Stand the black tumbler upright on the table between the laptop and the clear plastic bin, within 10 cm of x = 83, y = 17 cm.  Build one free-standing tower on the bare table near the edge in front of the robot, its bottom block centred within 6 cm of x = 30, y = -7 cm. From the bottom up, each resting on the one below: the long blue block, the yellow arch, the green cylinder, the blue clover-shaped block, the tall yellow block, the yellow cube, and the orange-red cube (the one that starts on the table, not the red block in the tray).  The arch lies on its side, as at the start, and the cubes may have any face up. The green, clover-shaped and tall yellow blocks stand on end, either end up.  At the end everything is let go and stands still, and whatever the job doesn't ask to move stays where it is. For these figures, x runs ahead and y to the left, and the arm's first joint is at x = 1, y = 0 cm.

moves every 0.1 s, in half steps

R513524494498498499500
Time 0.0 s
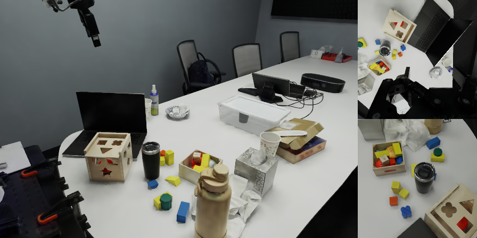C526 R429534458508595529452479585088e361449341

R526546489496496500500
R540570481494494500500
R552586475492492499500
R558590473492492499500
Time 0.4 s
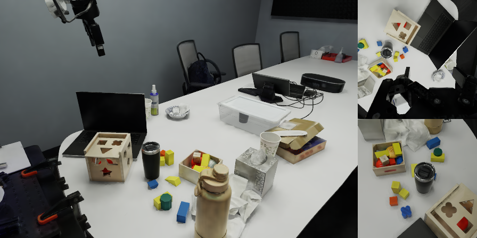C526 R433543456506596526451480585088e364448344

R558590473492492499500
R557588475493492497500
R557586475493490497500
R544562481493492497500
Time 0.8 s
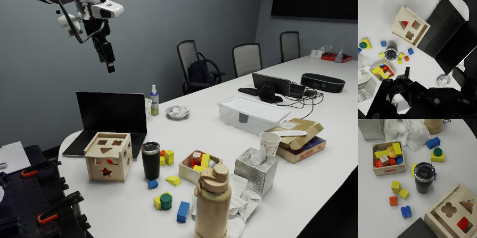C526 R440556453505597522449483584088e371447350

R544562481493492497500
R547566479493492497500
R552574477493490497500
R544560481494492498500
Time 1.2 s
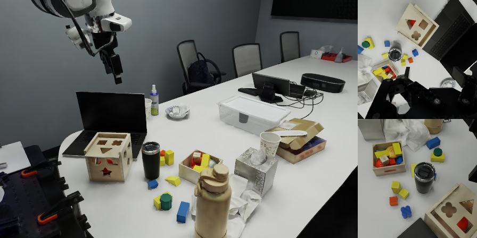C526 R445565450504598519446486583088e377446356

R545566479494492498500
R547568478495492496500
R552576475493490495500
R542560480494492498500
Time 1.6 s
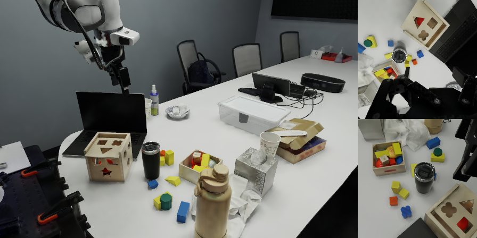C526 R450575447504599517444489582088e384447361

R544564481493492497500
R548568482493492497500
R555574480493490497500
R546558486494492498500
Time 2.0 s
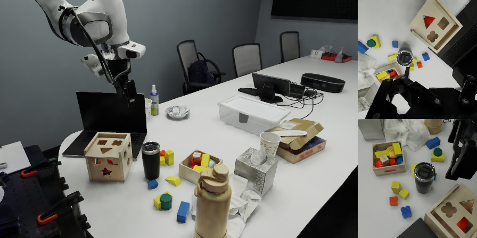C526 R455585444504599513441492581088e391449367

R550564487494492498500
R553566486494492498500
R558576484493490497500
R547560488494492498500
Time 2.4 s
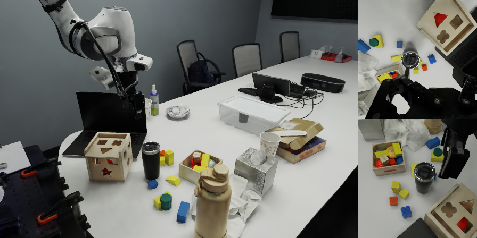C526 R460595441504599510439494579088e399452372

R550564487494492498500
R549562489494492498500
R550562487494490498500
R547558488494492498500
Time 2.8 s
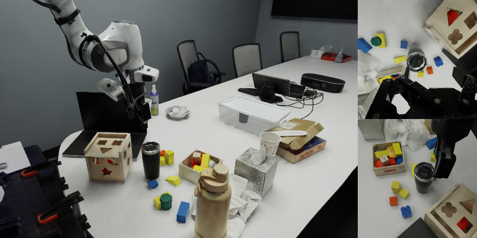C526 R465604439504600507437497578088e407456377

R537542493497494497500
R534534494497494497500
R530528494499494497500
R528524494499494497500
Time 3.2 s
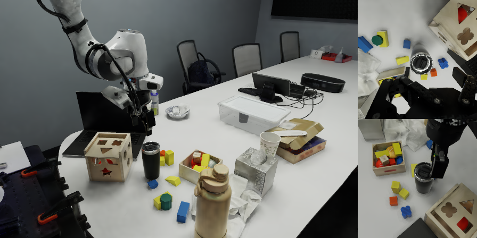C526 R468609438504600506436498577088e411459380

R526522493499494497500
R526520495499494497500
R524520494499494497500
R524518494499494497500
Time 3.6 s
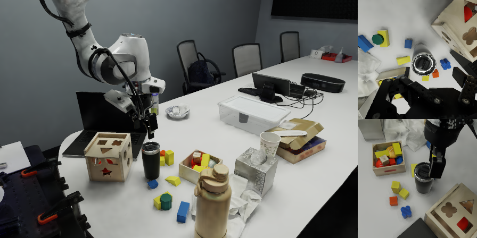C526 R469612438504600505435499576088e414461381

R524518494
R522514493
R519508495
R517504496
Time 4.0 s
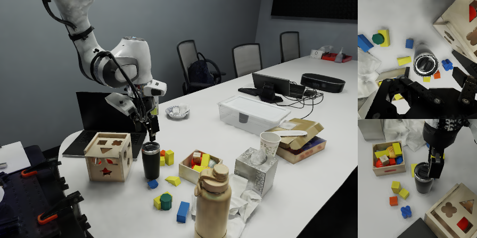C526 R470614437504600505435499576088e415462382

R514500497
R514500497
R514500497
R512500496
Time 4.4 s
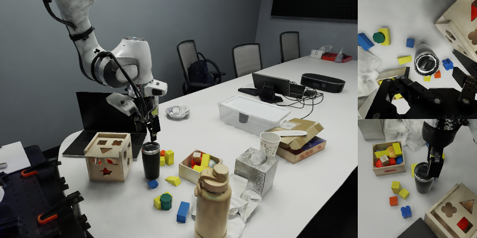C526 R472614437505600505434499575088e415462382

R508500497
hold
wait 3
R503524508
R508548512
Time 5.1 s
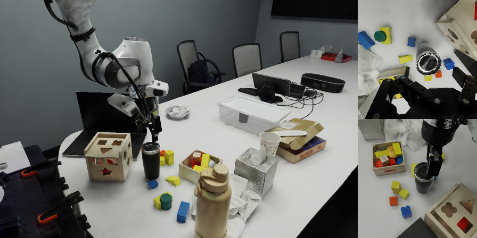C526 R473615437505600505433500574088e417463383

R509574514
R511592515
R510588513
R510578513
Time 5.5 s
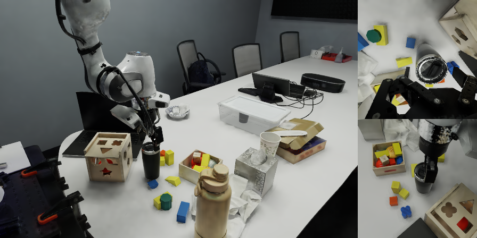C526 R474626438505600506433499574088e423470387

R508560512
R506544511
R505530510
R503522508
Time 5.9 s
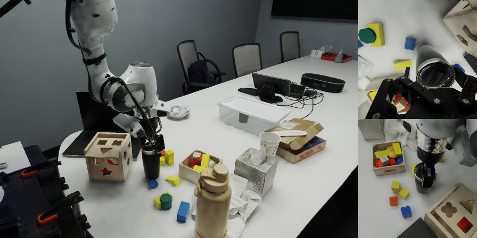C526 R474633439505600506433499574088e427476391

R502514507
R500512504
R500506504
R499504504
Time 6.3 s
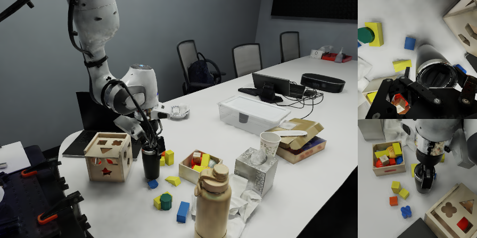C526 R475635439505600506433499574088e427477392

R499502504498504499460
R499500504498504499460
R497500501498504499460
R497500501498504499460
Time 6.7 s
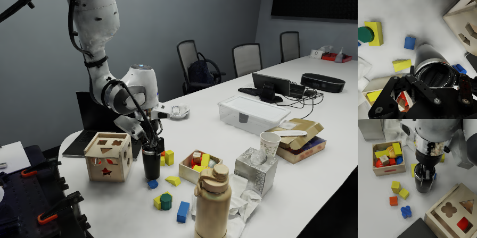C526 R475635439505600506433499574072e427477392

R497500501498504499460
R497500501498502499460
R498500499498502499460
hold
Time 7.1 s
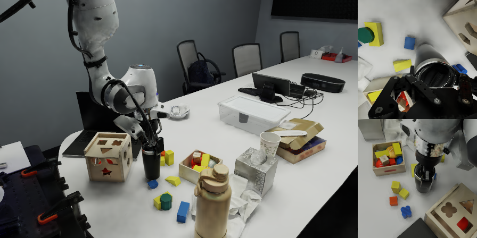C526 R475635439506600505434500575072e427477393

hold
hold
hold
R498470499
R498442499
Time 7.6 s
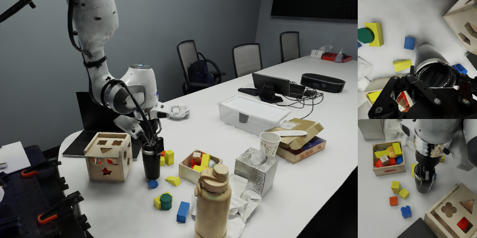C526 R475635439506600505434500575072e426477393

R498412499
R496384499
R493396495
R486420492
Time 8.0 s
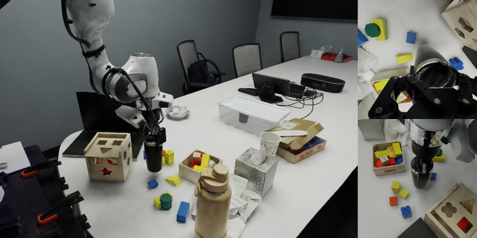C526 R477625441507600504434501575072e423472390

R481450488
R479470488
R482480491
R488480493
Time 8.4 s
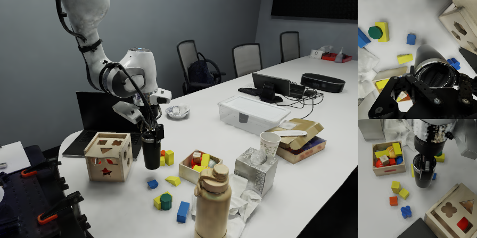C526 R475622440506600504434501575072e420469388

R494482498
R501486498
R503492499
hold
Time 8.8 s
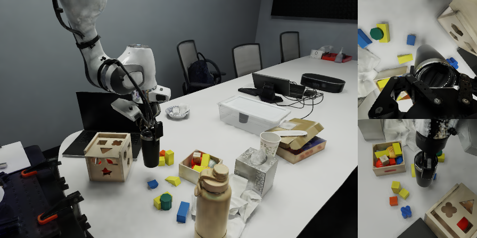C526 R475620439506600504434501575072e419467386

hold
R501506503
R501506503
R501504503
R501504503
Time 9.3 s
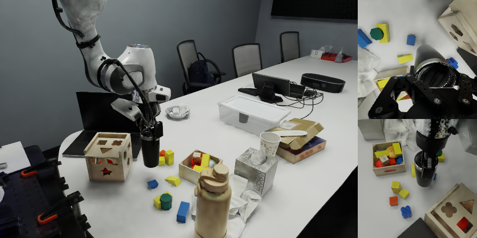C526 R474620439506600504434500575072e419467386

R501504503
R501504503
R501504503
R501504503
R504480512
R508454523500498500490
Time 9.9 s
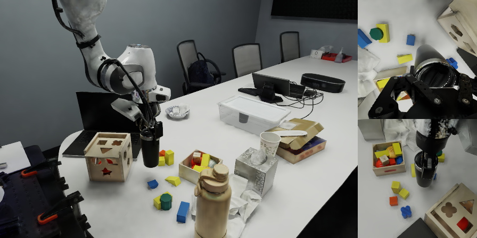C526 R474619439505600504434500575072e419467386

R517448550500496500490
R525448574500494500490
R530458589500494500490
R524474571
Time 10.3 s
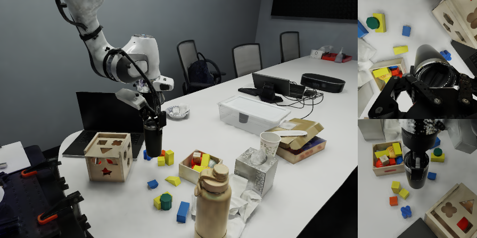C526 R477613449505600505431500573072e418466386

R526490577500494500490
R528506582498494499490
R535514593498494499490
R533516581
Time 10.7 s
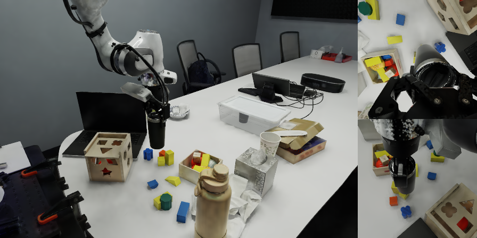C526 R479611459505600506429499570072e419469390

R533518586498494499490
R536518589
R540518597498494499490
R537516583
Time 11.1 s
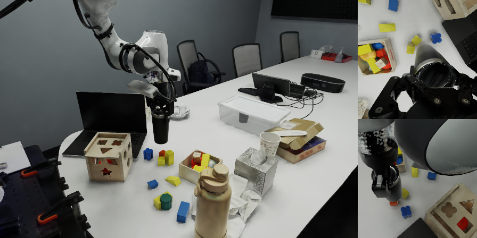C526 R483612471504600506427499568072e422475395

R536518585498494499490
R539520588498494499490
R542520598497494497490
R537520583497494497490
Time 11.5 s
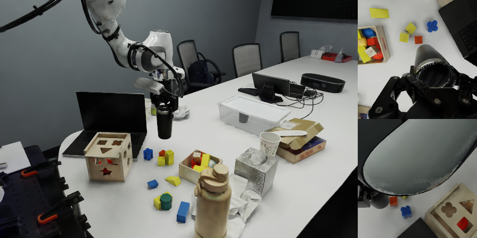C526 R486613482503600506425498566072e424482400

R538526585497494497490
R539530588497492497490
R543534594497492497490
R540532580497494497490
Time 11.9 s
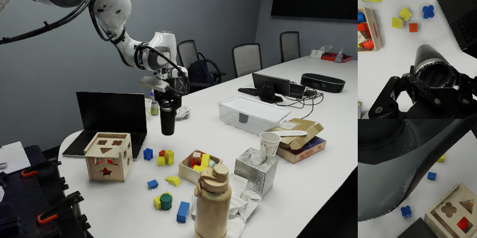C526 R489615494503600506423498564072e426492406

R538544579497494497490
R538556579497494497490
R537562576498494495490
R533572564498496495490
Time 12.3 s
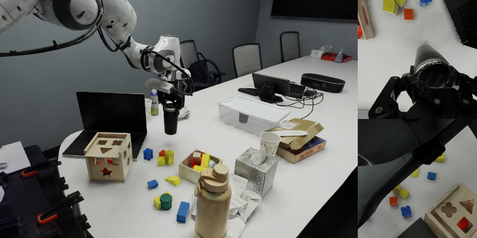C526 R492621503502600506421498562072e428504411

R529580552498496495490
R526574534498498495490
R521566523498498495490
R518550514498498495490
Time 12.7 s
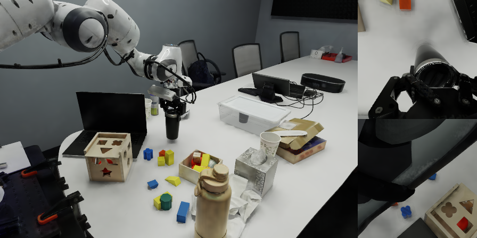C526 R494630507501600507421497561072e429516414

R515538510498498495490
R512526509498500495490
R510520506496500494490
R509516505496500494490
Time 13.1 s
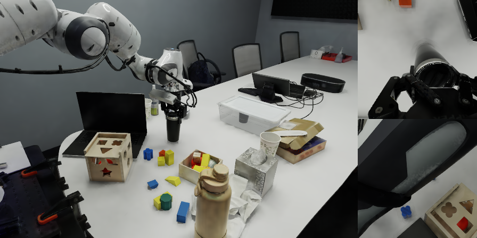C526 R494633508502600507421497561072e429521415

R507512505496500494490
R507510503496500494516
R506508502496500494516
R506508500496500494516
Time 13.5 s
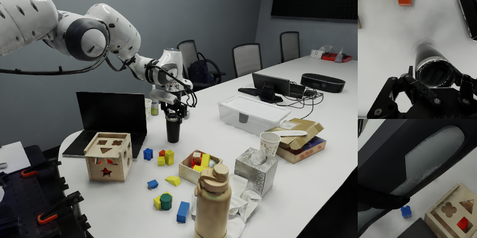C526 R495633509502600507421497561081e429521415

R505508498496500494511
R504512495495500496500
R505514493495500496500
R503484493
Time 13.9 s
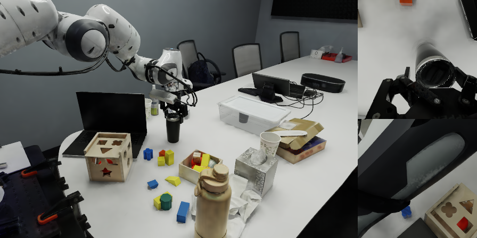C526 R495634509503600506420499560088e429522415

R502452494
R499408487499504497500
R495370474500506500500
R488362436500514500500
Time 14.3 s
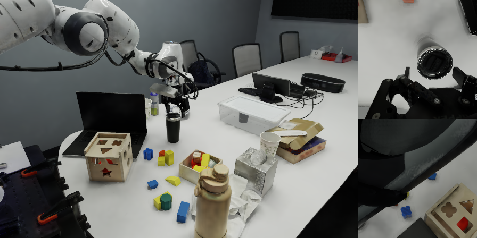C526 R497624510506600507421500561088e428516414

R480368396500522500500
R476410368500528500500
R472450356502530501500
R468480357504532501500
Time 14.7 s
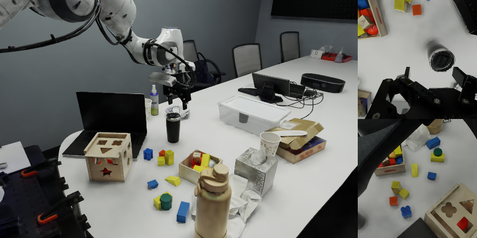C526 R499612497509599505429503570088e427497409

R463492391506524502500
R464500398508524501500
R465502401509524499500
R468506393509528499500
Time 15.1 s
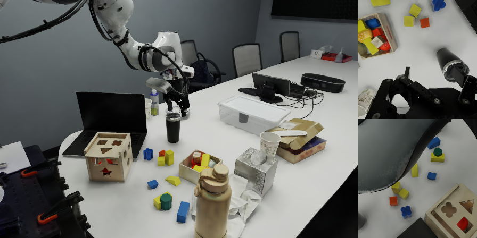C526 R499614484511599505438503578088e426489404

R471500414508522501500
R472500412508522501500
R473500410509524499500
R475504398510528497500
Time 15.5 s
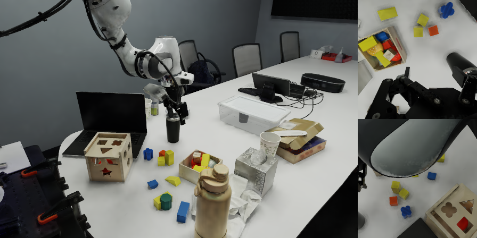C526 R499617473513599504446503584088e425484402

R473500419509522499500
R473500415509524499500
R474500413509526499500
R475504403510530497500
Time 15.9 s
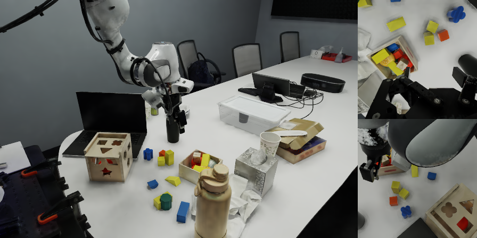C526 R500621461515599504456503590088e425482399

R475498422510522497500
R473500419510522497500
R472500416510526497500
R475504404508530497500
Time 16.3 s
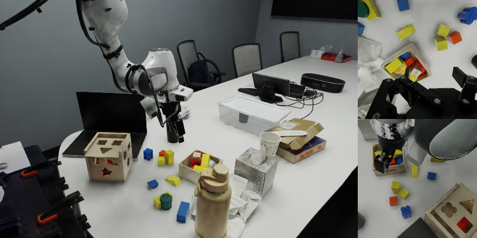C526 R500624450518598504466503594088e425480398

R474498423507522498500
R475498422508522497500
R473498419508526497500
R476502407508530495500
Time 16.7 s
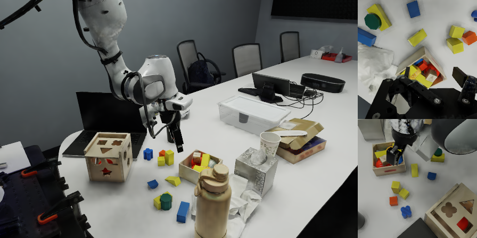C526 R500627439520598502477503597088e425479397

R475498426508522497500
R474498423506522496500
R475500420506526496500
R478504408507530494500
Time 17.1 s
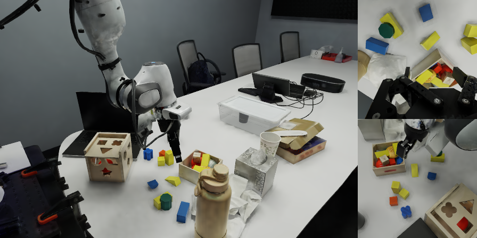C526 R501630428522597500488503599088e425479396

R476500429506522496500
R476504424506522496500
R476506422507526494500
R480512408507530494500
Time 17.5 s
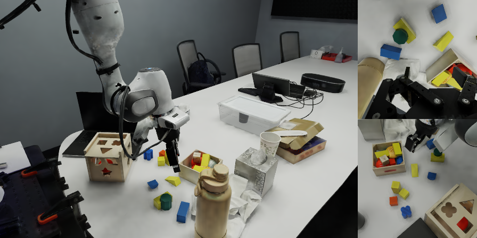C526 R500632417524597498499502600088e426479395

R481508426505522493500
R482512424505522493500
R483512427505524493500
R484514425504524495500
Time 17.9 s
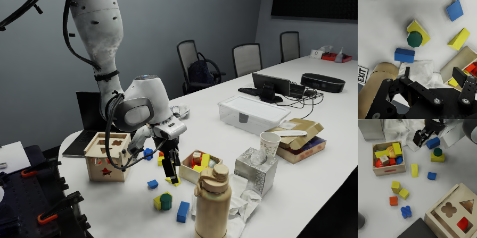C526 R500634407527596495510502600088e427480395

R485512428504522495500
R486506447506516496500
R485502456506514496500
R485500462506514496500
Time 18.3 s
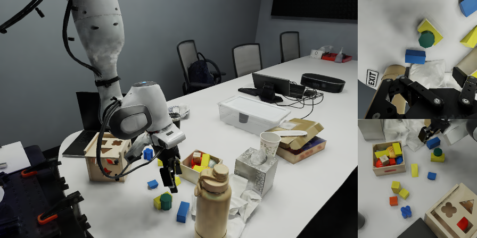C526 R501637399527596493516502599088e429482395

R484500464506514496500
R483500466504512495500
R483500468503510497500
R482500469503510497500
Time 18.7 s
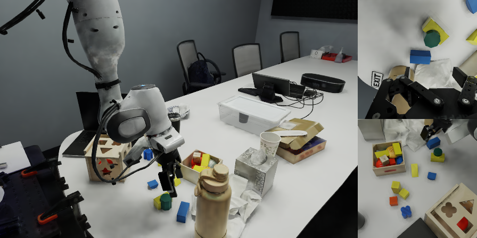C526 R501638396528596492520502598088e430483395

R484498470503510497500
R484498470504510495500
R484496475505508498500
R483494478505506498500
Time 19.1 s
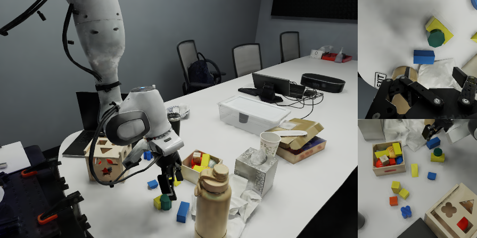C526 R501639394528596491523502597088e431483395

R483492483505506498500
R483492489505504498500
R480492490505504498500
R479492492505504498500
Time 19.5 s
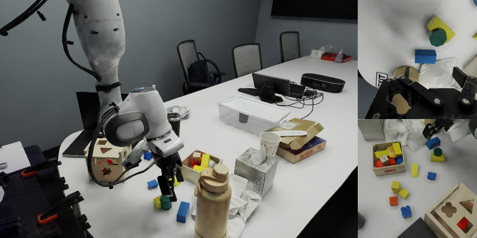C526 R501639393529595491524502597088e431483394

R481492493
R484492496
R492490499
R497488501
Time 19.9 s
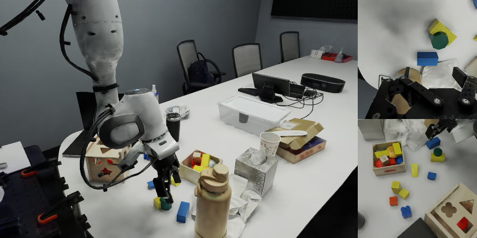C526 R499639392529595492526500597088e431483393

R499490502
R501494503
hold
hold
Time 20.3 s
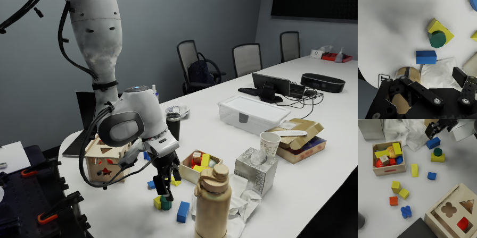C526 R499637392530595493526499597088e431482393

R499504497
R499504497
R499504497
R501504498
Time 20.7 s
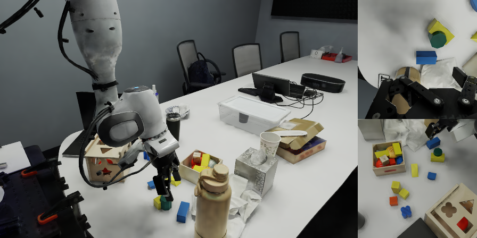C526 R499637392529595493525499597088e431482393

R501504498
hold
hold
hold
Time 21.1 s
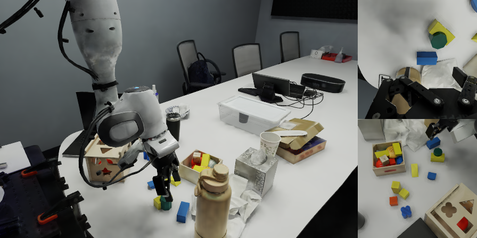C526 R498637392529595493525500597088e431482393

hold
R504502501
R511526500499500497500
R516550498498500493500
R525576497497500492500
R531594497497500490500
R535594498500498489500
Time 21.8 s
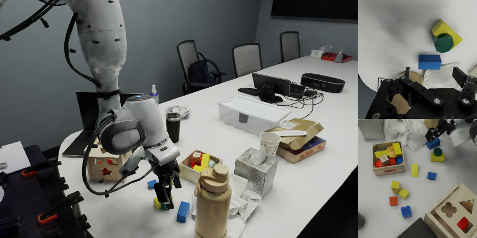C526 R500645391529595491525502597088e434489395

R536584501502500490500
R533568502503500493500
R531552503503502493500
R526538506503502493500
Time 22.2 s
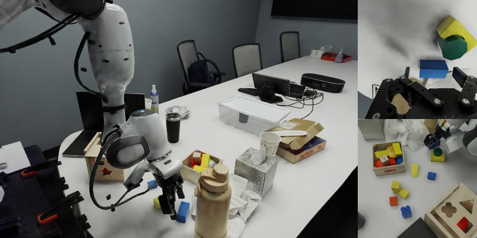C526 R503654389530595490525502597088e439498397

R521528508503500493500
R516524508505500493500
R512520509504502495500
R510516506504502495500
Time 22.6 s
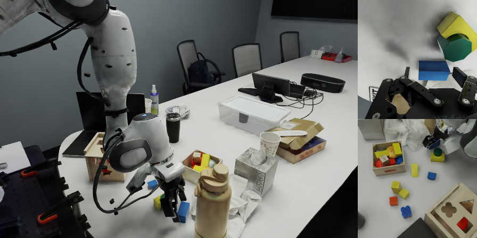C526 R504657390531595490524502597088e440501397

R509512505504502495500
R506510507502500494460
R506508507502500494460
R506508507502500494460
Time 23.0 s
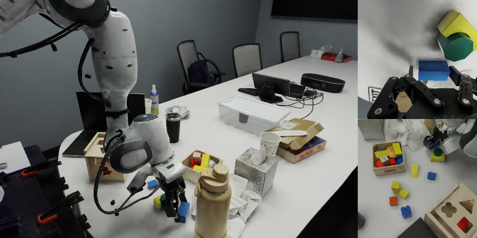C526 R505657390531595491524502597071e440502397

R504508506502500494460
R502506505501502496460
R499506504501502498460
R497506501500500500460
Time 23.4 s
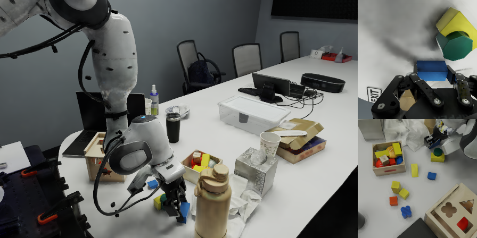C526 R505657390533594491525500597060e440502397

R497506501500500500460
R497506501
R497506501
R497506501
R497506501
R490478505
R481452505
R467408509
R454366508499496502490
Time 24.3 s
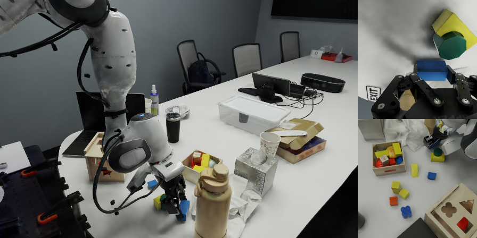C526 R505654392534594492524499597060e439499397

R440336507500486506490
R442362499499488508490
R427364493499476515490
R423384489497464518490
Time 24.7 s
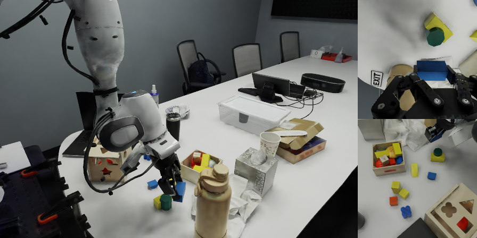C526 R501638395535594495518499598060e431484394

R419394488498454521490
R422410485498448521490
R429422485498446521490
R435436486498444521490
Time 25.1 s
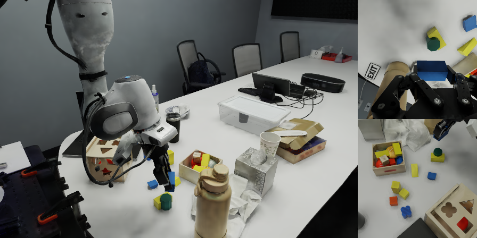C526 R493629395528596502495500600060e428473383

R439446487497442520490
R442456488495442519490
R446462485493442519490
R447468486492442516490
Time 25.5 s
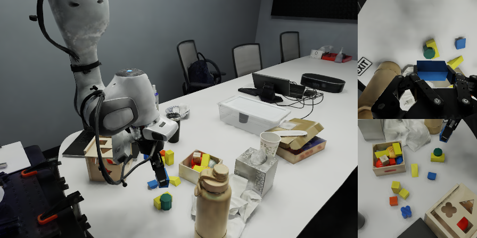C526 R487626395518598507469499595060e429468371

R450472485490440513490
R451476483491440512490
R451478481489440511490
R451482481490440509490
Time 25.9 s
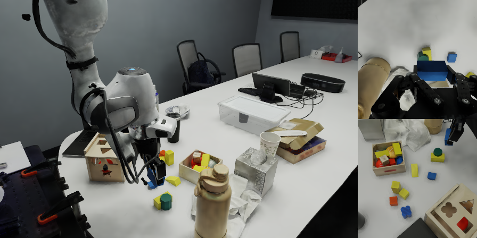C526 R482626396511599509444498583060e429466364

R454482480489440506490
R452486479490438505490
R453488478490438503490
R453492478493438502490
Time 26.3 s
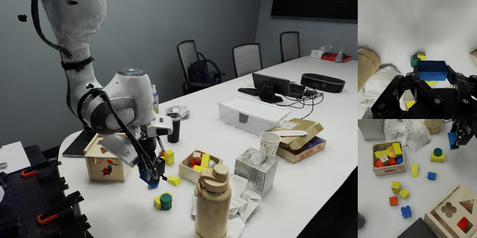C526 R477627397506599510423499564060e430466360

R454494476493440502490
R456500476496440500490
R457504479496440499490
R458510482499438497490
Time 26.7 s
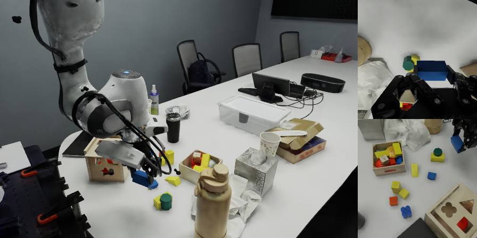C526 R472628396504599510409499541060e431467358

R458514486503438499490
R460518487505440498490
R462520487508440497490
R461522489511442498490
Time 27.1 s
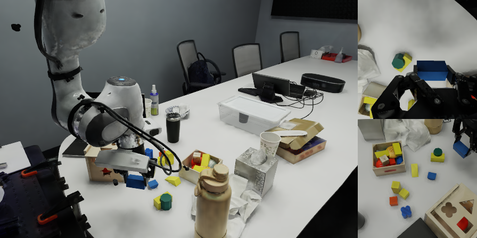C526 R467632396501599513401499514060e434469355

R461524489511442498490
R464526488513442499490
R465526491515442499490
R468528494517440500490
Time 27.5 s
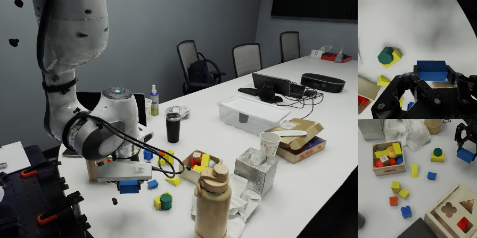C526 R461636395496598519401498487060e438475349

R472532495517440500490
R474536494516442502490
R473542492514442503490
R472548494511442504490
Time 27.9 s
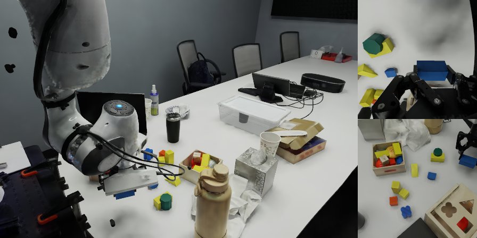C526 R457641395488596526408499461060e443482337

R474550494511444504490
R479540494507454503490
R485536494506466502490
R490532492502474501490
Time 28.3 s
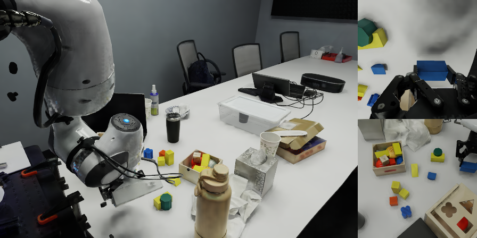C526 R454648396481594528416500445060e446491329

R494528489500480500490
R494524487498482499490
R493522484498484499490
R493522480496484499490
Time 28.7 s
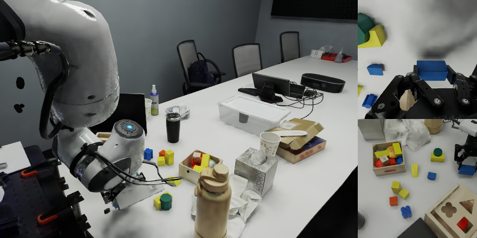C526 R454651397480593529419501442060e448496327

R492522477496484499490
R492522477496486499490
R493516478496486499490
R495510481494488498490
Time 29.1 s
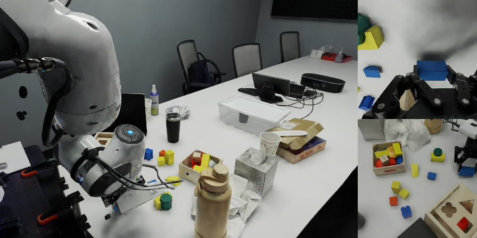C526 R453654397479593530420501440060e449498327

R495504481494488498490
R495502479494488498490
R495500479494490498490
R495500479494490498490
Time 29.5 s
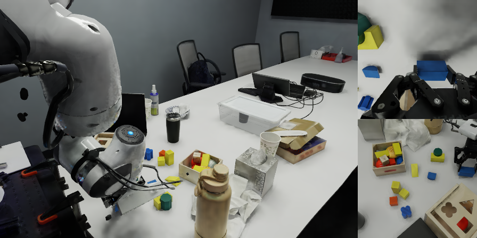C526 R453654397479593529421501439060e449499327

R495500481494492498490
R498498484494494498490
R500496489496496499490
R503494493
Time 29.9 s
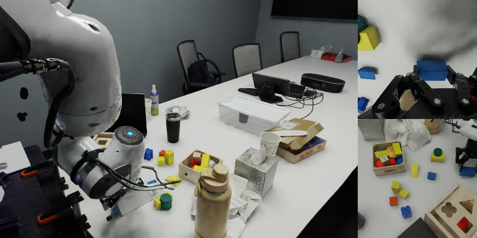C526 R453655395478594527423501437060e449498327

R501492496
R501494498
R496496500
R493498502
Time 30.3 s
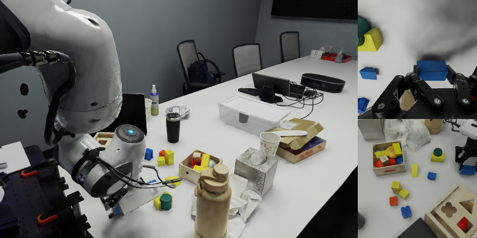C526 R453654395479594526423501436060e449497328

R493498502
R496498500
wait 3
R499506502
R499514504
R499516504
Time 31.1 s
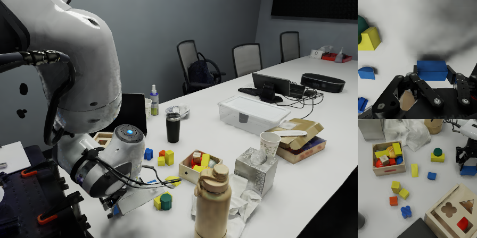C526 R453654394478594526423500436060e449497328

R498518506
R500518511
R502516511
R503516514
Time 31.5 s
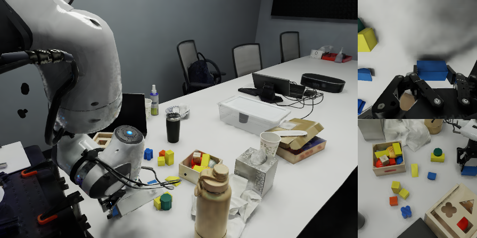C526 R452655393478594525424499436060e449497329

R506516513
R506516513
R508518514
R507518516
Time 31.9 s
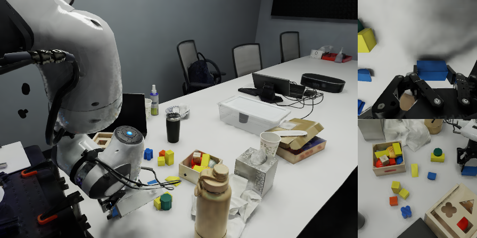C526 R452656393478594525423499436060e449498329

R507516516
R505514515
R506512513
R506512511503502499528
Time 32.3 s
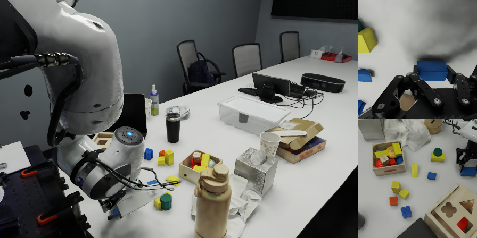C526 R452656394478594525423499436060e450498329

R505510510502502501528
R503480508502500501528
R502448505502500501521
R525410508495500496512
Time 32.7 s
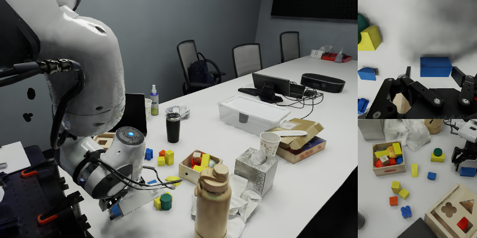C526 R454655397479594528423502437086e449498329

R542380501488500493500
R560388493478498489500
R568406490473498487500
R569428488469498486500
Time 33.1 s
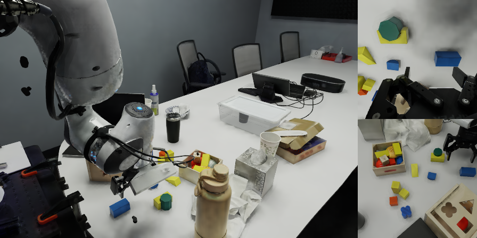C526 R465642400486596524422504437088e445488330

R546452488476498491500
R554468493474498490500
R560478495476500491500
R566484496474500490500
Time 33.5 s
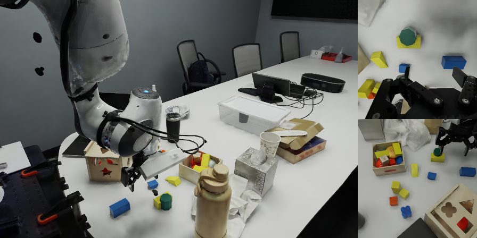C526 R473639402492598515423503436088e444483338

R564486495476500491500
R547488490481500493500
R537488487483500494500
R531488482484502496500
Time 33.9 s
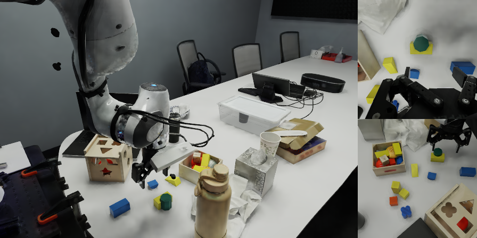C526 R481638404496599510423503436088e445483344

R529490481484502496500
R526488482484500496500
R524488483484500496500
R521490485484500496500
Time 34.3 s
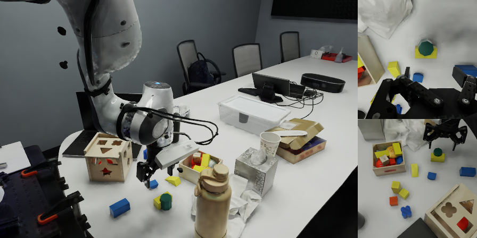C526 R485638405498600506423503436088e445483346

R519490484486500497500
R519490484486500497500
R514490482488500498500
R508490479490500498500
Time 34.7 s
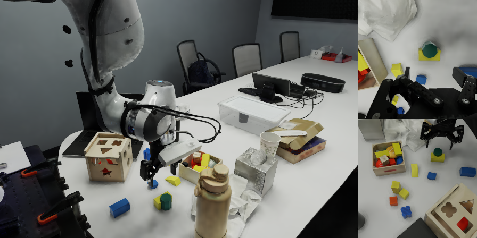C526 R488638405500600504423503437088e445483348

R503490480490500498500
R500492478489500500500
R500490478491500501500
R500490478491498501500
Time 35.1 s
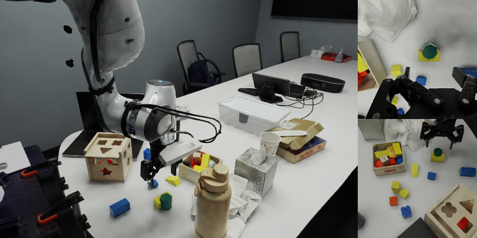C526 R488638405500600503423502437088e445483348

R500490483492500499500
R500490489
R498492495
R495496496
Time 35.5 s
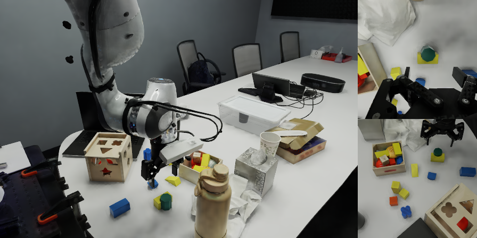C526 R489637403500600500423500436088e444482349

R493498497
R493502497
R493502497
R496502499
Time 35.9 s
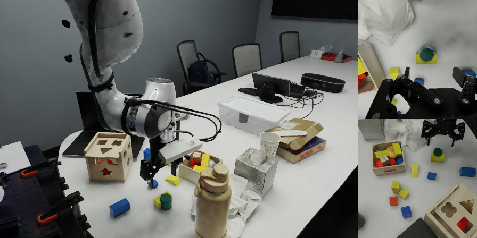C526 R488637403500600499423500437088e444481349

hold
hold
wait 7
R503524503
R504550501
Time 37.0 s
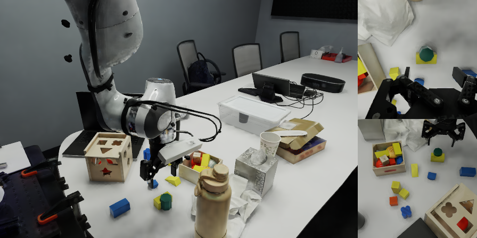C526 R488637402501600499423500436088e444482350

R505578504502498501500
R505600508
R508600514
R511596515
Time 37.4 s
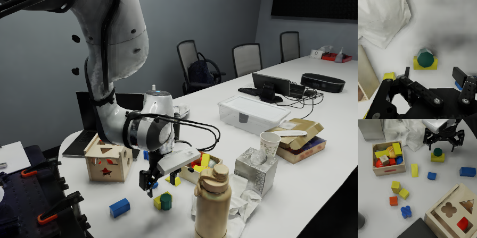C526 R487647401501600499423500436088e448488352

R513580516
R514566514
R513552511
R511544511
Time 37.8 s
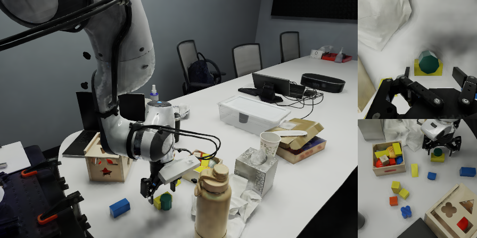C526 R487654402500600499423500436088e451494354

R509538510
R509534510
R507530509
R507526509
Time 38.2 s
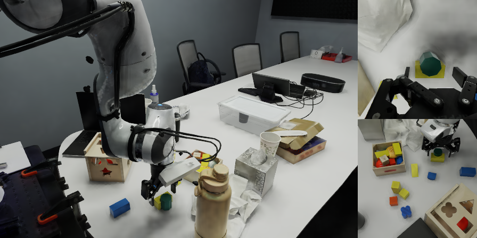C526 R488655402501600499423500436088e452495355

R505524508502500501460
R505524508502500501460
R505522508502500501460
R504522506501500503460
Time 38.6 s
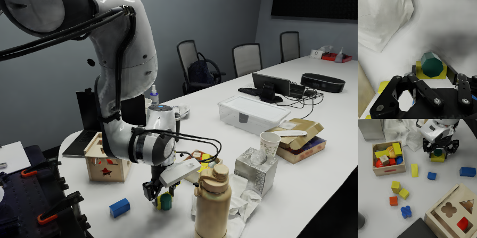C526 R488656402501600500423500436063e452496355

R502516505499500502460
R501512503499500502460
R501512503499500502460
R499512502499500502460
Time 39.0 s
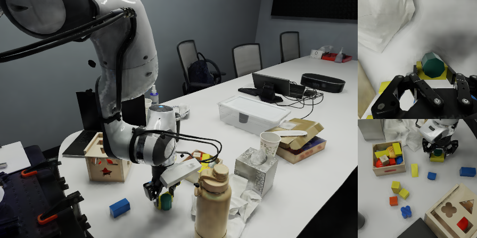C526 R489657403501600500423501436061e452497355

R499512502
R499512502
R499512502
R499512502
R495510507
R492506510
R486480514
R479452515
R444426506
R410402489
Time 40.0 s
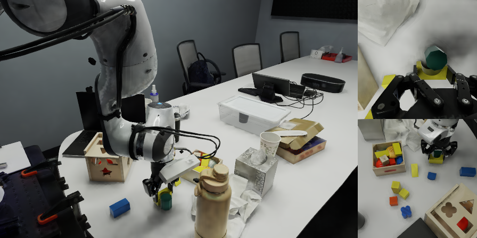C526 R486654406501600501424501435061e451495356

R390402468
R382410455
R385424447
R411442453
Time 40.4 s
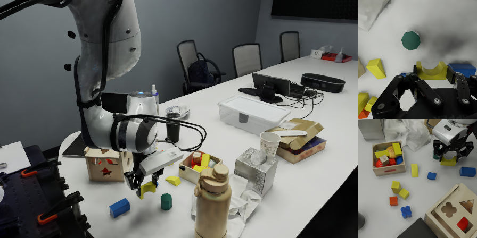C526 R472646403499600501424500435061e446485356

R415454454
R419462460496502499490
R420468463
R428470466
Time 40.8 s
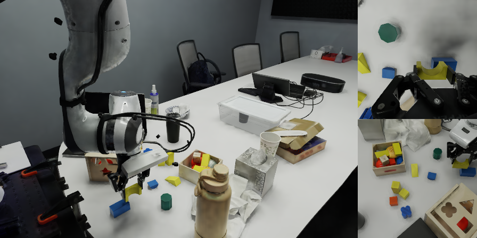C526 R461644399499600501423499436061e443480359

R446470473
R463478479
R474486484
R480494486
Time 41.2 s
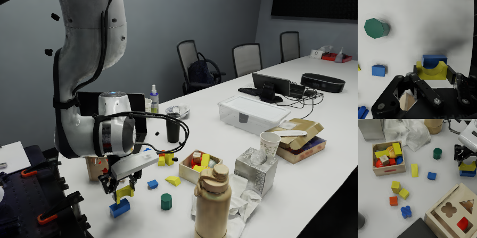C526 R456645396499600500423499436061e442479361

R484498487
R485502490
R488506493
R489508496
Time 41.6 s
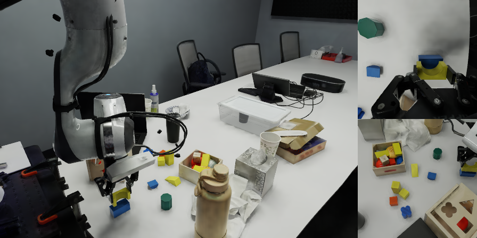C526 R453646395499600499423499436061e442480362

R493508497
R496504500
hold
R501496503
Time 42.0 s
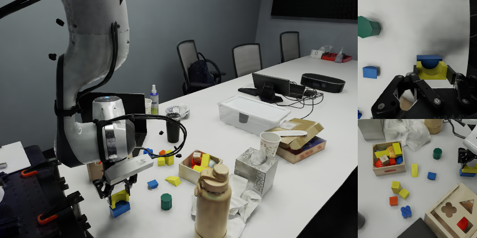C526 R452647394499600499423499436061e443481362

R502494501
R502492501
R502494501
R500494500
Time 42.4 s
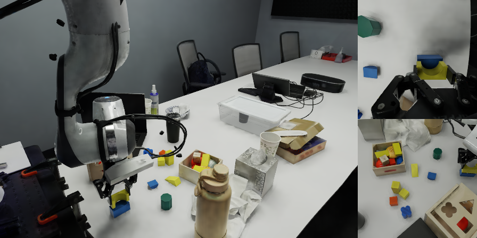C526 R453647395499600500423499436061e443481362

R501494498
R501494498
R503494499
R503494499
R503494499
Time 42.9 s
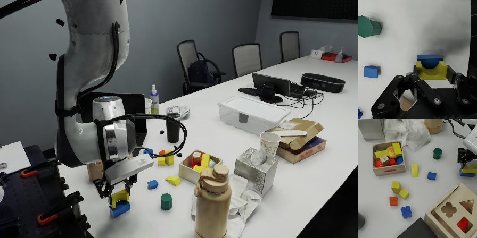C526 R453647395500600500423500436061e443481362

R501494498
R499496497
R496498499
R494498498
R494500498
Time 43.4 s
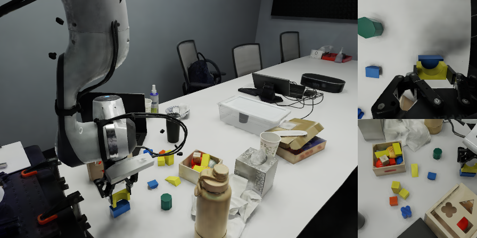C526 R453647395500600500423500436061e443481362

R494500498
hold
hold
hold
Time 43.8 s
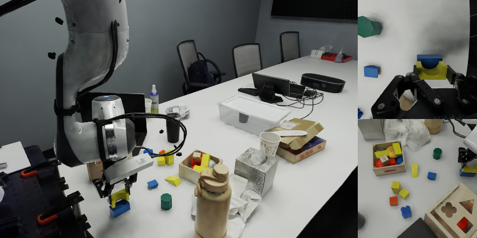C526 R453647394500600500423500436061e443481362

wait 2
R504504495
R509506488500502500490
R508506490
R507506494
R504506500
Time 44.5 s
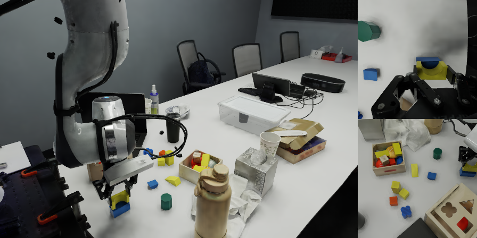C526 R453647393500600499422499437061e443481362

R504506501
R504506501
R504508501
R504508501
R504508501
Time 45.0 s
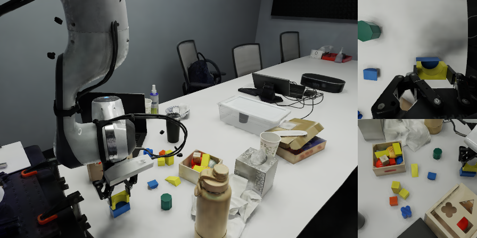C526 R453647393500600499423499436061e443481362

R503508503
R501510503
R499510502
R499510504
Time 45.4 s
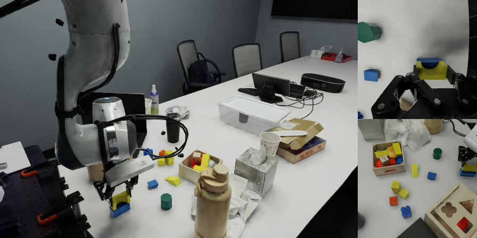C526 R454648393500600499423500437060e443482362

R499506504
R499504504
R499502504
R500502504
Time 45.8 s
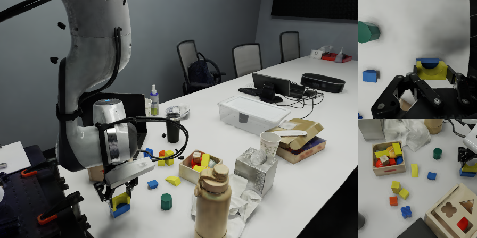C526 R454649393500600500422499437060e444483362

R500502504
R501502503
hold
R500502500
hold
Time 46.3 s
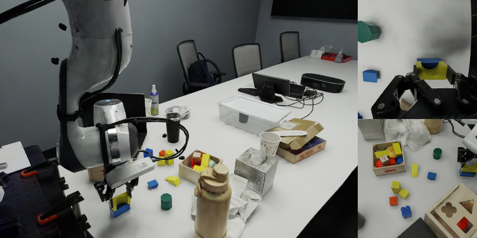C526 R454649393500600500423500437060e444483362

hold
R500500500501500498528
R500500500501500498528
R503472499500502500528
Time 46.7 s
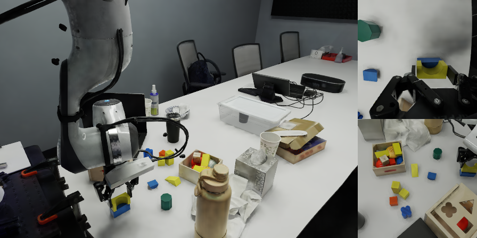C526 R454649393500600501422500437071e444483361

R507444498498506499521
R521428502498520499512
R532414500498532499500
R539422500496542499481
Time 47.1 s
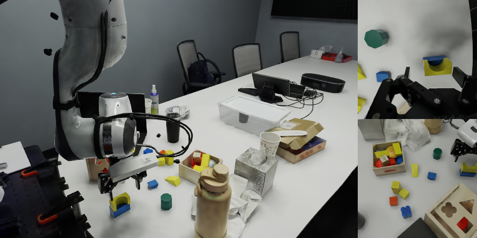C526 R459643396500600502415501448087e441478360

R538434495496546499481
R537452488496548500484
R535466486495550502493
R537476488495552502500
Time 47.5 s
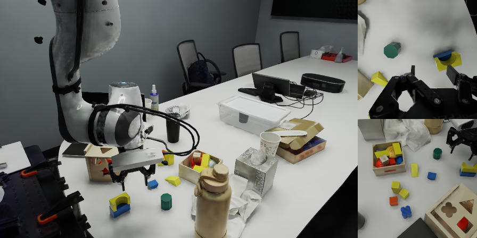C526 R466637397501600503404501471069e438474358

R538480491493552502500
R545484496493554502500
R548486499493554502500
R549490500495556502500
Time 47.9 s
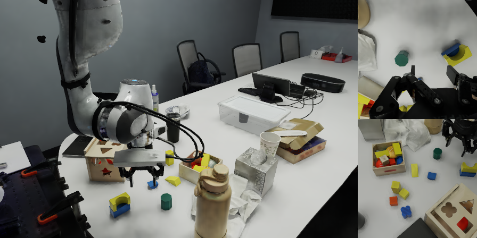C526 R474635398501600503400501498069e438474357

R549494500495556502500
R547498501494556504500
R546502503494556504500
R543506506496552505500
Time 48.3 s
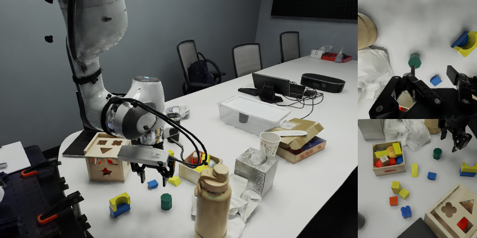C526 R482634398502600502403501526069e438474357

R536508507496548505500
R529508507496540505500
R515508506496528505500
R511508504496522505500
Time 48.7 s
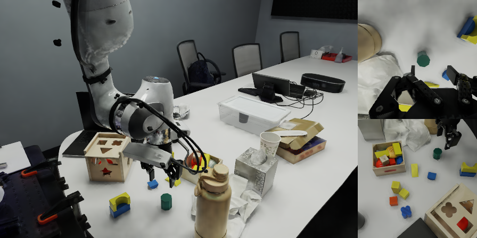C526 R488634399502600502410501543069e440476357

R507506505496520505500
R509506504494520504500
R509504504493522506500
R511504504493522506500
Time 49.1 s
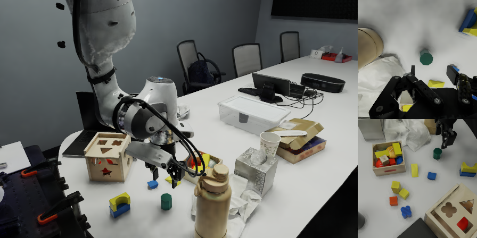C526 R490634399502600502415500552069e440477358

R507504503494518504500
R501506503494512504500
R496506500494506504500
R492506499494504504500
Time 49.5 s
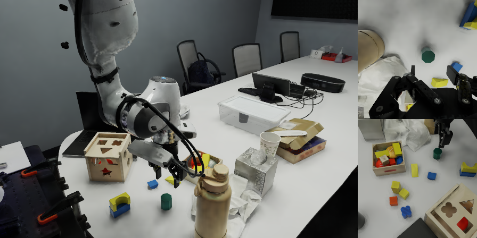C526 R492635400502600502417500556069e441477358

R491504496494504504500
R491504496494502504500
R493502497494502504500
R496500499
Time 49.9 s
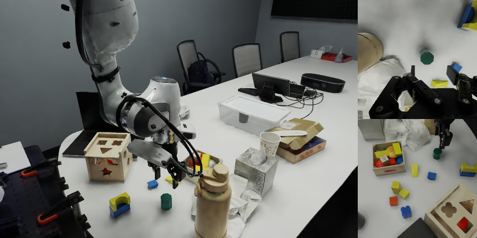C526 R491635400500600500418500558069e441477359

hold
R501498496
R500498496
R500498496
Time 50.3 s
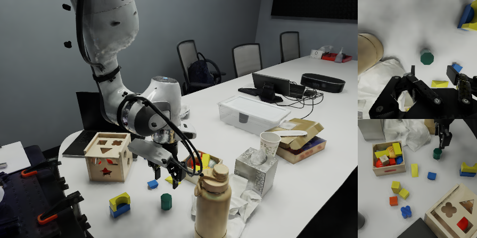C526 R491635400500600499419500558069e441477360

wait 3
R500524500
R500548500
R500576500
R503596508
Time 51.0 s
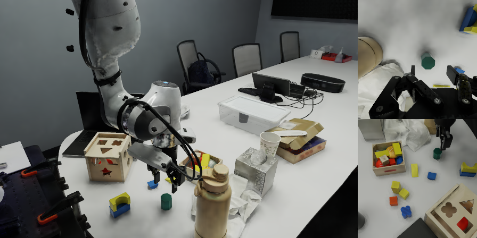C526 R490640398499600498419500558069e442480362

R506596511
R509588514505500498500
R512572513506502496500
R512556513504502495500
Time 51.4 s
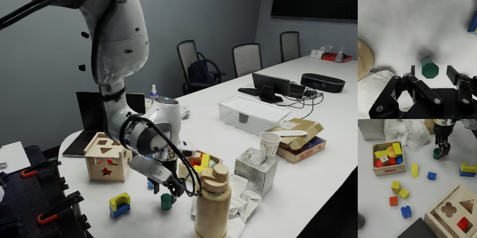C526 R490650398498600498418499558069e447488365

R511544511504502495500
R508536512504502495500
R508528512504502495500
R506524511504500495500
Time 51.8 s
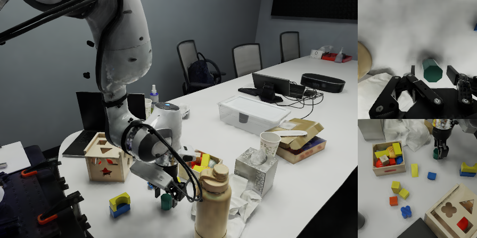C526 R491654399498600499418499558069e449491366

R505520510
R505516510
R503514510504502495460
R503514510504502495460
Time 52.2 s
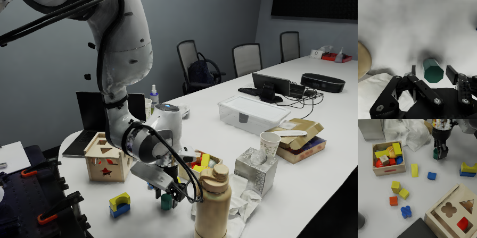C526 R491655399498600499418499558062e449492366

R503514510504502495460
R501512509503502497460
R500508506501502498460
R501504503500500500462
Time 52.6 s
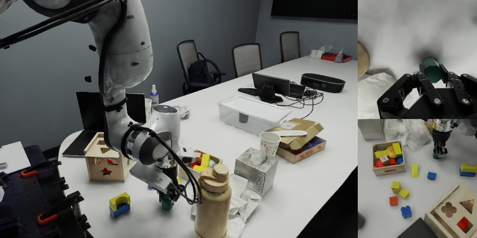C526 R491656400500600500419500558038e449493367

R501504503500500500462
R501504503500500500462
R499504502
R499504502
R499504502
R500504500
R500478500
R498450499
R482410497500504500490
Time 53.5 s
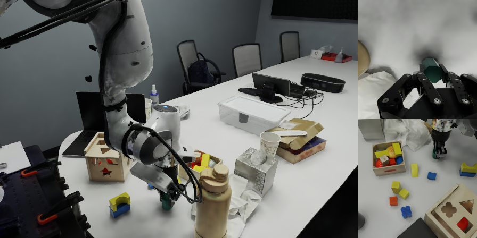C526 R492655401501600500419500558038e449492367

R462372494500506500490
R419358482499514502490
R418382473498512506490
R389392466496518505490
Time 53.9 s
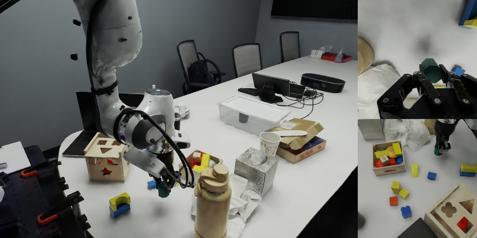C526 R487643402502600501421501561038e443482365

R381414465496520505490
R372428465496522505490
R373436468497520503490
R406446472497516501490
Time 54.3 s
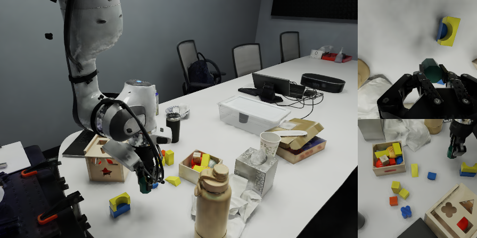C526 R472637399500600501427499568038e436473366

R410454472498516499490
R416460472498516499490
R416466474498514499490
R421468478498512499490
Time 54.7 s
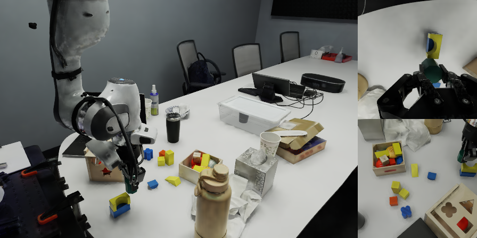C526 R462636397499600500432499574038e431470370

R437468480498510499490
R453478482499508497490
R465484484
R472490485
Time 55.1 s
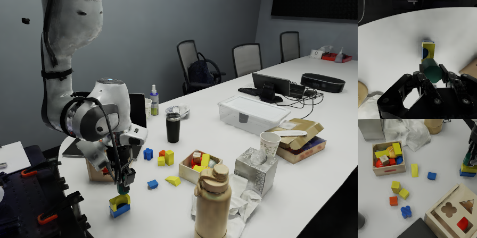C526 R456636396500600500435500576038e429469374

R475496488
R476502489500502500490
R476504489
R476506489499504502490
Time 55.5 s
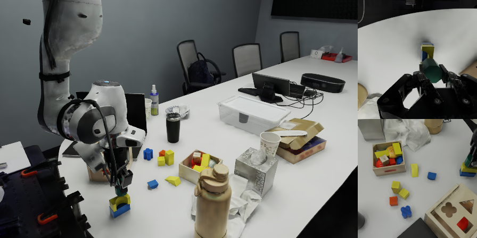C526 R454637396501600500435500576038e429470378

R478504489
R482498491
R488494493
R490490494
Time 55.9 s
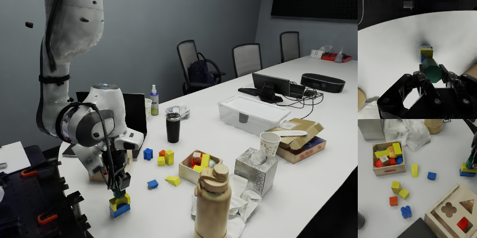C526 R453639395500600500436500577038e429472379

R491488495
R491488495
R492488493
R492488493
R491488495
R495488496
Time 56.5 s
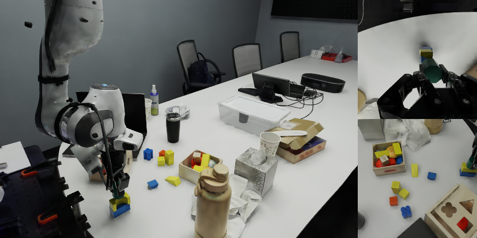C526 R452639395500600500436500577038e429471379

R496488499
R500490500
R500494500
hold
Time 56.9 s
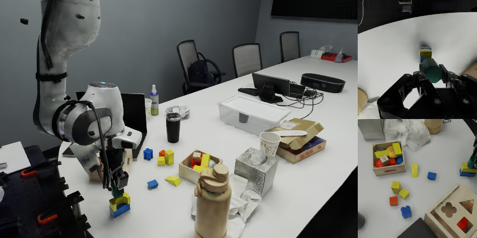C526 R452637395500600500437500578038e428470379

hold
hold
hold
hold
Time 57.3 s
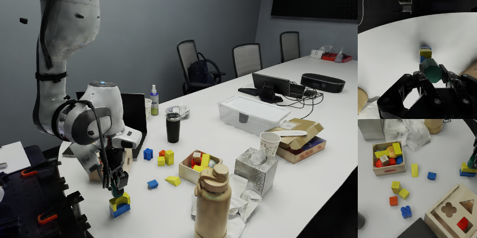C526 R452637395500600500437500578038e428470378

hold
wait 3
R504510500
R507516503
R507522503
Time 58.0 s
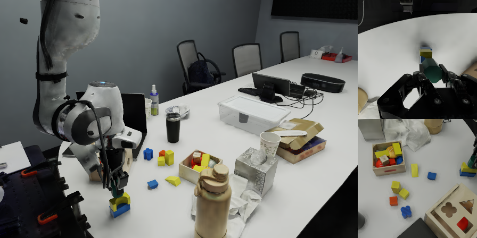C526 R452637395500600500437500577038e428470379

R507526503
R507526503
R509522504
R509518504
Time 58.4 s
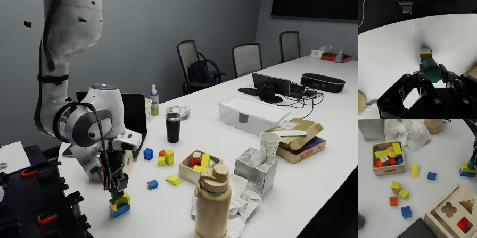C526 R451639394499600499437500577038e429471380

R511514504
R511512504
R511512504
R509512504
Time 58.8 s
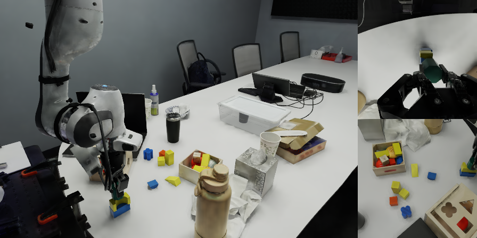C526 R452640395499600499436500577038e430472380

R509512504
R506510502
R503508503
R501504503
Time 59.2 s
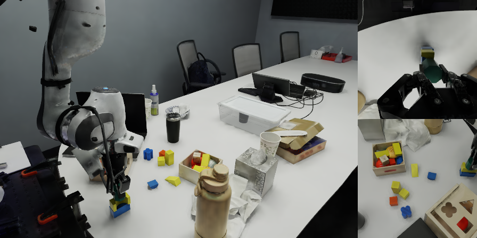C526 R453641395500600500436500577038e431474381

hold
R499504502
R499506502
R499506502
R499508502
R499508502
R498508499
R498508499
R498508499
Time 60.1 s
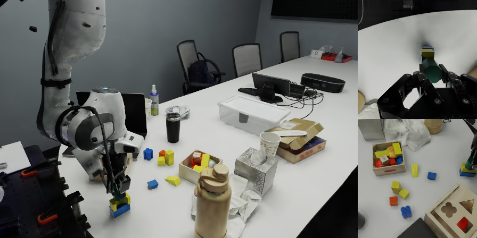C526 R453641395500600500436500577038e431474382

R498508499500500500528
R498506499500500500528
R499478502500500500528
R501446503499500502520
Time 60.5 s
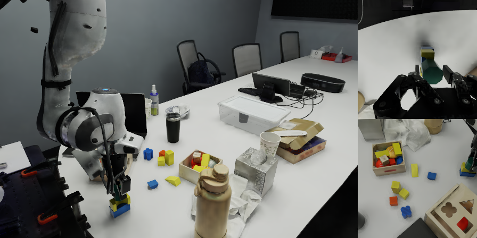C526 R453642395500600500436500577058e431474381

R530418529499496502511
R554394549499494502500
R578400554498490499493
R584418548496488499493
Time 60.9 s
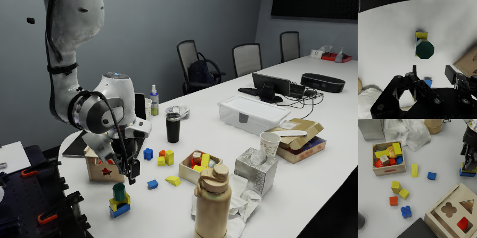C526 R460632405500600502434498575060e429468372

R577444545494488500495
R552466533493490502500
R547478540495490502500
R549486545495488502500
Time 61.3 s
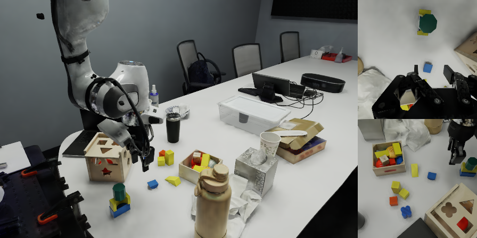C526 R469627413501600501431500572057e428467370

R558492555494488504500
R550494543496490505500
R544498553496490505500
R536502561496488505500
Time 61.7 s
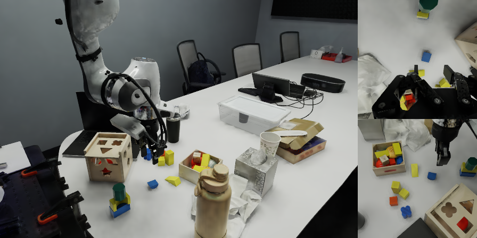C526 R476627422500600501427500569057e431470372

R534502573495486502500
R526500559495488502500
R515502566495488502500
R507504571494488504500
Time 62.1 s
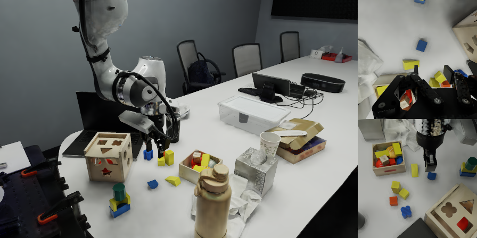C526 R479628433500600501424499565057e434474376

R501504580494486504500
R501502565495490502500
R494502566495490502500
R489504567495490502500
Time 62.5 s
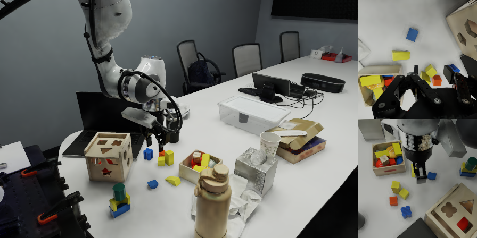C526 R478630445499600501420499560057e435478382

R482504574493490502500
R486502559493492502500
R483502562493494502500
R481502561493494502500
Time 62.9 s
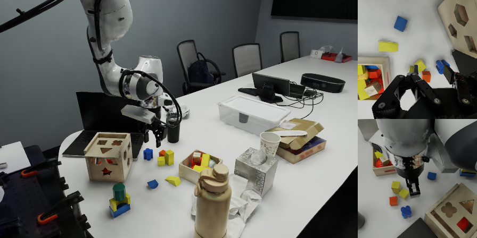C526 R474632455499600500416499555057e435482388

R481502559493496502500
R481500555495496502500
R490498537
R494496528
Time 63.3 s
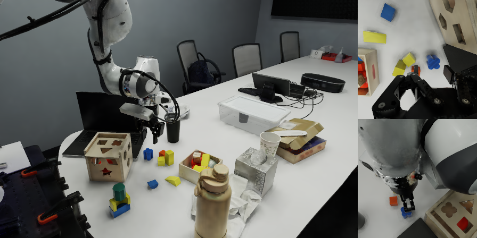C526 R470634464498600500414499552057e434486392

R497494520494500500500
R497492518494500500500
R495490518494500500500
R499488515494502500500
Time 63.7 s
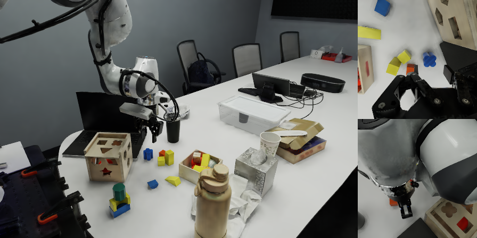C526 R468635468498600499414499550057e434488395

R499488513494502500500
R500488511
R498490510
R500488506
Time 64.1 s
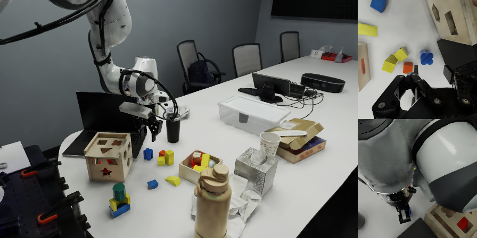C526 R467636471498600499413499550057e434489396

R502488501
R505486498
R507484494
R507484492
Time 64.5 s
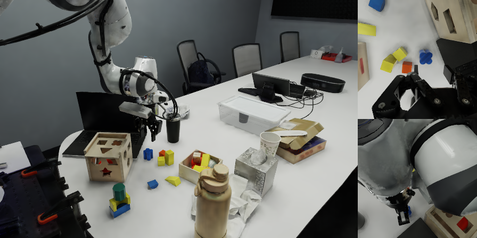C526 R467636471498600498414499550057e433489397

R505484493
R502486494
R500488494
R500490494
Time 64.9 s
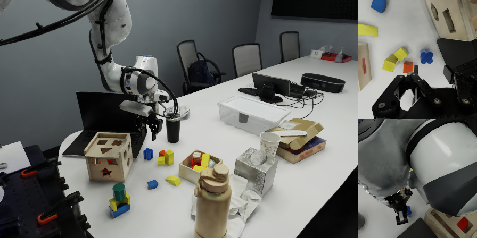C526 R468635471498600497414500551057e433489397

R500492494
R500496496
R498498495
R496500494
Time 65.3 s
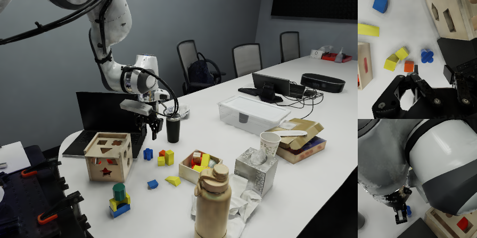C526 R468634471498600497414500551057e433488396

R496500494
R495500496
hold
hold
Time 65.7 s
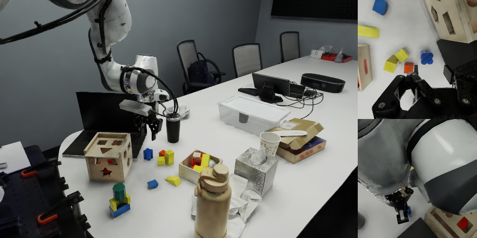C526 R467634471498600496414500551057e433488396

hold
hold
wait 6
R503526503503496499500
R502552501500494500500
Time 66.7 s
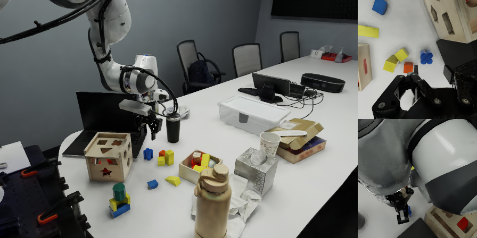C526 R467634471498600497414500551057e433489396

R502580501500492500500
R504600501500492500500
R509600505501494498500
R513592511501494498500
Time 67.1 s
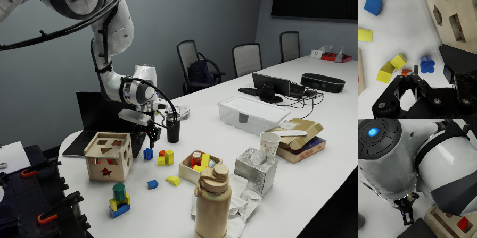C526 R465645468497600497413499550057e435494398

R513574516499494497500
R515560517500494496500
R517548517500494496500
R516540515500496496500
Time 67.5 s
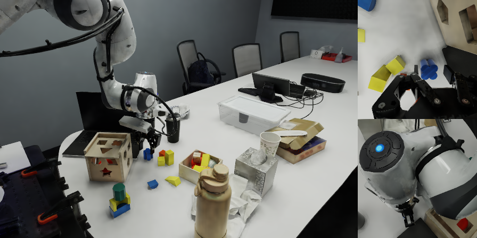C526 R465651469497600497413498549057e437499400

R516536513
R515532512
R515528512
R513524511
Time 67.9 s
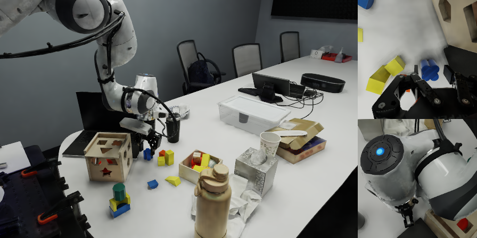C526 R466653469497600497413498549057e437501401

R513522511499496497460
R513520510499496497460
R512520509499496497460
R510520508499496497460
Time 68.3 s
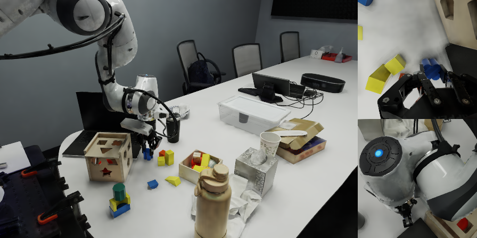C526 R467653470497600497413499549036e437502401

R507516505499496497464
R504516501498498499464
R501516498498498499464
R500516496
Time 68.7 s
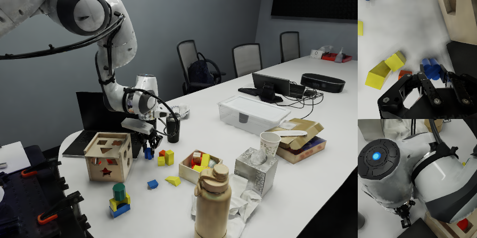C526 R467653471499600497412500548036e436502402

R498516495
R498516493
R498516493
R500488496
R501460496
R503416497
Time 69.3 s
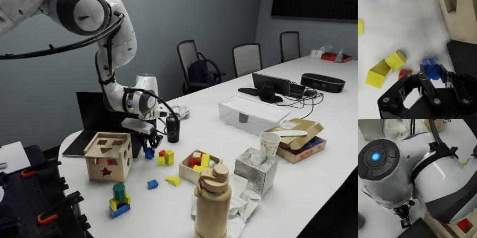C526 R468653472500600498412501548036e436501402

R504372495
R502338479497504503490
R491362469496504505490
R485358449495504507490
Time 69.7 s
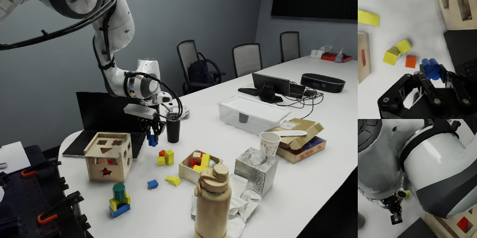C526 R472637474502600498412502548036e434492398

R480368417496508509490
R482368390496512509490
R481398400497510507490
R478420391495510507490
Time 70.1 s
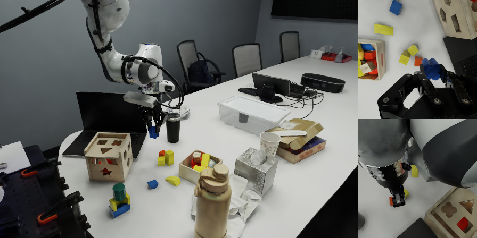C526 R475622466501600499415502552036e431480390

R472440389495510507490
R470450383497512507490
R472458406498510506490
R473462404500510504490
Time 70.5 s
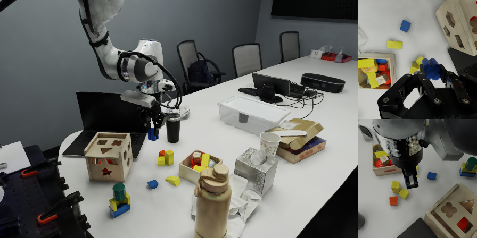C526 R475618453500600496417502556036e429473384

R471466403503512503490
R469468392503514503490
R471470409503512503490
R468470406501512503490
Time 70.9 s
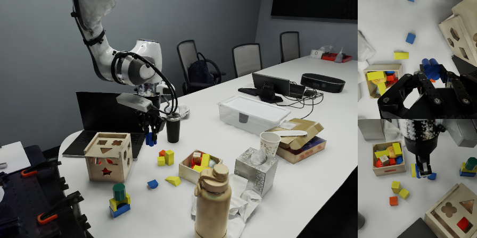C526 R474617442498600497420501560036e427469379

R465472403501512503490
R460474392502514501490
R464474411502510501490
R459476407502512501490
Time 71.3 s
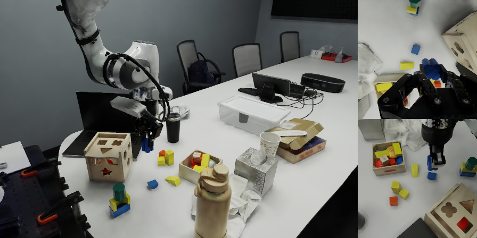C526 R472617430498600497424500564036e424465374

R451478406502512501490
R446482396502514501490
R452480413500512500490
R448482411500512500490
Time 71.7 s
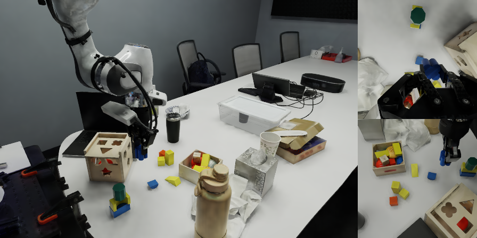C526 R467618420497600497427500568036e421462371

R444484412501512498490
R437488403503514499490
R446486419501512498490
R446492417501514498490
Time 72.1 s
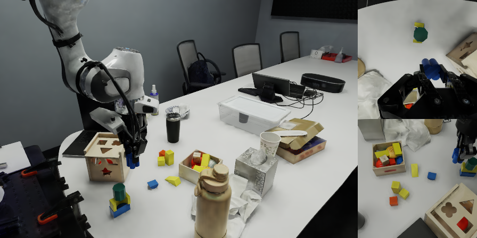C526 R462619410497600497430500572036e418459368

R449496420501512498490
R450500423501512498490
R453500428501512498490
R462494442499510497490
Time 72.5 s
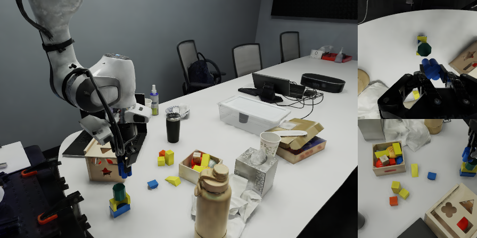C526 R457622401496600498433499574036e418459366

R469498458499508497490
R476500469499508497490
R477504476499506497490
R477508482501506498490
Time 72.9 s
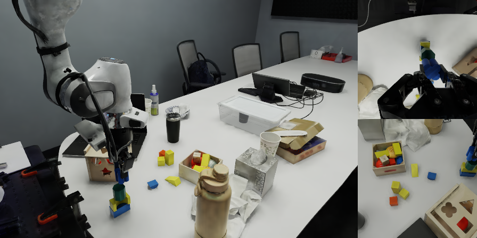C526 R456623397497600497434500575036e418459366

R476512484500506500490
R477514487500506500490
R477514487500506500490
R479512488500506500490
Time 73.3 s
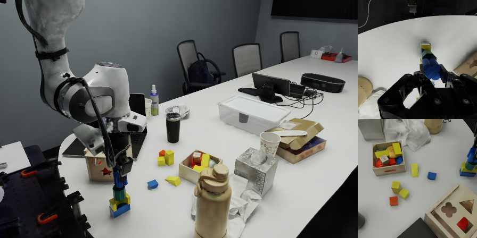C526 R455626395497600497435501576036e420460368

R482506491
R483500494
R487496495
R487494495
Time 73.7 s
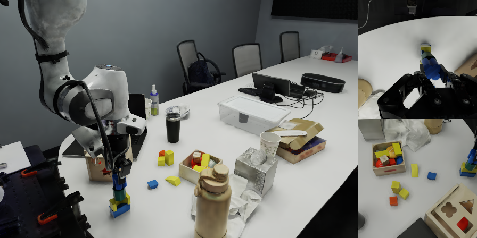C526 R454627395497600497435500576036e421461369

R487494495
R487494495
R487494495
R489492496
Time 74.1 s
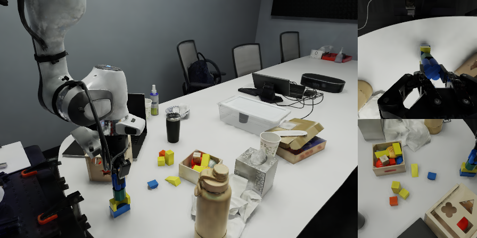C526 R453627395497600497436500577036e421461369

R493492495
R497492497
R501490498
R501492498
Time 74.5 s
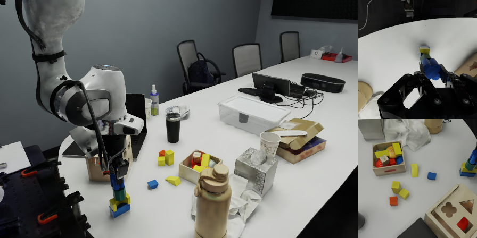C526 R452627395497600497437500577036e420461368

R501494498
hold
hold
hold
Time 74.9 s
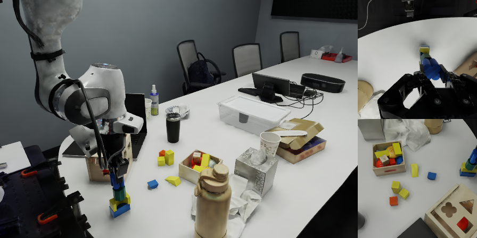C526 R452626394498600498437500577036e419460368

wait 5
R501504498
R501506498
R501506498
R501508498
R501508498
R500510500
R500510500
R499512502
R499512502
R499512502
R500514504
R500514504
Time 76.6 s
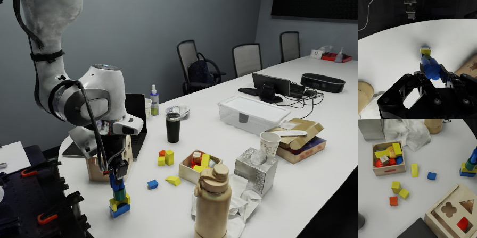C526 R452626393497600497436500577036e420460368

R502514507
R503512508
R505510510
R506510511
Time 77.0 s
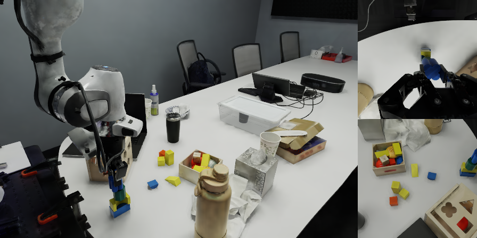C526 R451627393497600496436501577036e420461368

R506508511
R508508512
R506508511503500499528
R505506508503500499528
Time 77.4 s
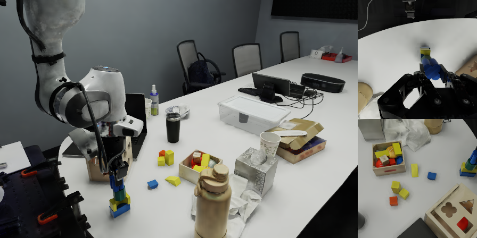C526 R452628394497600497436500577039e421461369

R504474506502500501528
R504444506500500500521
R516432525500502500512
R530426539
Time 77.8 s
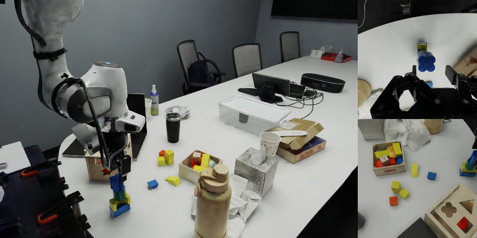C526 R454624398498600500438499578064e419460367

R536430550
R541452561497500501500
R541474565
R542492568497502503500
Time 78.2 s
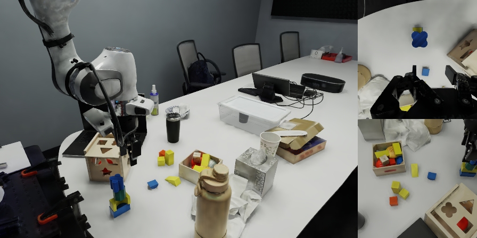C526 R461617409500600500438500578064e416458367

R529502552
R528512560498504506500
R530518565498504506500
R538522575498506506500
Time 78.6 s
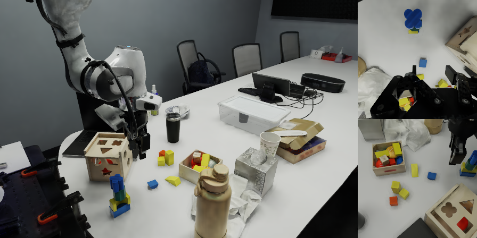C526 R467618418501600500438500579064e420461371

R530518561498504506500
R534520562496504505500
R536522563496506505500
R541522572496506505500
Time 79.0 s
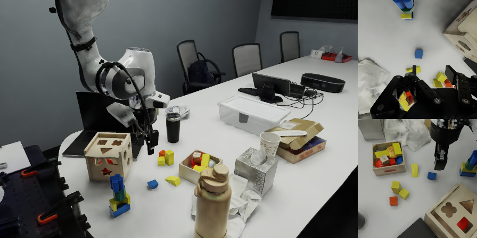C526 R472621428501600500439500579064e425466376

R533518560496504505500
R534520562498504506500
R537520566498506506500
R542522574498506506500
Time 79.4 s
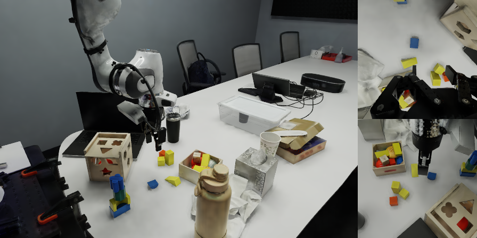C526 R478624438501600501440500580064e429471380

R532518562498506506500
R532518566498506506500
R531518564498506506500
R533518564498506506500
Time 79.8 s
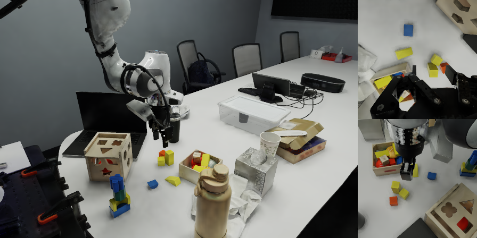C526 R484626448502600501441500581064e432477385

R531516559498504506500
R520512542498504506500
R515510534498504506500
R511508528498504506500
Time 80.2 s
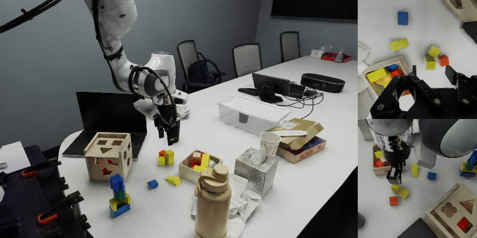C526 R488629455502600501442500581064e434483389

R510504525496504505500
R508502524498504506500
R505502521497504507500e508518507
R504502519497504507500
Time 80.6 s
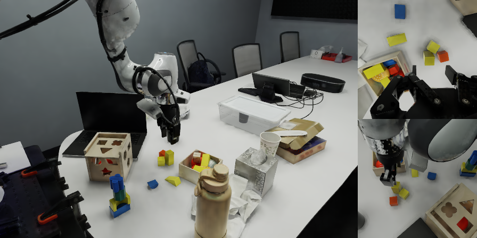C526 R491629458503600501443501582064e435485391

R502502518497504507500
R499502519498502506500
R496500516498502506500
R491498512497502507500
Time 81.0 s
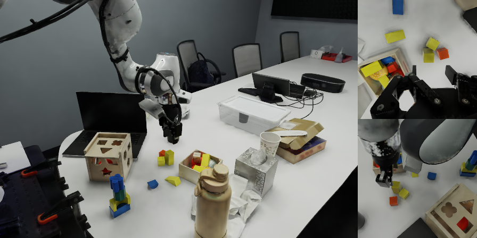C526 R492630460503600501443501582064e436487392

R492496505497502507500
R490494503497502507500
R489494500498502506500
R489494500500502506500
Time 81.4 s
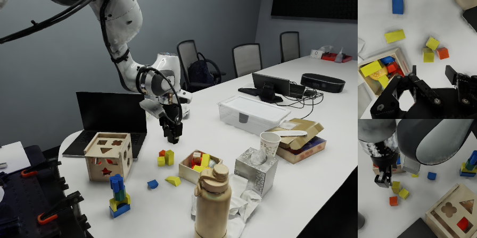C526 R492631460502600500443501582064e436488392

R489494502500502506500
R491494501
R496494500
R499496497
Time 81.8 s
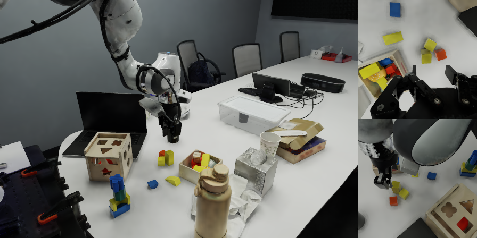C526 R491630461500600500444500583064e436488392

R501498496
R501498496
R500498496
hold
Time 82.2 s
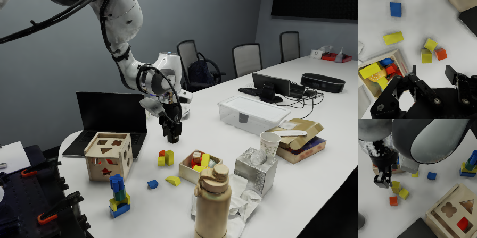C526 R491630461500600500444500583064e436488392

hold
hold
hold
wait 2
R499516497500496500500
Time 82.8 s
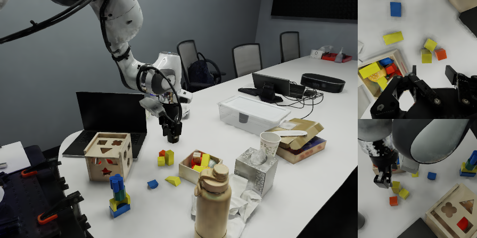C526 R491630461500600500444500583064e436488392

R498530499500494500500
R500546500500492500500
R504558501501492498500
R509566505501494498500
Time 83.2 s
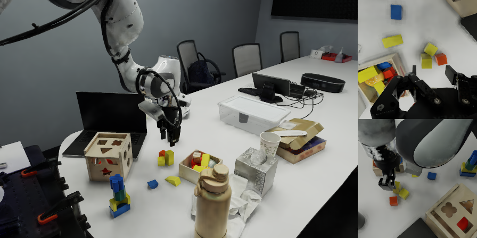C526 R489634460497600499441499581064e437490392

R516568508502494494500
R524570511502496494500
R525570514503496493500
R525566514501496492500
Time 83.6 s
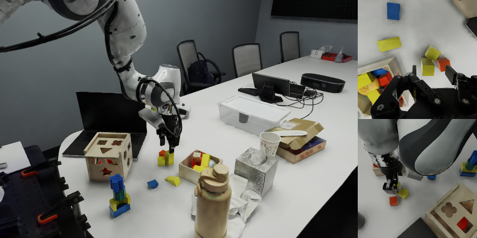C526 R488642459496600499441498580064e439495393

R525562514501496492500
R524552516501496492500
R524544516502496490500
R525536514502496490500
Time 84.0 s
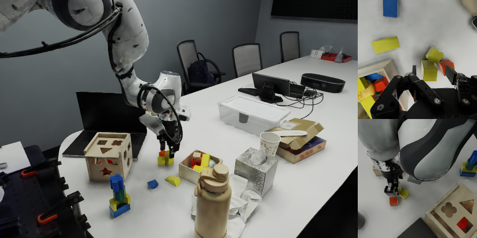C526 R489647459496600500440498580064e441500395

R523532513502496490500
R521526512501496492500
R521520512501496492500
R522518511499496491460
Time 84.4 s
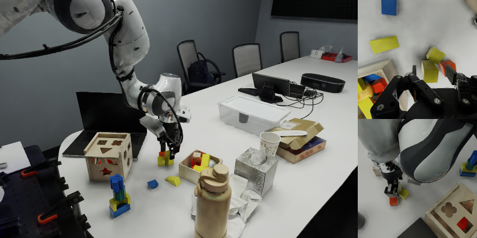C526 R489649460496600500440498580062e441501395

R520516510499498491460
R520516510499498491460
R518516509499498491460
R516516508501498492460
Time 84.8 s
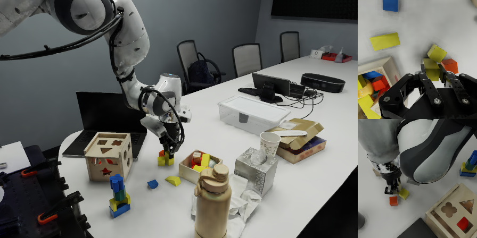C526 R490650460498600500439499579031e441502396

R510512508500500494468
R506512502501502498471
R502512501500502500471
R501512498500502500471
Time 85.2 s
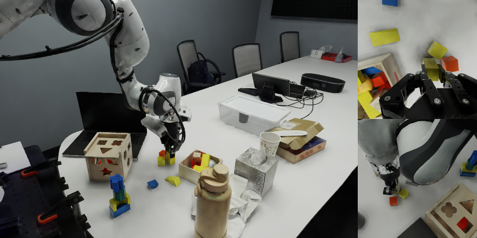C526 R492650461500600500438500579029e441502397

R499512497
R499512497
R497512497
R497512497
R501484498
R504456500
R505412493
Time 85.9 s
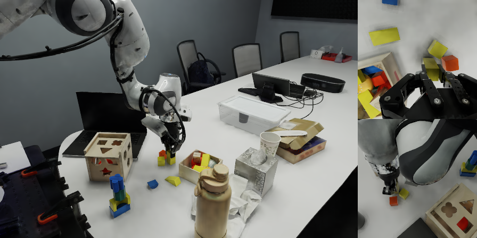C526 R492649462501600500439500579029e440501396

R503368486
R486340458
R471366452
R449366427497500507490
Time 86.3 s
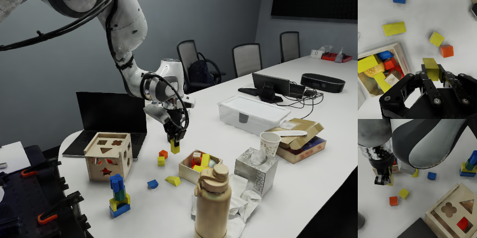C526 R496634461503600501439501579029e438492392

R433392412497498507490
R420404401496498509490
R416412395497498507490
R429428417500496506490
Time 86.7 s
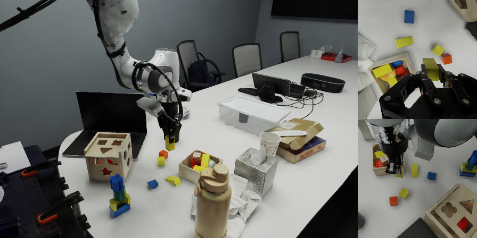C526 R490625451502600499440502580029e434480386

R428436419500496504490
R427442416502496505490
R422444408502496505490
R433448423503496503490
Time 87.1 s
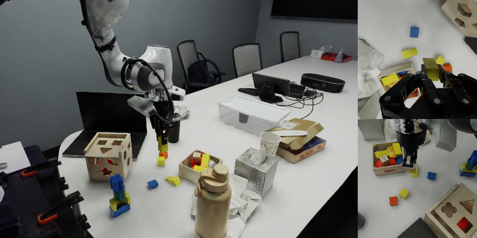C526 R484621441501600499439502580029e430473381

R433446418
R429446417
R424444408
R435450423
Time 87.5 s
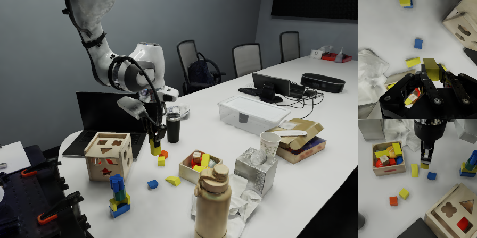C526 R478618432501600499439501579029e425466376

R435448419501496503490
R434448416
R428446408
R438452422
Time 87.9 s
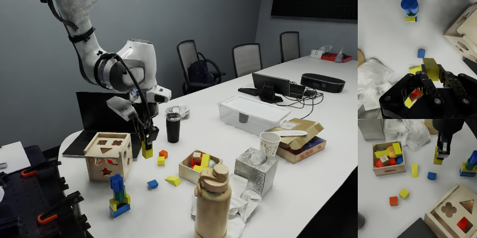C526 R472614422500600500439500579029e420461371

R437452418
R434452415500494500490
R429452406
R441456419
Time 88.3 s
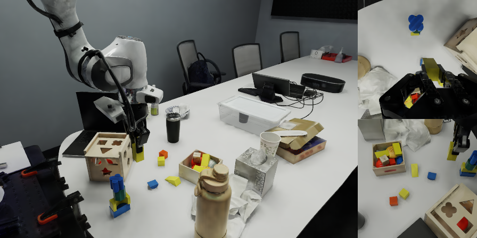C526 R465611413499600500438499579029e413456367

R440460417
R442466417
R441470419
R444472423
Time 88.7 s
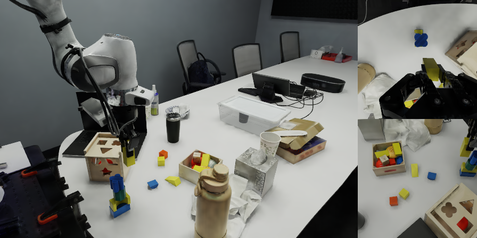C526 R459609405498600500438499578029e406453364

R454474435
R463484447
R470494456
R474500462
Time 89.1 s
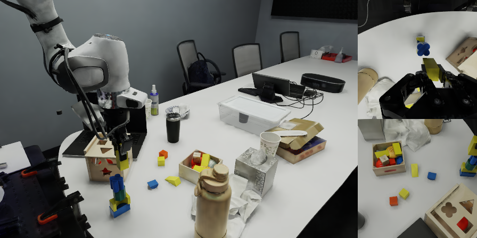C526 R456609400499600500438499578029e403451363

R477504465
R481504467
R483508468
R484510468
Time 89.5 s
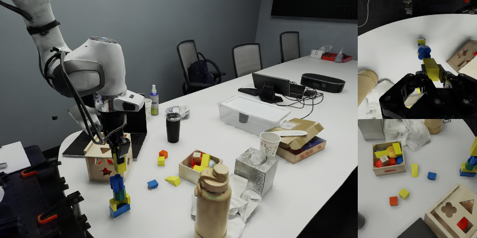C526 R454611398499600500437499578029e403451362

R483508472
R486504475
R486500480
R488496480
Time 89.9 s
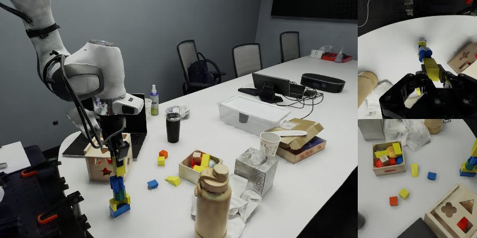C526 R454612397499600500437499577029e405452362

R488494480
R490494481
R489494483
R492492488
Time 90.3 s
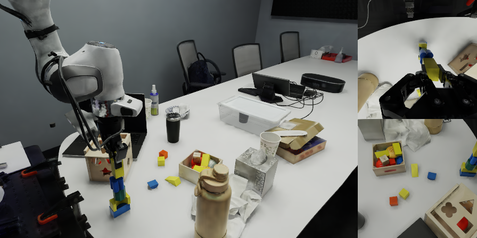C526 R453613395499600500437499578029e405452362

R496490494
R498490499
R500492500
R500496500
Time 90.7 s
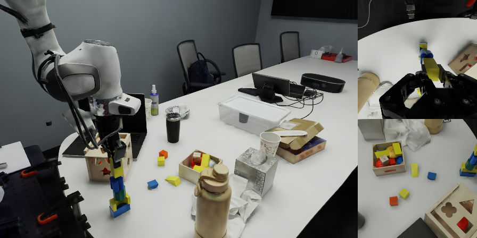C526 R453611394500600500437500577029e403451361

hold
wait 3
R496510499
R493518495
R495518496
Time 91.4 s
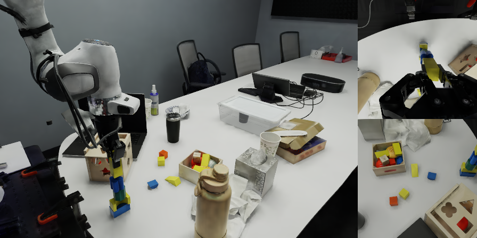C526 R452611394500600499437501577029e402451361

R497518497
R500516500
R501514503
R502514505
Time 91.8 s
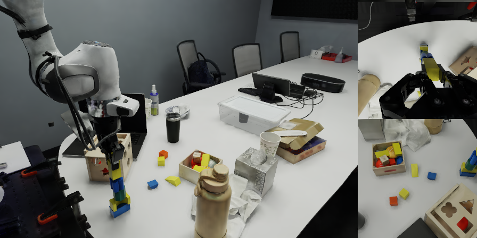C526 R451612393500600499437501577029e403451361

R504514506
R502514505
R502512507
R503508508
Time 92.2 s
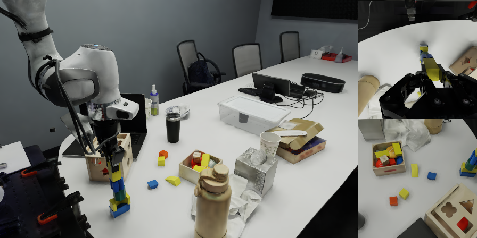C526 R451614393500600500437500578029e406452361

R505504508
R506504507
R506504507
R505504504
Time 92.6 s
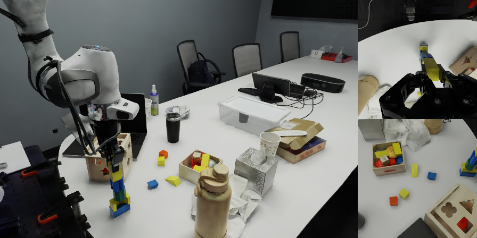C526 R451614393500600500437500578029e406452361

R505504504
R505504504
R503504503
R503504503500498500528
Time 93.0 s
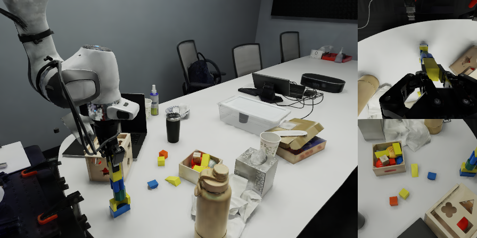C526 R452614393500600500437500577029e406452362

R503502503500498500528
R503476503502498501528
R504448506502498501521
R522434521500488500512
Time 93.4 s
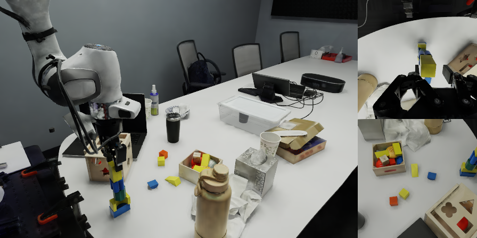C526 R453613396500600502437498578056e406452362

R538428530496476499500
R542436531496472499500
R548462538496468500505
R552486544497466503505
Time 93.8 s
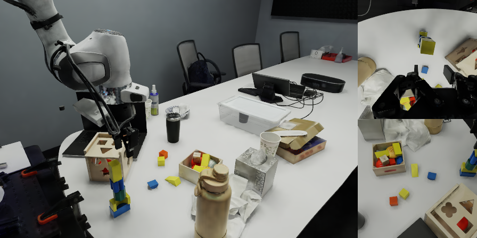C526 R460606402502600501428501569059e402451362

R553504551497464503505
R552522559496462505500
R552536565497460507500
R551540567497460507500
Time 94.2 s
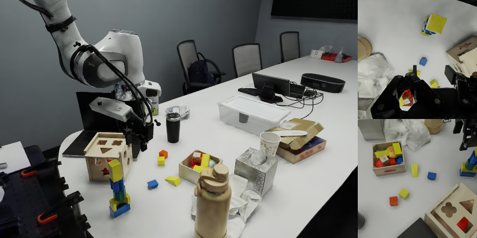C526 R468608411502600501417501556062e410455364

R548546570498460506500
R547548572496460505500
R543546572496460505500
R537548576494460504500
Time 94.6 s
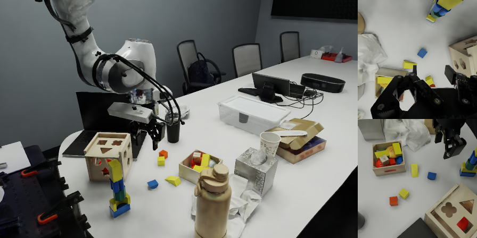C526 R474615422501600502408501540062e422462368

R534548578495460502500
R533548581495460502500
R523534556497470503500
R521534557497470503500
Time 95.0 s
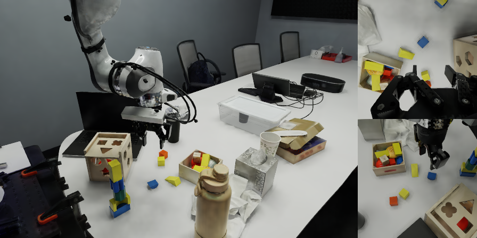C526 R478622434501600502403500525062e430470374

R520536559495468502500
R520540570496464500500
R517530556496472500500
R514532559495472502500
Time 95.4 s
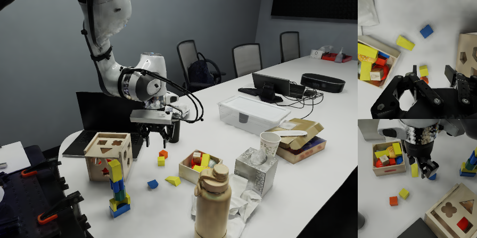C526 R480628443501600502401500512062e435477379

R514532557495472502500
R516530558496472500500
R513528554497474501500
R511518539497480501500
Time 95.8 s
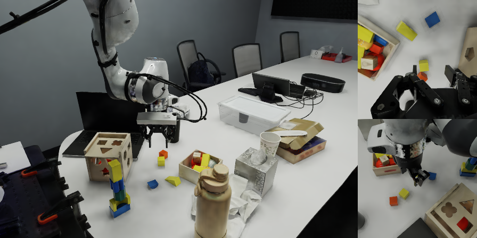C526 R481633451501600502400501501062e438484383

R509514531497482501500
R509508527496484500500
R508504524496484500500
R506502524496486500500
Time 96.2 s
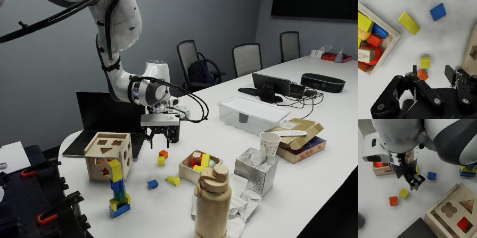C526 R482636455501600501400501496062e440488385

R505500521497486501500
R504500519497488503500
R504500517497488503500
R502500518497488503500
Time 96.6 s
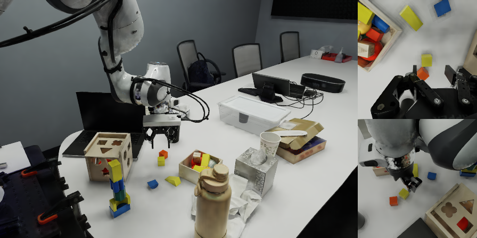C526 R482638457501600501400501492062e440490387

R501496515497490501500
R498492512497492501500
R497488507497494501500
R499486504497494501500
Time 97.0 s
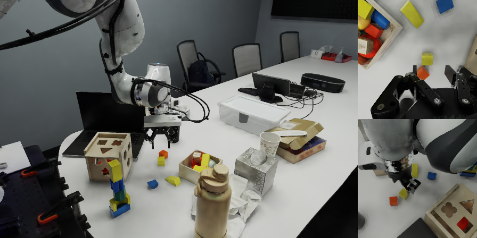C526 R482639459501600501400501490062e441491388

R499486502497494501500
R499486502497494501500
R499486502
R497488501
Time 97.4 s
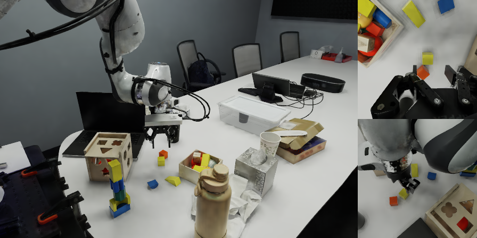C526 R483638459501600501401501488062e441491388

R498490499
R497492497
R498492495
R498494495
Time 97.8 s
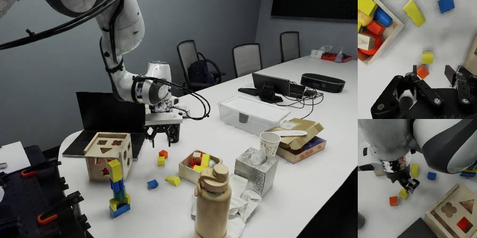C526 R483638459501600500401501487062e441491388

R498496495
R495498496
R495498496
R495500496
R494498498
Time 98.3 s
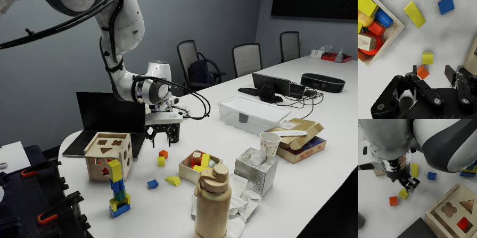C526 R483637459501600500401501488062e440491388

R496498499
hold
hold
hold
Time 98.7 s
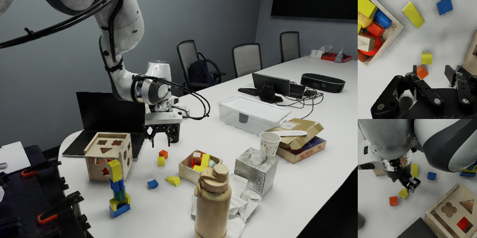C526 R482637459500600500401500488062e440491387

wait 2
R501526503
R500552504
R502578505
R505600508
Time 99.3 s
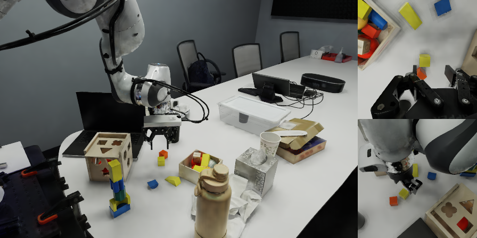C526 R481641457498600499401498488062e441493388

R512602513
R518596520
R520578521500496494500
R522564521500496494500
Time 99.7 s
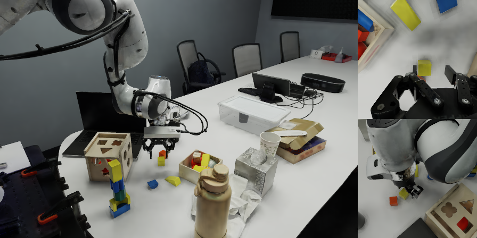C526 R480651457497600499401497489062e444500390

R523552519501496492500
R523544518501496492500
R522540515501496492500
R520536514500496494500
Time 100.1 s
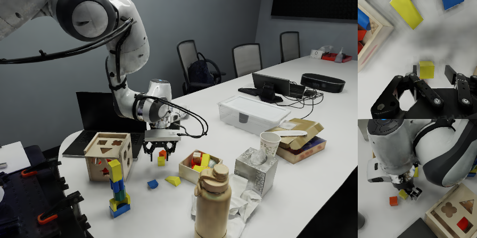C526 R480654458497600499401497488062e444503391

R518532514500498494500
R518528514500498494500
R516526513500496494460
R515524512500496494460
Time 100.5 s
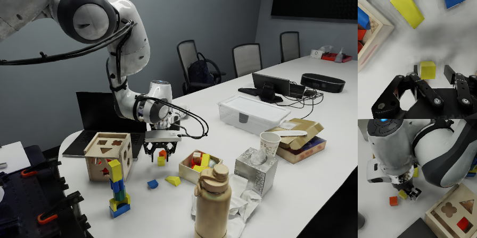C526 R481655458497600500401497488055e444504392

R515524512500496494460
R513522511500498494460
R510518508502500494460
R507510505501502496469
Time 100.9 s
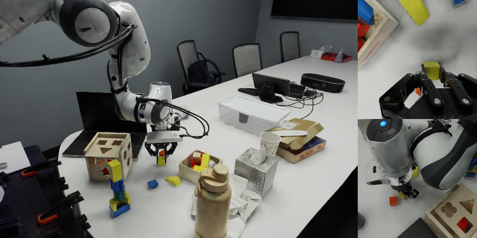C526 R482657459499600500401499486030e444506393

R502510501501502498470
R500512500500502500470
R500512500
R501510498
R499512497
R499512497
R498484495500504500490
R496456494
R487416473500512500490
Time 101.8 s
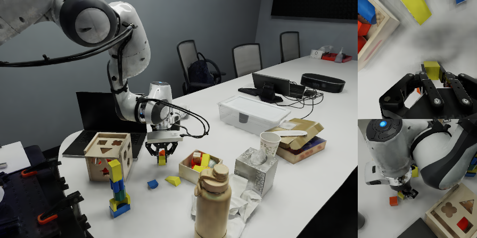C526 R483656460500600500401500487030e444505393

R477378455500520500490
R462350427499530502490
R458372430499524502490
R445370414499528504490
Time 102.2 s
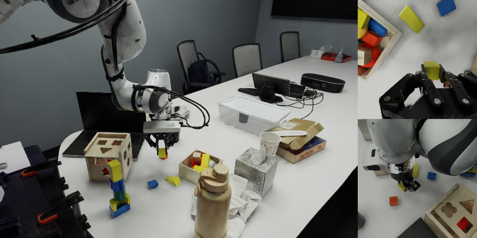C526 R483642455502600500400502497030e441493388

R435372402500534506490
R439398419500528506490
R437390409500532504490e429378440
R432384399499538504490
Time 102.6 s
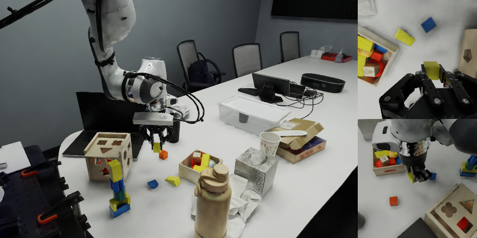C526 R479630446501600500401501511030e435479382

R424374385499544504490
R436396405499534502490
R432396394499536502490
R426398386499542502490
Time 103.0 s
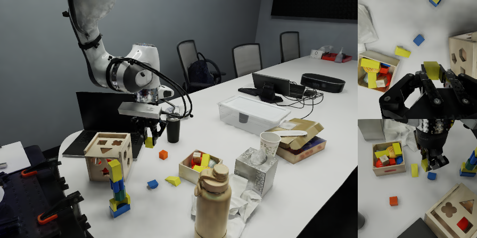C526 R473618434500600500404500529030e425466375

R425406383499544502490
R428412382498544499490
R431418385498542499490
R441438413498530499490
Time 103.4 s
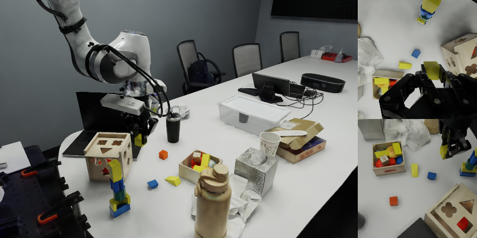C526 R467608422499600501412499548030e413457368

R443446414498530499490
R441452409498532499490
R441454404498534499490
R439458397497534497490
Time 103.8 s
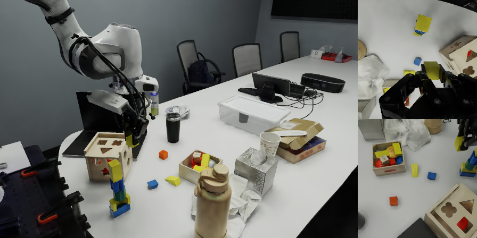C526 R462603412499600501421498561030e403452364

R443462399497532497490
R446468406497530497490
R453474415497526497490
R463480434497518497490
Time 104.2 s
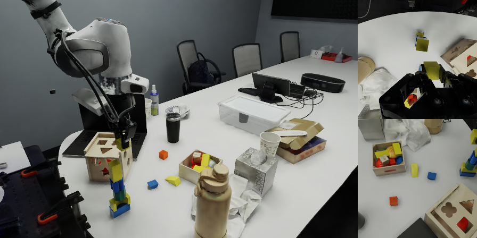C526 R457600403499600501430499571030e393449362

R470492445499514497490
R474502456499512497490
R475510460498510499490
R476512463498510499490
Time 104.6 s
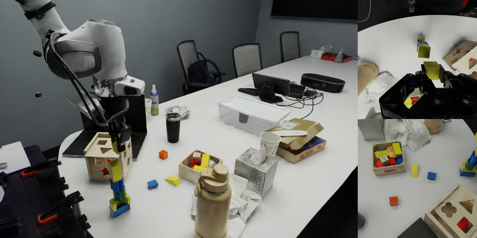C526 R455601399500600501433499574030e391448361

R479514466498510499490
R480516469498508499490
R480518469497508501490
R482516469497506501490
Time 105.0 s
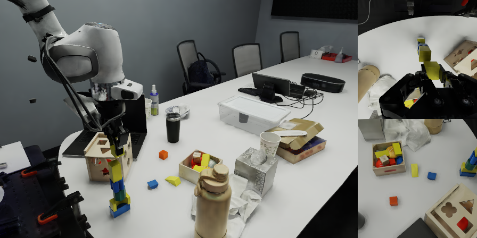C526 R454603397500600501435499576030e392448361

R485512473
R486508475
R487504478
R487502478
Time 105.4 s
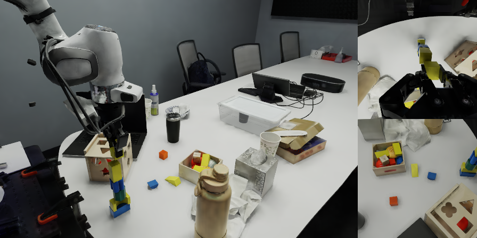C526 R454604397500600501436499576030e393448361

R487500478
R487500478
R488500480
R491498486
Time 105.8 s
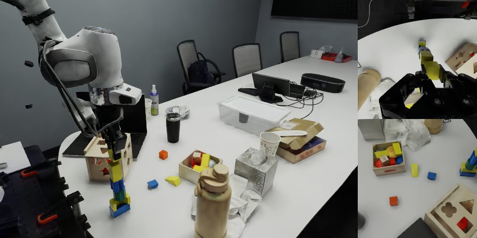C526 R453605395499600501436499577030e393448361

R494494493
R497492497
R500492500
R500494500
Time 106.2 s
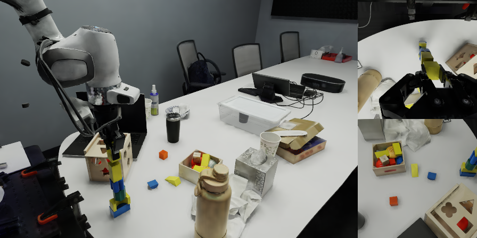C526 R453604394500600500436500577030e392448361

hold
hold
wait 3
R497506497
R497508490
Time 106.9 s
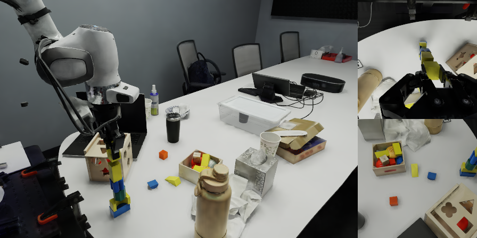C526 R452604394501600500436500577030e391448361

R497510492
R498508493
R501508496
R503508499
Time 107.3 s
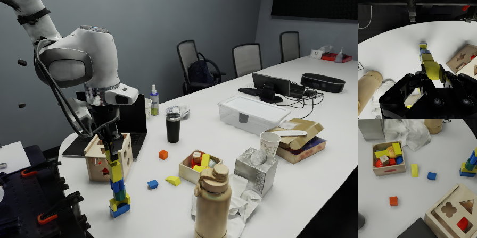C526 R452604393500600500437500577030e391448361

R504508500
R504508501
R504510501
R504510501
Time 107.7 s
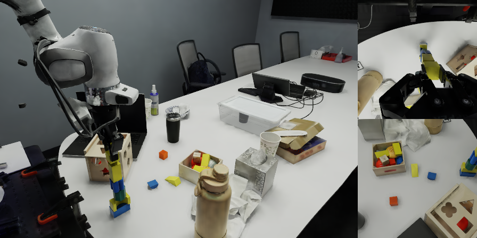C526 R452604393500600499436500577030e391448361

R504510501
R503510503
R503508503
R504508501
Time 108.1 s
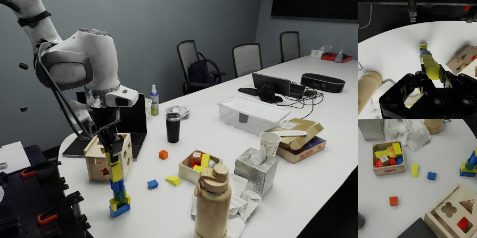C526 R452606393500600500436500577030e393448361

R504504501
R504504501
R504502501
R504500501
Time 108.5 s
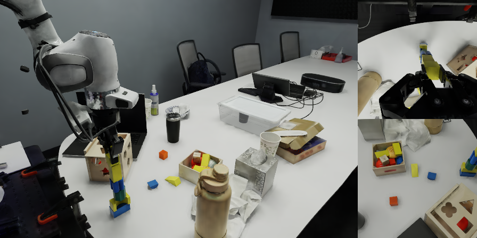C526 R452606393500600500436500577030e394449361

R506498502
R506498502
R505496504500500500528
R503496503500500500528
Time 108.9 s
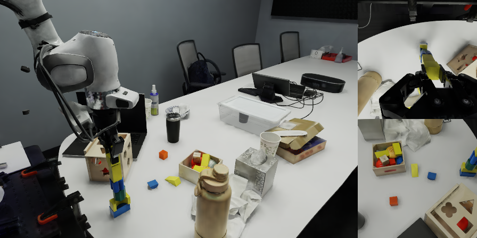C526 R452606393500600500436500577033e394449361

R503470503500500500528
R503444503500500500521
R518438524499498502512
R531436548499494502500
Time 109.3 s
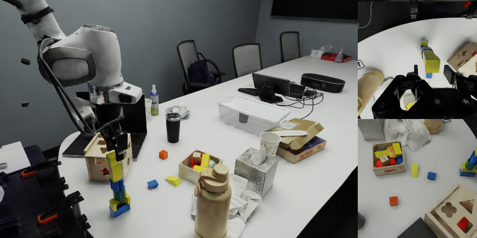C526 R455602394501600500437500578058e391448361

R534446561499492502500
R536474572499492502500
R539498577499492504500
R542520580498492506500
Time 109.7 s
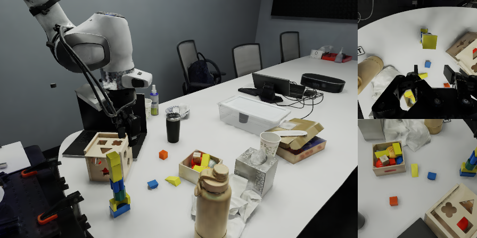C526 R463597403503600500434502575058e392448361

R527526562499494508500
R529534565499494508500
R532540568499494508500
R539542577498494506500
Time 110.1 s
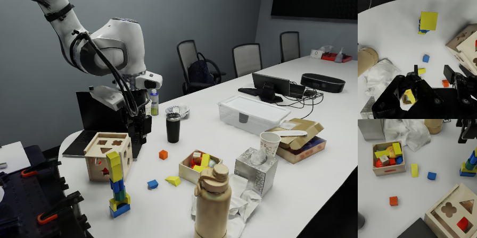C526 R469601412503600501432501573058e404452363

R527534564498496506500
R526538566498494506500
R525542570498494506500
R530546578498494506500
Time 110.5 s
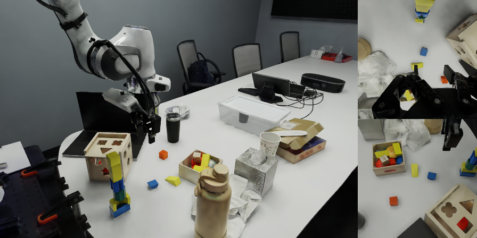C526 R474606421502600502430500571058e414457366

R521536562496496505500
R520542566496494505500
R518544569496494505500
R518548580494492504500
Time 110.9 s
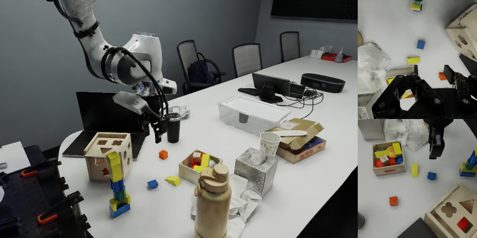C526 R478611430502600502428500569058e422463370

R512540564494494504500
R510544568495494502500
R511546571495494502500
R512550580495494502500
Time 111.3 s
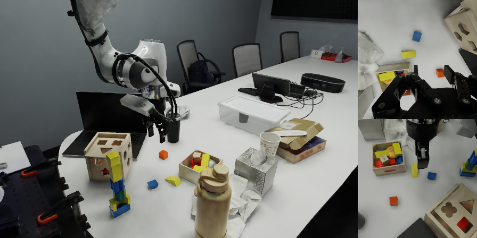C526 R481617440501600502426500567058e428469376

R508540563495496502500
R506544567495494502500
R505548571495494502500
R503552581495494502500
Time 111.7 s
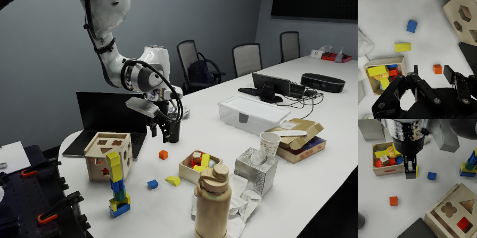C526 R483623449501600502425499566058e433476381

R501542565495494502500
R499546568495494502500
R501546565495494502500
R503544565495494502500
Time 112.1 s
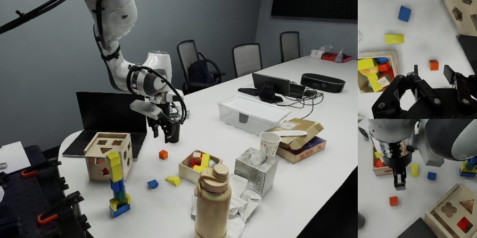C526 R483629458500600503423499564058e436483387

R500542562493496502500
R497530546493496502500
R496526539494496500500
R495520535496496500500
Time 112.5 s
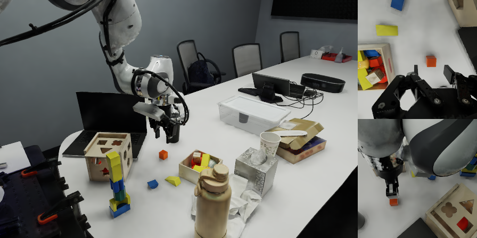C526 R484633465500600502422499563058e438489391

R495518530496498500500
R494516528495498502500
R492516525493498502500
R491514524493496502500
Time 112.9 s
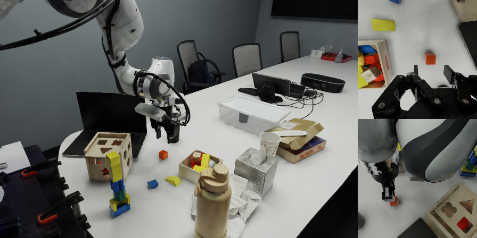C526 R485635468500600502422499562058e438493393

R489514524493496502500
R489514524496496500500
R488510519496498500500
R489508513496498500500
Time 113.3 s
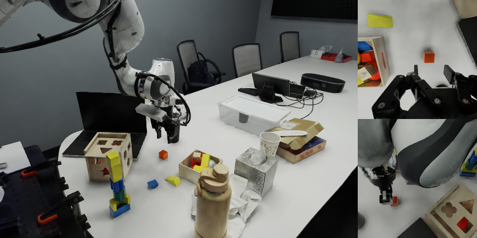C526 R485637470500600502421499562058e439495394

R488504508495498502500
R487502506493498502500
R487502506493498502500
R485500505496498500500
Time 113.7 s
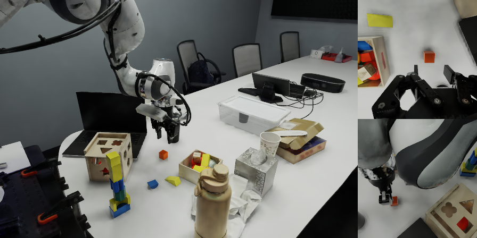C526 R485637471500600501421499562058e438495395

R487500506
R490500505
R496500500
hold
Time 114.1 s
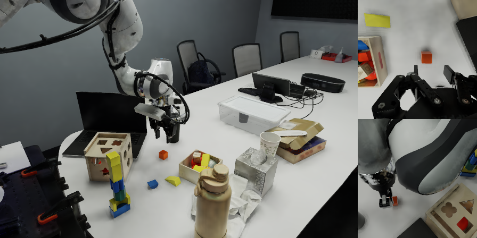C526 R484637472500600500421500561058e438495396

hold
hold
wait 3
R497524501
R499548502499498502500
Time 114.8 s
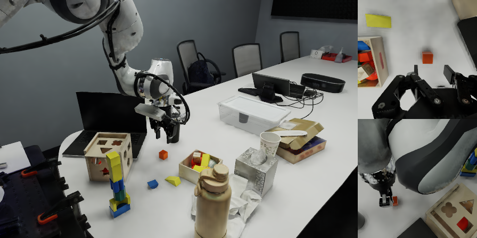C526 R484638471500600500421500561058e438496396

R499574504
R502594507
R505590510
R508580514503496497500
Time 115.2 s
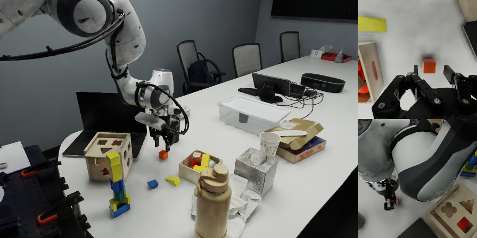C526 R483649470498600498421500562058e439503399

R511562515506496496500
R513548516506496496500
R512536513504496495500
R512528513504496495500
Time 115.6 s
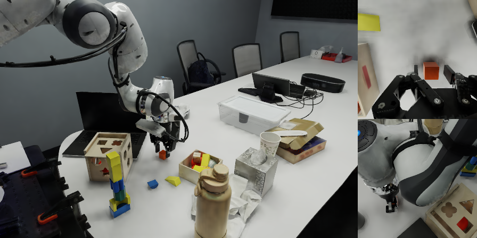C526 R483656470498600498422500562058e440509400

R510522513504494495500
R508520512504494495500
R507516509504494495500
R508512507504494495500
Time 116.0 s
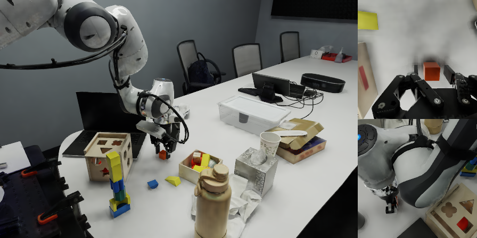C526 R483657471498600498422500562058e440511401

R508510507504494495460
R508508507504494495460
R508508507504494495460
R508508507504494495460
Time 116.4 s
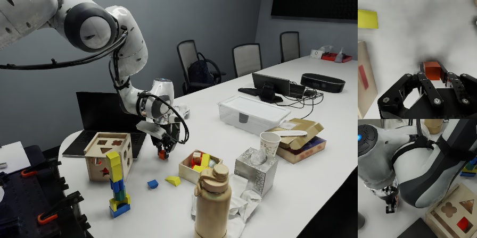C526 R484657471499600499421500562033e440511401

R504508506503496497464
R503508503503496499470
R502508501503498499470
R500508500500498500470
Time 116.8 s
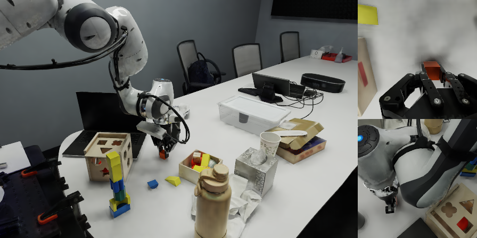C526 R484658472500600500420500560030e440511401

R499508497
R499508497
R499506497
R499506497
R498480495
R497452492
R489414474500502500490
R481374454500504500490
R467348425499508502490
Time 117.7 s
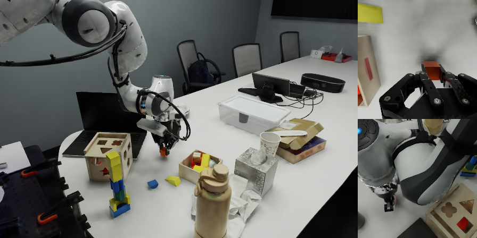C526 R485652471502600501420501560030e440506399

R464368428499508504490
R450366412499510504490
R438370399498512506490
R440396417498510506490
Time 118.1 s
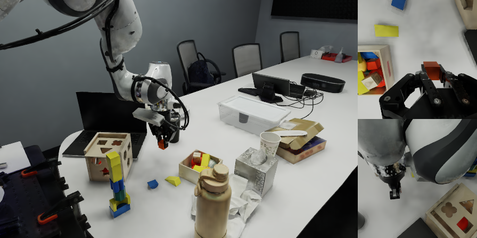C526 R483637462502600500421501561030e437491393

R435388406499512504490
R432380399500514504490
R440400417500512504490
R438390405500514504490
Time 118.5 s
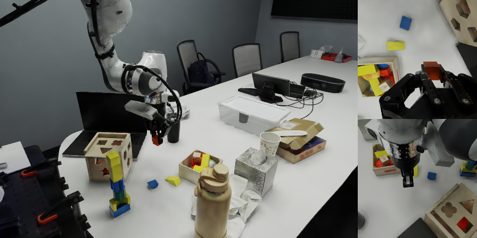C526 R479626452501600500423501564030e432478385

R434386393499514502490
R441406413499510502490
R438400399499510502490
R432396388499510502490
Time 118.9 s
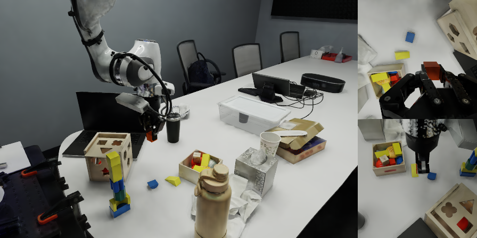C526 R474616442500600500426500568030e425467377

R428390371499512502490
R439410393500508500490
R442420396498508499490
R440430400498508499490
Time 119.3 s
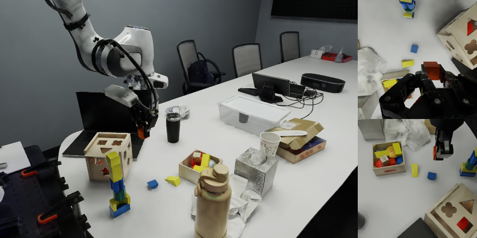C526 R469605429499600501429499570030e414457369

R439434397498508499490
R449444416498506499490
R449446410497506497490
R447448404497508497490
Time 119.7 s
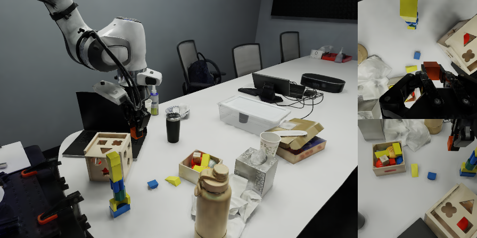C526 R465600420499600501431498572030e404452365

R442446394496508499490
R451454410496508499490
R451458406496508499490
R450464408496508499490
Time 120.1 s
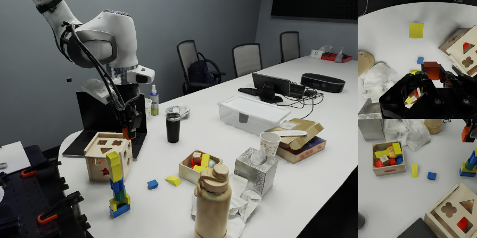C526 R461596410500600502433498574030e393449363

R449468405496508500490
R451470410496506500490
R456472425496506500490
R459484439496506500490
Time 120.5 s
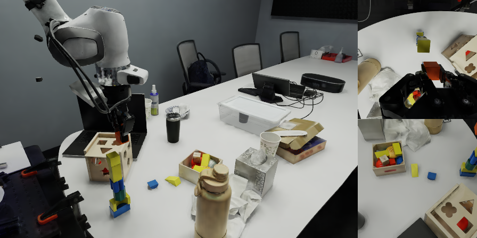C526 R458594401501600502435499576030e385447360

R463494451496504500490
R466502459
R471506463
R477508465499504502490
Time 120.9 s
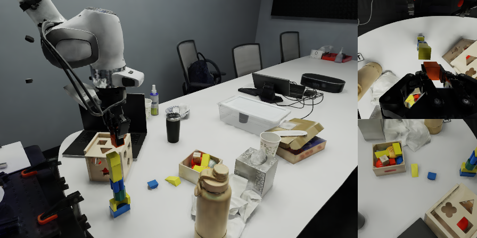C526 R455595398500600500435500576030e383447360

R479508466
R481510467
R482510469
R484506475
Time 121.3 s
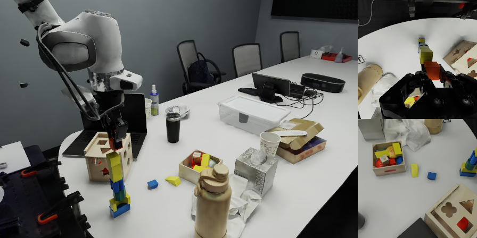C526 R454596397500600500435500576030e383447360

R485504477
R486500480
R488500480
R488500480
R488500480
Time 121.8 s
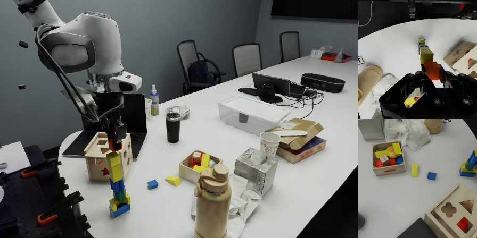C526 R454597396499600500436499576030e384447360

R489498483
R492496488
R494492493
R496492499
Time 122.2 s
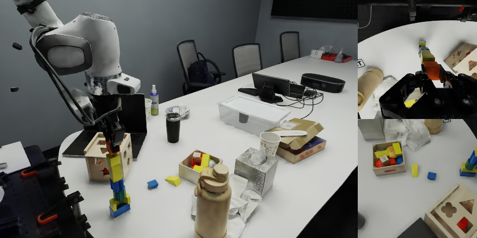C526 R453597394499600501436499577030e383447359

R497492501
R497496501
hold
hold
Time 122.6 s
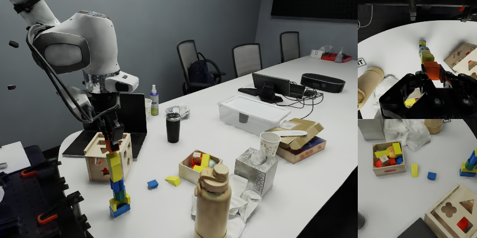C526 R453596394500600500436500577030e381447359

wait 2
R498510499
R497518497
R499518497
R500518500
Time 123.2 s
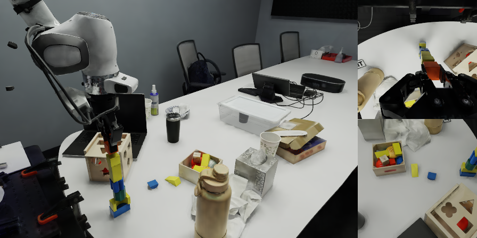C526 R452597393500600500436500577030e381447359

R503516503
R505514504
R505514504
R505514504
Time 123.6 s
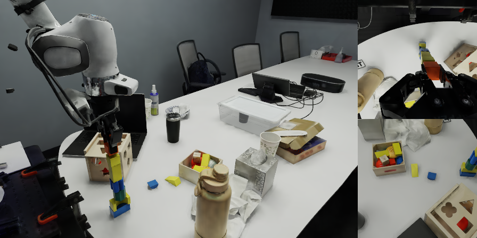C526 R452598393500600500436499577030e382447360

R503512503
R504510501
R504508501
R506506502
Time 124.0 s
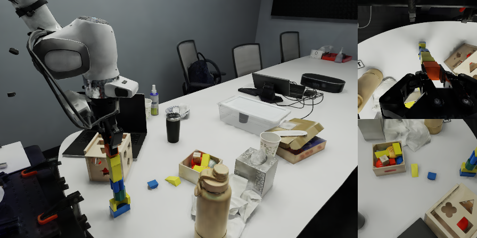C526 R452599393499600501436499577030e384447360

R504506501
R504506501
R504504501
R504502501
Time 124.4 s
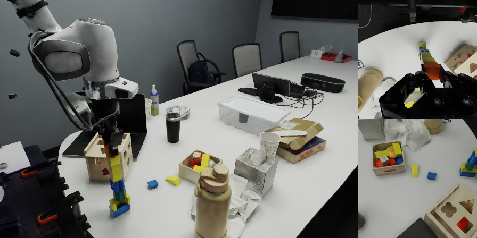C526 R452600393499600501436499577030e385447360

R503502503
R503502503
R503500503498502499528
R503500503498502499528
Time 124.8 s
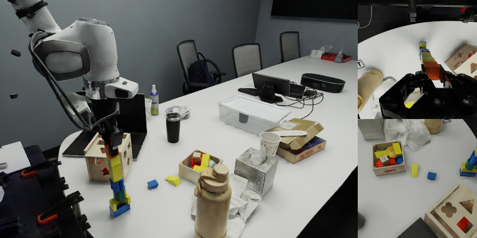C526 R452600393500600500436500577033e385447360

R503476503500502500528
R505450504500500500521
R505414504500500500512
R501380503
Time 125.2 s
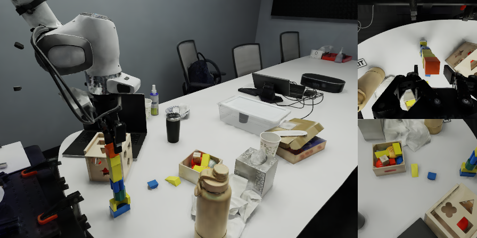C526 R454595394500600499437501578058e381447359

R497370503
R490370505
R483406504
R479442505506496502500
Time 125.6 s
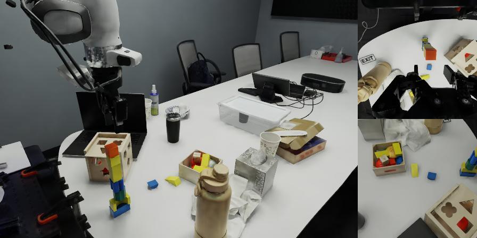C526 R456580394502600497438503578058e367447356

R479472505505496504500
R479486505506496507500
R479492505506496507500
R479492505506496507500
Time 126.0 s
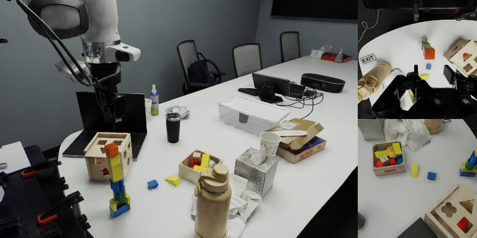C526 R455579394501600498438502578058e364447355

R483492504505496504500
R488492504
R493494502
R494498498
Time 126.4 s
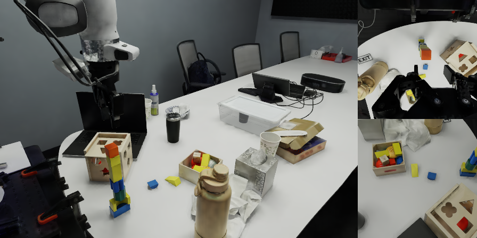C526 R454577395500600500436500577058e362448354

R497500497
R499502497
hold
hold
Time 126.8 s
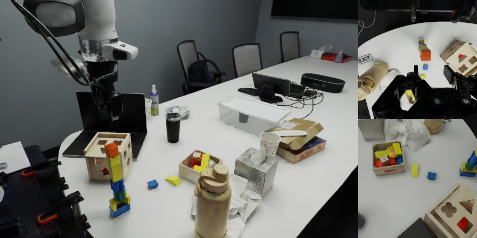C526 R453577394500600500436500577058e361448354

hold
hold
hold
hold
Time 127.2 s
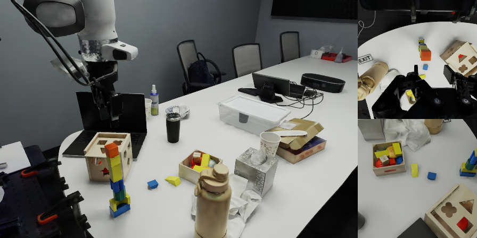C526 R453577394500600500436500577058e361448354

hold
hold
hold
hold
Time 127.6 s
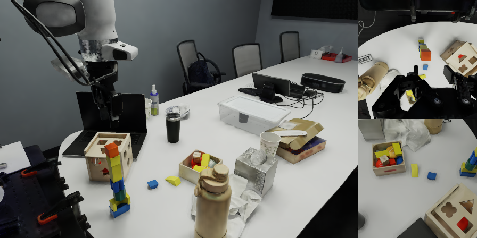C526 R453577394500600500436500577058e361448354

hold
hold
hold
hold
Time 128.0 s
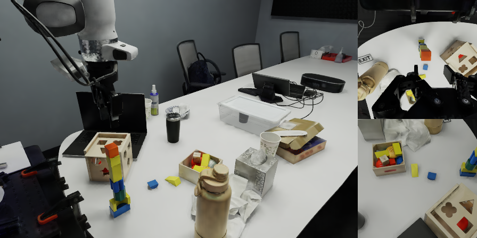C526 R453577394500600500436500577058e361448354

done
